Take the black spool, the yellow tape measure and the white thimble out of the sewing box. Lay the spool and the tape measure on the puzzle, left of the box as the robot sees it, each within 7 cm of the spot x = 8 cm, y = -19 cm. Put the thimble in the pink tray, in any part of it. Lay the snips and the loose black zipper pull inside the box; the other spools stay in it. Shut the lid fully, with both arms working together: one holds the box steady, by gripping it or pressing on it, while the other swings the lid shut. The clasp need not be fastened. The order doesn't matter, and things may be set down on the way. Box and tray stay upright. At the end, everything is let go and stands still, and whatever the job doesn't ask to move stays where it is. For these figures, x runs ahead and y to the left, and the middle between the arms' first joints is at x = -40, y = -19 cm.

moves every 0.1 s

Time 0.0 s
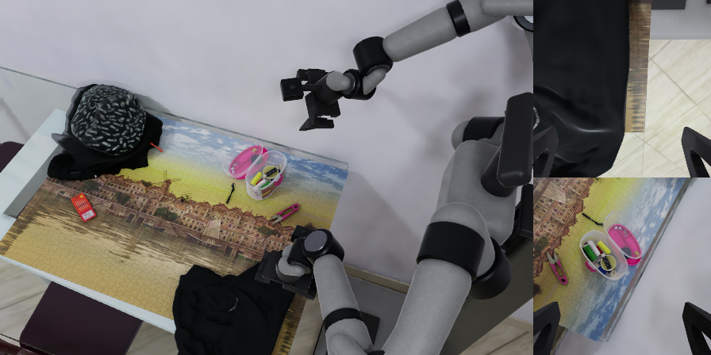C556 R517716438448583521484467593090e613634424 L510773353502600501593499463089e538685282

R497510502500498497460
R495522504499497494460
R493533506499496490460
R492538506499495489465e467514522
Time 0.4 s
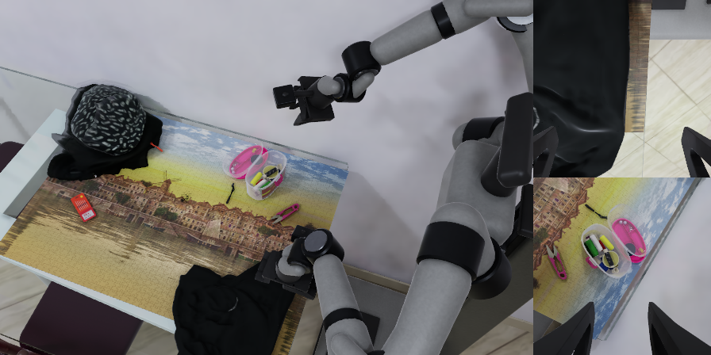C556 R514724439454587519477468592032e606636426 L510773353502600501593499463089e538685282

R492540507500495488481e466518524
R497528504498498492495
R497527507500497492500
R494532506500495490500
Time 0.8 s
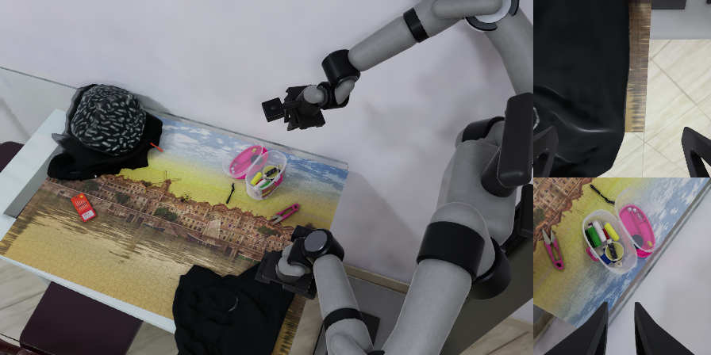C556 R511735442464592517468471590019e596641432 L510773353502600501593499463089e538685282

R493541507499495488500e466522514
R497530503499497491500e478519515
R496529503499497492500
R494533506499495490500
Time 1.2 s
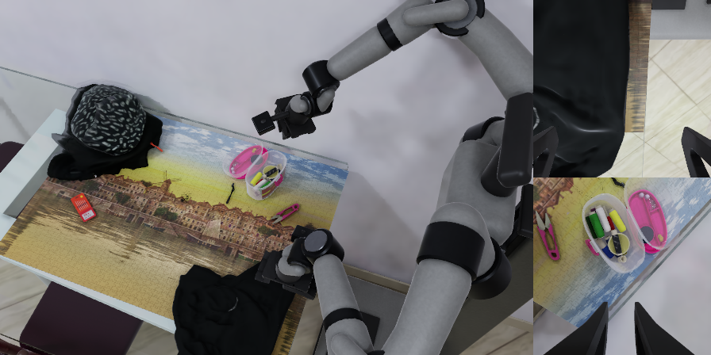C556 R509747445475596515460475588019e585648435 L510773353502600501593499463089e538685282

R492538505499495489500
R497529501499496492500
R496529501499496492500e479522506
R493532505500496490500e475527505
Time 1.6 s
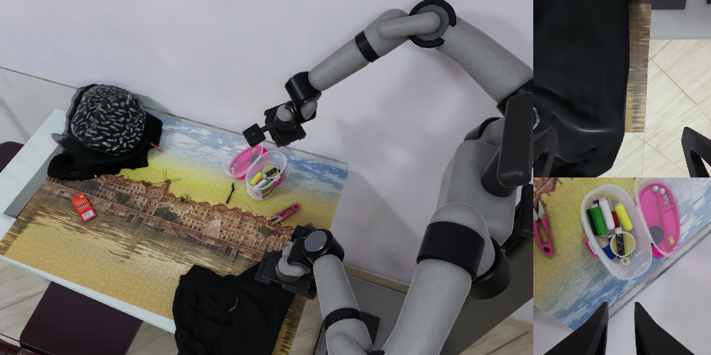C556 R505758447485598514452480585019e576655436 L510773353502600501593499463089e538685282

R494540506499496488500
R499531501499496491500
R497527501499496492500
R496528504499496491500
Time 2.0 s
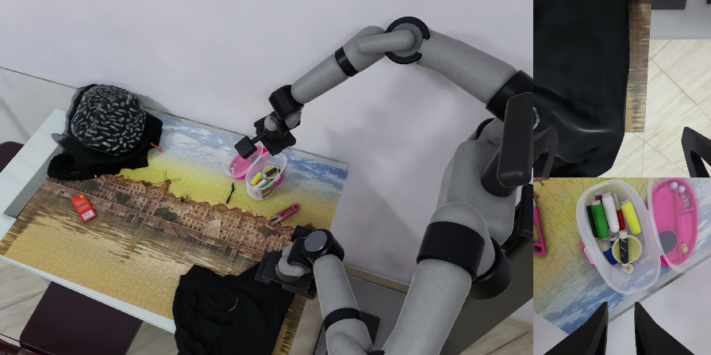C556 R502769448495599513445487582019e567664435 L510773353502600501593499463089e538685282

R496529505500497492500
R501527502500497492500
R501521502500498493500
R502513503500499496500
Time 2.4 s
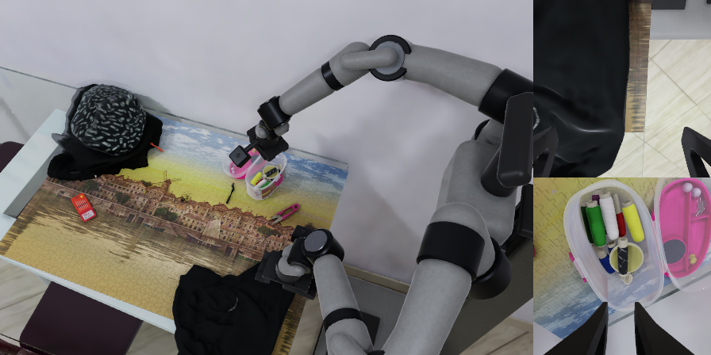C556 R500777449502599512441491580019e561672432 L510773353502600501593499463089e538685282

R502511502500499497500e496511503
R502511503500499496500
R501512501498500496500
R501510503500500497500
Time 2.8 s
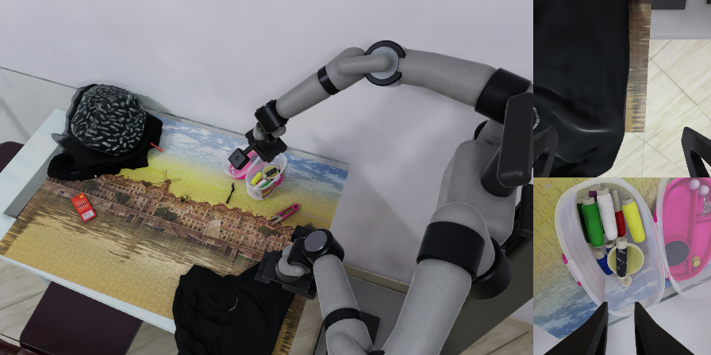C556 R500780450506599513440493580019e559675432 L510773353502600501593499463089e538685282

R501510501500499497500
R501511500499499497500
R501509501499499497500
R503507501
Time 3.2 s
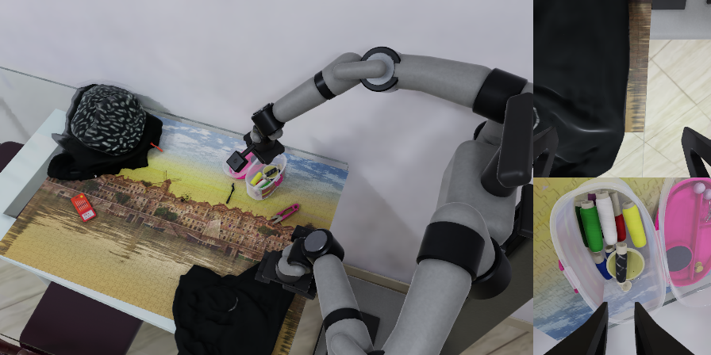C556 R499782450508599512439495579019e558678431 L510773353502600501593499463089e538685282

R503505501
R503504501
R503503501
R502503501
R502503501
R502503501
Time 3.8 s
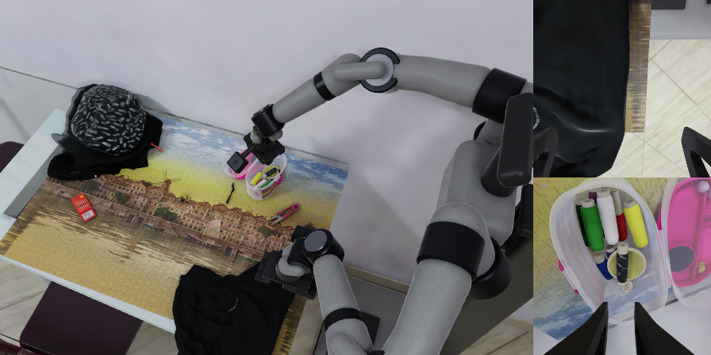C556 R500783450509599512439496579019e558679431 L510773353502600501593499463089e538685282

R501502500
hold
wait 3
R502512503500501499500
R505523506
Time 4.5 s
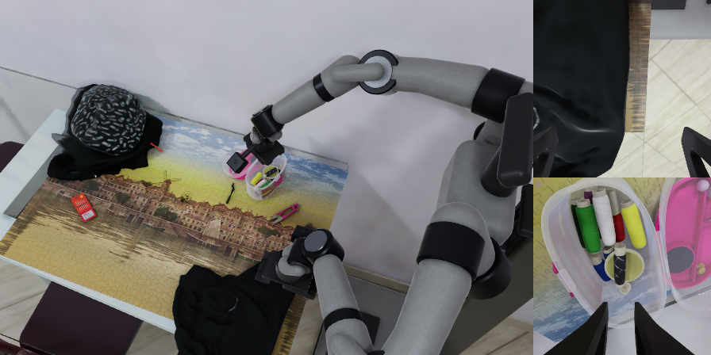C556 R500786452510599512439496579019e557681431 L510773353502600501593499463089e538685282

R508534506500501498500
R507537505
R504530504
R503523501
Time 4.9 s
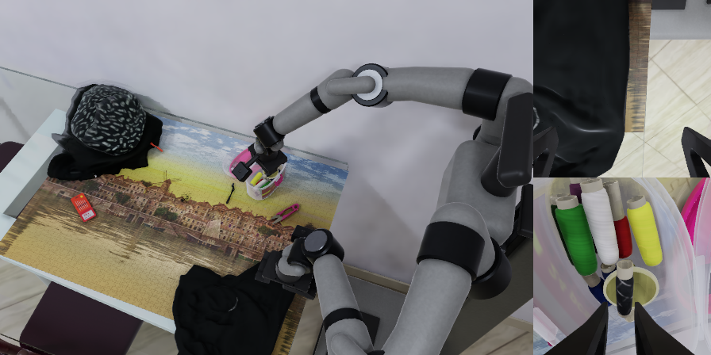C556 R503799453512599511440498580019e555690431 L510773353502600501593499463089e538685282

R501514502
R500509502
R499505502
R499504501
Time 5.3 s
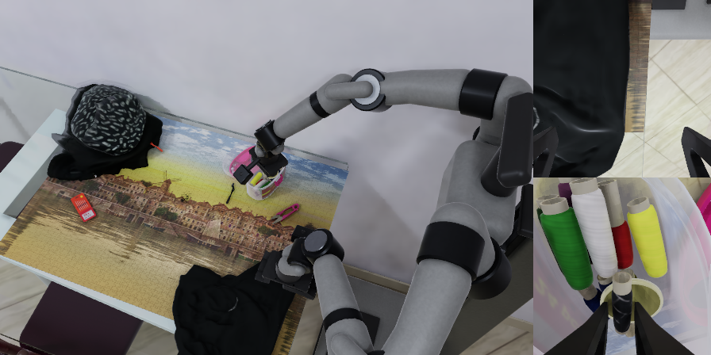C556 R503802454512599512440498580019e555693431 L510773353502600501593499463089e538685282

R499502501
hold
R498500501501501501489
R498499501501501501489
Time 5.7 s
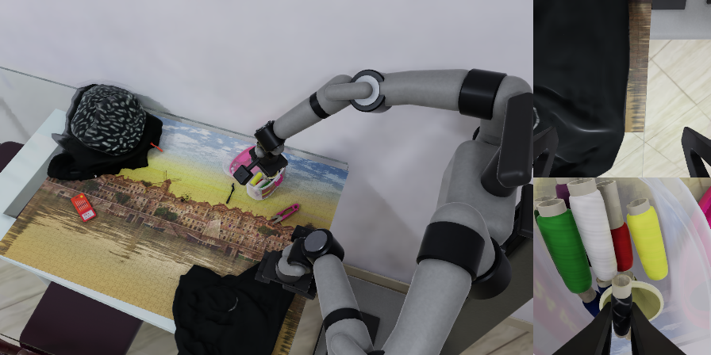C556 R503803454512599512440498580012e555693431 L510773353502600501593499463089e538685282

R499499500500500500495
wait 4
R500498500
R499495500
R499493499
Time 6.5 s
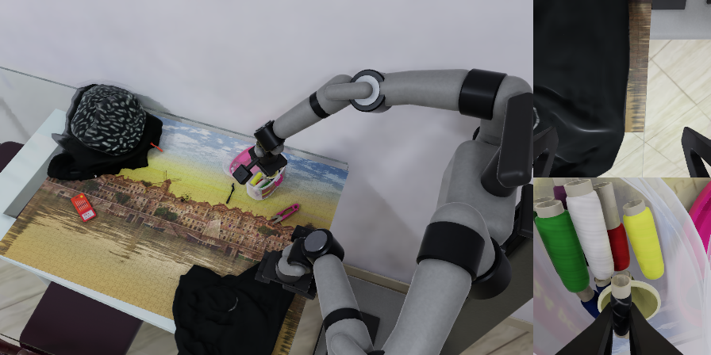C556 R502802454511599512440497580011e555693431 L510773353502600501593499463089e538685282

R499486499
R500482498
R499476499
R499471501
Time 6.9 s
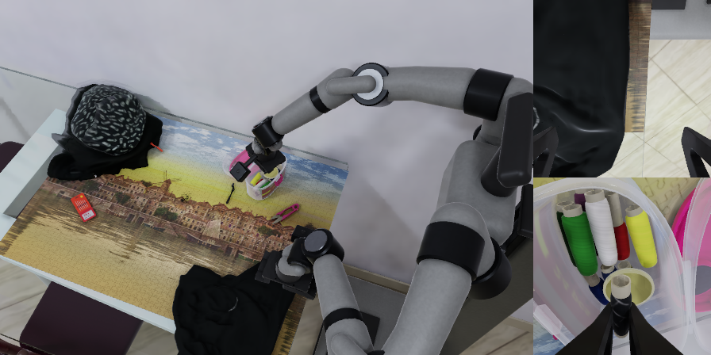C556 R501794452511599513438497579011e555687431 L510773353502600501593499463089e538685282

R499469499
R499469499
R501482500
R502493502
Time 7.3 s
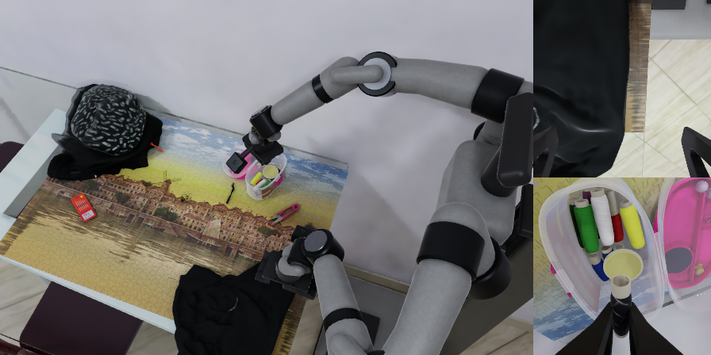C556 R499784452510599513438496579011e557680430 L510773353502600501593499463089e538685282

R504501501
R505502500
R505502500
R504501500
R503501501
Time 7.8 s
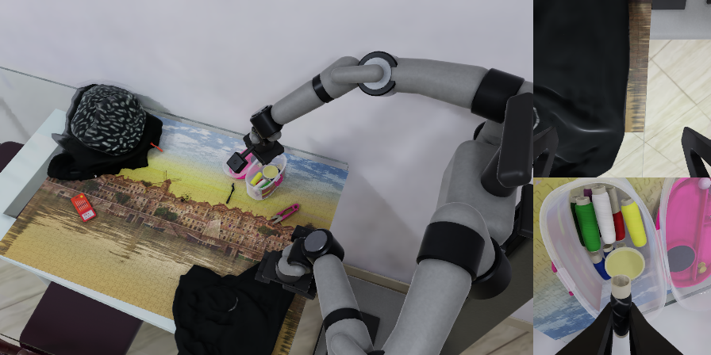C556 R500784452511599513439496579011e557680430 L510773353502600501593499463089e538685282

R502501501e502501505
hold
hold
hold
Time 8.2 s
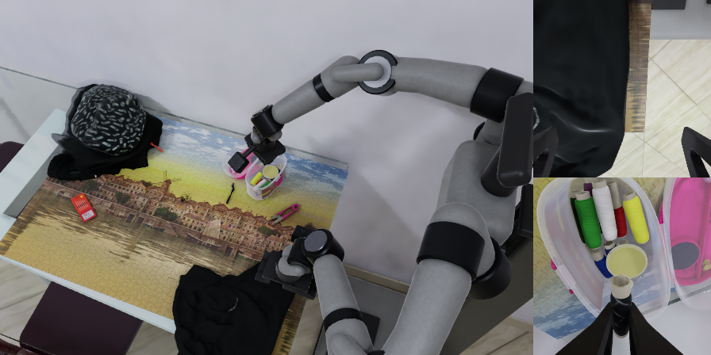C556 R501785452512599512440497580011e557681431 L510773353502600501593499463089e538685282

hold
hold
R497499491500498501500
R496499482500496500500
R493499472500493500500
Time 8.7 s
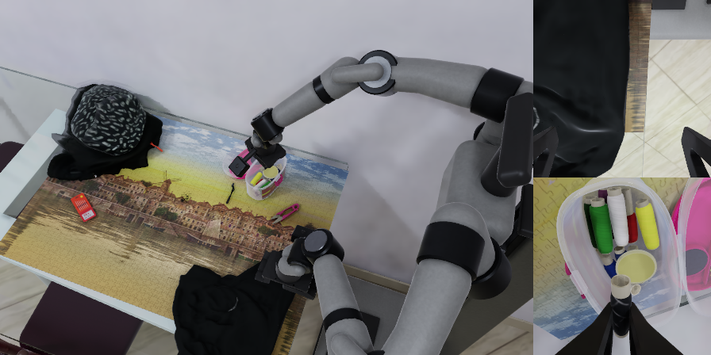C556 R501785448512599512437499578011e557680431 L510773353502600501593499463089e538685282

R489497465501491501500
R488498463501490501500
R489498463501490501500
R489497465501490501500
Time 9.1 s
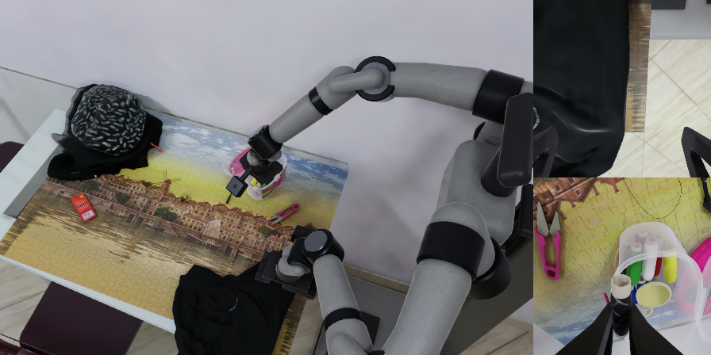C556 R497785434511599513428498570011e555680426 L510773353502600501593499463089e538685282

R488497463500490501500
R491498474500493501500
R492499474501493501500
R491499469501492501500
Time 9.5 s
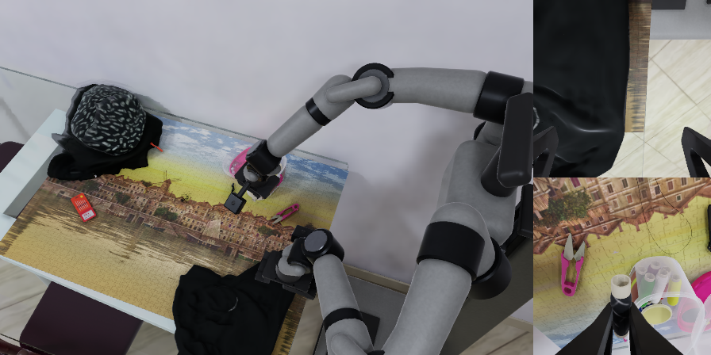C556 R494785424509598515421498562011e553680421 L510773353502600501593499463089e538685282

R489498461500490501500
R492498472500493501500
R493502475500492501500
R491505472500489501500
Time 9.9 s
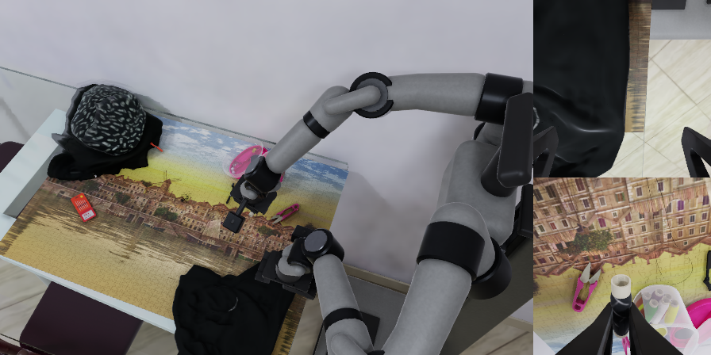C556 R491785413506598516415496552011e551681415 L510773353502600501593499463089e538685282

R492506470500489500500
R495520474499490500500
R496531485500490500500
R499530490500492500500
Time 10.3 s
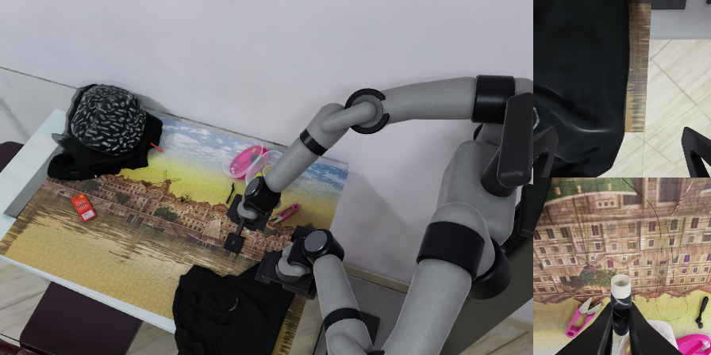C556 R489793404504599516409497541011e549686410 L510773353502600501593499463089e538685282

R500529493500492500500
R498531495500491500500
R500529499500495500500
R502524496
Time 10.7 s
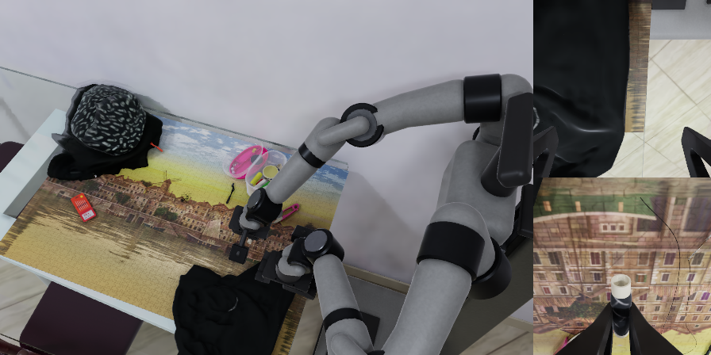C556 R489804404503599517406498534011e548694409 L510773353502600501593499463089e538685282

R500514495
R498509497
R498505499
R498503499
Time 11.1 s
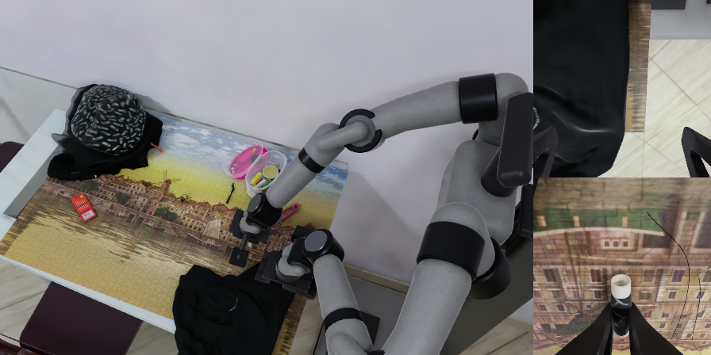C556 R489807403504599516406498534011e548698408 L510773353502600501593499463089e538685282

R498501499500499501514
R498501499500499501513
R498500499500499501509
hold
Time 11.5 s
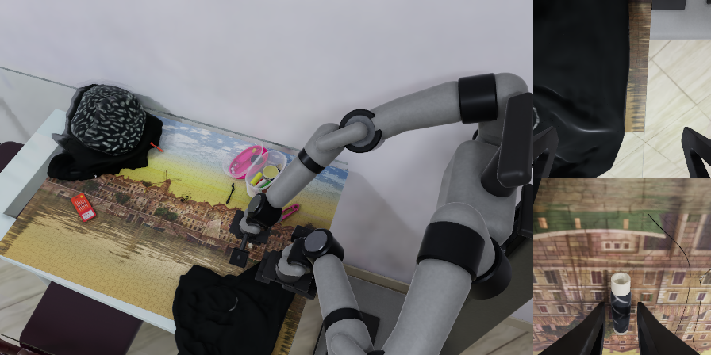C556 R489807403503599516406498534023e548698408 L510773353502600501593499463089e538685282

hold
hold
R500489501500497500500
R500478502500495499500
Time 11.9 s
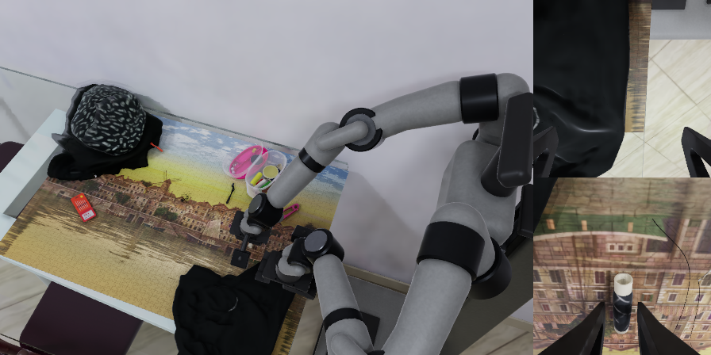C556 R489805402502599516404497529023e548695409 L510773353502600501593499463089e538685282

R500472508500489498528
R501473515500485496528e505473518
R503475520501483496515e506474520
R502475518499483496500
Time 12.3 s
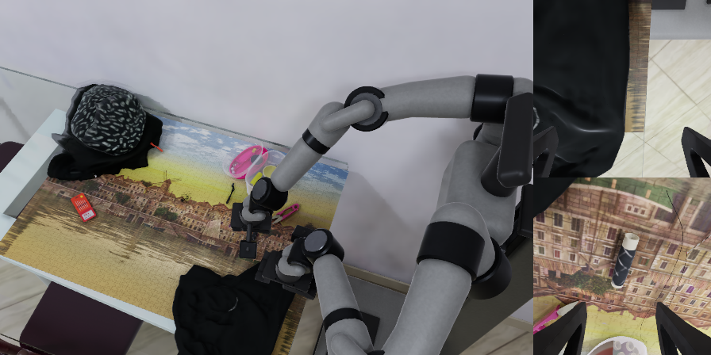C556 R490795405503599516400502506050e550685414 L510773353502600501593499463089e538685282

R502476519500482496500
R503480525501483496500
R506485531501483496500
R507488535500483496500
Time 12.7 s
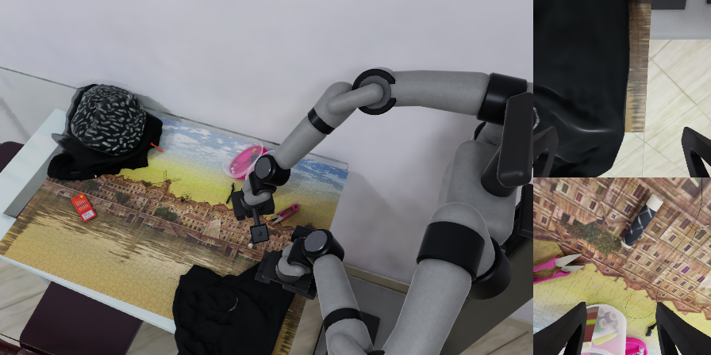C556 R491789413503599516403507478050e553678418 L510773353502600501593499463089e538685282

R508492539500483496500e511493527
R508494542501484496500e511497528
R506497527499492497500
R506499525499491497500
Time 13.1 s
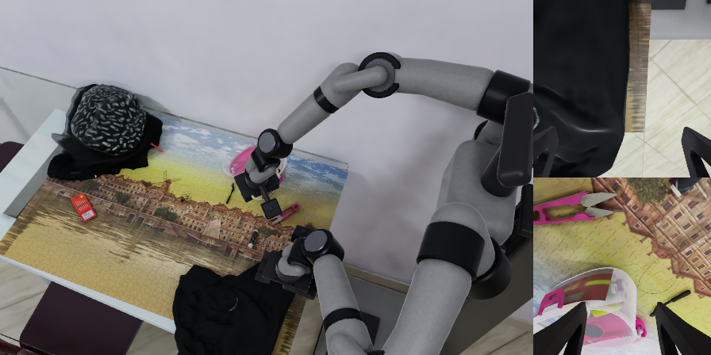C556 R493787426504598518410511458050e557676427 L510773353502600501593499463089e538685282

R507498530499485497500
R505498528500491498500
R505498534501492498500e508504518
R506498531500486497500e507506518
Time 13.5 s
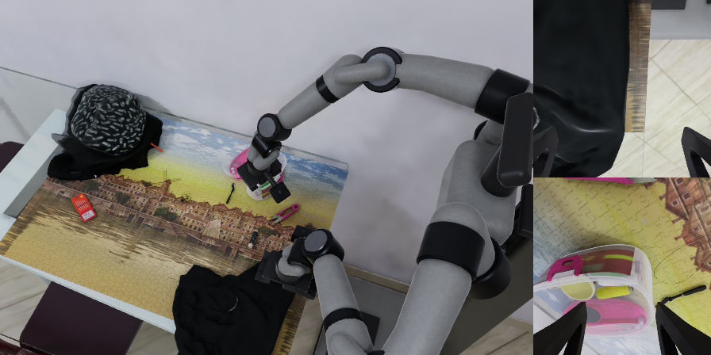C556 R495786436504598518421515441050e558677430 L510773353502600501593499463089e538685282

R506500525499491498500
R504499526500493499500
R504498522499491498500
R504499522500491498500
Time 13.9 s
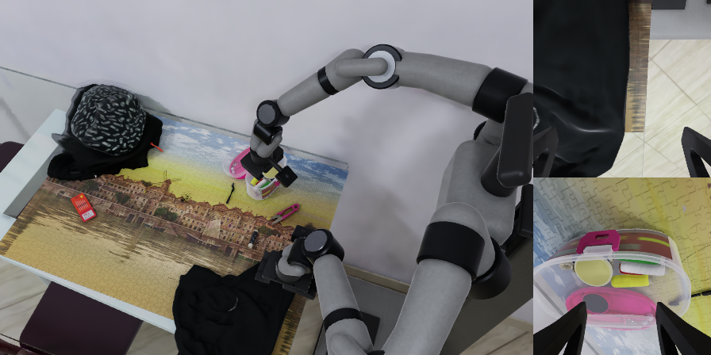C556 R497785445505598518431517430050e559678434 L510773353502600501593499463089e538685282

R504500520500494499500
R504500515500495499500e504505509
R503500513500496499500e504504509
R502499512499498499500
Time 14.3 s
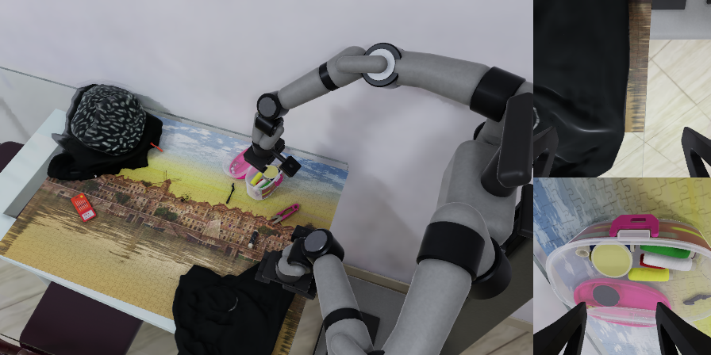C556 R499786451505598520437519424050e560680436 L510773353502600501593499463089e538685282

R502499509499497499500
R500498508499497500500
R500498507499497500500
R500499508499498500500
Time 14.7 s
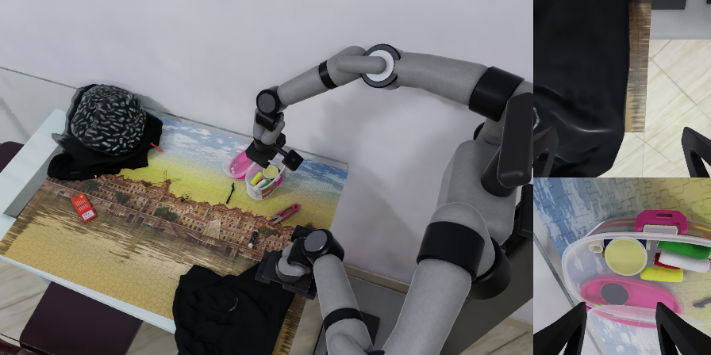C556 R500786454506598520442519421050e560681436 L510773353502600501593499463089e538685282

R499499504
R498499501
R498499499
R498499499
R498499499
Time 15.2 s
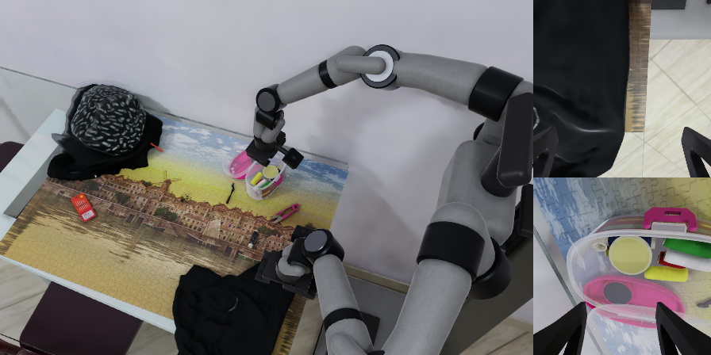C556 R500786455506598519442519421050e560681436 L510773353502600501593499463089e538685282

R498499499
hold
hold
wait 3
R504511499501500501500
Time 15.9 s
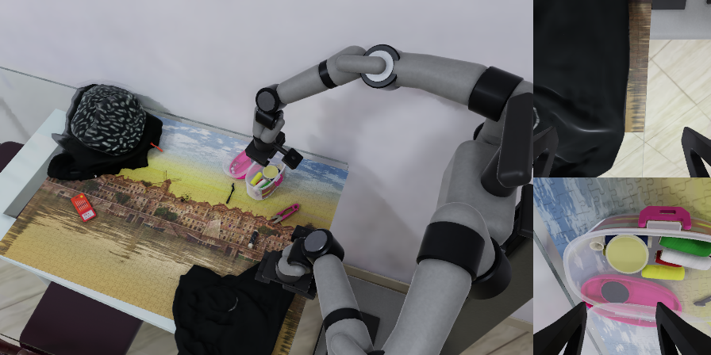C556 R499786455505598519441518421050e560682436 L510773353502600501593499463089e538685282

R507521496
R508518496
R506517499
R501516501
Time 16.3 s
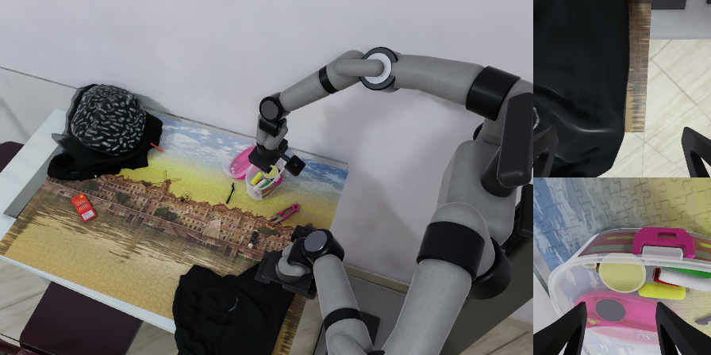C556 R501792454505598519441518421050e560684437 L510773353502600501593499463089e538685282

R501516501
R502515497
R500511498
R499507500
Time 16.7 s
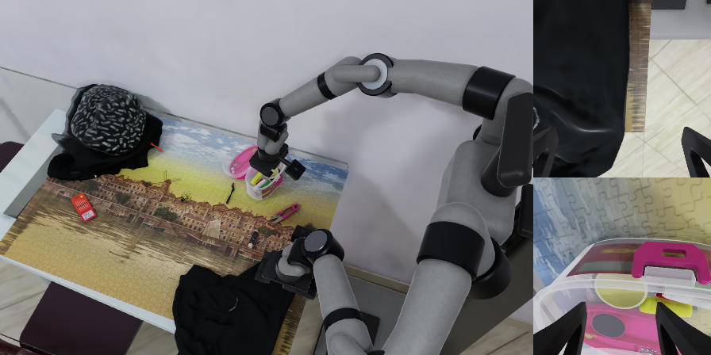C556 R502797454505598518441518421050e559688437 L510773353502600501593499463089e538685282

R499507500
R498507499e500505502
R498508498e500506502
R500507499
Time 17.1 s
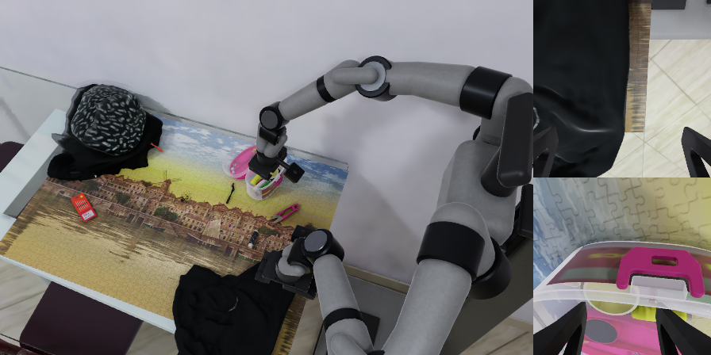C556 R501800453504598518442517420050e559690437 L510773353502600501593499463089e538685282

R502506503
R500502503
R499500502
hold
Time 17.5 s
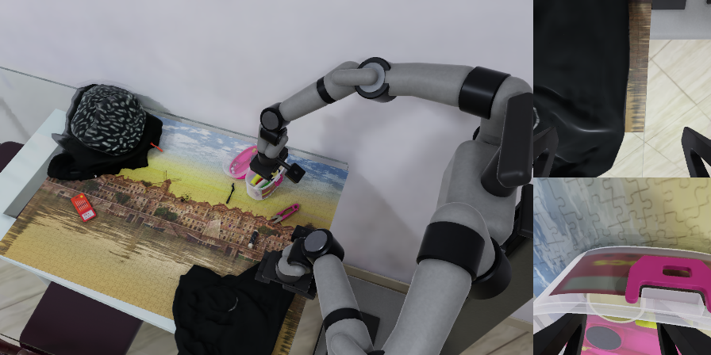C556 R501801454505598518442517421050e559691437 L510773353502600501593499463089e538685282

hold
R499502501501500501500
R500504503
R502505502
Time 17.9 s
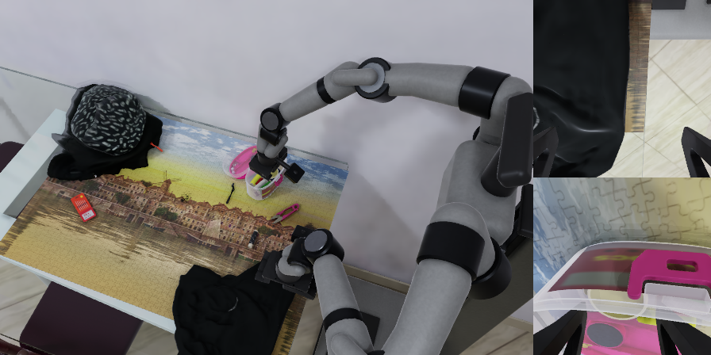C556 R501801455504598519441518421050e559692437 L510773353502600501593499463089e538685282

R503506502
R502505502
R502504503
R501505501
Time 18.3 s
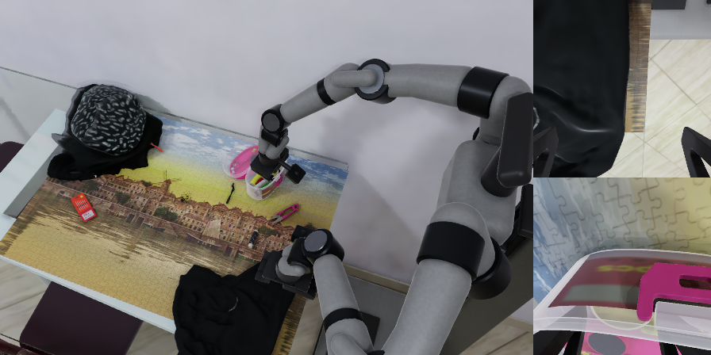C556 R502803455504598519441518421050e559693437 L510773353502600501593499463089e538685282

R500505501
R500506500
R498506496
R498504495
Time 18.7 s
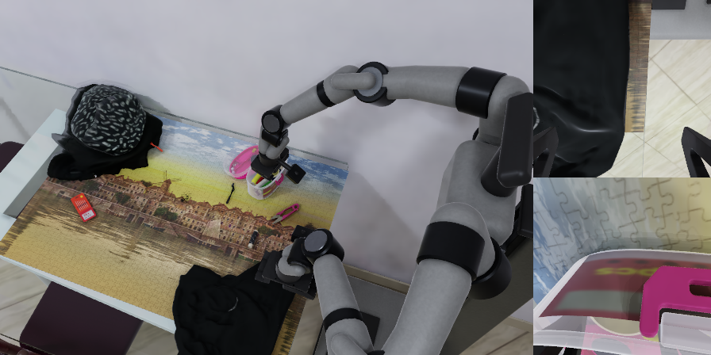C556 R502805457504598520441519422050e558694437 L510773353502600501593499463089e538685282

R499502495
R499501497
R499500496
R499500496
R499500496
R499500497
R499500497
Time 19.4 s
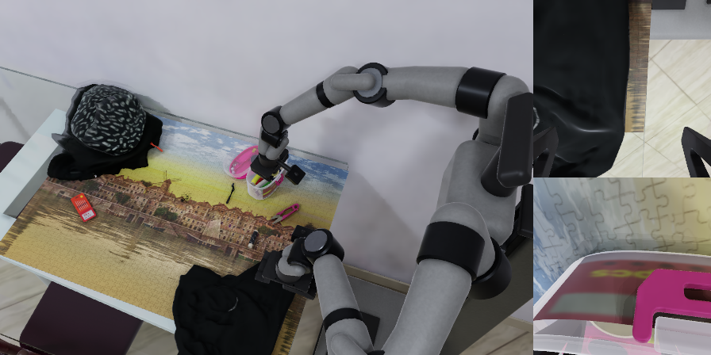C556 R502805456504598520441518421050e558695437 L510773353502600501593499463089e538685282

hold
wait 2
R500500500501500500489
R500500500501500500489
R501501500500500500493
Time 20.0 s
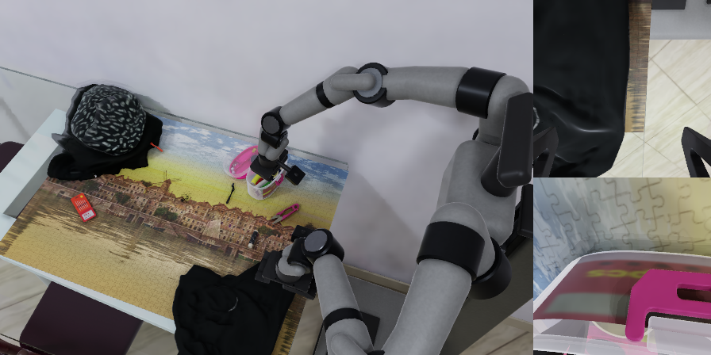C556 R502805456504598520441518421046e558695437 L510773353502600501593499463089e538685282

R501501500500500500494
R501500501500500500494
R499499500500500500504
R499498500
R499496500
R498494500
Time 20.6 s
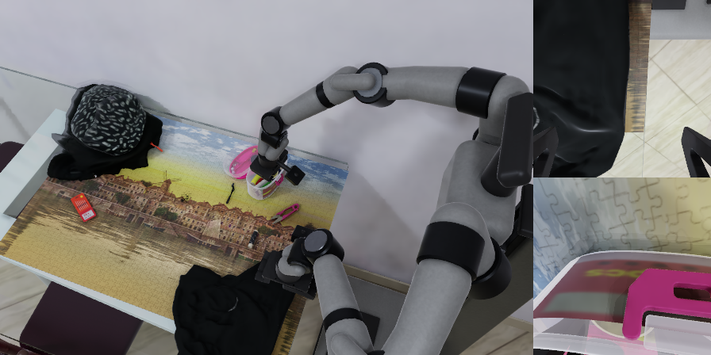C556 R501805455503598520441518421046e558694437 L510773353502600501593499463089e538685282

R498489499
R498486498
R499475496
R501466500
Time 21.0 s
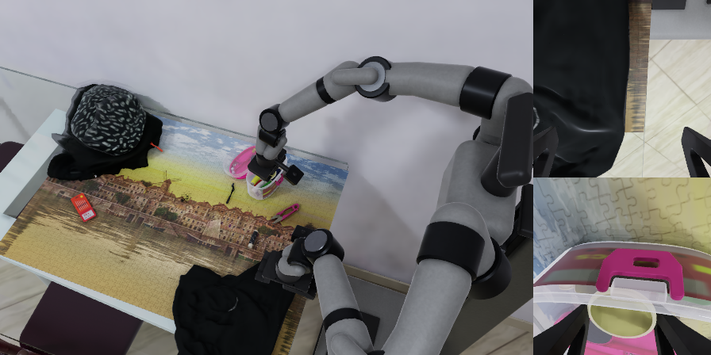C556 R500798451503598518442516420046e559689437 L510773353502600501593499463089e538685282

R500459501
R501459503
R502476504
R502491505
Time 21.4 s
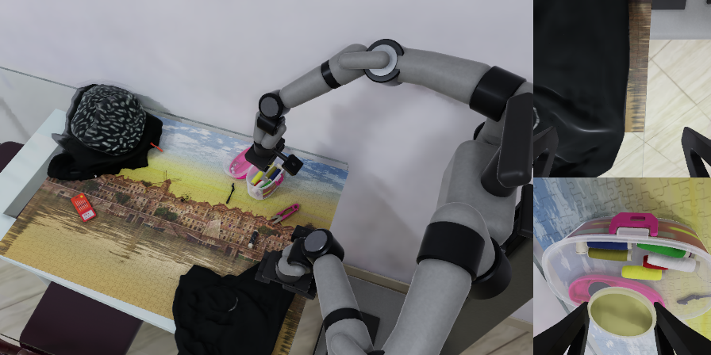C556 R498785450502598519442517421046e561679438 L510773353502600501593499463089e538685282

R505501505
R505502504
R505502505
R505501505
R504501504
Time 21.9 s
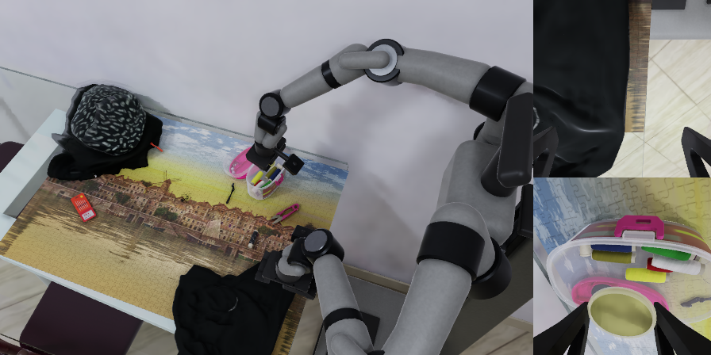C556 R499786451503598519441517421046e561679438 L510773353502600501593499463089e538685282

R502500502
hold
hold
R494499488499506500500
R488499475499511500500
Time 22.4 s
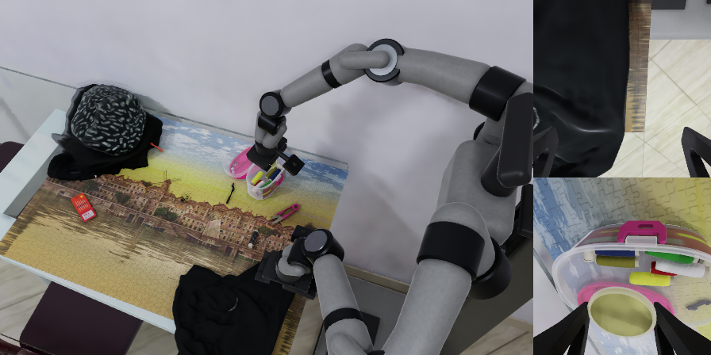C556 R500786450506598519437519425046e561680438 L510773353502600501593499463089e538685282

R482499465498513502500
R479499457497513502500
R482499462497512502500
R483500464497512502500
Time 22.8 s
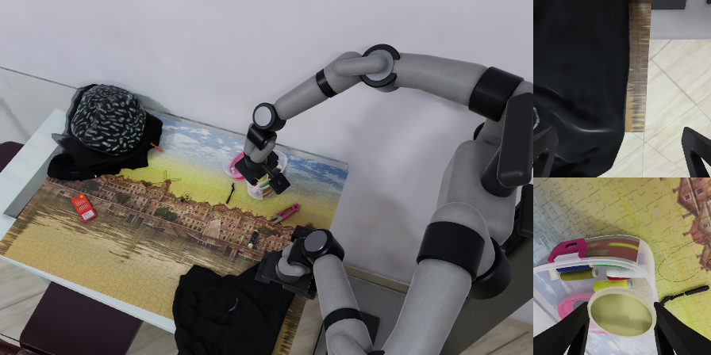C556 R493785437507599515423515438046e559681434 L510773353502600501593499463089e538685282

R483499463497513501500
R483499462497512501500
R482500461497512501500
R482501464498514501500
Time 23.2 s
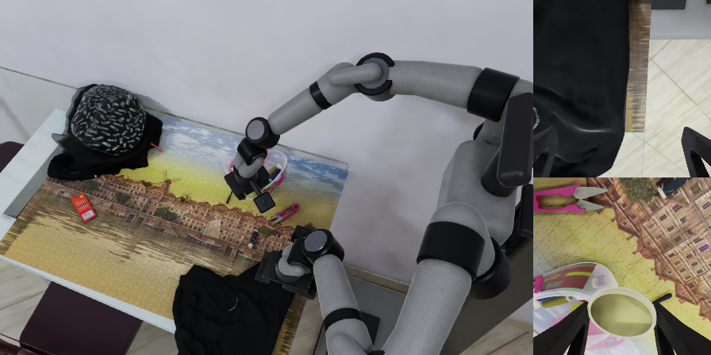C556 R487785424509599510412513454046e555683430 L510773353502600501593499463089e538685282

R484501467498513502500
R487512471497513502500
R489524475497516501500
R494522482497512500500
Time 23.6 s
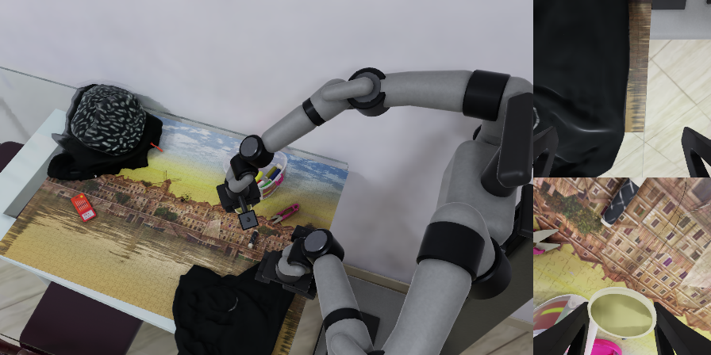C556 R483791416509599506405510472046e552689425 L510773353502600501593499463089e538685282

R498525486497509500500
R495528493498511502500e495522487
R497530496498511502500
R499525494499505501500
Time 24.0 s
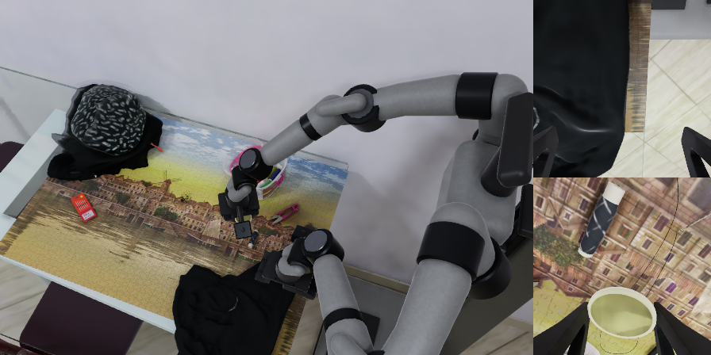C556 R483802414510600502402510485046e550697422 L510773353502600501593499463089e538685282

R498519494
R496511495
R496506494
R495502494
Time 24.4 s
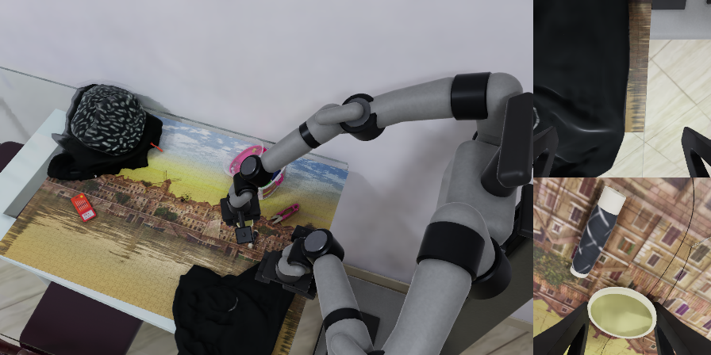C556 R483807414510599502402510486046e550701420 L510773353502600501593499463089e538685282

R495501495
R495500495500499502514
R495499496500499502511
R495499496499499502507
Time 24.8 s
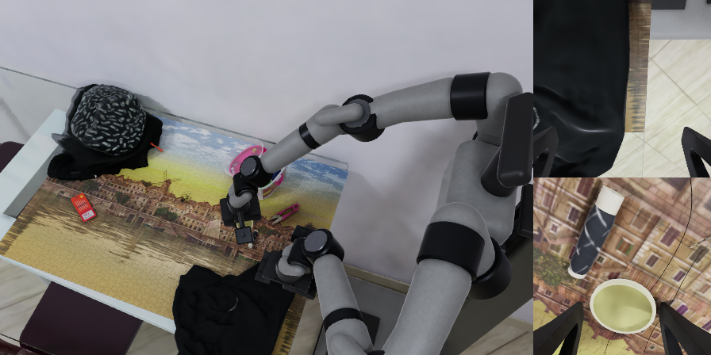C556 R483807414510599502402510486055e550702420 L510773353502600501593499463089e538685282

R496499495
R496500495
R498500497
R499487498501502501500
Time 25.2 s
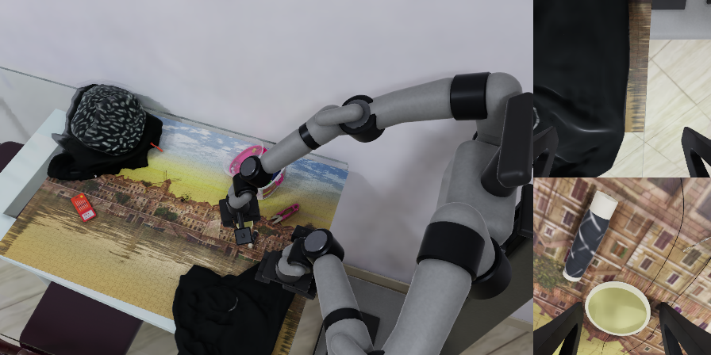C556 R483807413509600501401509485055e550701420 L510773353502600501593499463089e538685282

R500475501502504501500
R500464510505510502460
R503463523508516502460
R508469531508517502473
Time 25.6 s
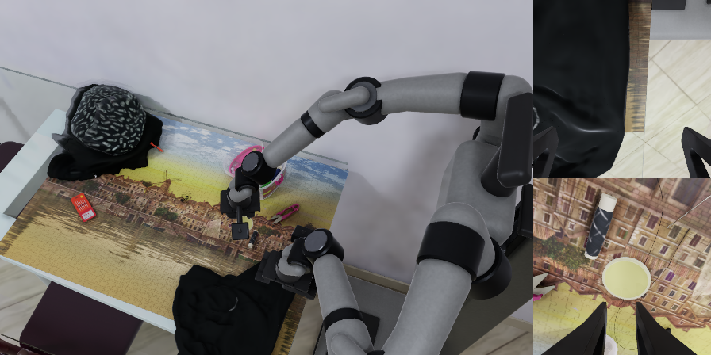C556 R484794414507600506400507500016e551691424 L510773353502600501593499463089e538685282

R511473532508517502493
R515483537508516502500
R516489539507515502500
R514494533505512501500
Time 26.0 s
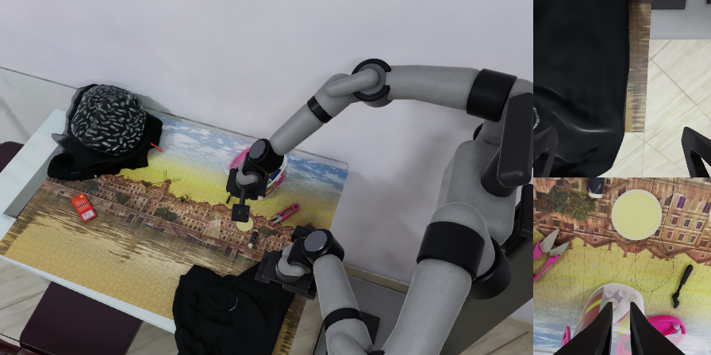C556 R489788426506599513402503521013e554684429 L510773353502600501593499463089e538685282

R515496533505511501500
R516496534506512502500
R518497536505512501500
R517498536505511501500
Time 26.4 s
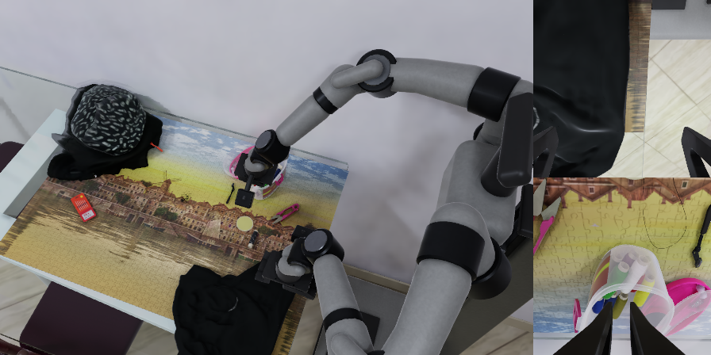C556 R494788437506598519406499535013e557682433 L510773353502600501593499463089e538685282

R516497532505511501500e506493505
R514498527504509500500e504494503
R509496522504507500500
R506496518503506501500
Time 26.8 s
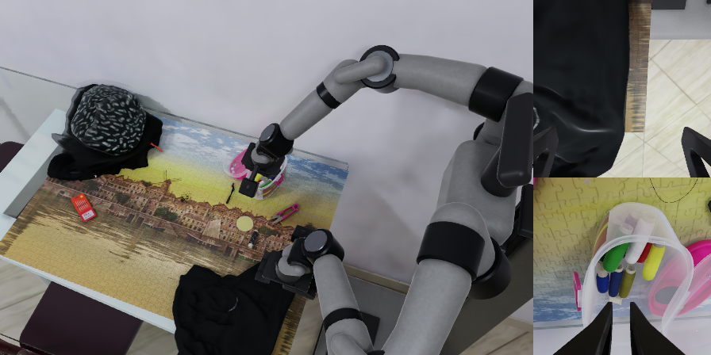C556 R499787445508597522410497544013e559681435 L510773353502600501593499463089e538685282

R507497516502506501500
R507497515502505501500
R507498512502504500500
R506498511501504500500
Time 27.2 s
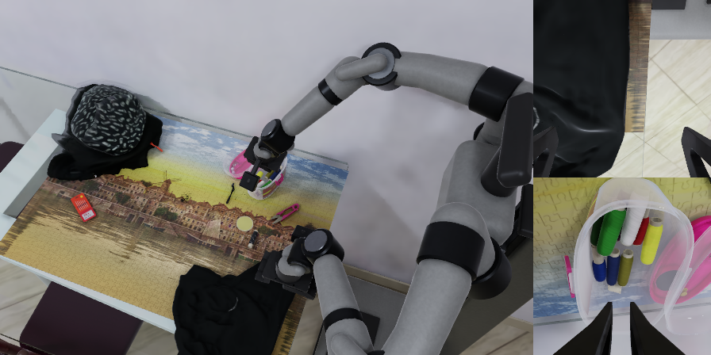C556 R500787449508597524413495548013e560680436 L510773353502600501593499463089e538685282

R506498511501504500500
R506498513502504500500
R506499511502504500500
R505499508501503500500
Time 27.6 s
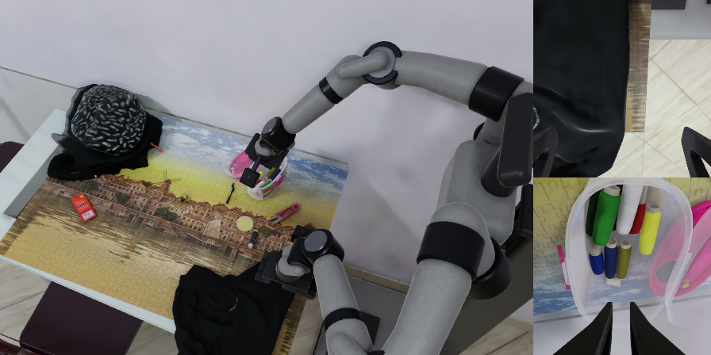C556 R501787451508596525414494551013e560680437 L510773353502600501593499463089e538685282

R505499507
R504499505
R504500504
R503500503
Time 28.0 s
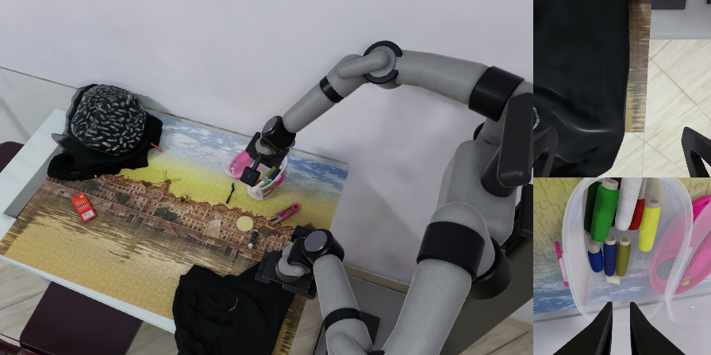C556 R501787452508596525415494552013e560680437 L510773353502600501593499463089e538685282

R503500503
R503499503
R502500503
R501499502
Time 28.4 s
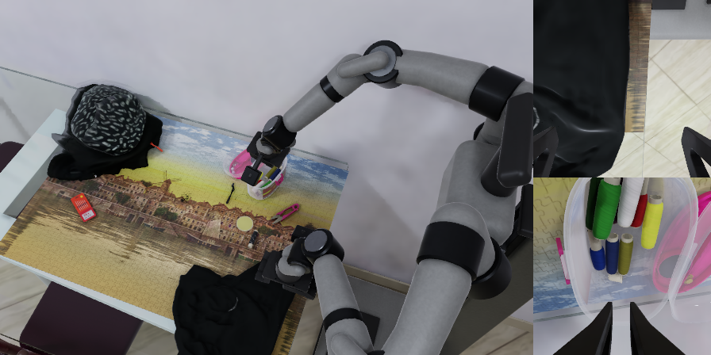C556 R502787452509596525415494552013e561680437 L510773353502600501593499463089e538685282

hold
hold
hold
hold
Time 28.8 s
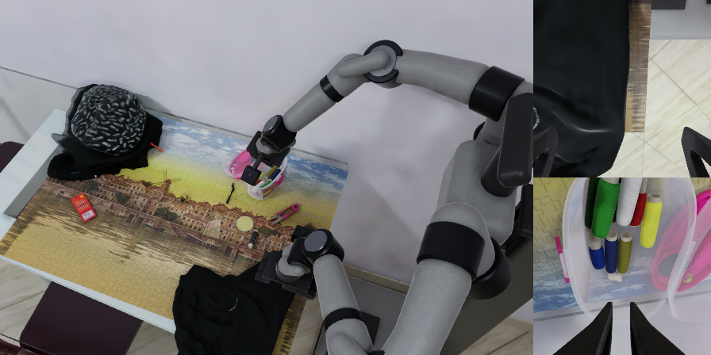C556 R502786453509596525415494552013e561680437 L510773353502600501593499463089e538685282

hold
hold
hold
hold
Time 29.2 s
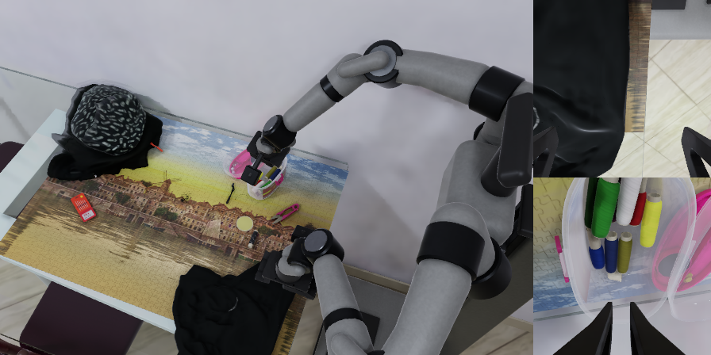C556 R502786453509596525415494552013e561680437 L510773353502600501593499463089e538685282

hold
hold
hold
hold
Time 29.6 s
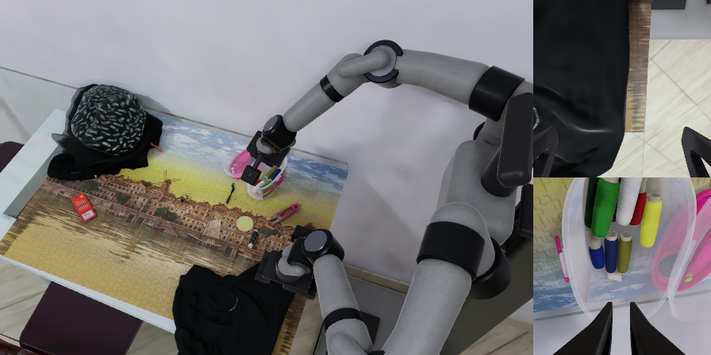C556 R502786453509596525415494552013e561680437 L510773353502600501593499463089e538685282

hold
hold
hold
hold
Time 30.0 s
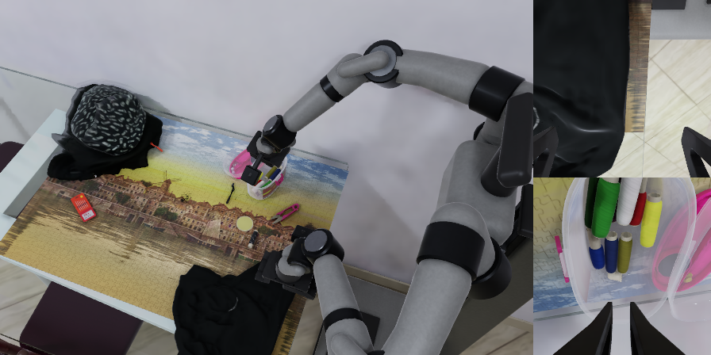C556 R502786453509596525415494552013e561680437 L510773353502600501593499463089e538685282

hold
hold
hold
hold
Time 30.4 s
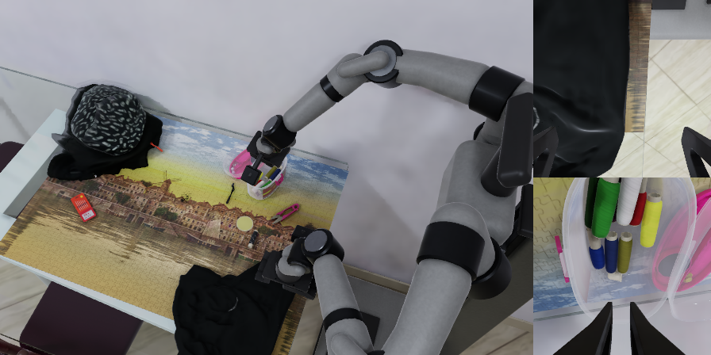C556 R502786453509596525415494552013e561680437 L510773353502600501593499463089e538685282

hold
hold
hold
hold
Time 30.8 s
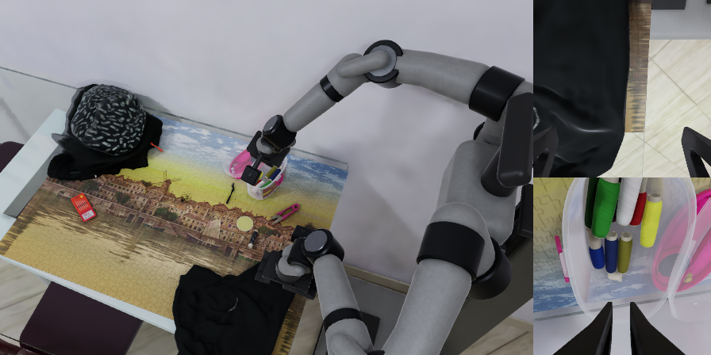C556 R502786453509596525415494552013e561680437 L510773353502600501593499463089e538685282

hold
hold
hold
hold
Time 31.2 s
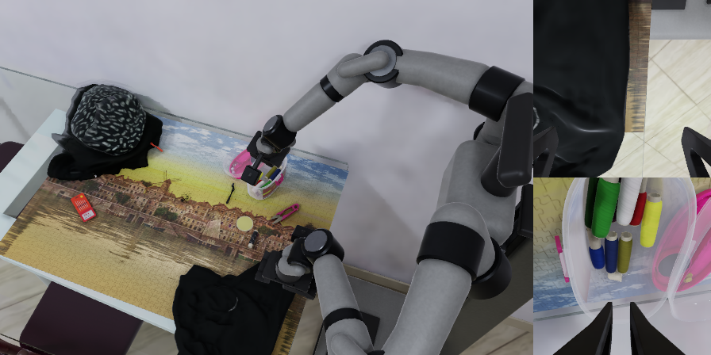C556 R502786453509596525415494552013e561680437 L510773353502600501593499463089e538685282

hold
hold
hold
hold
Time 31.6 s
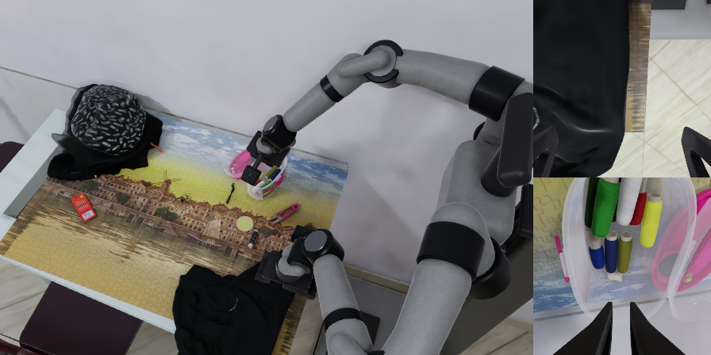C556 R502786453509596525415494552013e561680438 L510773353502600501593499463089e538685282

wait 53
R499514503497502504500
R498527506494505508500
R502524504494504505500
R503520504498502502500
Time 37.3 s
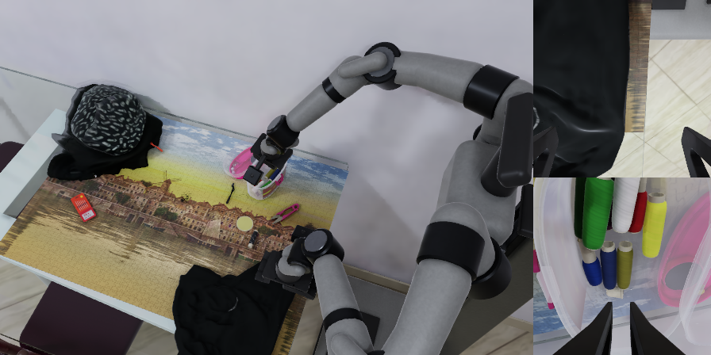C556 R503794455504598522418491556013e562685441 L510773353502600501593499463089e538685282

R497517502
R497520501
R497518496
R495513496
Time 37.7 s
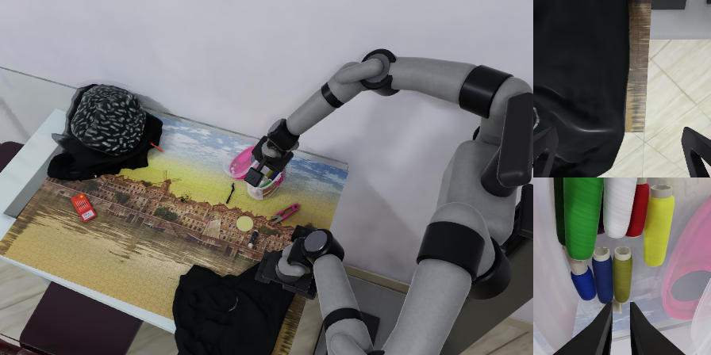C556 R504800457504598521419491557013e561690441 L510773353502600501593499463089e538685282

R494510496
R495508497
R495505496
R494505496
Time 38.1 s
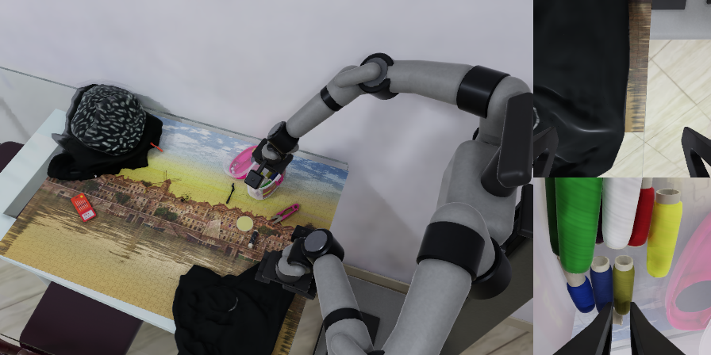C556 R504803458504598521419491557013e561692441 L510773353502600501593499463089e538685282

R494506497
R495506497
R494506497499498503500
R494504497499498503500
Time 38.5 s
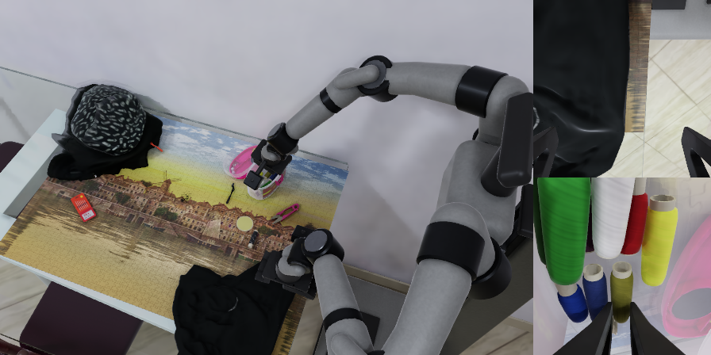C556 R503805458502598522418489557013e560694441 L510773353502600501593499463089e538685282

R497503497
R497501497
R497501497
R497501498
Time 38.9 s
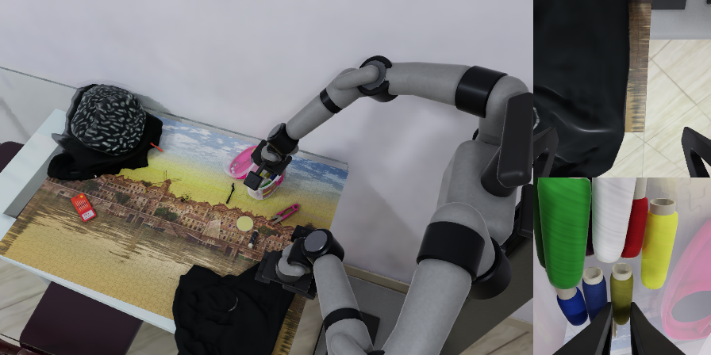C556 R502805458501598521418489556013e560694441 L510773353502600501593499463089e538685282

R497501498
R498501498
hold
hold
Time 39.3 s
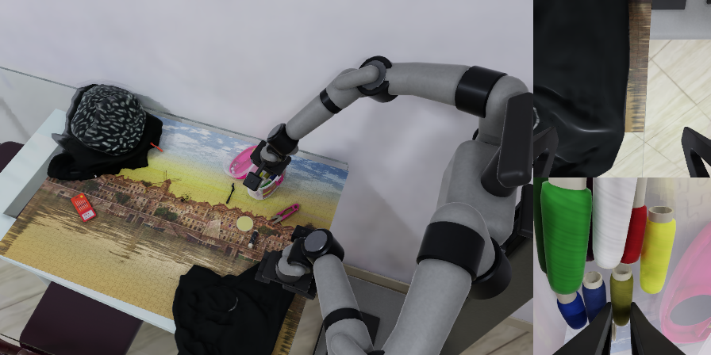C556 R502805457501598521418488556013e560694441 L510773353502600501593499463089e538685282

hold
hold
hold
hold
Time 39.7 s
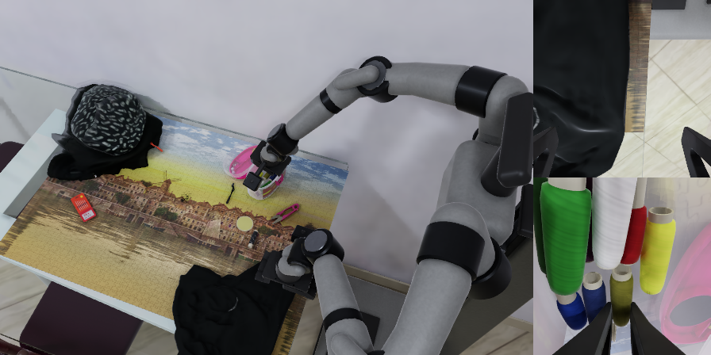C556 R502805457500598521418488556013e560694441 L510773353502600501593499463089e538685282

hold
hold
hold
hold
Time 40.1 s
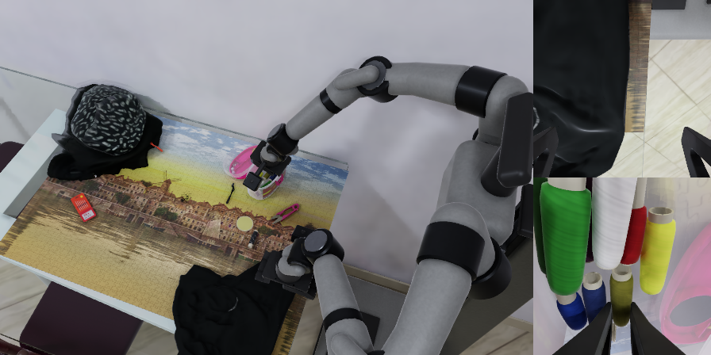C556 R502805457500598521418488556013e560694441 L510773353502600501593499463089e538685282

hold
hold
hold
hold
hold
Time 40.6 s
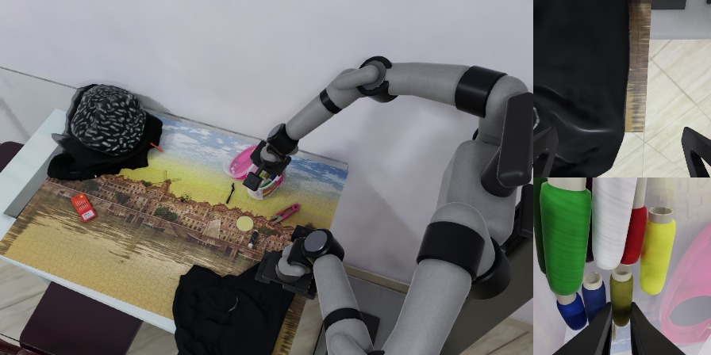C556 R502805457500598521418488556013e560694441 L510773353502600501593499463089e538685282

hold
hold
hold
hold
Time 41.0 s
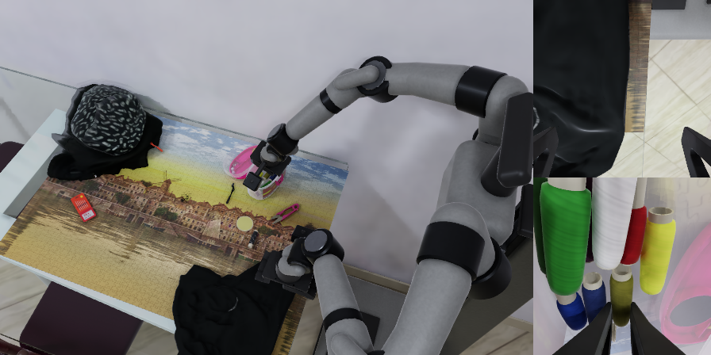C556 R502805457500598521418488556013e560694441 L510773353502600501593499463089e538685282

hold
hold
hold
hold
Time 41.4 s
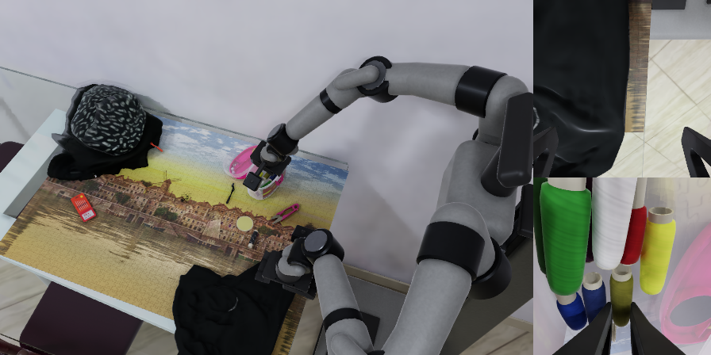C556 R502805457500598521418488556013e560694441 L510773353502600501593499463089e538685282

hold
hold
hold
hold
hold
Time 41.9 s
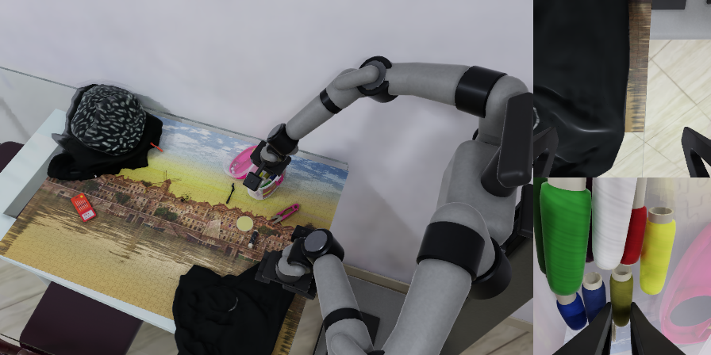C556 R502805457500598521418488556013e560694441 L510773353502600501593499463089e538685282

hold
hold
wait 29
R499499499501498501500
R497498499503496503500
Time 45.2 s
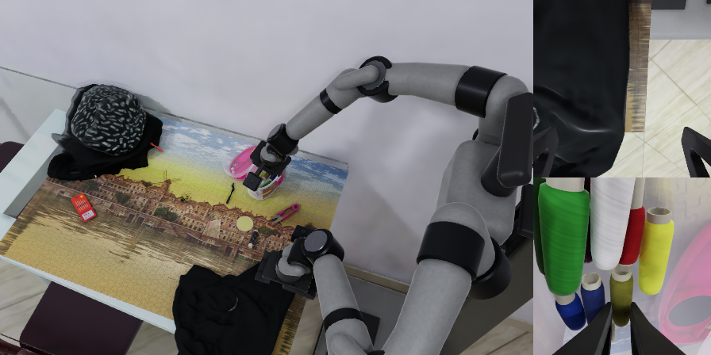C556 R501805457499598521417487555013e560694441 L510773353502600501593499463089e538685282

R494498498504494504500
R495498499504493504500
R497498500502495503500
R499498499
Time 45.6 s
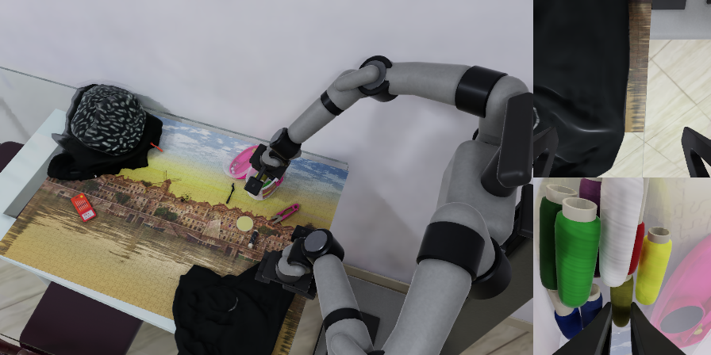C556 R500805456493597524415482549013e561694441 L510773353502600501593499463089e538685282

R500494502501501500508
R500491502502503500508
R503489500499504496505
R506490498495504492500
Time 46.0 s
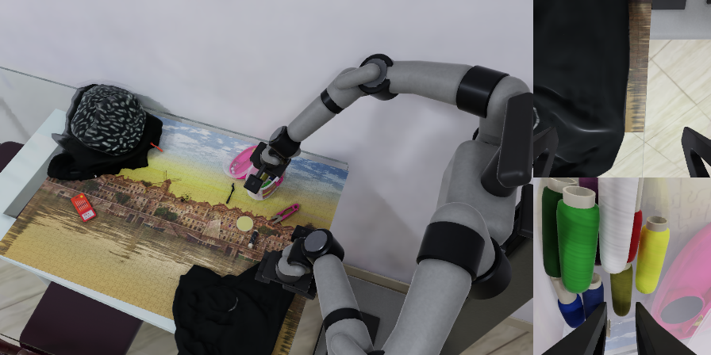C556 R501803456498597523415486552021e560692440 L510773353502600501593499463089e538685282

R509493497492504488495
R508495497491504487495
R506500495492503488500
R503503495494502491500
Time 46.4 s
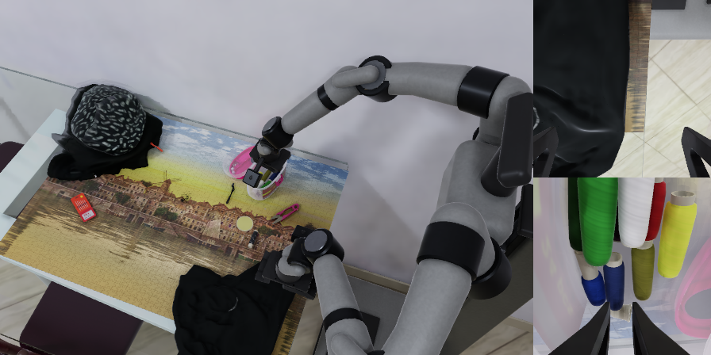C556 R505802456516598512418506558016e559692439 L510773353502600501593499463089e538685282

R501505494495501495500
R500506494497500498500
R499506497
R498506498500500501500
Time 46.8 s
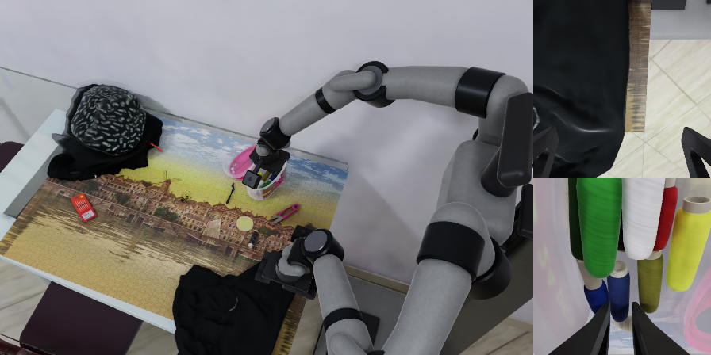C556 R506805456519598509419511558016e558695438 L510773353502600501593499463089e538685282

R497506498501500503500
R497504498
R499501498
R499499498
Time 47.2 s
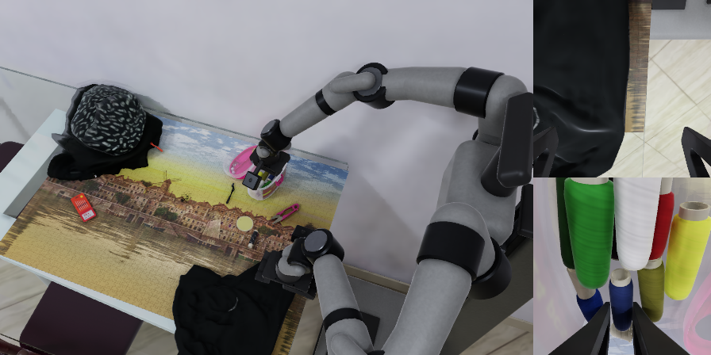C556 R505806456517598510419508558016e558696438 L510773353502600501593499463089e538685282

R498499498
R498499498
R499499498
hold
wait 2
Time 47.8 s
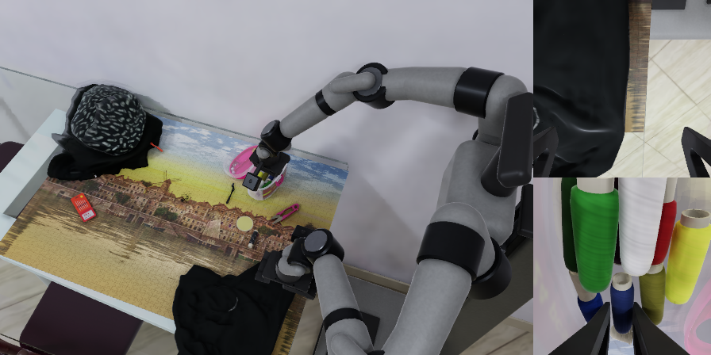C556 R505806455517598510419508558016e558696438 L510773353502600501593499463089e538685282

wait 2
R500500500500500500495
R500500500500500500495
R500500500
hold
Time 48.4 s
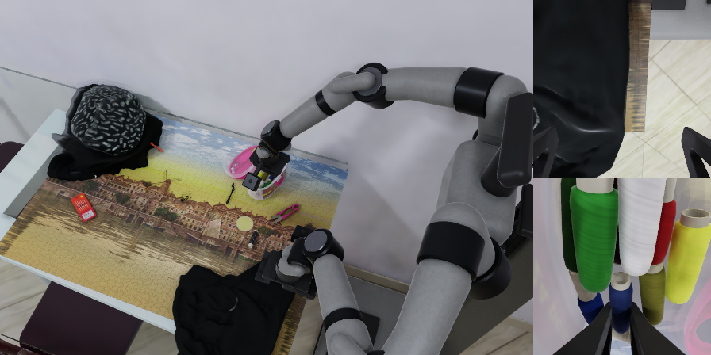C556 R505806455517598510419508558013e558696437 L510773353502600501593499463089e538685282

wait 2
R499499499500499500500
R498499498
R496499496499497500500
R495499494499495499500
R493499492499494499500
R493499492499493499500
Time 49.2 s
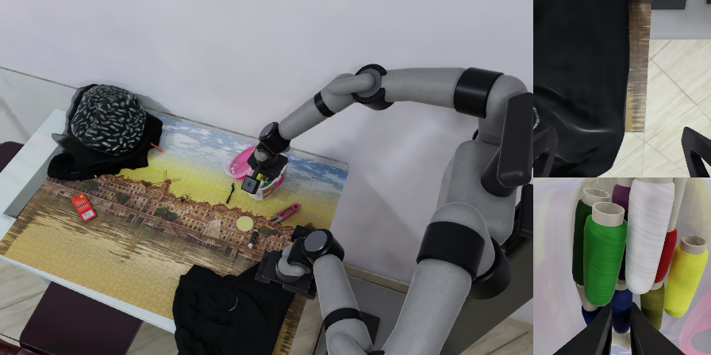C556 R503806452517598509416510554013e557696436 L510773353502600501593499463089e538685282

R496500496500495500500
R497500498
hold
hold
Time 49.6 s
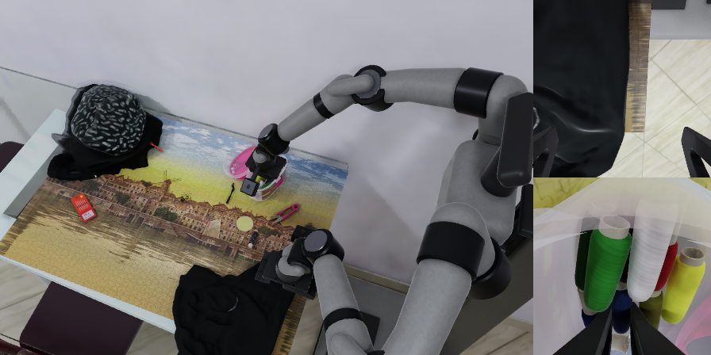C556 R502806451517598509415510552013e557696436 L510773353502600501593499463089e538685282

R500499501500498499505
R500498502500498499505
R499493501
R498489501
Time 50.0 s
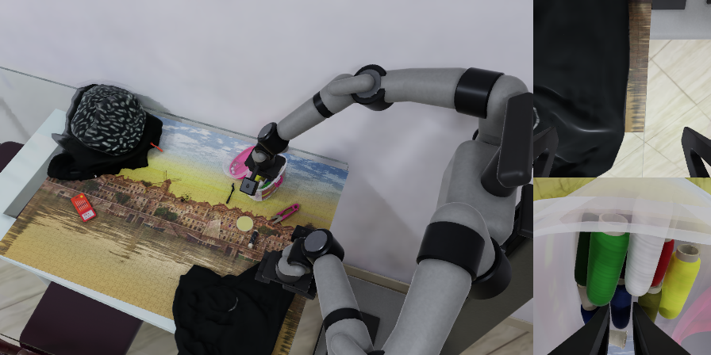C556 R501805451516598509414510551016e557695436 L510773353502600501593499463089e538685282

R497479500
R498472499
R500477503500496499500
R502486508500491498500
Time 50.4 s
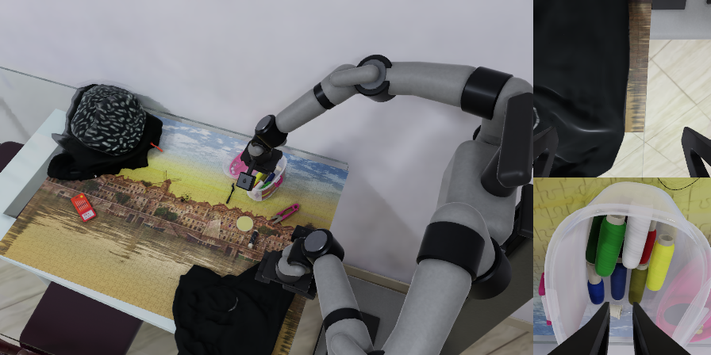C556 R499795450516598510412510546017e558688436 L510773353502600501593499463089e538685282

R505494507499485497500
R504495505499482496500
R503494505499481496500
R502493506500481497500
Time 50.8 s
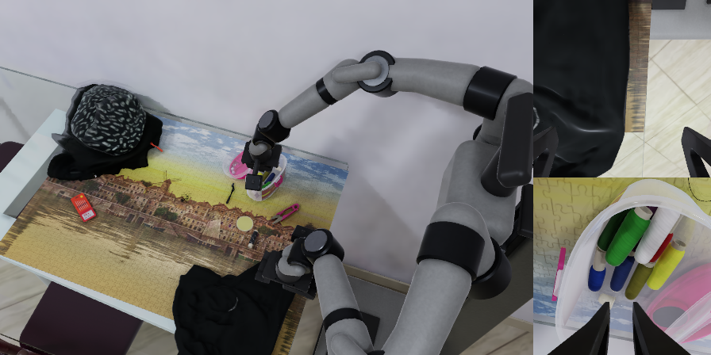C556 R500794450517598512403514521017e559686437 L510773353502600501593499463089e538685282

R504494507500481496500
R505495507499481496500
R504495507499481496500
R504495509500482496500
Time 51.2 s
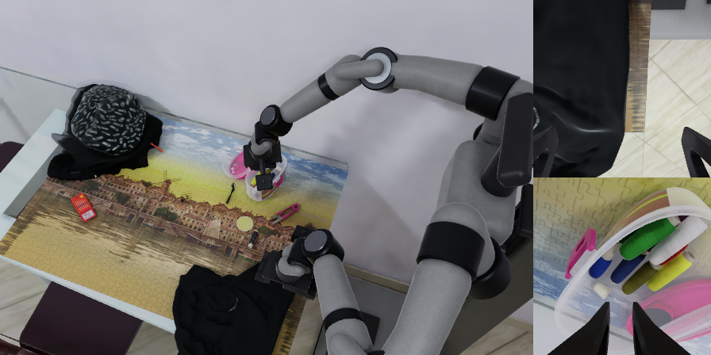C556 R500792451517597515402519493017e560684437 L510773353502600501593499463089e538685282

R503494510500482496500
R503494509500481496500
R504494509500481497500
R503495508499481497500
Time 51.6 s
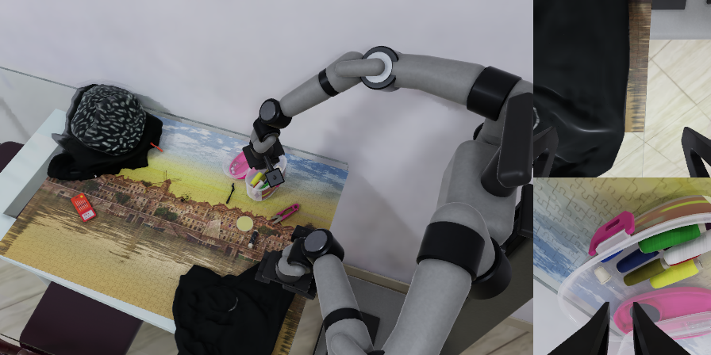C556 R501790452518597518409523466017e560683437 L510773353502600501593499463089e538685282

R502495508499482497500
R501494509500482497500
R502495506499481497500
R501495504499480497500
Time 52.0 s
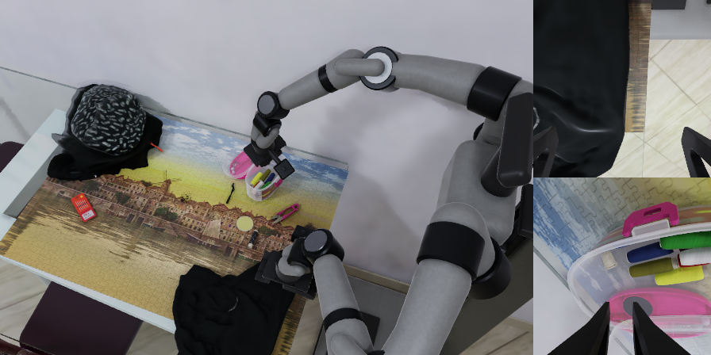C556 R502788455516596521422526443017e560683436 L510773353502600501593499463089e538685282

R501495504499480497500
R501495504499481497500
R501497503500489498500
R501500501501497499500
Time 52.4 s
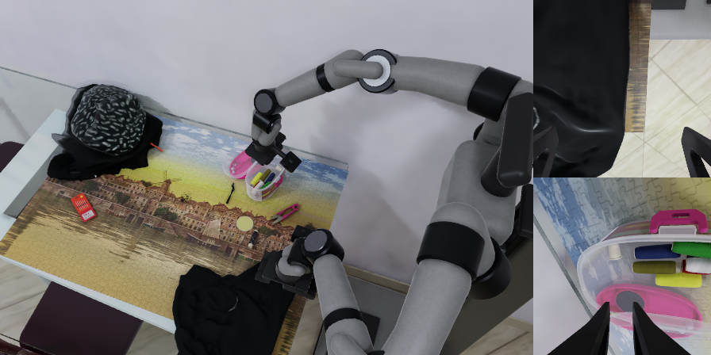C556 R502787456514596523436527428017e559683435 L510773353502600501593499463089e538685282

hold
hold
R501500502
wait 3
R508513503503498496500
R516525505505497492500
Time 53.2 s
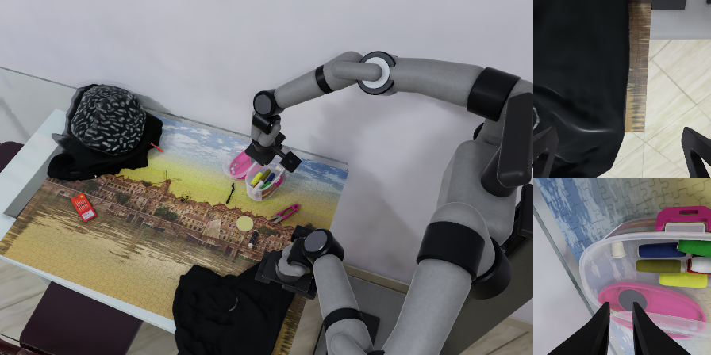C556 R502788457516595526437531428017e558685434 L510773353502600501593499463089e538685282

R516524501504498492500
R511523498501497492500
R504521501501496492500
R503522500500497492500
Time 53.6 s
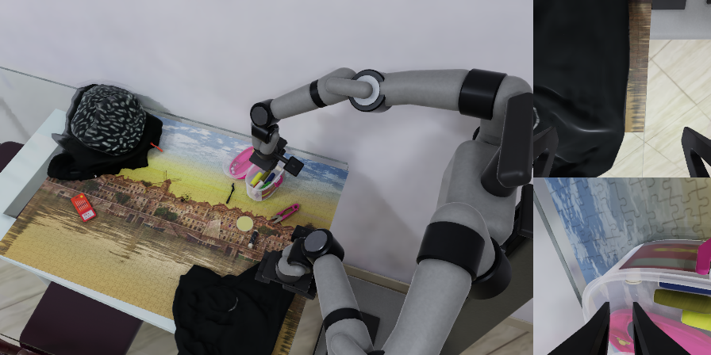C556 R506797460525591531444540427017e555694430 L510773353502600501593499463089e538685282

R504518492498498494500
R503515492498499497500
R502512497
R502510500
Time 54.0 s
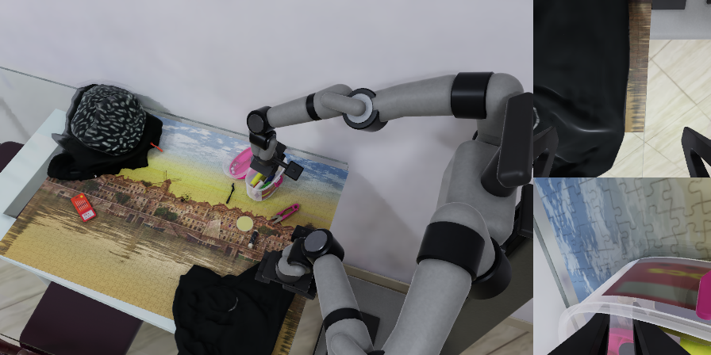C556 R507802460529590532447543427017e552702425 L510773353502600501593499463089e538685282

R502511496
R501510496
R501507496e499502501
R502506494e500498506
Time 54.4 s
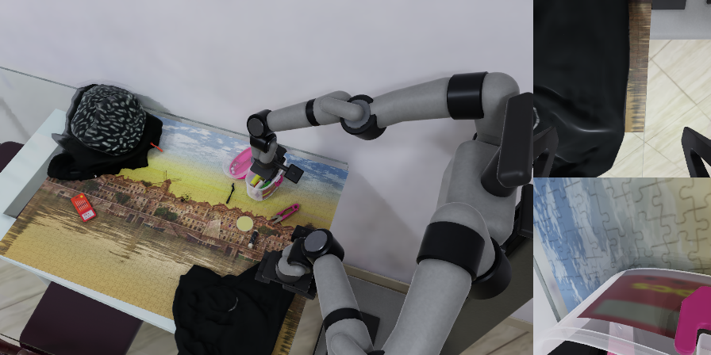C556 R507805458529591530448541425017e551705423 L510773353502600501593499463089e538685282

R502505499
R502505503
R502506500
R501506492e501498508
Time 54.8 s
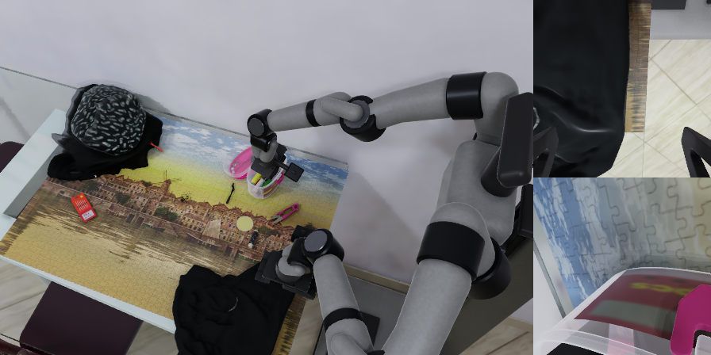C556 R507805461528590533447543427017e551705423 L510773353502600501593499463089e538685282

R500506491e502497511
R501506494
R504506498
R505506498
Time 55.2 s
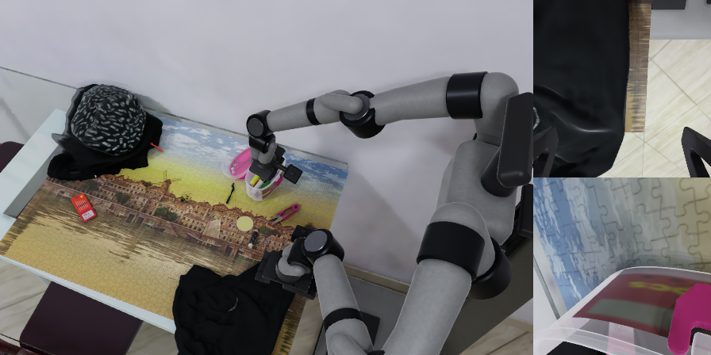C556 R506805459528591532448542426017e551704425 L510773353502600501593499463089e538685282

R505506497
R504506497
R504505497
R504505497
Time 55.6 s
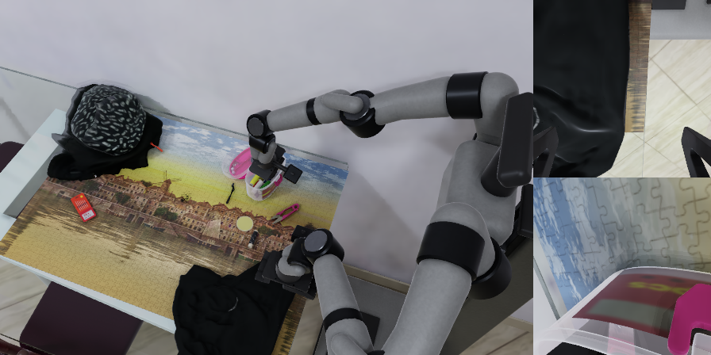C556 R506805459528591532447542426017e551704425 L510773353502600501593499463089e538685282

R504505498
R504505497
R504505498
R504505498
R504505498
R504505497
R504501498
R504497498
R504498500
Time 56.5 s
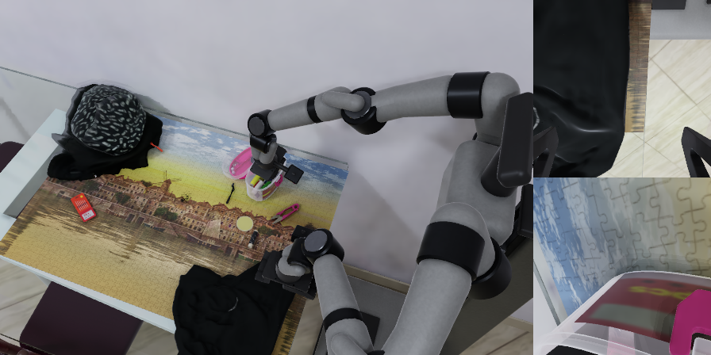C556 R507805458529591530447541426017e552703427 L510773353502600501593499463089e538685282

R503499502
R502500504
R501502503
R501503503
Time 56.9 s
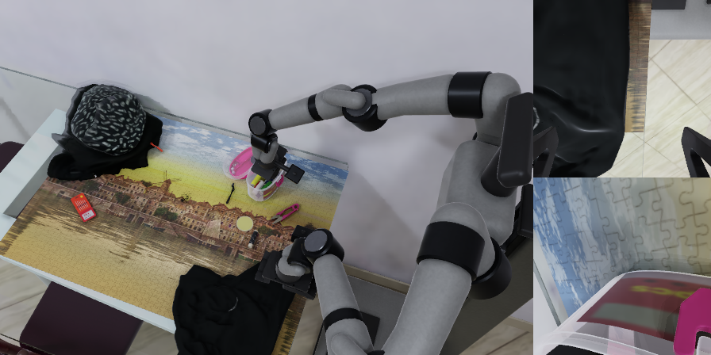C556 R508805459529591530447541426017e553703428 L510773353502600501593499463089e538685282

R502505502
R500505498
R500505495
R501505494
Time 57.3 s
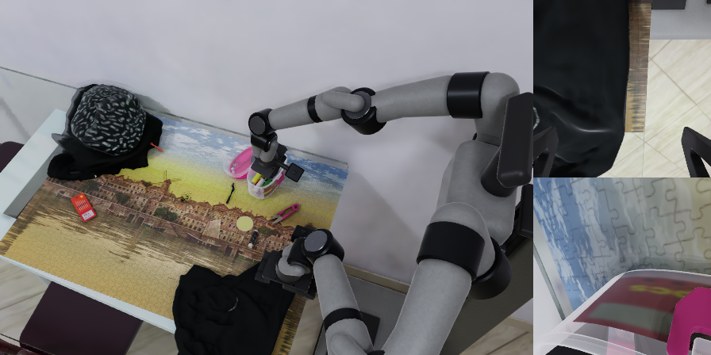C556 R508805461529590532447543427018e552704427 L510773353502600501593499463089e538685282

R501505494
R501505494
R501505495
R501505494
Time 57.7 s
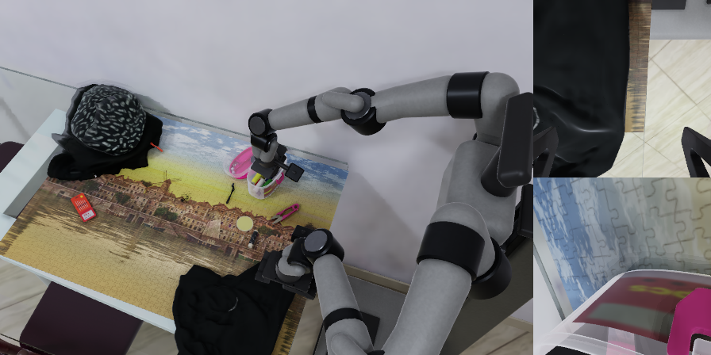C556 R508805461529590532447543427018e552704427 L510773353502600501593499463089e538685282

R501505494e501501503
R501505495
R501505494
R502504495
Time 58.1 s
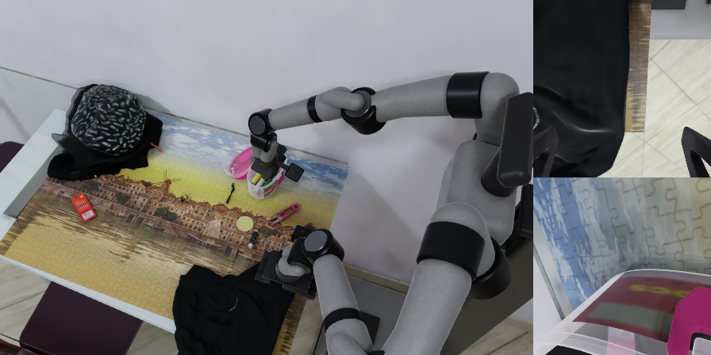C556 R507805461529590532447543427018e552704427 L510773353502600501593499463089e538685282

R502504495
R501504493
R501504493
R501505493
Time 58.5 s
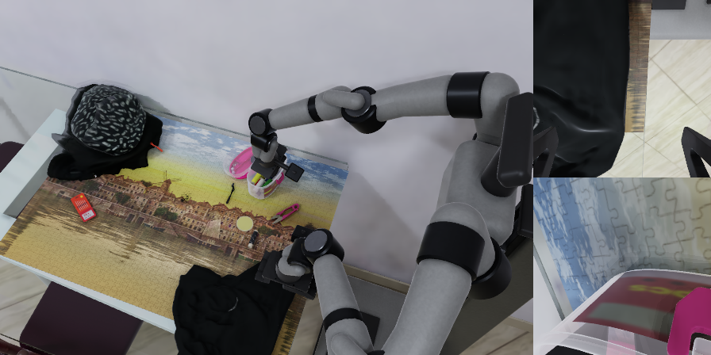C556 R507805461529590532447543427018e552704427 L510773353502600501593499463089e538685282

R501505493
R501504494
R501501499500499500500
R501498503501498499500
R499496501
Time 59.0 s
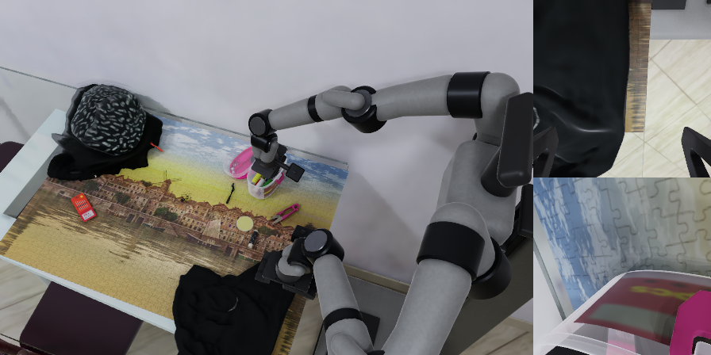C556 R508805461529590533448544426018e552704428 L510773353502600501593499463089e538685282

R500496501
R499496500e503495507
R499497502
R499498507
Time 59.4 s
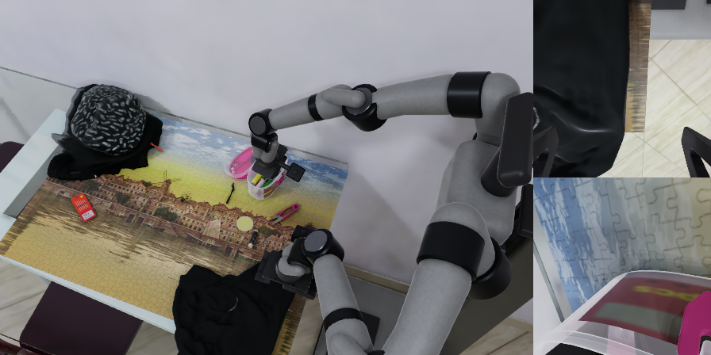C556 R508805461529590532449543425018e553703429 L510773353502600501593499463089e538685282

R499499505
R499499503
R498499499
R498498499
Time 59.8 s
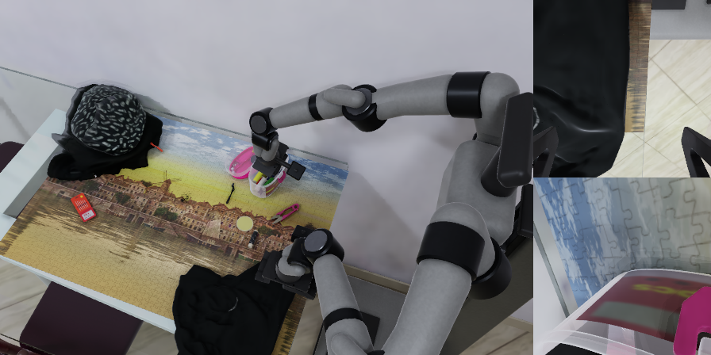C556 R509805462529590533449544426018e553704429 L510773353502600501593499463089e538685282

R498498499
R497498498
R498498500
R498498501
hold
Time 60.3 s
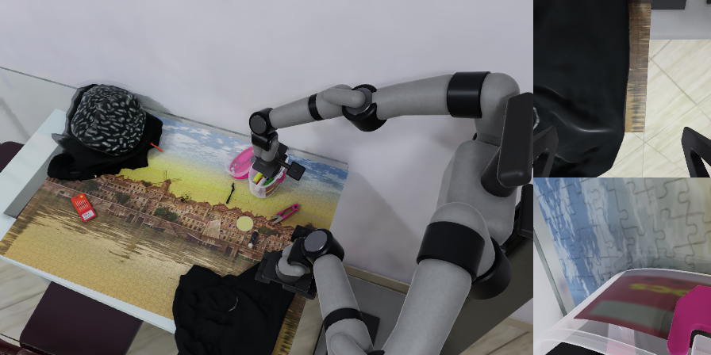C556 R508805462529590533449544426018e553703429 L510773353502600501593499463089e538685282

hold
hold
hold
R500497498
R499494497500499500500
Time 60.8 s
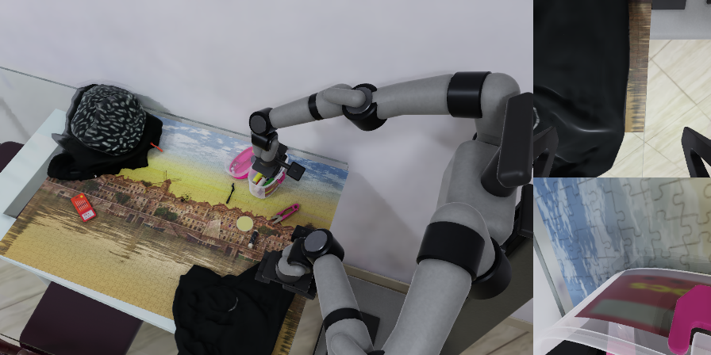C556 R508804460529591531449542425018e553703429 L510773353502600501593499463089e538685282

R501493502500499501488
R504493512502500500488
R506497514
R504501510501501500505
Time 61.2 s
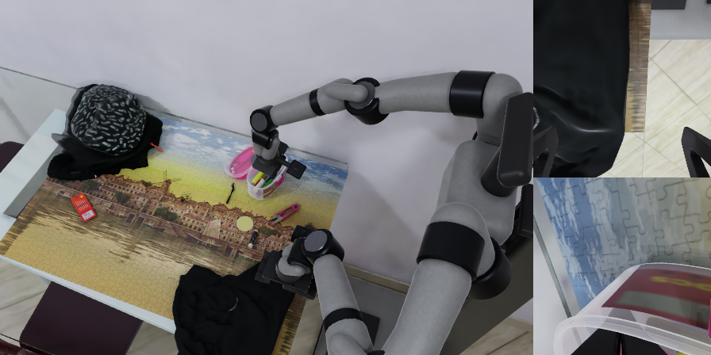C556 R508803461528591532449542425000e554701431 L510773353502600501593499463089e538685282

R504502506501501500505
R504502505501501500505
R503503503501500499505
R501503501500501500505
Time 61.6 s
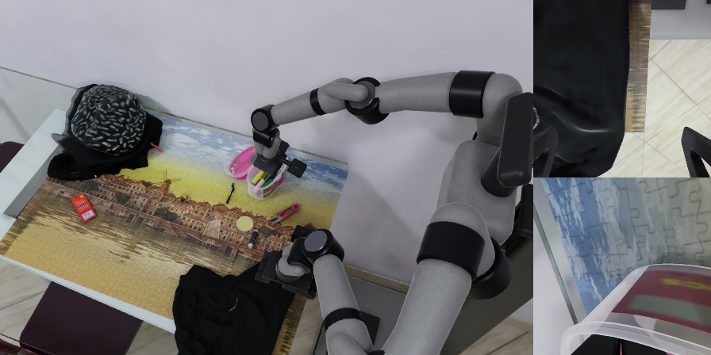C556 R509803463528590533449543425000e554701432 L510773353502600501593499463089e538685282

R501503499500500500505
R499502495498500501505
R498502495498500501505
R498501496498501501505
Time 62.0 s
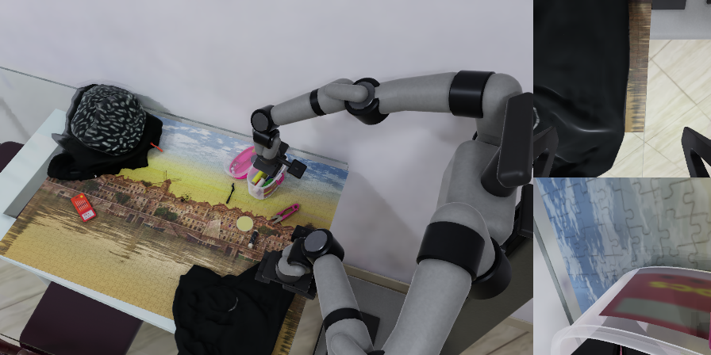C556 R508804462527591532449541425000e554701431 L510773353502600501593499463089e538685282

R499500497498501501505
R500498499499500500505
R499495499499500500505
R499493498499500501505
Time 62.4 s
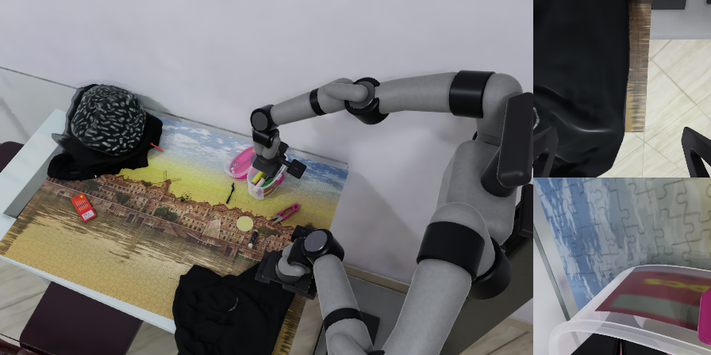C556 R508803460526592530449540424000e554700432 L510773353502600501593499463089e538685282

R498488498499501501505
R498485502499501501505
R496478503500502503517
R495473501500503504517
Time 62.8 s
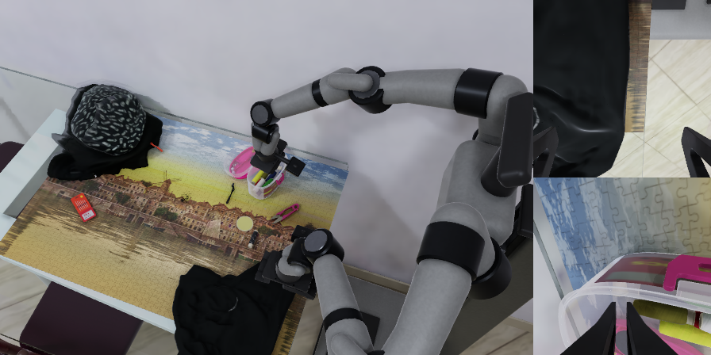C556 R506796457523594526447534423012e556694435 L510773353502600501593499463089e538685282

R492469500501503505510
R492468503502503505500
R497481504501503503500
R500494506
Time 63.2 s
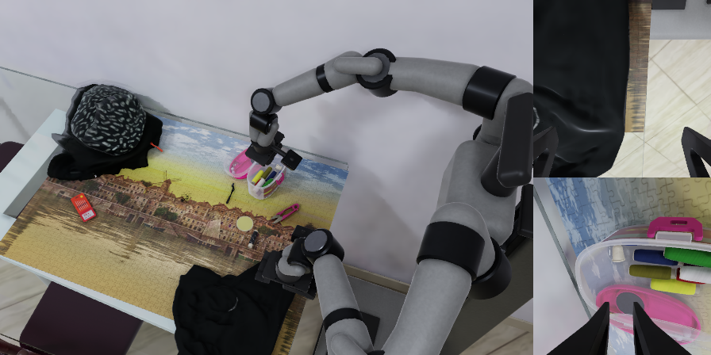C556 R502786456518595525443531424017e559686437 L510773353502600501593499463089e538685282

R504502506
R504502503
R503501503
R503501504
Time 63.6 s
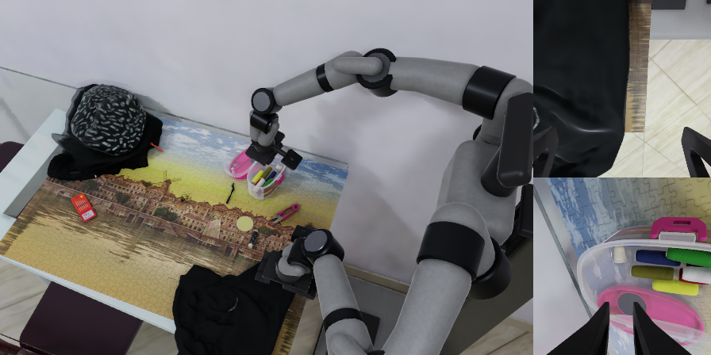C556 R502787457518595525443531424017e559686438 L510773353502600501593499463089e538685282

R503501504
R502501502
hold
hold
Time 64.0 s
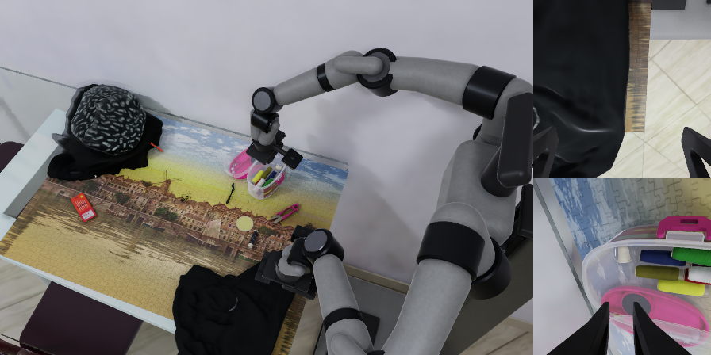C556 R503787458519595526442532425017e559687437 L510773353502600501593499463089e538685282

hold
R504513500503498494500
R507523501504497490500
R506523494502496492500
R502519490499497496500
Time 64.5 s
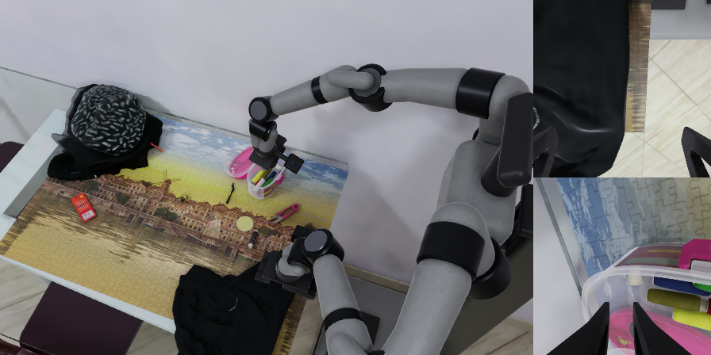C556 R506795459528591530447541426017e556694434 L510773353502600501593499463089e538685282

R500515496
R501513500
R502513497
R499510496
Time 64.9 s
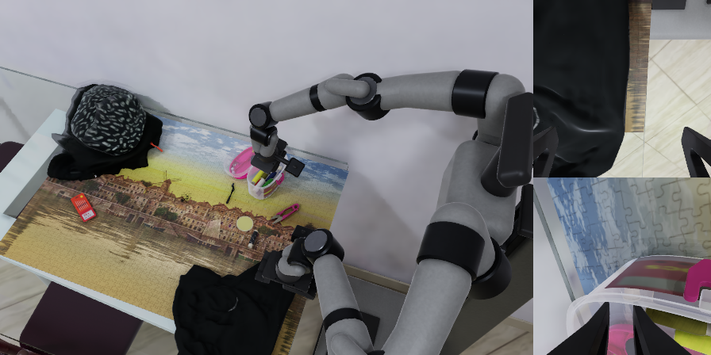C556 R508799461529591531448542426017e554699432 L510773353502600501593499463089e538685282

R498507497
R498507496
R498507496
R498505495
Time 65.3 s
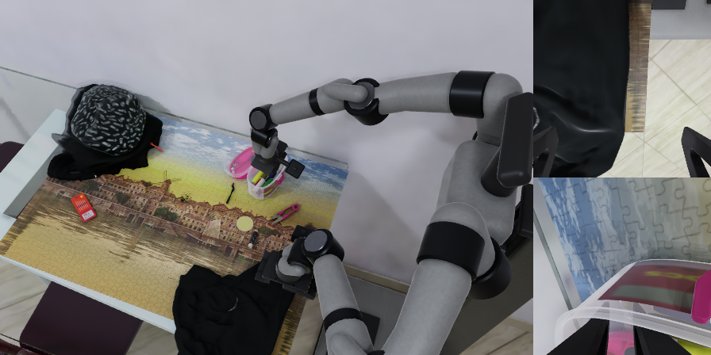C556 R508802461529591532448542426017e554701431 L510773353502600501593499463089e538685282

R499504495
R498503496
R498502496
R498501495
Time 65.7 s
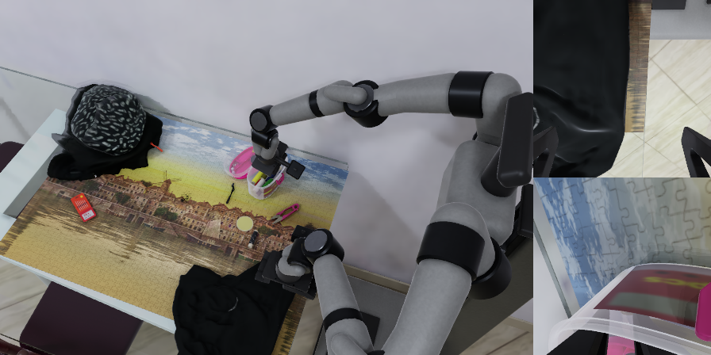C556 R508803462529591531448542426017e553702430 L510773353502600501593499463089e538685282

R497500495
R497500496
R498500495
R498500495
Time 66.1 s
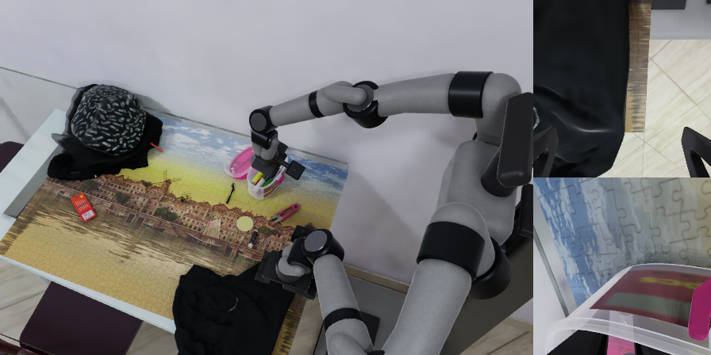C556 R508803461528591531448542426017e553702430 L510773353502600501593499463089e538685282

R498500497
hold
hold
hold
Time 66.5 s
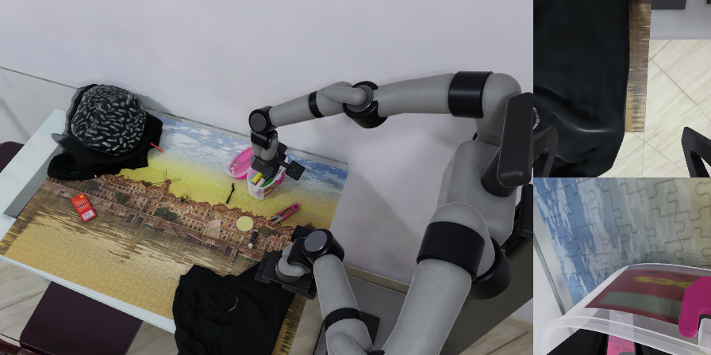C556 R507803460528591531448541425017e553702429 L510773353502600501593499463089e538685282

hold
R500502499
R501504499
R502506500
R502506502
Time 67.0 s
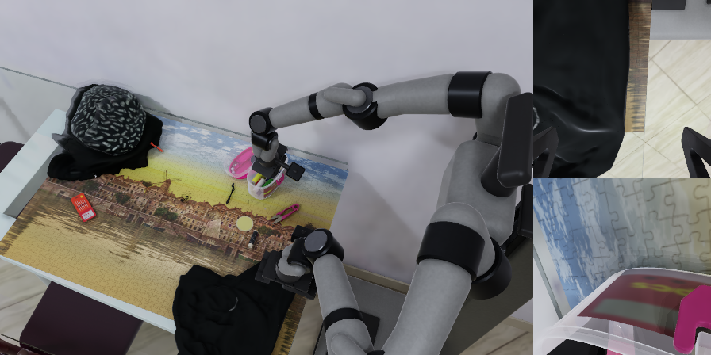C556 R508805460528591531448541425017e553703429 L510773353502600501593499463089e538685282

R501505502
R501504500
R501503499
hold
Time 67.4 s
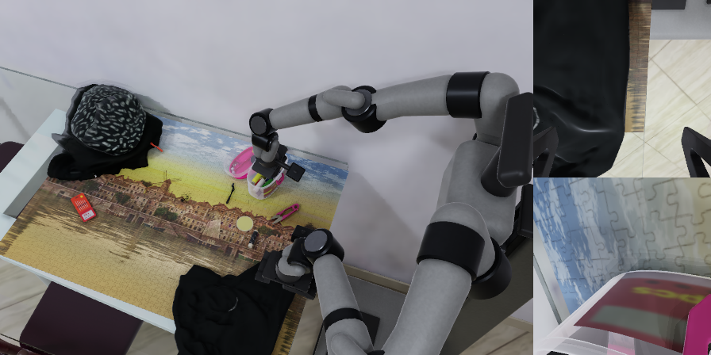C556 R508806461528591531448541425017e553704428 L510773353502600501593499463089e538685282

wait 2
R501502501
R501503501
R501502499
R501502498
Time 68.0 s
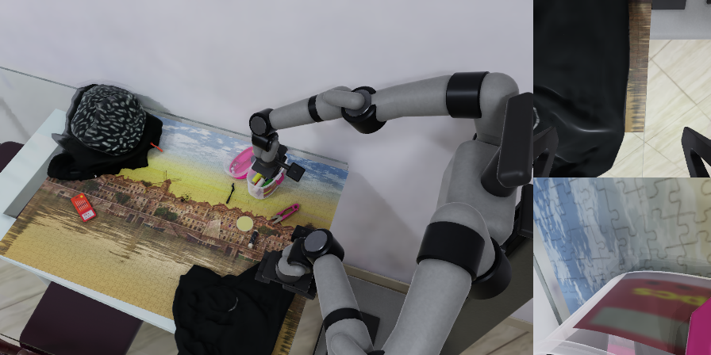C556 R508806461528591531448541425017e552704428 L510773353502600501593499463089e538685282

R501502499500500499492
R501502499500500499492
R501503497e502500503
R502502498e502499505
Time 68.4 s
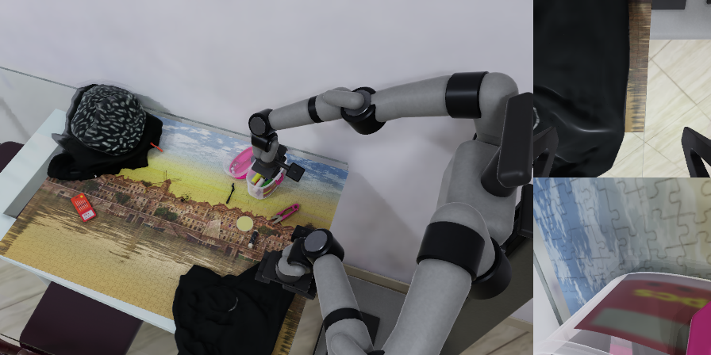C556 R508806461528591531449542425014e552704428 L510773353502600501593499463089e538685282

R501502499
R501500500500501501505
R501499501
R499496500e501497502
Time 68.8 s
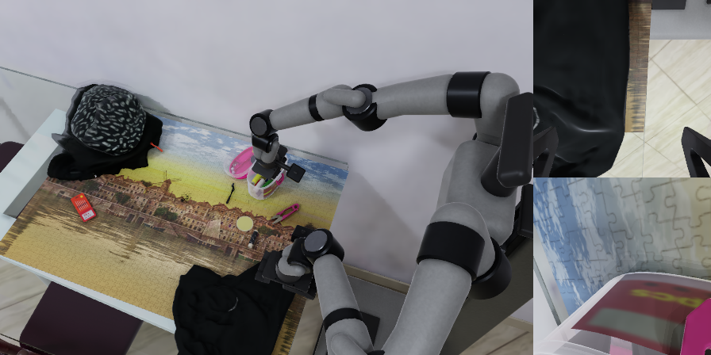C556 R508806460528591531449541425014e553703429 L510773353502600501593499463089e538685282

R498494501499500500500
R497491501498500501500
R495488501
R492481500498500503500
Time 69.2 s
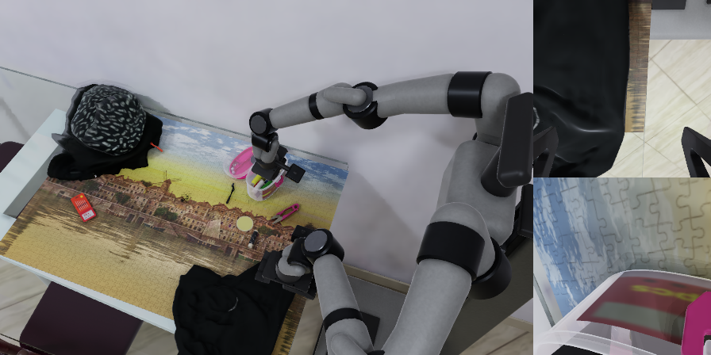C556 R507805457527593527448537423014e553702430 L510773353502600501593499463089e538685282

R492476502499501503500
R491472504500501503500
R490470504
R491469502503503503500
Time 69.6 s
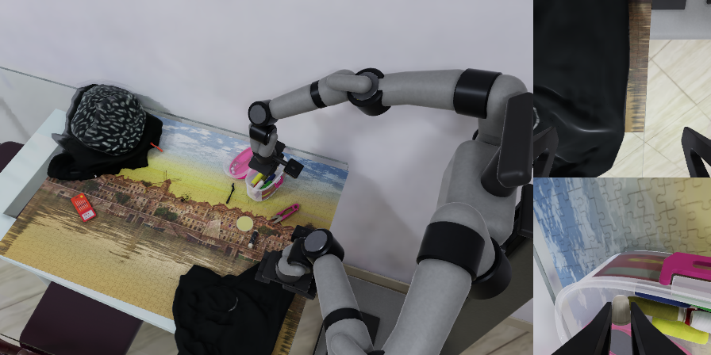C556 R505796454524594523446533422014e556695434 L510773353502600501593499463089e538685282

R491468501505505505500
R493470503507507507500
R494471506508509509500
R497480507506506506500
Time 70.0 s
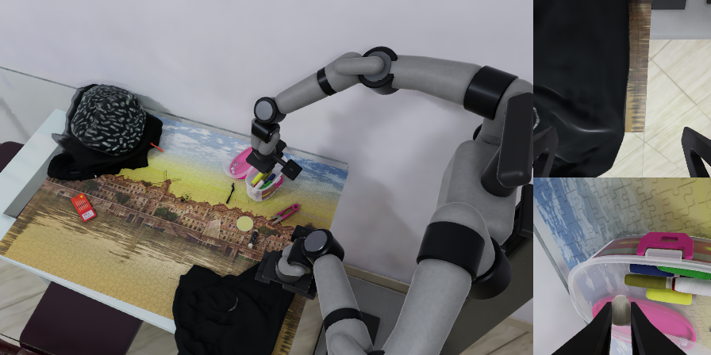C556 R503788452518595526437532429014e560685438 L510773353502600501593499463089e538685282

R497487509504502502500
R497493509
R498495507
R498495506
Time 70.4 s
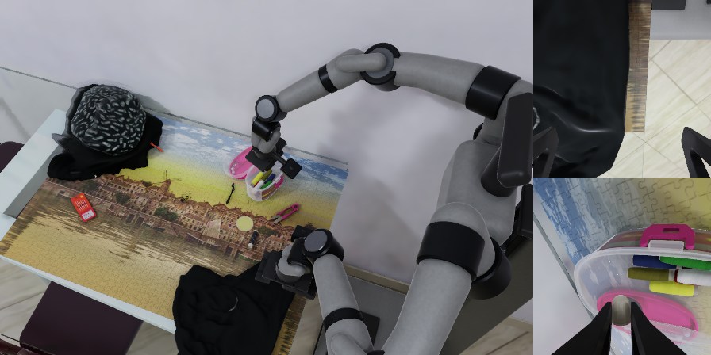C556 R503787452518594528436532431014e560683438 L510773353502600501593499463089e538685282

R498495506
R498495505
R499497504
R499498503
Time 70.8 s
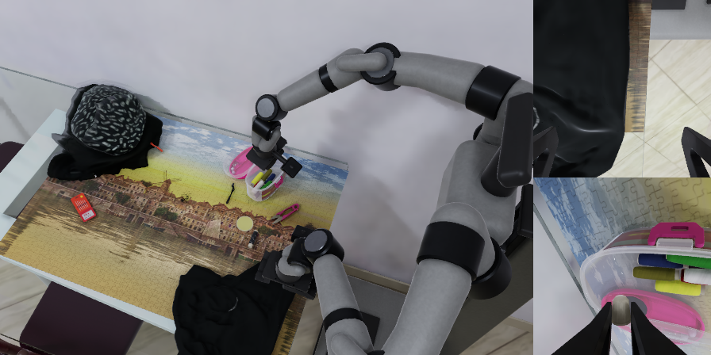C556 R503786454518594529436534431014e560683438 L510773353502600501593499463089e538685282

R498498501
R498498501
R498499500
hold
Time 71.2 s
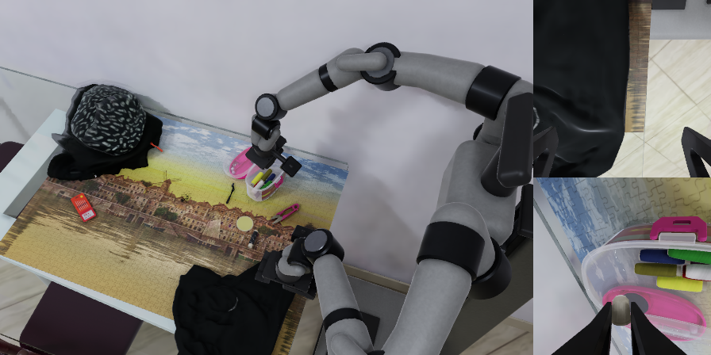C556 R503786454518594529435534431014e561682438 L510773353502600501593499463089e538685282

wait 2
R495500493500506504500
R491500487500513509500
R490500482499516511500
R491501484500516510500
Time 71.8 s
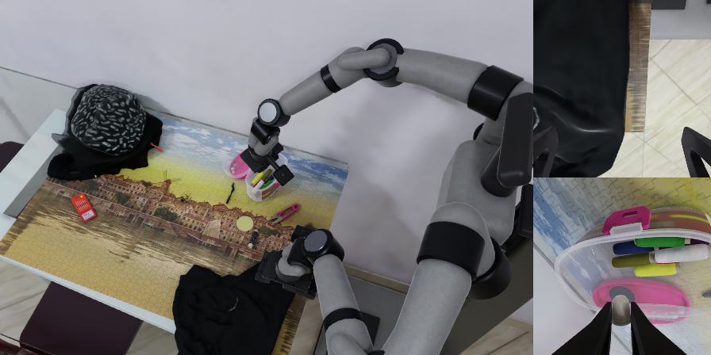C556 R498785449511595528421525445014e561681439 L510773353502600501593499463089e538685282

R490501484499516509500
R487502479497516508500
R483501474496517508500
R480501468495517508500
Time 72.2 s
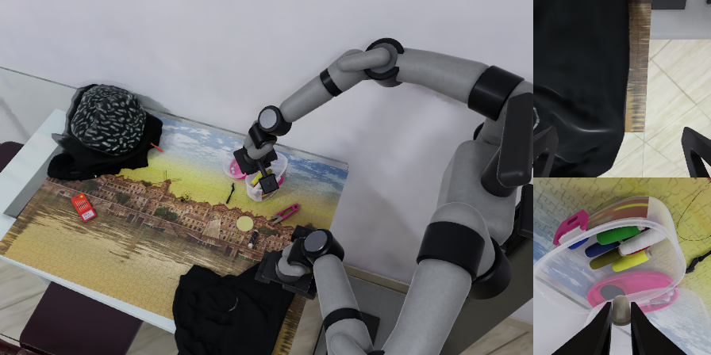C556 R492784444506597524407514467014e561680438 L510773353502600501593499463089e538685282

R481504462494516507500
R481505463494516507500
R483507469494516508500
R485510472494516508500
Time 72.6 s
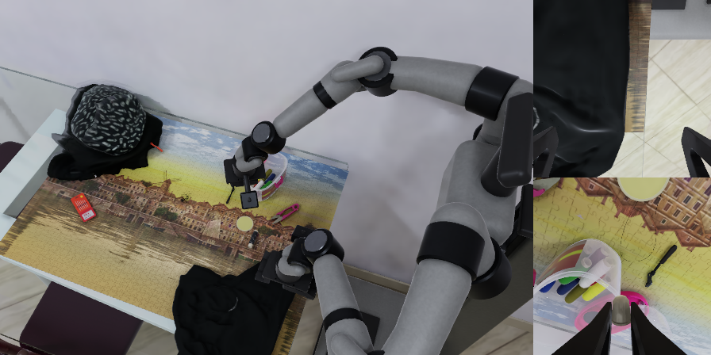C556 R484785432499599517401501489014e557684435 L510773353502600501593499463089e538685282

R491522480494517506500
R494531483494517505500e490524489
R499539490494517504500e492528491
R501540493495515504500
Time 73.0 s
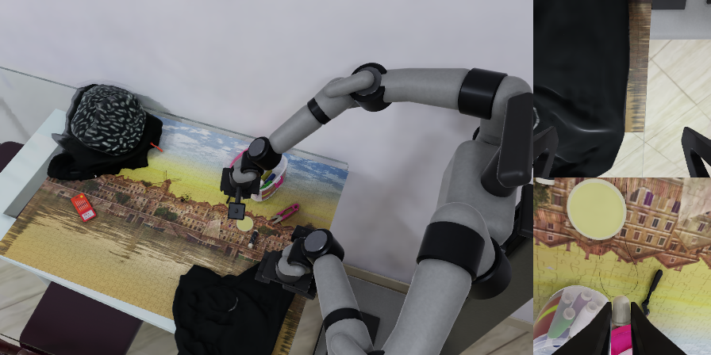C556 R481796428494599511401493513014e554692432 L510773353502600501593499463089e538685282

R504529494496510502500
R502519494498503501500
R498514495
R498513496
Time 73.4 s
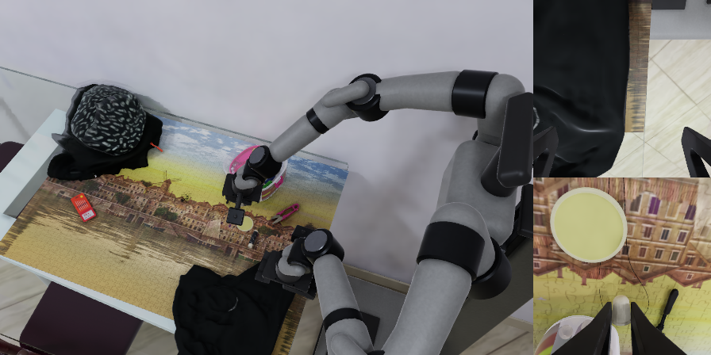C556 R482803428494599509402492520014e554698431 L510773353502600501593499463089e538685282

R501512495
R499506494
R498503495
R497501496499499501514
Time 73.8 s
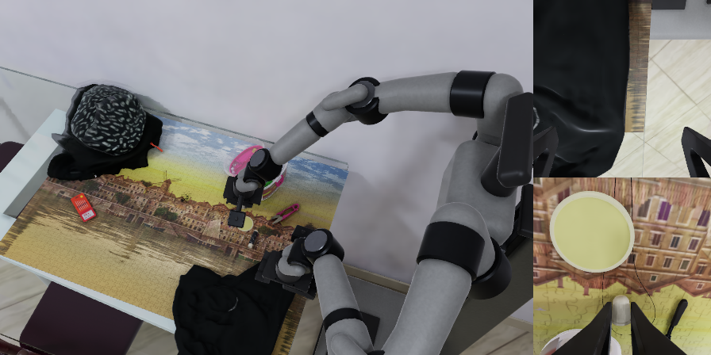C556 R482806428494599509402493520016e553700431 L510773353502600501593499463089e538685282

R498501496499499500511
R499501496500500500507
R499502495
R500502496
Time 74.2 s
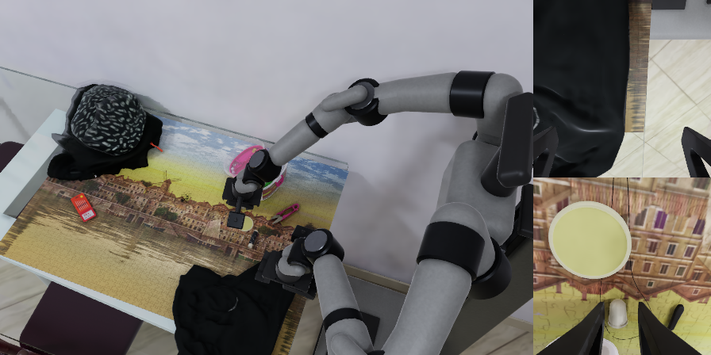C556 R481806427494599508402493519024e553700430 L510773353502600501593499463089e538685282

hold
R495484509502501500500
R490468515504502499500
R487470519505503499500
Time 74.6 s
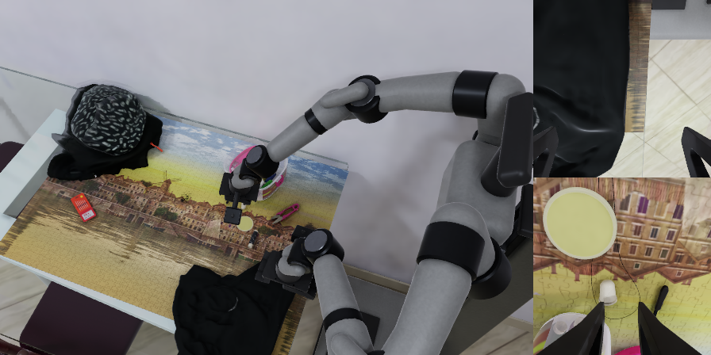C556 R479799429494599511402492520024e553697429 L510773353502600501593499463089e538685282

R489483518504503499500
R495496514503502499500
R495498506502501499500
R495498502
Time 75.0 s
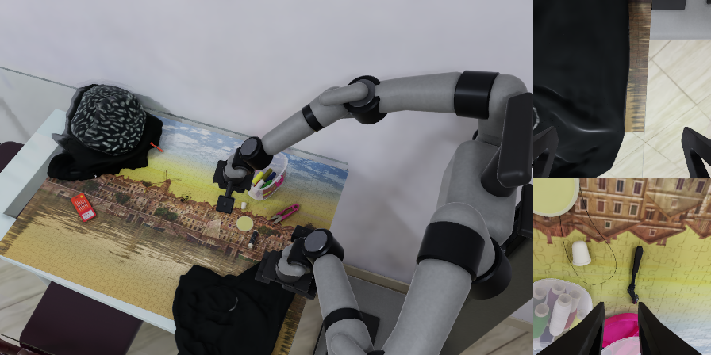C556 R476796436495599516403492523024e552696427 L510773353502600501593499463089e538685282

R495498502501500499500
R496498503501501499500
R497498503501501499500
R497498503
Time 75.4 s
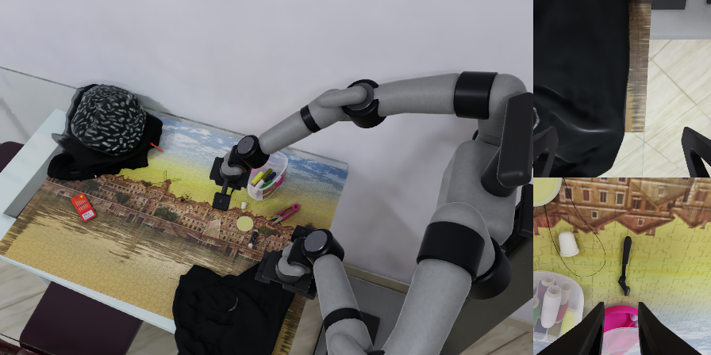C556 R474795438496598518403492524024e551697425 L510773353502600501593499463089e538685282

R498499502501500499500
hold
R500501497
R500501497
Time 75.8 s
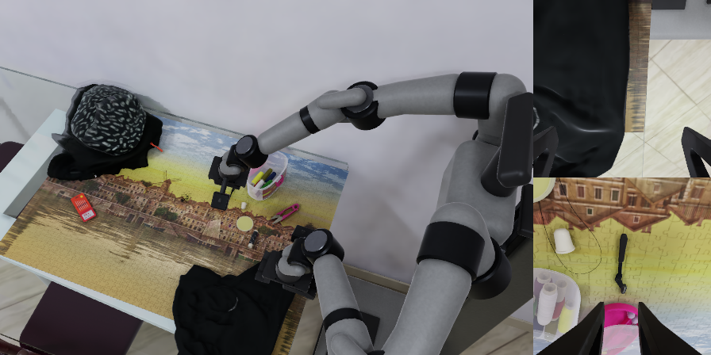C556 R473794438497598519403492524024e550697424 L510773353502600501593499463089e538685282

hold
hold
hold
R500511502501500500489
R500519505502501499489
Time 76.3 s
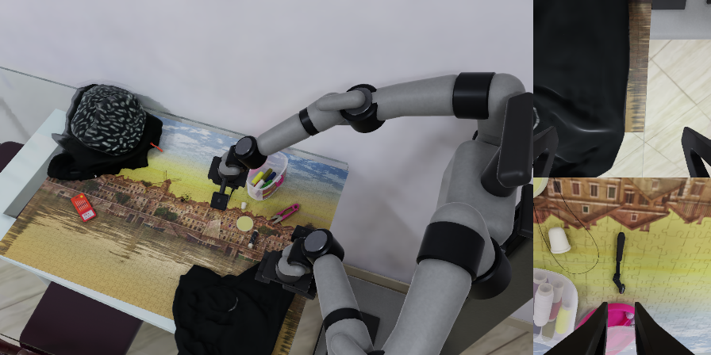C556 R473796440497598521403492525016e550699423 L510773353502600501593499463089e538685282

R502523503501501499494
R502518498
R500513497500500499500
R499511499
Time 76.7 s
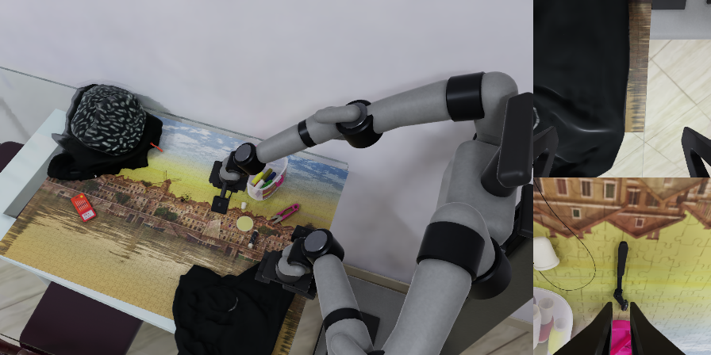C556 R473803441498598522404492526013e548704417 L510773353502600501593499463089e538685282

R500510498
R501510496500499499500
R501508497
R501508499
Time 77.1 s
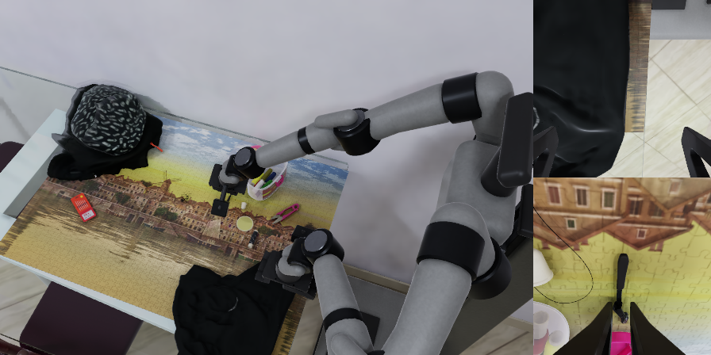C556 R473806440499597522403493525013e547706415 L510773353502600501593499463089e538685282

R501506501
R502505503
R503504506
R502503505
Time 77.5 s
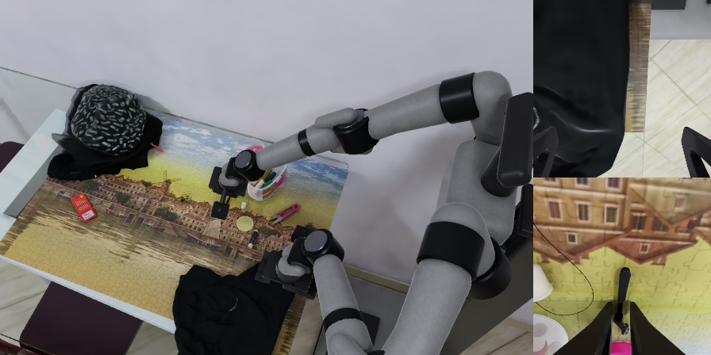C556 R473807440499598522403493525013e547708416 L510773353502600501593499463089e538685282

R501501503
R502501503
R502501503
R501500502
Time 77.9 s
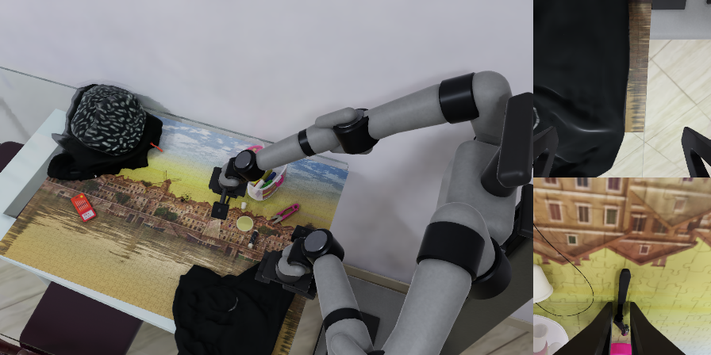C556 R473807439499598522403493525013e547708416 L510773353502600501593499463089e538685282

R501500502
R501500503
R501500503
R501500503
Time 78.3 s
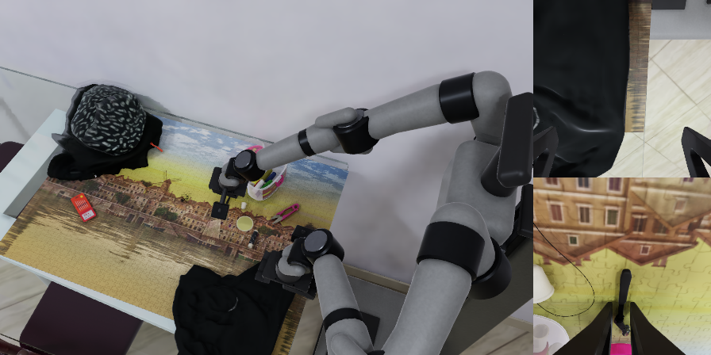C556 R473807439499598521403494525013e547708416 L510773353502600501593499463089e538685282

R501500502
R501500502
R500500502
hold
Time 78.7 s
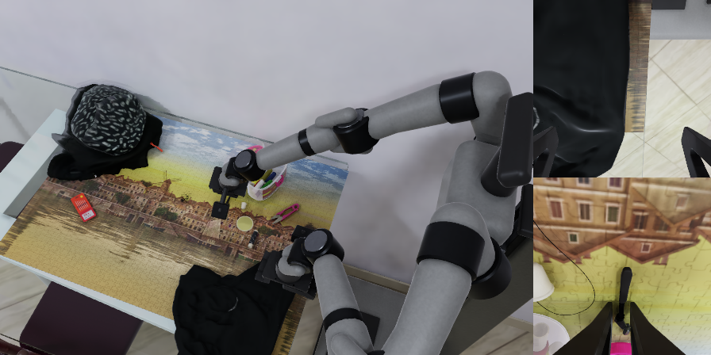C556 R473807440499598522403494525013e547708416 L510773353502600501593499463089e538685282

hold
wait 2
R500499500
R501498501500500501500
R500498500
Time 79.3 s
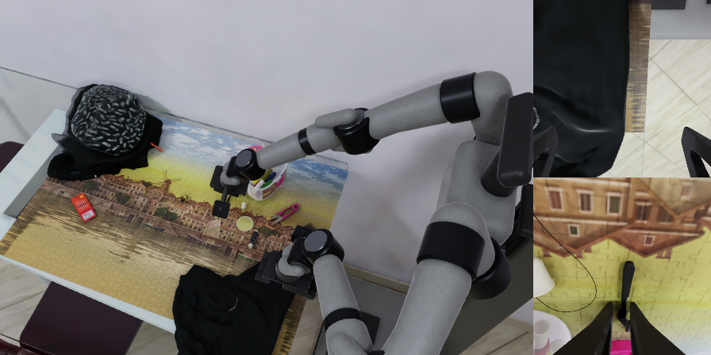C556 R474807441499598522404493526013e547707416 L510773353502600501593499463089e538685282

R499498501500499502500
R498500498
R498501499e501502507
R498501497e501502508
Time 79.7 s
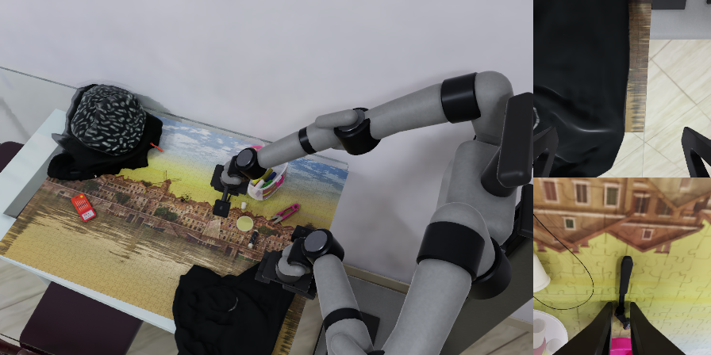C556 R474807442497597523404491525013e548707416 L510773353502600501593499463089e538685282

R500501498
R500501497
R500501498
hold
R500501497
R500501497
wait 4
R500501499499500500493
R500500499499500500493
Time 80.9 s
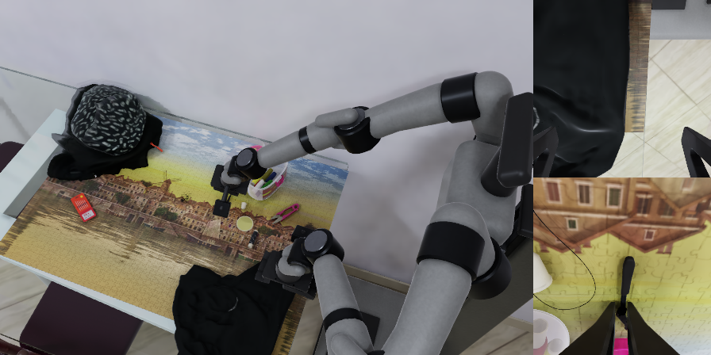C556 R474807441498597522404492526007e548707417 L510773353502600501593499463089e538685282

hold
R498500499
hold
R498500499
R498498499
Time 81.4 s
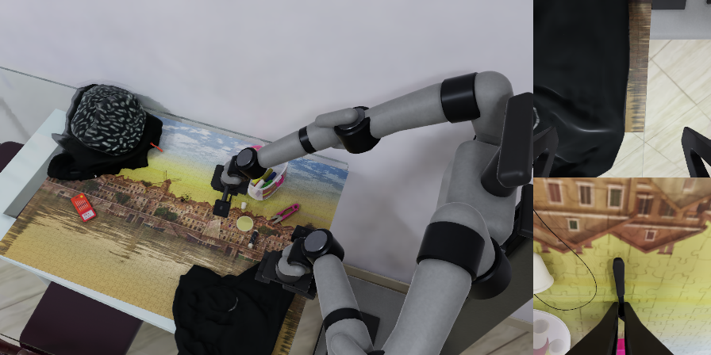C556 R474807441498598522404492526004e548707417 L510773353502600501593499463089e538685282

R498496499
R498480489
R498463479499500502500
R494467488
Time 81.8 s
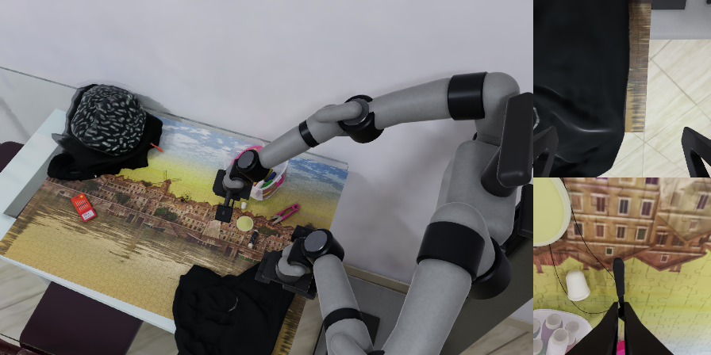C556 R475802433497598518403493524004e549703421 L510773353502600501593499463089e538685282

R492479505502500503500
R500496516503502500500
R501498510
R499497504
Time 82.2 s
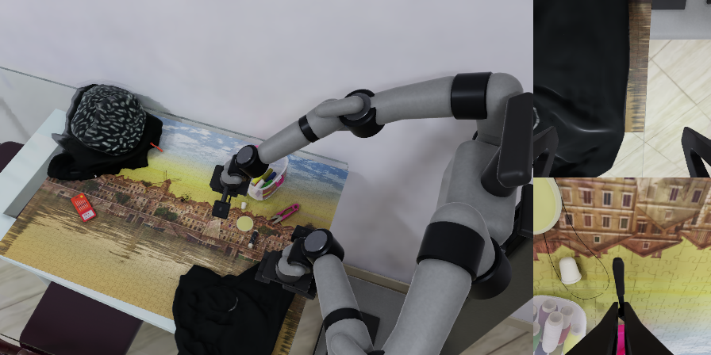C556 R474799435496598519404491526004e550700422 L510773353502600501593499463089e538685282

R498496504
R499497503
R499498502
R499498502
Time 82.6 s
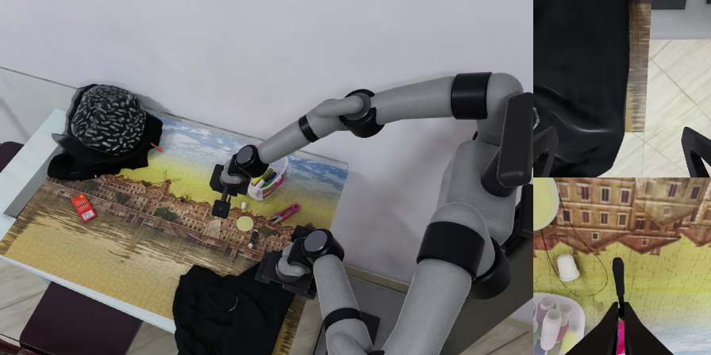C556 R474799435496598520404491525004e550700422 L510773353502600501593499463089e538685282

hold
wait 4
R503487498500503500500
R505475496500506500500
R510467499499508500500
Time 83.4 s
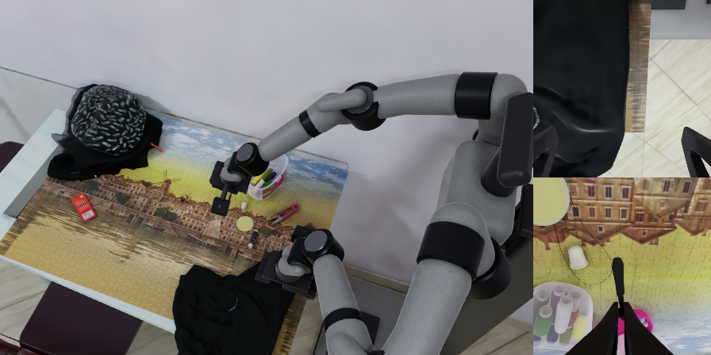C556 R475793434497598520405491530004e551695424 L510773353502600501593499463089e538685282

R517467507499511500500
R518473512500511500500 Le500490505
R520486518500510501500 Le499488506
R526497520500509501500 L497498501
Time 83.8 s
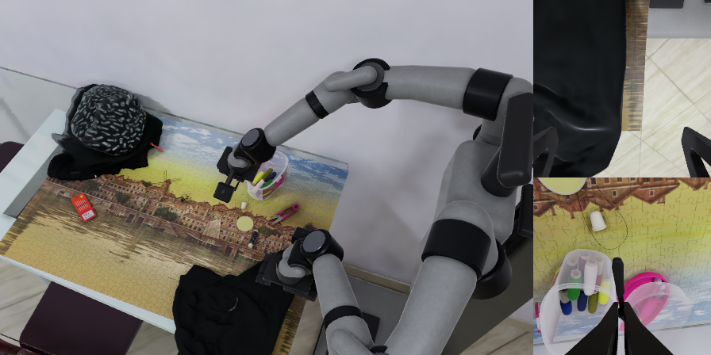C556 R483783438500598520410491543004e555686431 L510773352502600500593498463089e538683283

R533503525499510499500 L498498503
R521502519500507499500
R518499518500507501500
R523500516499507501500 Le500490505
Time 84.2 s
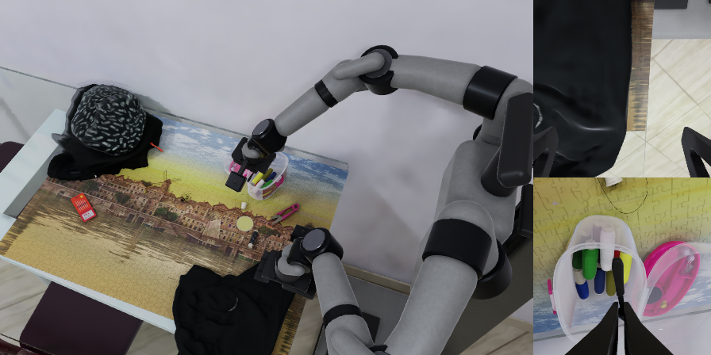C556 R493784444503598519415493552004e559684438 L509772353502600501593499463089e538682283

R531502522499510500500e516490517 L502502499e500490506
R520500520501507500500e510493509
R512511514500504500500 L498498501
R511524509499503501500
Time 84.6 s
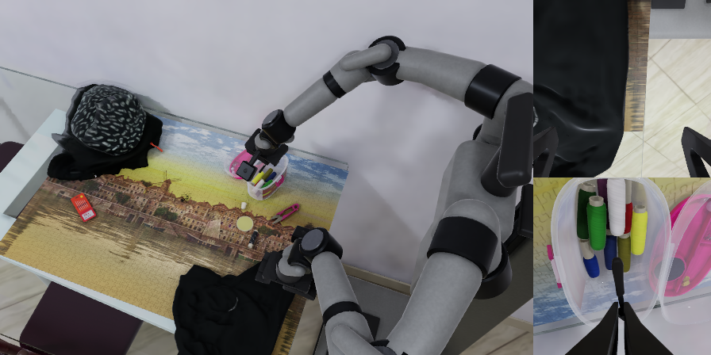C556 R501787452505598519420493559004e563683443 L510772353502600500593498463089e538680285

R510523506
R507526507
R500530506 L502501499e500492505
R500524502 L503502499e500491505
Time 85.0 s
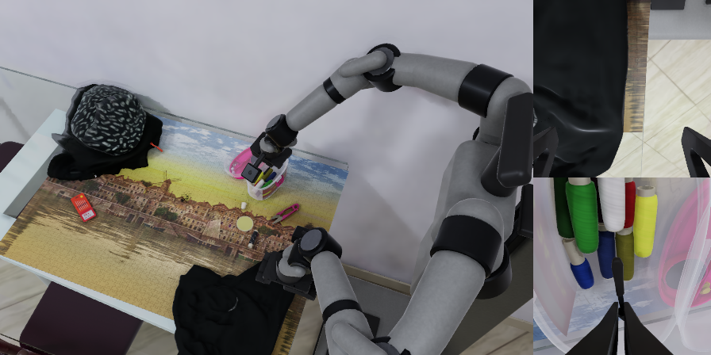C556 R504797457506598519422493562004e563690444 L510773353502600500593498463089e538679285

R500518493
R494512494 L498498501
R494510497
R498509497
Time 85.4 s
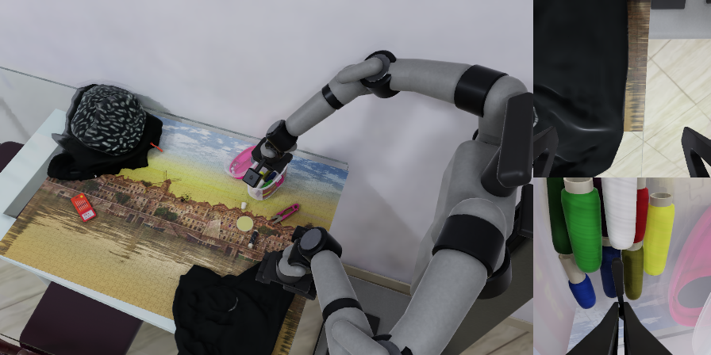C556 R504802457506598519421494561004e562693444 L510772353502600501593499463089e537678286

R497504495 L500504510500502500460
R496502495 L501507520501505499460
R496501495499499501511 L502509530502507498467e482508521
R496501495499500501511 L502511533501508498488e480510524
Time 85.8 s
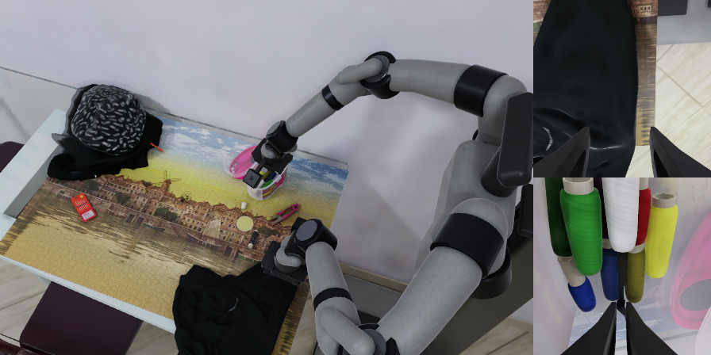C556 R504802457506598519421493561010e562694444 L509775362503600502590499457042e533681291

R496501495499500501507 L502510536501509499500
R497501495 L503507524501506499500
R498498496 L502508522501506498500
R498494497 L499509528501507499500
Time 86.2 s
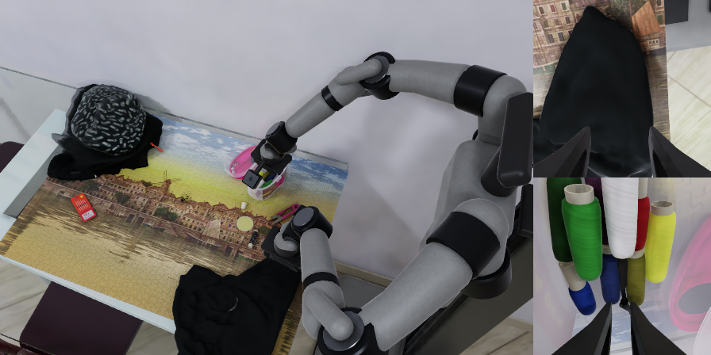C556 R504802456506598518421493561014e562694443 L509778373504600504586498449041e527685299

R498492498 L500510537502509499500
R499493499 L504507526501507498500
R500489499 L502507523501507499500
R502485498 L500509529501508499500
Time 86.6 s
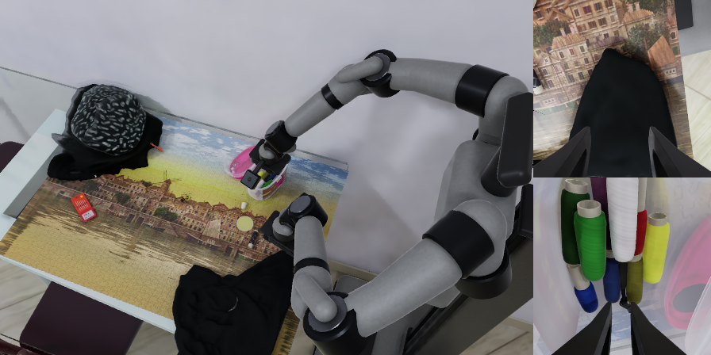C556 R502799454504598518420493560014e562692443 L510781384506600505580499440041e522690307

R501481500 L501510536501509499500
R502487502 L503506526501506499500
R501483503 L502506525501506499500
R499475503500501500500 L500509529501508498500
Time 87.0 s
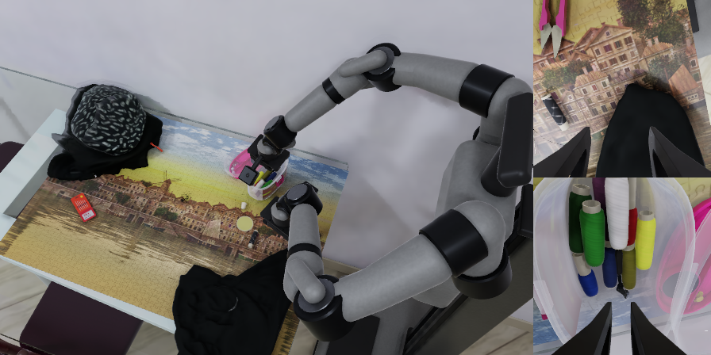C556 R501792453503598518420492560014e563687444 L510785396508599507574499433041e520694316

R495468504 L500510536502509498500
R498477506 L503506525501506499500
R492491515499501502506 L502507524500506499500
R486500522498501504506 L501509529501508499500
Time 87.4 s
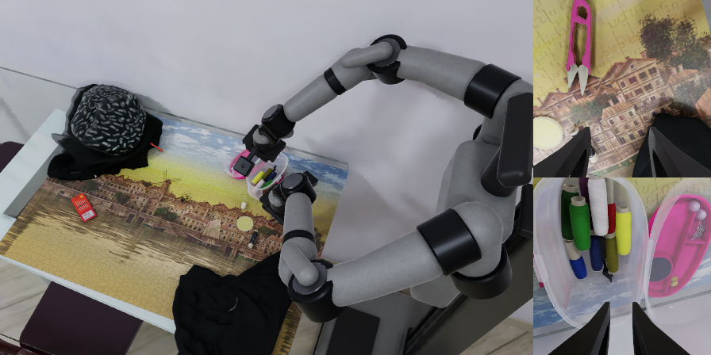C556 R497785456500598517420490559017e564683443 L509788407510599508567499426041e518699324

R480501531499501506500e496507497 L501510536502509499500
R488500520499501503500e497503496 L504506523501506499500
R489501514499501502500 L502504515500504499500
R485503509498499503500 L499504510500503500500
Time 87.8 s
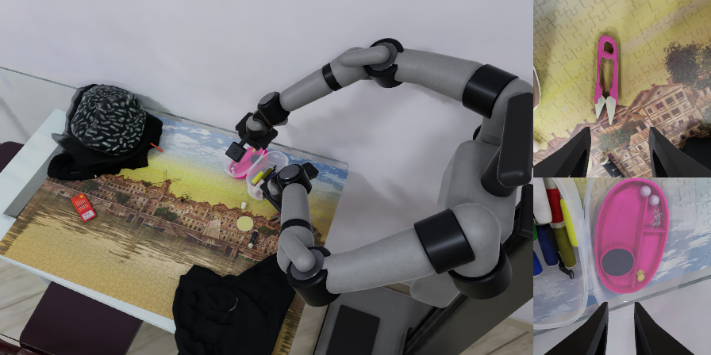C556 R490785465494598517422485560019e563685443 L510790416512599509561500421041e518703332

R485503515499500504500 L499504510500503500500
R489502514 L502503509
R491502508499499502500 L500502507
R494501501 L500501504
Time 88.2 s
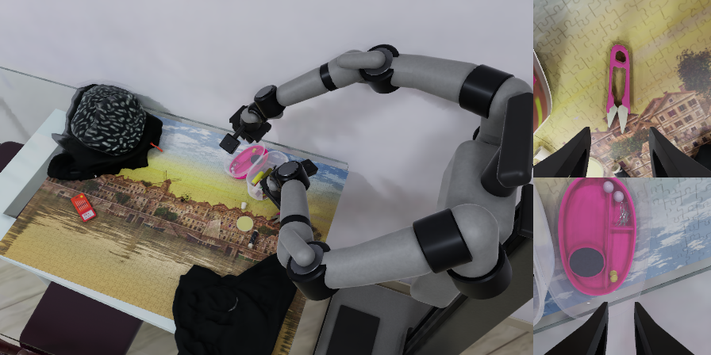C556 R486785471490598516422482560019e561688442 L510791420512599509559500419041e518704335

R495501502
R494501505
R495501504499500501500 L499501498
R497502502 L499501498
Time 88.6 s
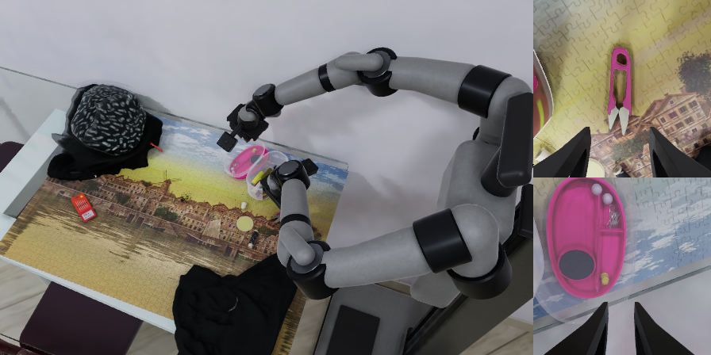C556 R483785472488598516422481560019e560689441 L511791420512599509559500419041e518704335

R497501503
R497500505500500501500
R496500502
R496501501
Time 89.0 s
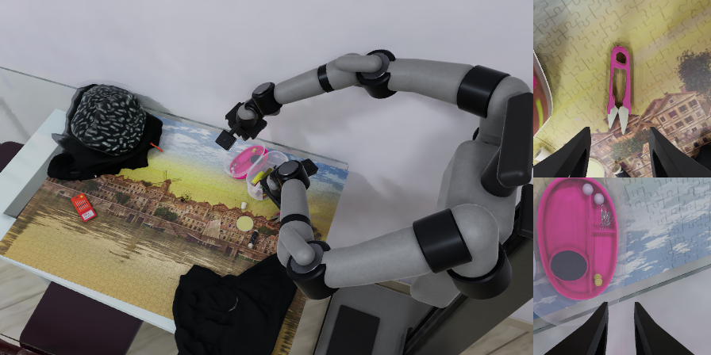C556 R482785474487598516422480560019e560690441 L510791420512599509559500419041e518704335

R498500501
R500501498
R500501497
R500501498
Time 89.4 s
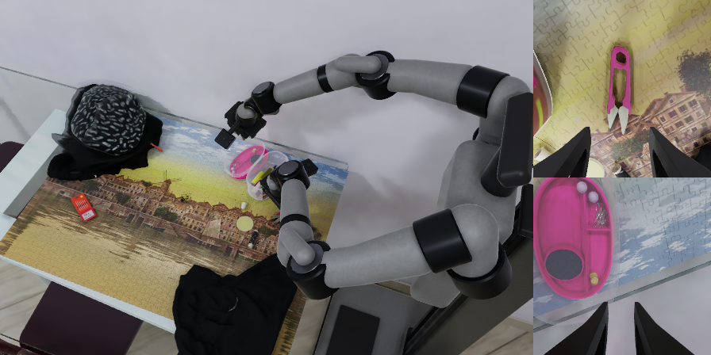C556 R481785475487598516423480560019e559690440 L510791420512599509559500419041e518704335

R501501498
R500501499
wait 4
L501515501500502500500
L501530503
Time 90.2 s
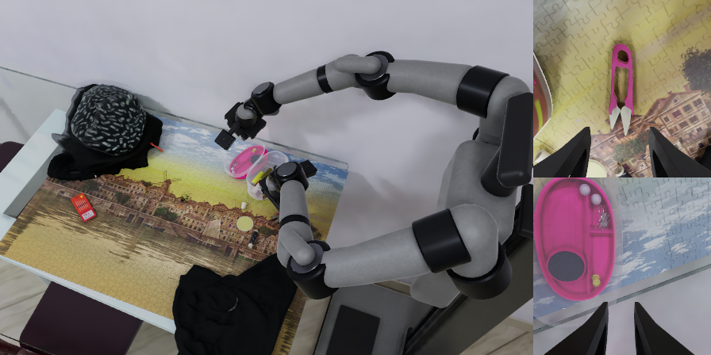C556 R481785474487598515422480560019e559691440 L509795420512599508558500418041e519706336

L504536503
L508529504
L506521505
L504514505
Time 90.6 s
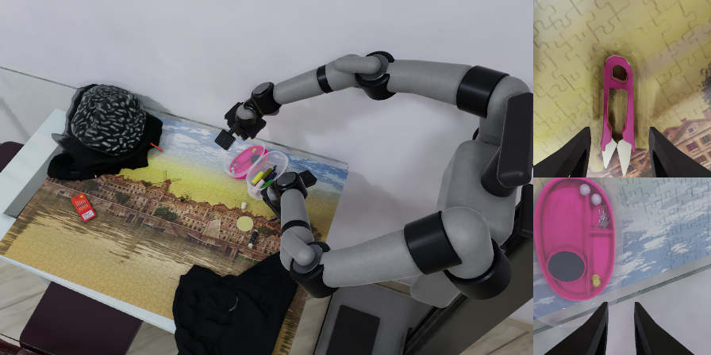C556 R481785474487598515422480560019e559691440 L511806420513599508558499418041e520713339

L502509504
L503506503
L502504502
L501502502
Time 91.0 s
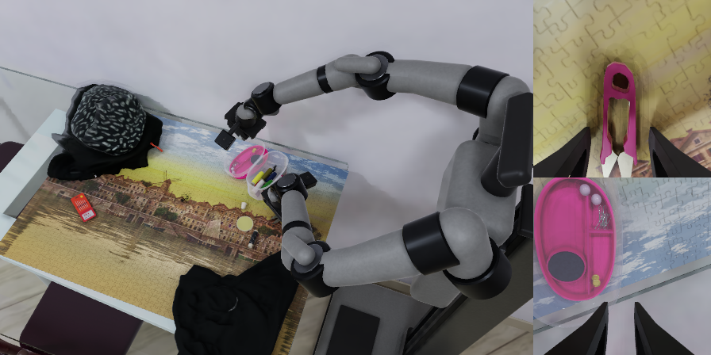C556 R481785474487598515422480560019e559691440 L511808421513599508558499418041e521714340

L501501502
L501501502501501501474
L501501502501501501474
L501501501500501500486
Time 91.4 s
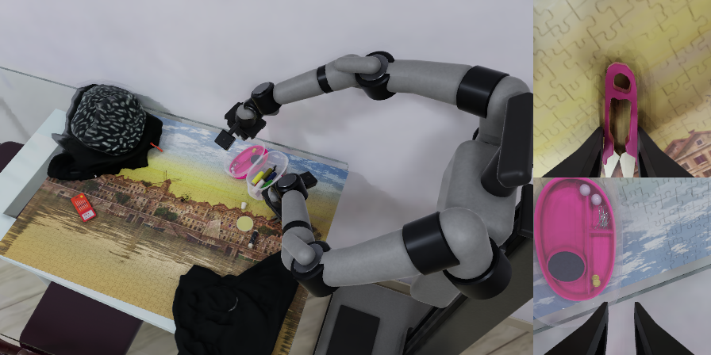C556 R481785474487598515422480560019e559691440 L511808421513599508557500418023e521714340

L501501500500501500493
L500501500500500500493
L500501499500500500493
L500499499
L500497499
L502479500
L503462499
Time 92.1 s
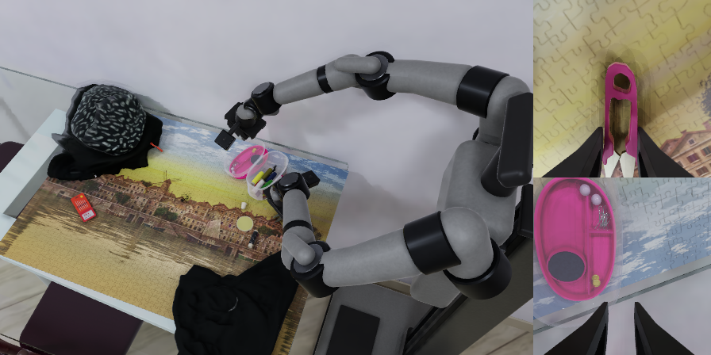C556 R481785474487598515422480560019e559691440 L513804421513599509556500417023e520713339

L498468500
L495487499
L497499497
L499499498
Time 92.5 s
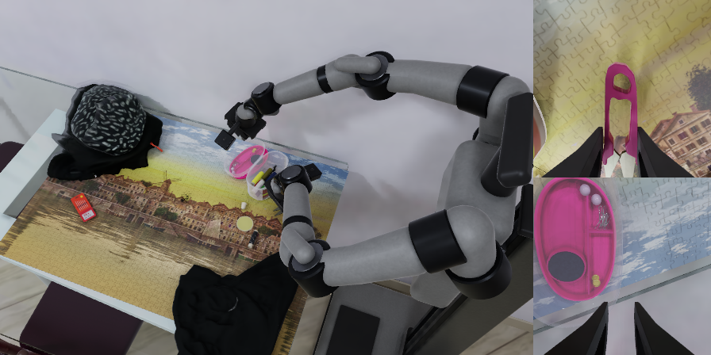C556 R481785474487598515422480560019e559691440 L513798422512599509555501417023e519709338

hold
L499498499
hold
hold
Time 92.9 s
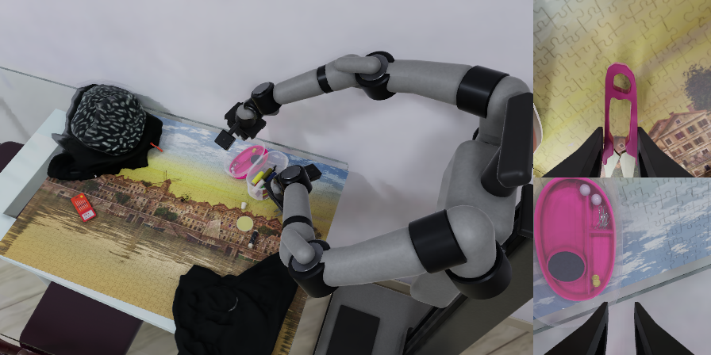C556 R481785474487598515422480560019e559691440 L513798421512599509556500417023e519708337

hold
L499499501
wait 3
L499488499501495500490
L499477498503491500490
L495469501505488501490
L491467504505485502490
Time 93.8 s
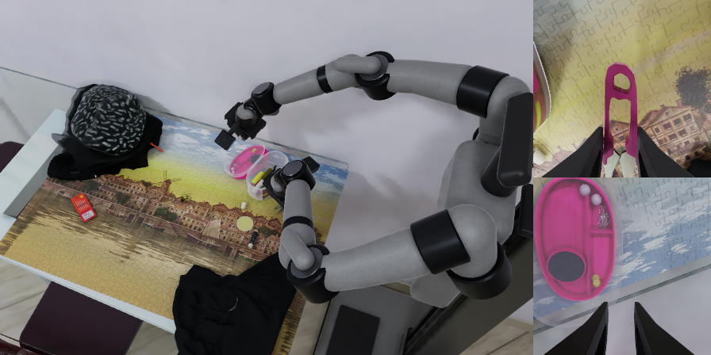C556 R481785474487598515422480560019e559691440 L512789421512598513568502427023e518706335

L486477515504488502490
L483487527503493502490
L487495524502497501490
L491499526502499500490
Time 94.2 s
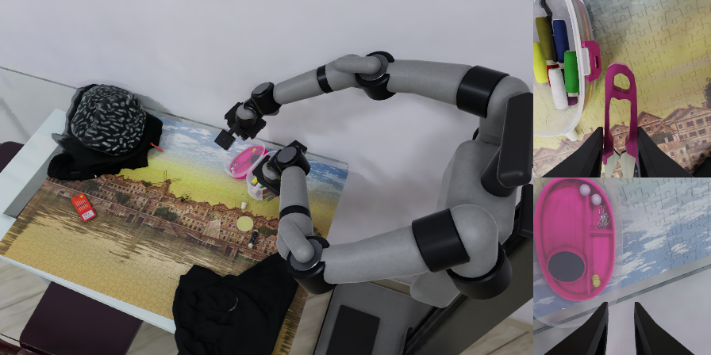C556 R481785474487598515422480560019e559691440 L505784428509598518576505435023e519705339

L488503530501498500490
L483502535502498501490
L494499526
L494501526501500501490
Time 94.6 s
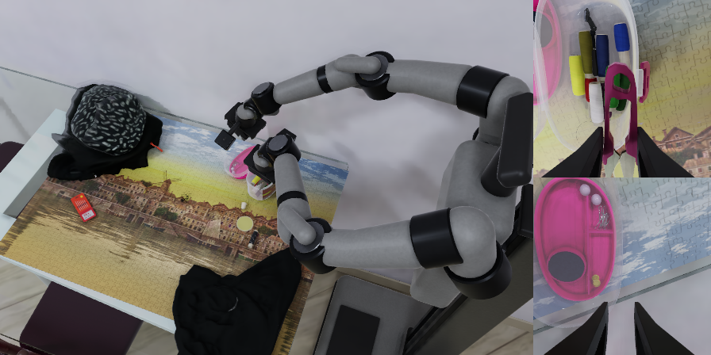C556 R481785474487598515422480560019e559691440 L499785439508598519579506439023e521707349

L488503530501499500490
L492500523
L504508514
L506520509
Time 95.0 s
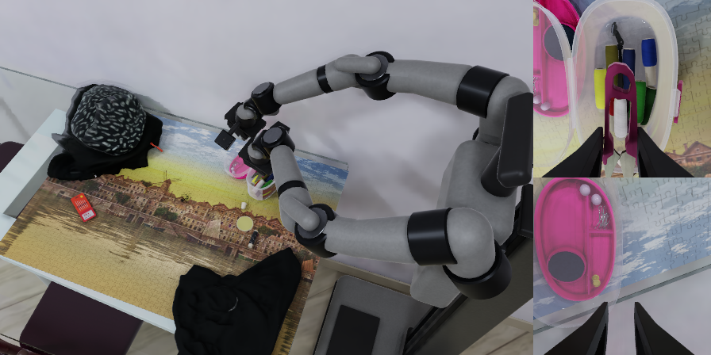C556 R481785474487598515422480560019e559691440 L497787445508598520580505440023e523709357

L504529508
L503530509
L504522510
L505516510
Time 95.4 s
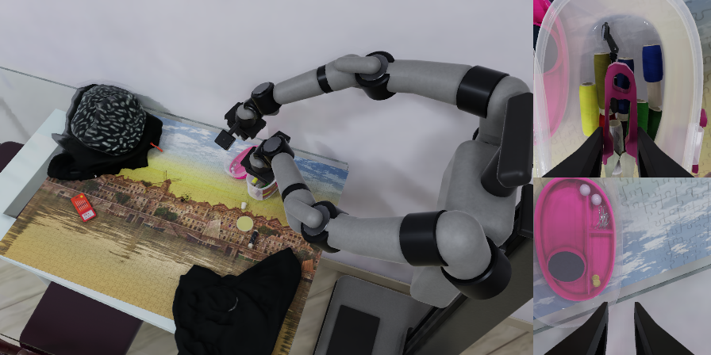C556 R481785474487598515422480560019e559691440 L498799446509598519580504440023e527714362

L502509508502502502490
L501505506
L500502504501501502514
L499500504501501502506
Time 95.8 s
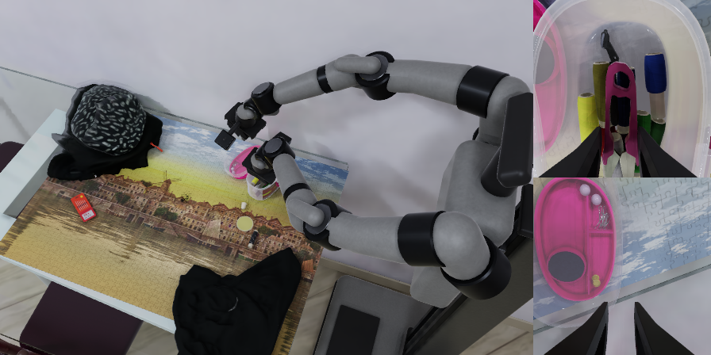C556 R481785474487598515422480560019e559691440 L498800447508598519579505439028e528715363

L499500503
L498500503
L499500503
L499500503
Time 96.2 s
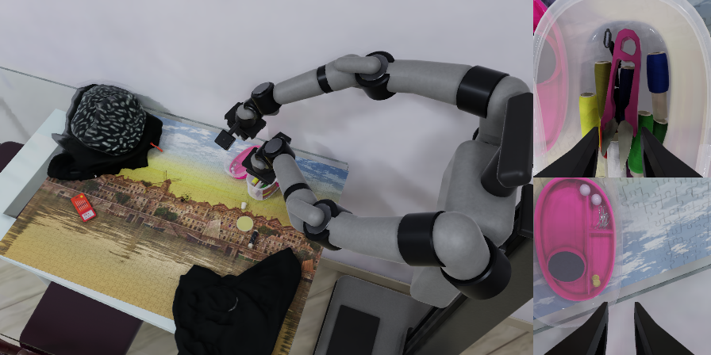C556 R481785474487598515422480560019e559691440 L498801448508598520579506439030e528715363

L500499503
L500497501
L500496500
L499490498
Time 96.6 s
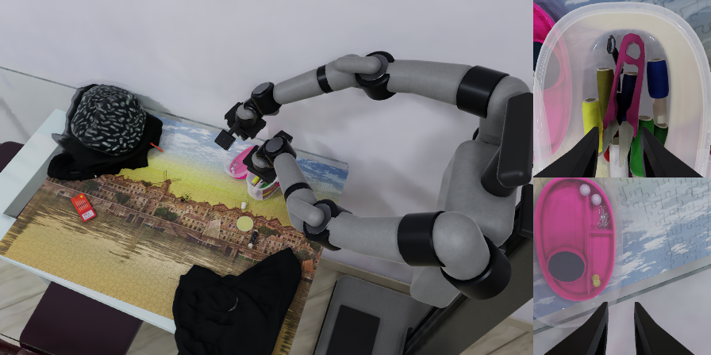C556 R481785474487598515422480560019e559691440 L499799449507597521579507438030e528715363

L497485495
L497480492
L498478490
L497475489
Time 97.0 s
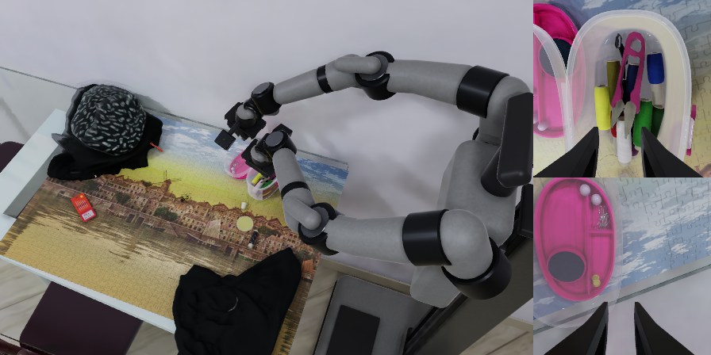C556 R481785474487598515422480560019e559691440 L498790448507597522578509439030e525711359

L497475489
L498487491
L500498494
L503504495
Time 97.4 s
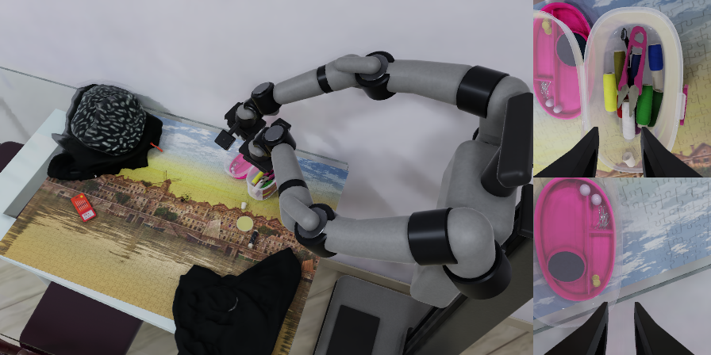C556 R481785474487598515422480560019e559691440 L496784447505597522578510439030e523708356

L503504494
L503504495
L503504495
L502502497
L501501498
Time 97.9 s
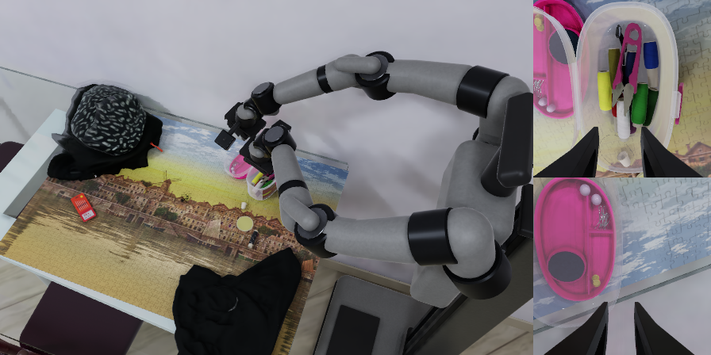C556 R481785474487598515422480560019e559691440 L497785446506598521579508439030e523708356

hold
hold
hold
L497501495506500494540
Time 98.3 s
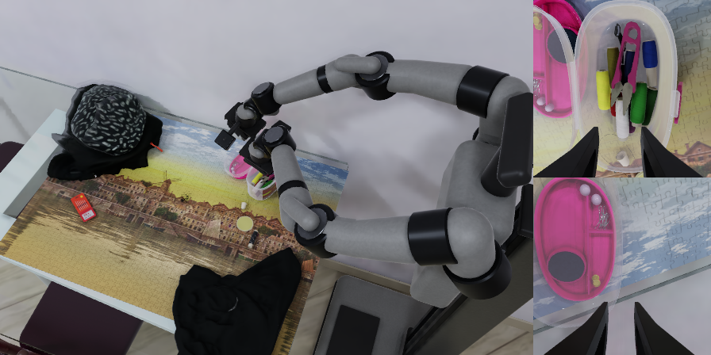C556 R481785474487598515422480560019e559691440 L497785446508597522578507438036e523709355

L493502490513499489540
L484505484516498487540
L482507482516497488521
L486505484516498487509
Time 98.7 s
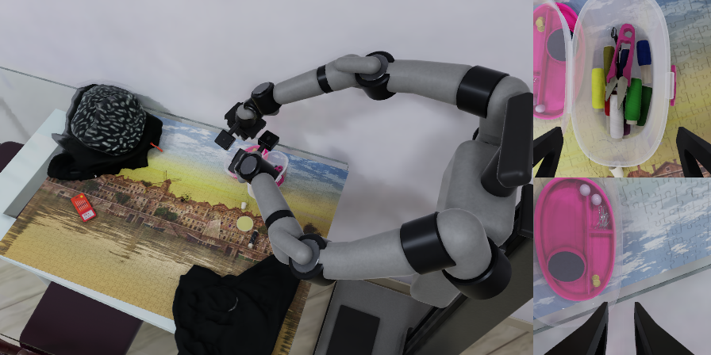C556 R481785474487598515422480560019e559691440 L493787440526588541580504441082e520715343

L488503487516498487500
L488504487516498487500
L490507487516498487500
L494516490515498487500
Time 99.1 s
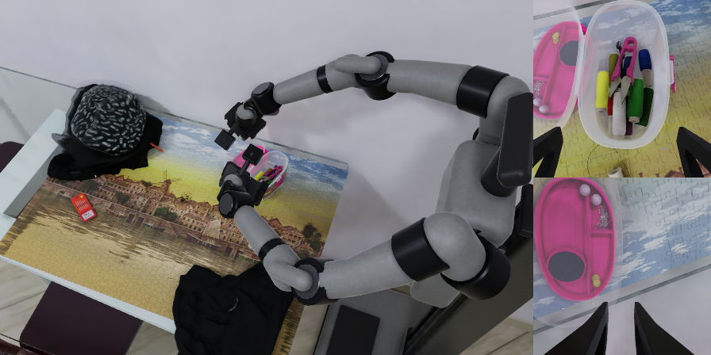C556 R481785474487598515422480560019e559691440 L489788436539570560582503443082e521723337

L498522495515499487500
L504524503513499489500
L509521510509500493500
L509515512507501495500
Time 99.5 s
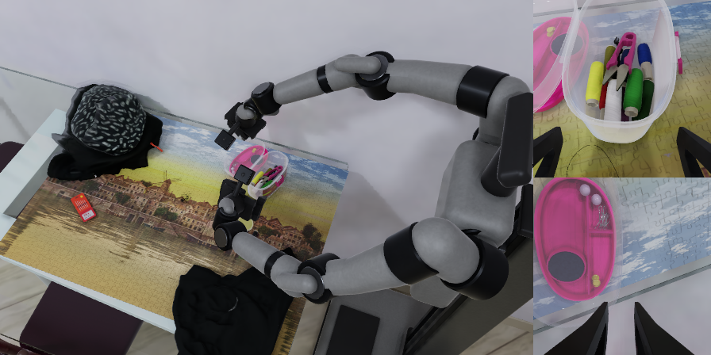C556 R481785474487598515422480560019e559691440 L490797435547554570583499445082e525731343

L506506510506501497500
L506504509503500499500
L505506508
L504505507
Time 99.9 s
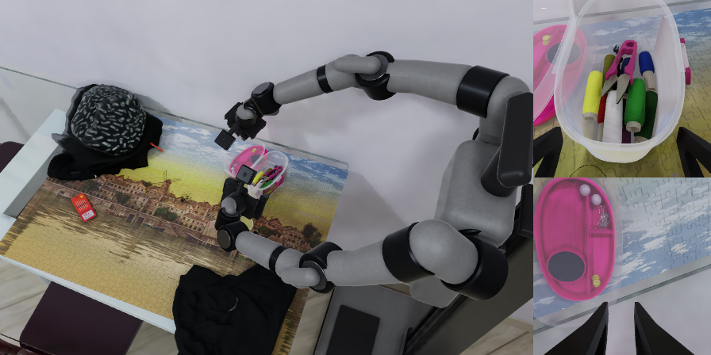C556 R481785474487598515422480560019e559691440 L492799438548551571583499444082e526732348

L503504505
L503504505
L502504506
L502503505
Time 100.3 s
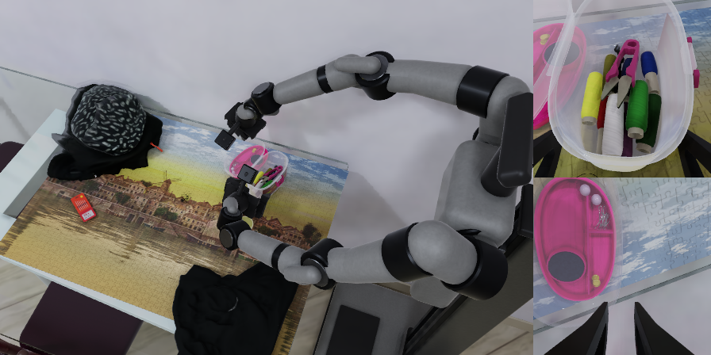C556 R481785474487598515422480560019e559691440 L493801440548551572583499445082e527732350

L504503505
L503502503
L501501501501500500480
L500501500501500501480
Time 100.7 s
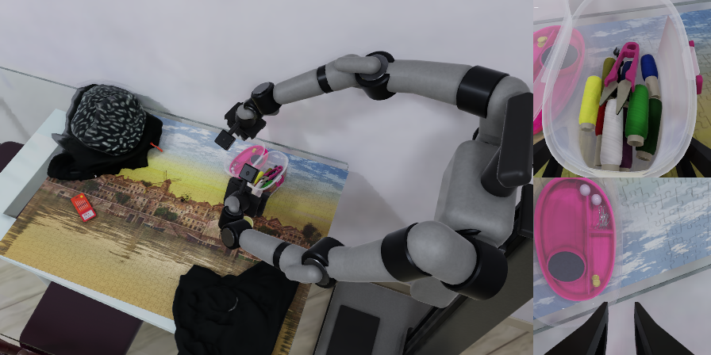C556 R481785474487598515422480560019e559691440 L493801441548550572583499445073e528733351

L500501500500500501489
L500501500500500501490
L500500501500501501490
L500500501501500500490
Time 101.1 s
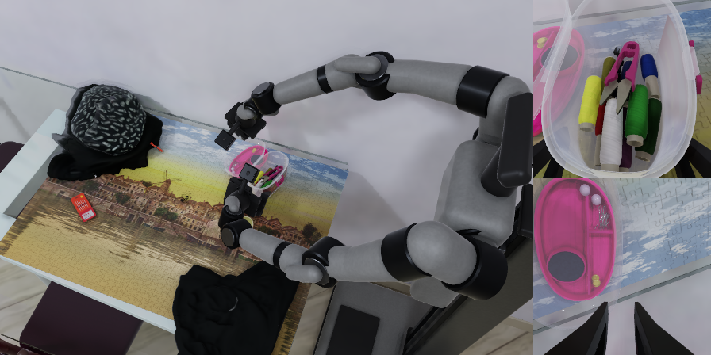C556 R481785474487598515422480560019e559691440 L493801441548551572583500444072e528733351

hold
hold
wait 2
L501502499
hold
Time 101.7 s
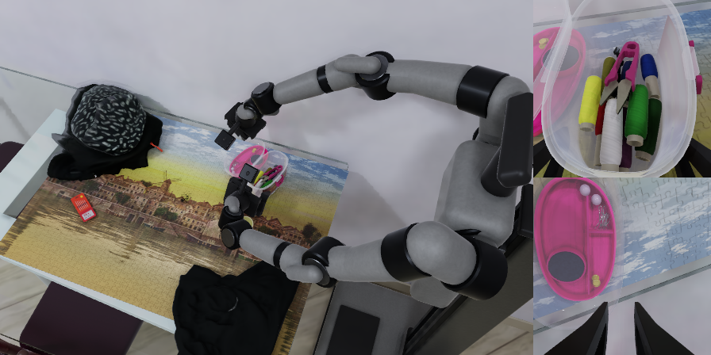C556 R481785474487598515422480560019e559691440 L493801441548550572583500445072e528733351

hold
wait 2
R490507492502499504500
R480514483505499508500
R484514482504499506500
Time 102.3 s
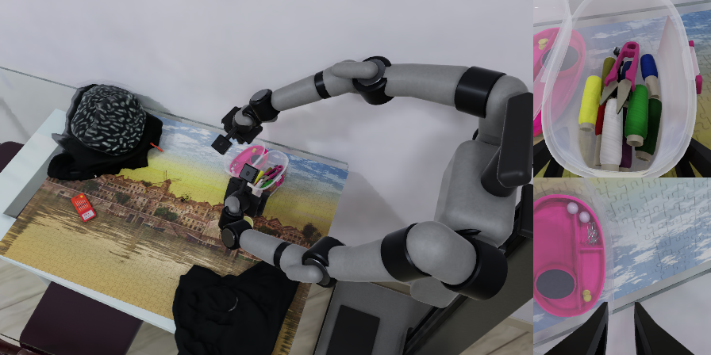C556 R477789471481596518423474558019e558693438 L493801441548550572583500445072e528733351

R494514489
R499513501
R500509507
R500508502
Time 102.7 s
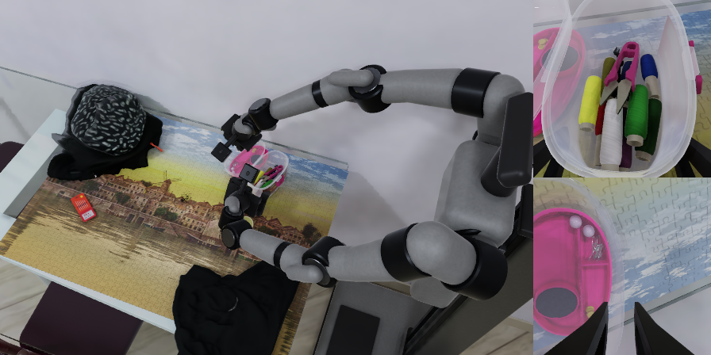C556 R477793471481596520424473559019e556697436 L494801441548550572583500444072e528733351

R497503496
R497500497
R498499500501499501495
R498499501501499501495
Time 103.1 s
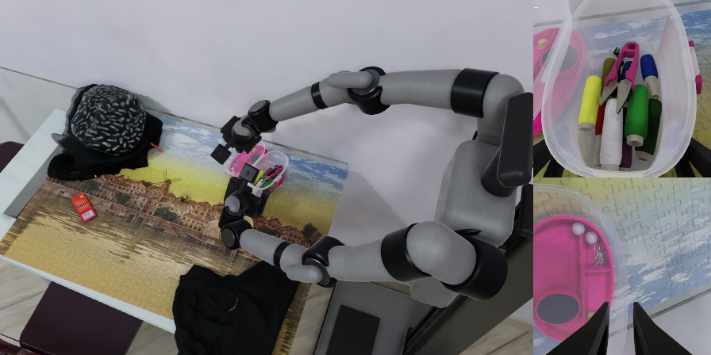C556 R477794470481596520424473558016e556697436 L494801441548550572583500444072e528733351

R499499501501500501492
R499499501500500500494
R500499500500500500495
R500499501500500500495
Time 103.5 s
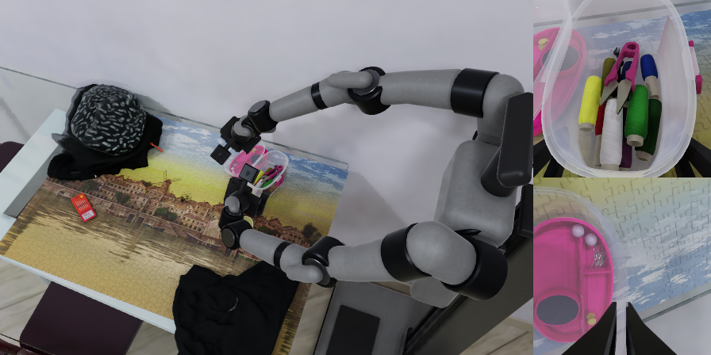C556 R476794469480596520423473558006e556697436 L493801441548550572583500445072e528733351

R500500501500500500495
R500500500500500500495
R500500500500500500495
R500498501501500500506
R500496500
R499493500502500502500
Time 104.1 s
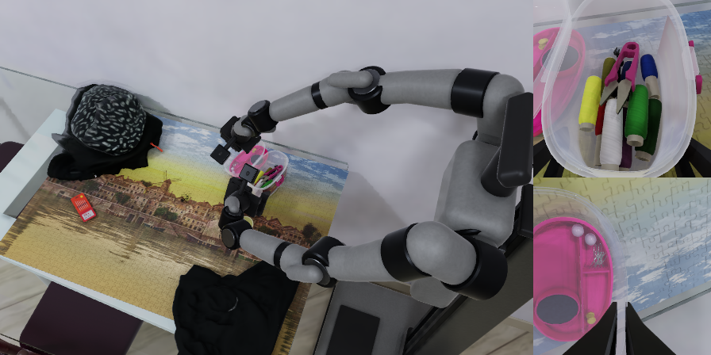C556 R476793469480596520423472558006e556697436 L493801441548550572583500445072e528733351

R499490499503500502500
R500486499503500503500
R502484500504500503500
R503482498504500503500
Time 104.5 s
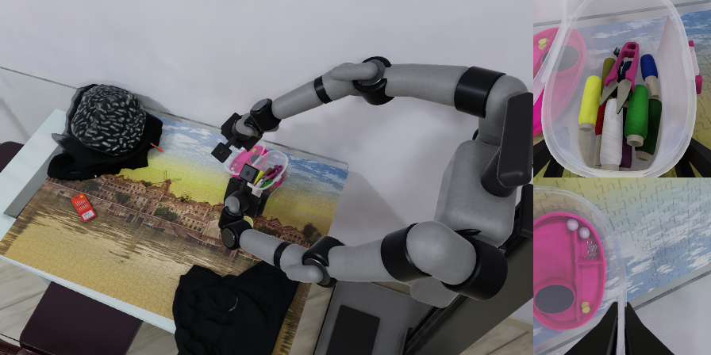C556 R476788469476594525425466556005e558693439 L493801441548550572583500445072e528733351

R505481498505501503500
R505482495504501503506
R506484496504500503500
R506489497503500502500
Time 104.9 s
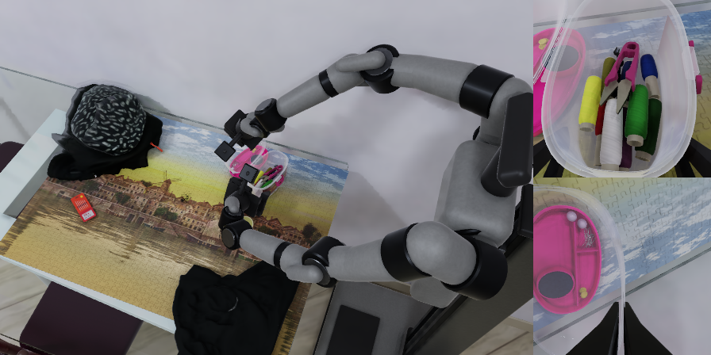C556 R478782468472591531426459554004e561687442 L493801441548550572583500445072e528733351

R505491497
R504495499
R502497498
R501503499498501497536
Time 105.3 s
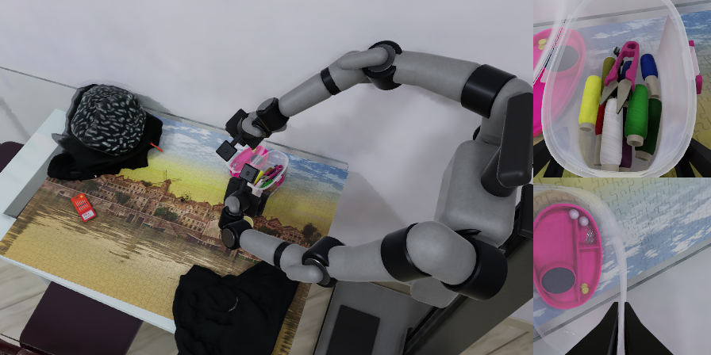C556 R479780467472591531426459554010e562686442 L493801441548550572583500445072e528733351

R501506499496501494536
R502510498493501489524
R503514494490500487505
R502515491490500488500
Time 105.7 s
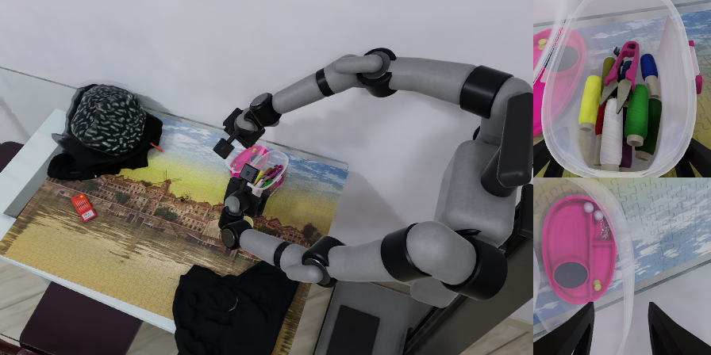C556 R480783468486596523423475558039e559688439 L494801441548550572583500445072e528733352

R502516492491500490500
R505506491494500493500
R508496489496500495500
R509486489497500497500
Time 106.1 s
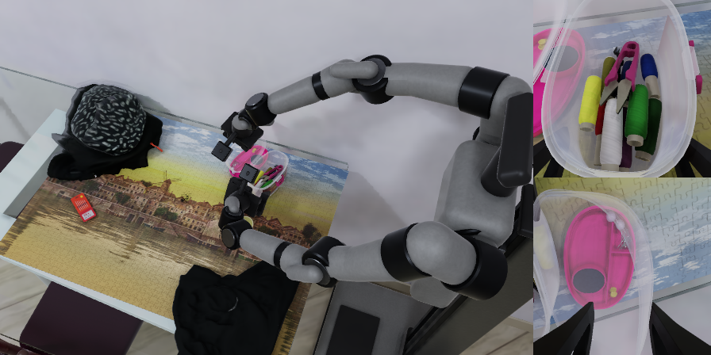C556 R481784465493598516420485559039e557689437 L494801441548550572583500445072e528733352

R512482491497501497500
R517482491499497495500
R520482491500493494500
R523485489500492493500
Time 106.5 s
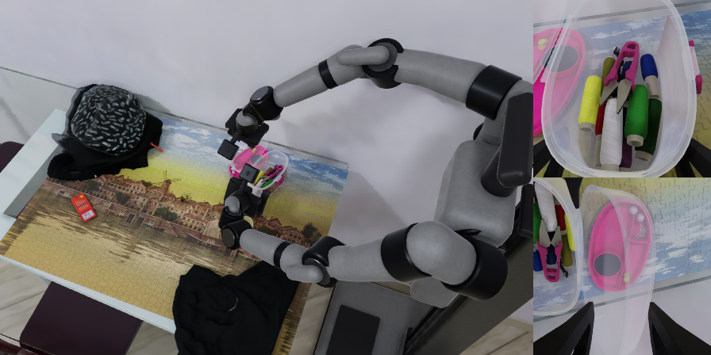C556 R486776461497599516416489552039e561680439 L494801441548550572583500444072e528733352

R524487489500491493500
R525491488499490493500
R525493488499490493500
R525496490500491493500e508483498
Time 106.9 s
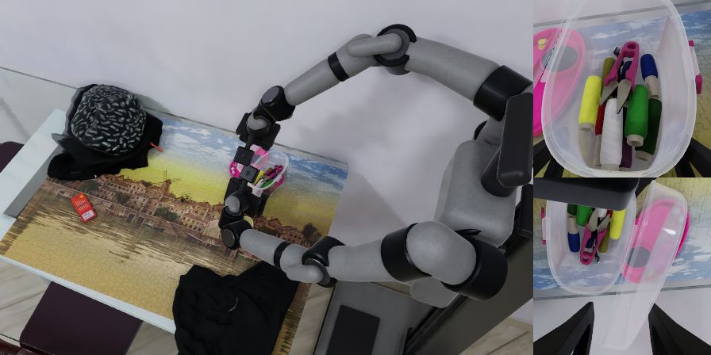C556 R495773456504599516408497539039e566673441 L494801441548550572583500444072e528733352

R524498490500490493500e507485496
R521503488500491494500
R520506486499491495500
R520511490499492496500
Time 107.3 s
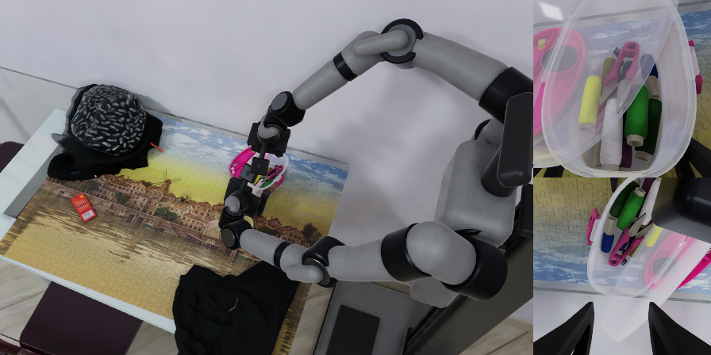C556 R503775450509598516404504526039e568669440 L494801441548550572583500444072e528733352

R519512494500492496500
R514513496501493496500
R512514496500493497500
R509515496500493497500
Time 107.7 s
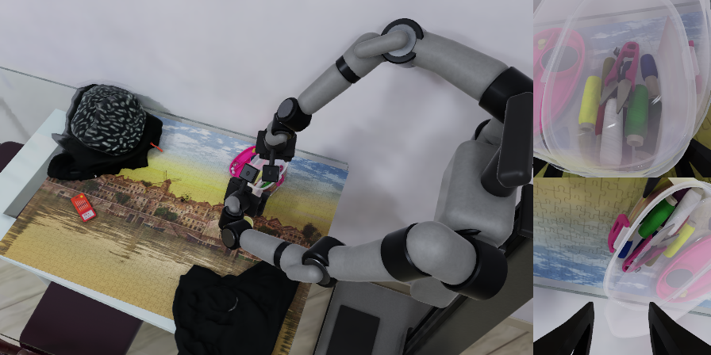C556 R508779448511598518402508517039e568669441 L494801441548550572583500444072e528733352

R510517495500494496500
R508514497500495497500
R506511497499496498500
R504507499500497498500
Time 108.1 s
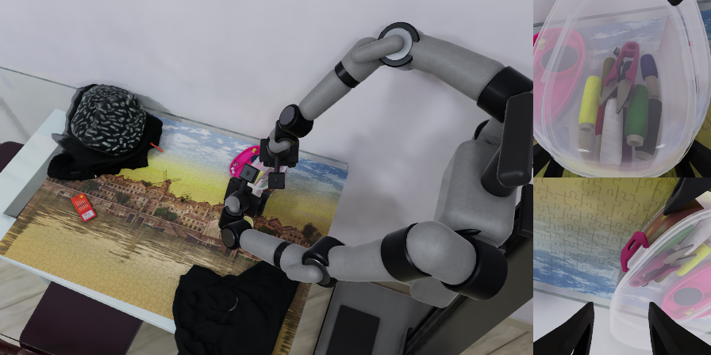C556 R510784447513598517401511510039e567671441 L494801441548550572583500444072e528733352

R503506500
R502504501
R502503500
R503500501
R503498501
R502489501
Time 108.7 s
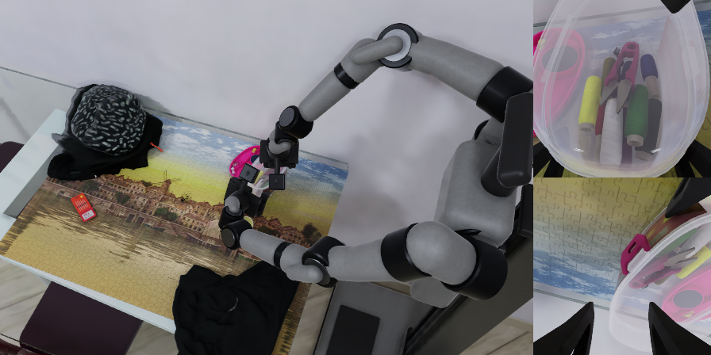C556 R510784447513598518401511509039e567671441 L494801441548550572583500444072e528733352

R502480501
R503484501e508490504
R503494502e506497505
R504501502
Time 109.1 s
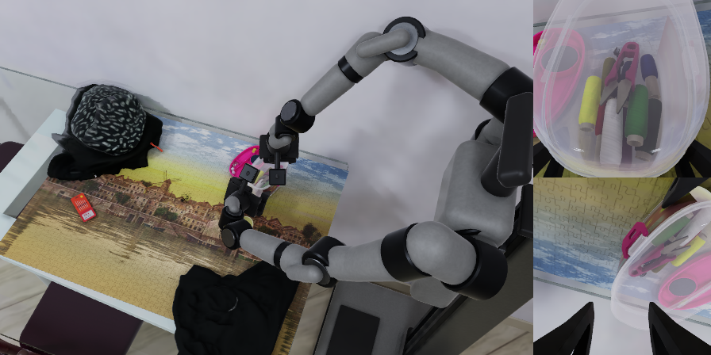C556 R510779447512597519401511508039e569668441 L494801441548550572583500444072e528733352

R504502501
R503500501
R503500501
hold
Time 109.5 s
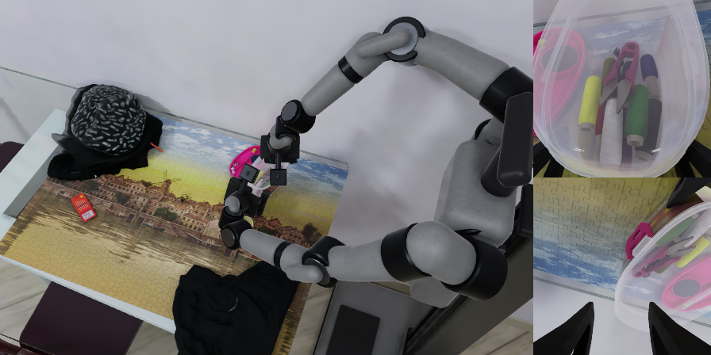C556 R511779447513597518401512509039e569669441 L494801441548550572583500444072e528733352

hold
hold
hold
L500500500500500500514
L499499500500500500510
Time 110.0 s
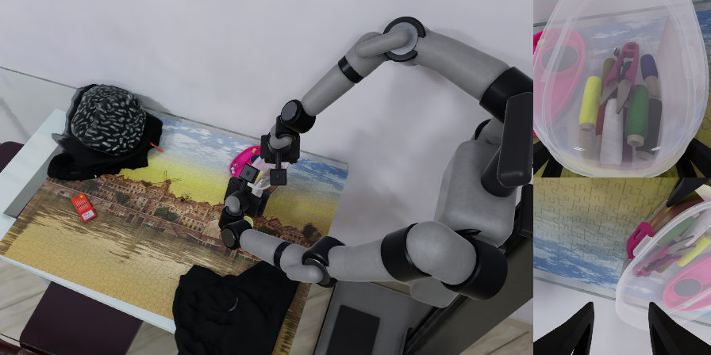C556 R511779447514597518401512509039e569669441 L494801441548550572583500444077e528733351

L500500500500500500507
hold
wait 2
L494495491
L489492481
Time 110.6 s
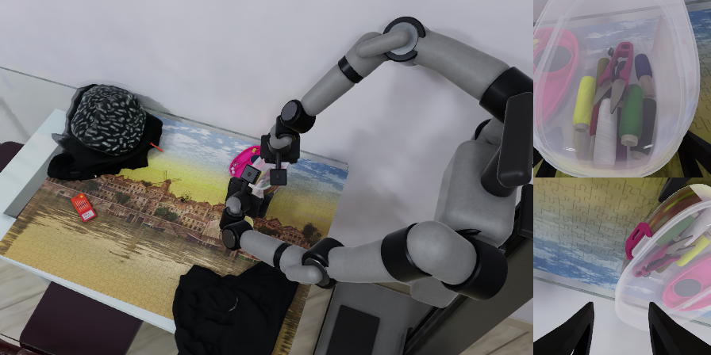C556 R511779447514597518401512509039e569669441 L494801439550549571582499443081e527733349

L482489470
L480487466
L482487465
R493500495499500502488 L487488463499497500500
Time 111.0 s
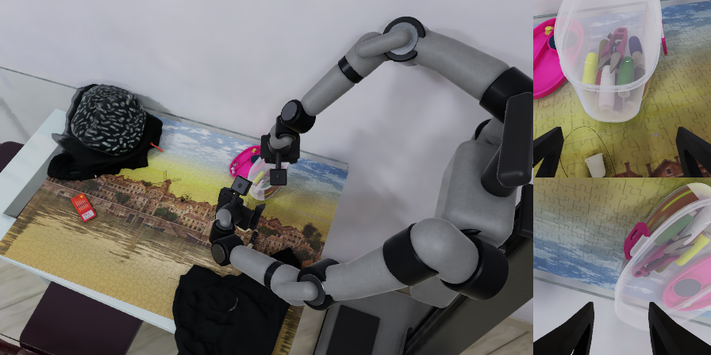C556 R511779447513597518401512509037e569669441 L489796427549549572583500444081e524731337

R486500489499501503488 L494488462499495500500
R481500486499502504495 L496489461499494501500
R486500489499501503500 L494494469499496500500
R482501484498502504500 L495493470499496500500
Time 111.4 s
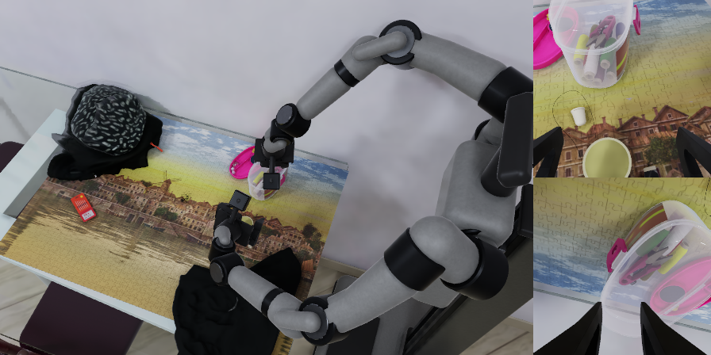C556 R506779443511598517401509511028e567670440 L488792414545550574585500448081e524728319

R475501481498503505500 L499488470500495500500
R469501474498502506500 L499488464500495500500
R478502479498501505500 L495493470499496500500
R480505481498502504500 L497493471499496500500
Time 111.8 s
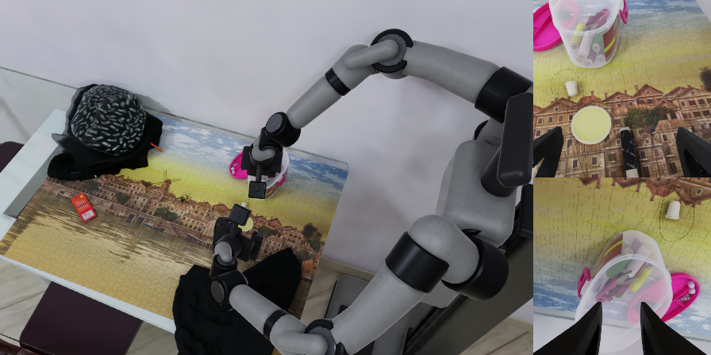C556 R496779435505599514401503514028e562674437 L487789402541551576588500452081e525724307

R476507481498503505500 L501489471500495499500
R471509476498503506500 L501486467500495499500
R480508479498501504500 L497493471499496500500
R486510485 L497493474500496500500
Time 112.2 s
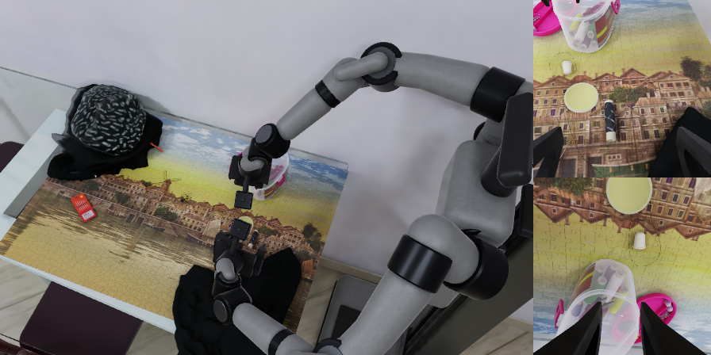C556 R488782429500599512402498518028e558679433 L487785390537551577590499457081e528718297

R487510490499501502500 L500489478501497500500
R488510491 L501489480501497500500
R490508489500500503500 L499494480500497500500
R490506491 L500494485
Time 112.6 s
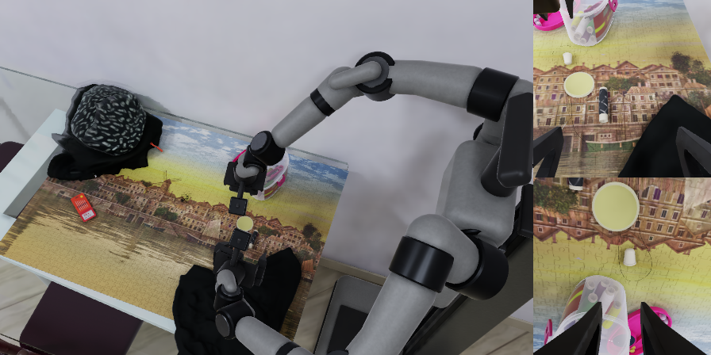C556 R484786426498599511402496519028e556683431 L487782382535551578592499460081e530713291

R492504494 L500494491501498500500
R495502497 L501495493
R497500498 L501495494
R496499499 L500495494
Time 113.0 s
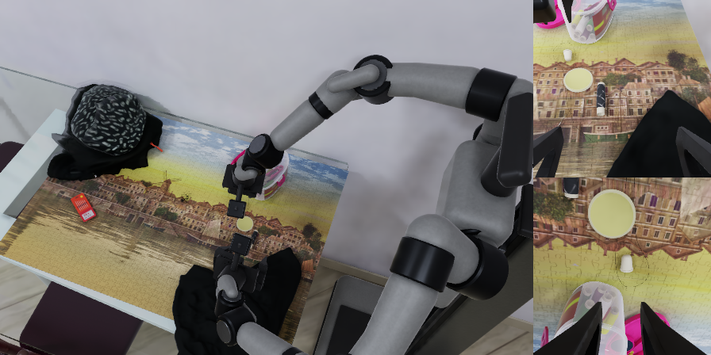C556 R484787425498599511402496520028e555684430 L488781379534551579592499461081e531711289

R496499499 L500496495
R497499499 L500496496501499500500
R498499499 L501496496
L501496496
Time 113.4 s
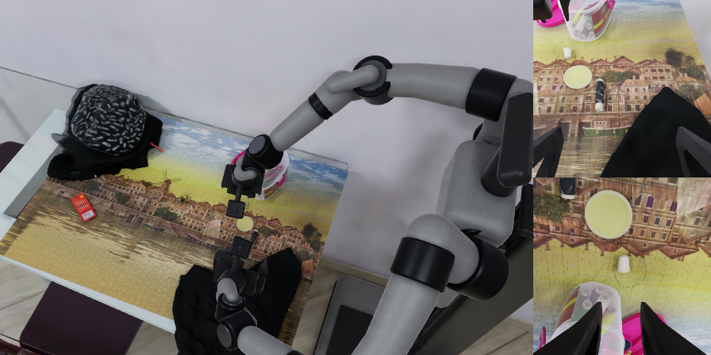C556 R483787425497599511402495519028e555684430 L488780377533551579592500461081e531710288

L500497497
L500497499
L501497501
L501498502
L501498502
L500498502
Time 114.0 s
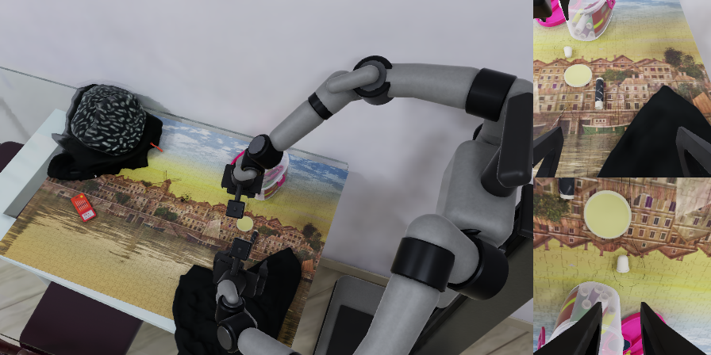C556 R483786425497599511402495519028e555684430 L488779376533551579592500462081e532710287

L500498501
hold
hold
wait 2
R500514503500501499500
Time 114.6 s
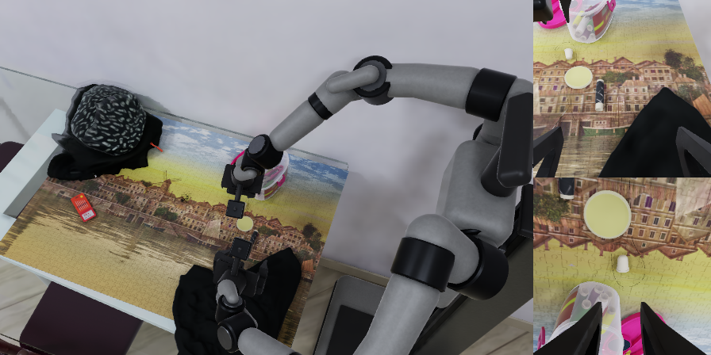C556 R482787426497599512402494520028e554685430 L488779376533551580592500462081e532710287

R500527506502501498500
R504539504501501497500
R504541499500500497500
R504529499
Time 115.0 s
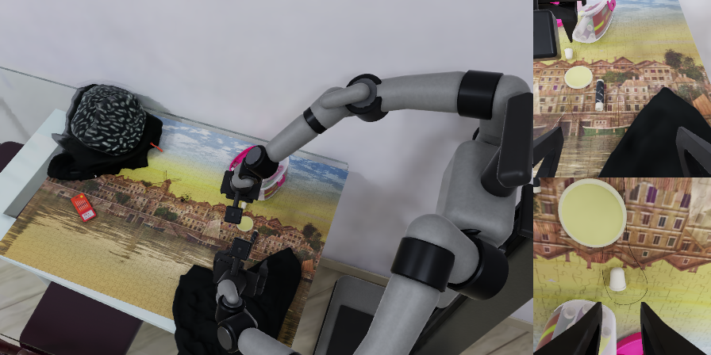C556 R482799429499599514402496522028e552695427 L488779376533551580592500462081e532709287

R503521499
R500517499
R500515500
R503513498
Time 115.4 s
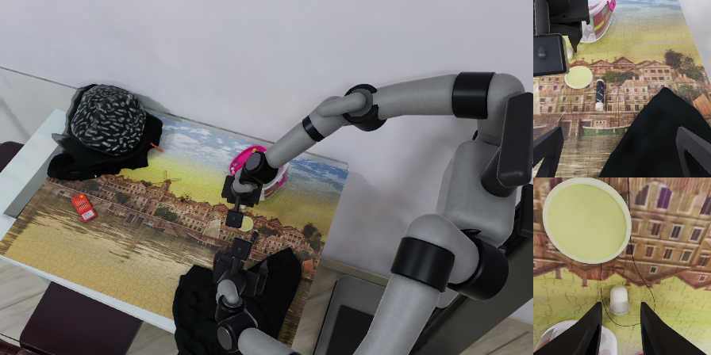C556 R482805429499599514402496521028e551700425 L488779376533551580592500462081e532709287

R501508497
R500505498
R501503498
R501502498
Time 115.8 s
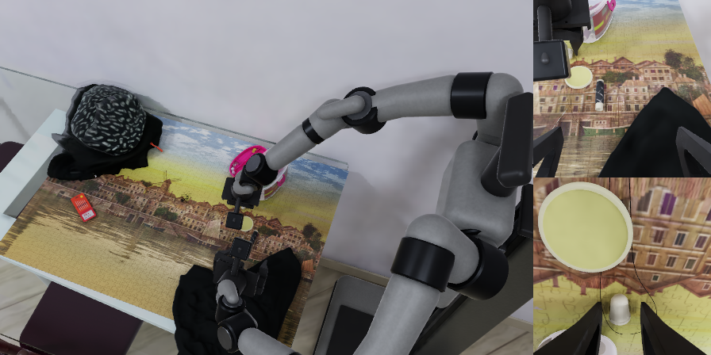C556 R482807429499599514402496521028e551701424 L488779376533551580592500462081e532709287

R501501498499500500481
R501501498499500500481
R501501499499500499492
hold
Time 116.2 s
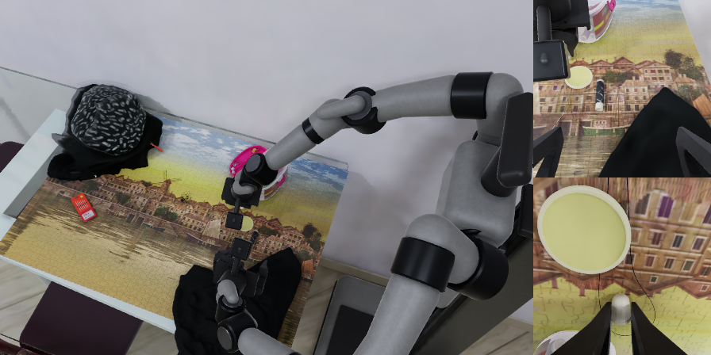C556 R482807429499599514402496521014e551701425 L488779376533551580592500462081e532709287

R502501500
R502501499
R502486500500500500505
R501471500
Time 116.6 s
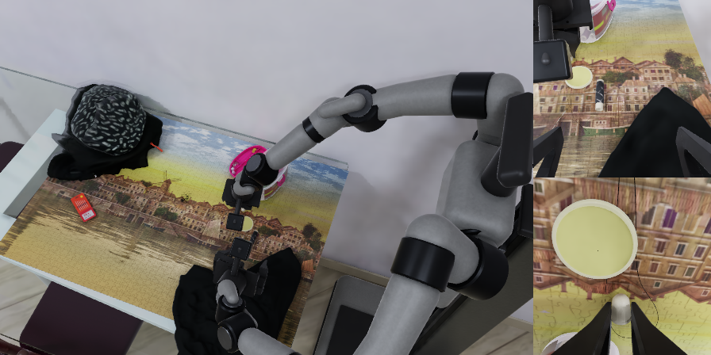C556 R482804426499599511402497520014e551699425 L488779376533551580592500462081e532709287

R498475505
R499489512503502500500
R505501509
R504502505
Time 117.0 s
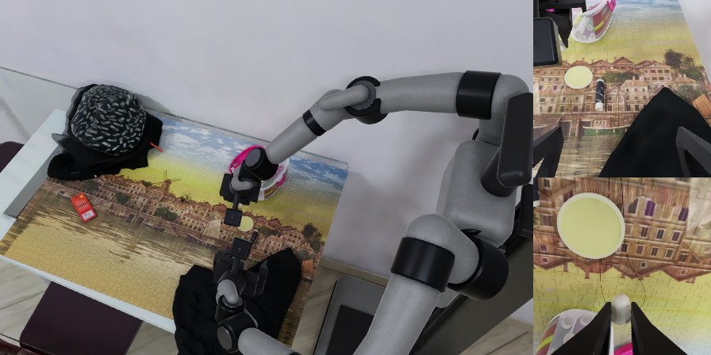C556 R481799427498599513402495520014e552695426 L488779376533551580592500462081e532709287

R503501504
R503501504
R502501503
R501500502
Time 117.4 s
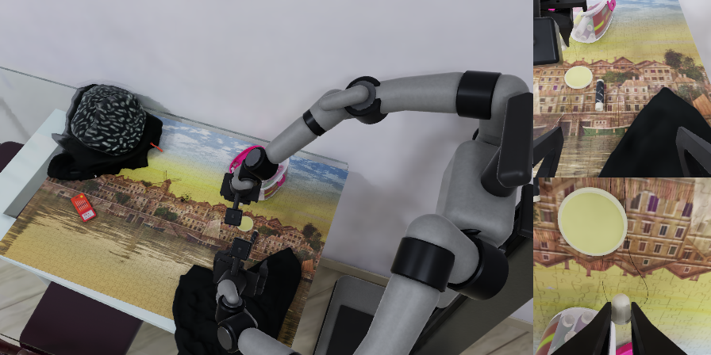C556 R481799428499599513402496521014e552695426 L488779376533551580592500462081e532709287

hold
hold
hold
R492494509499503502500
R483487518498506503500
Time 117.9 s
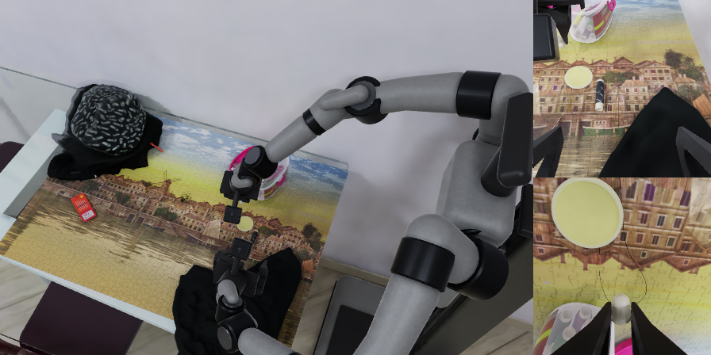C556 R480799431499599513403495524014e552695427 L488779376533551580592500462081e532709287

R480484527497509505500
R482485528496509505500
R486490522496507504500
R495495527493508504500
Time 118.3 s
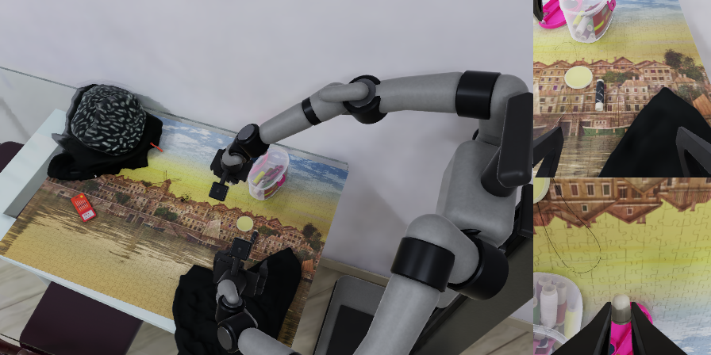C556 R474793441494599508407491536014e552695428 L488779376533551580592500462081e532709287

R503499530489509505500
R504500525493508504500
R508502528496508502500
R509505522495507502500
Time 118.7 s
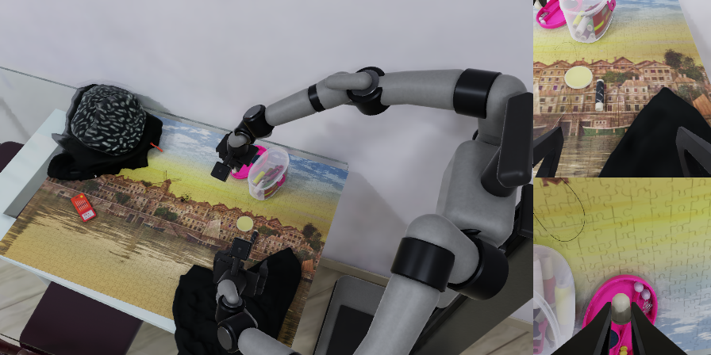C556 R478794452492600500412493548014e554696433 L488779376533551580592500462081e532709287

R508505520496506502500
R511514523497506497500
R509523516495505493500
R507519504497501494500
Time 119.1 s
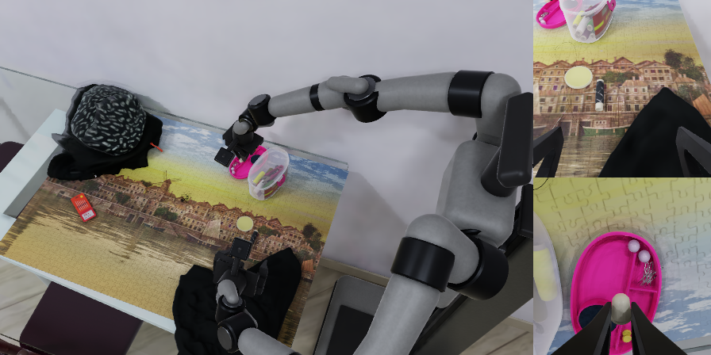C556 R482799464497600497418499557014e553701432 L488779376533551580592500462081e532709287

R503518488496498494500
R496515485495497494500
R499514495498499495500
R506515503499500496500
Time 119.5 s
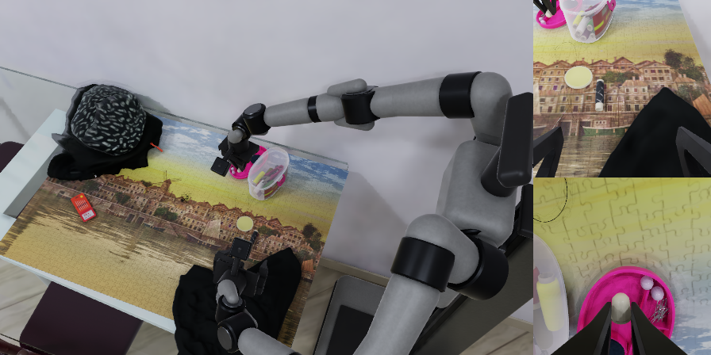C556 R481803458502600492416507554014e552706433 L488779376533551580592500462081e532709287

R509511508
R504505506
R498500501501500501514
R498499500501500501507
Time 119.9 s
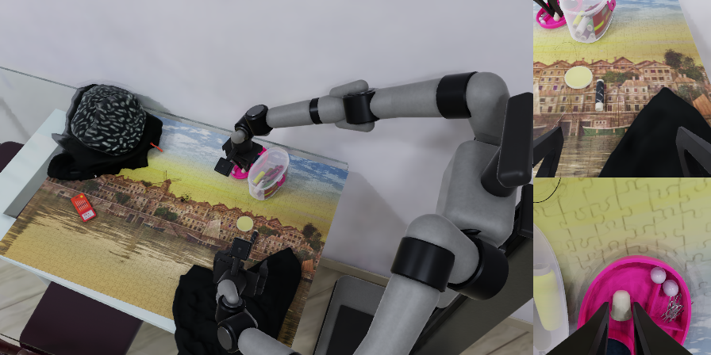C556 R483806459505600491417509554020e553709435 L488779376533551580592500462081e532709287

R498499500
R497498502
R497498502
R497498501
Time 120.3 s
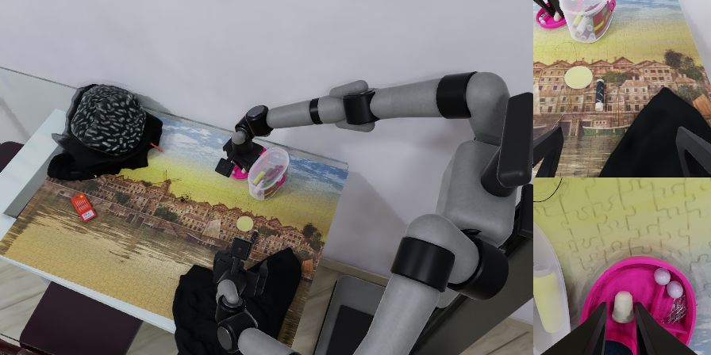C556 R483806460505600492417509554021e553709435 L488779376533551580592500462081e532709287

R498498500
R499498500
R499497500
R499491499500500503500
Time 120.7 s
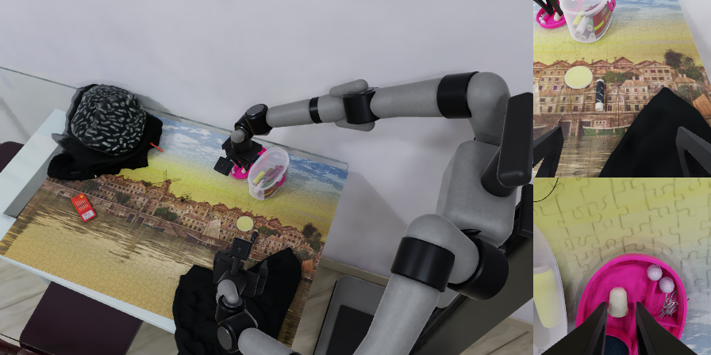C556 R483805460504600492417507555021e553707435 L488779376533551580592500462081e532709287

R498486499502500505500
R488470502504498511500
R490473499503497510500
R497469499503497511500
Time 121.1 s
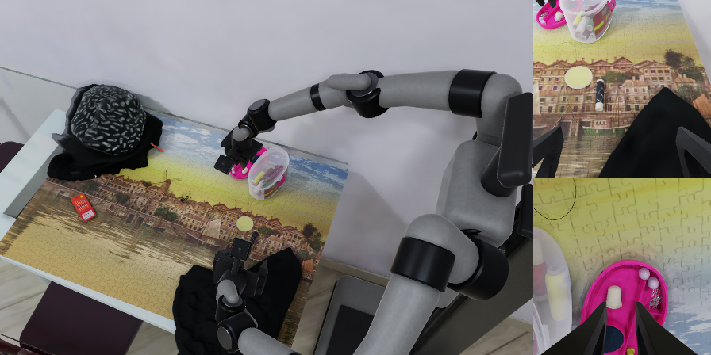C556 R480797457492600496414495551021e556698436 L488779376533551580592500462081e532709287

R505472508506499507500
R506474510507501502500
R501464502509500502500
R502457491510497501500
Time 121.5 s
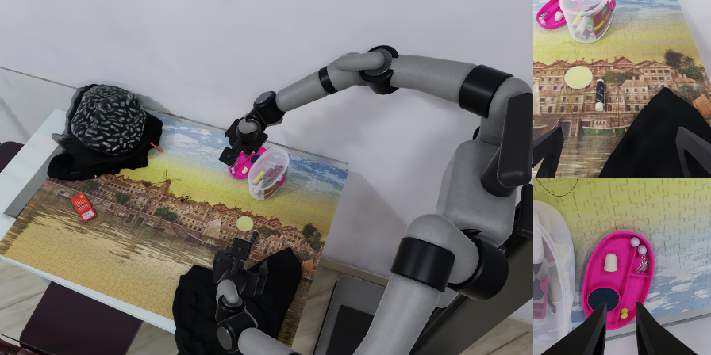C556 R483785458488599507414486549021e561686442 L488779376533551580592500462081e532709287

R502453487506498502500
R502452489501500503500
R506464495
R506475498
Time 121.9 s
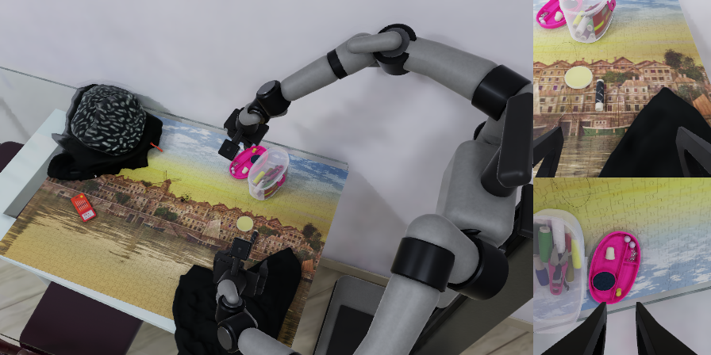C556 R482767453484598510414481547021e566674442 L488779376533551580592500462081e532709287

R505490498
R505499499
R505503500
R506503500
R505504500
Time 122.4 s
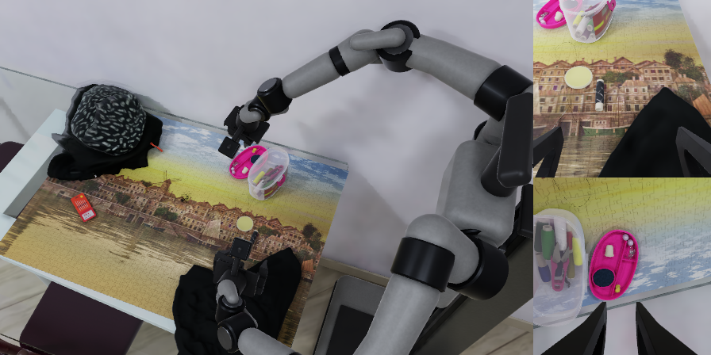C556 R483766452484598510414481547021e566672442 L488779376533551580592500462081e532709287

R505504500
R503502501
R502501501
hold
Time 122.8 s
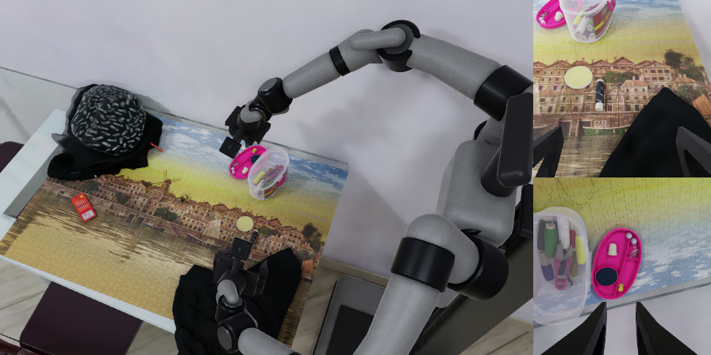C556 R483766453485598510414482548021e567672442 L488779376533551580592500462081e532709287

hold
hold
hold
hold
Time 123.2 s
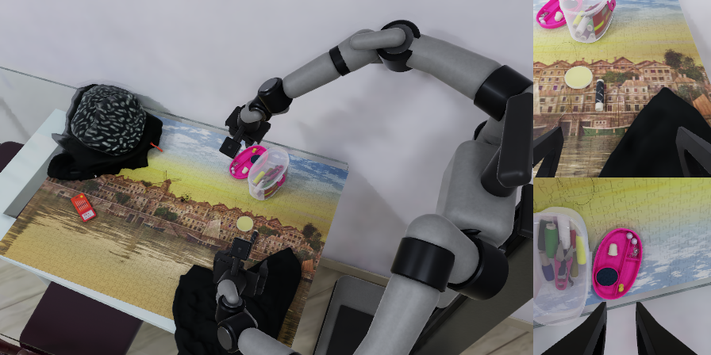C556 R484766453485598510414482548021e567672442 L488779376533551580592500462081e532709287

hold
hold
hold
hold
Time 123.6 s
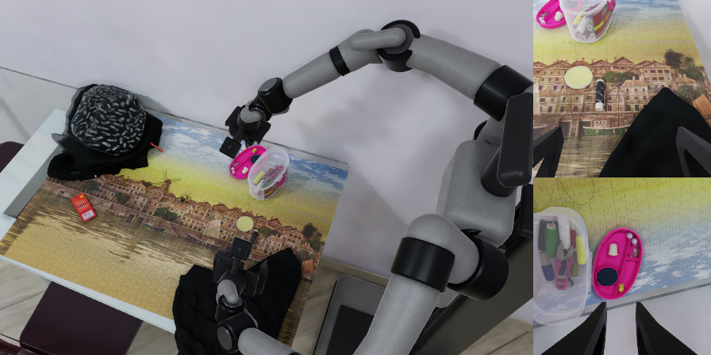C556 R484766453485598510414482548021e567672442 L488779376533551580592500462081e532709287

hold
hold
hold
hold
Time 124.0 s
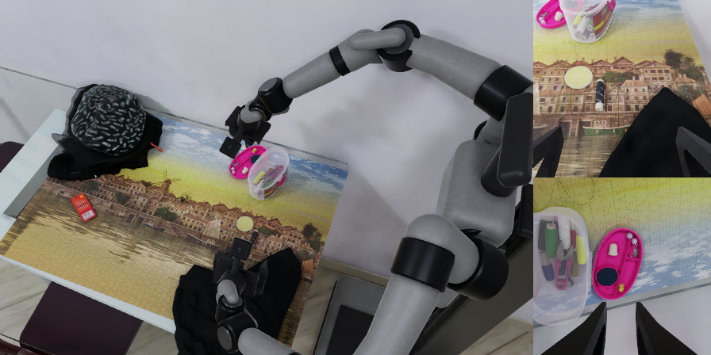C556 R484766453485598510414482548021e567672442 L488779376533551580592500462081e532709287

done
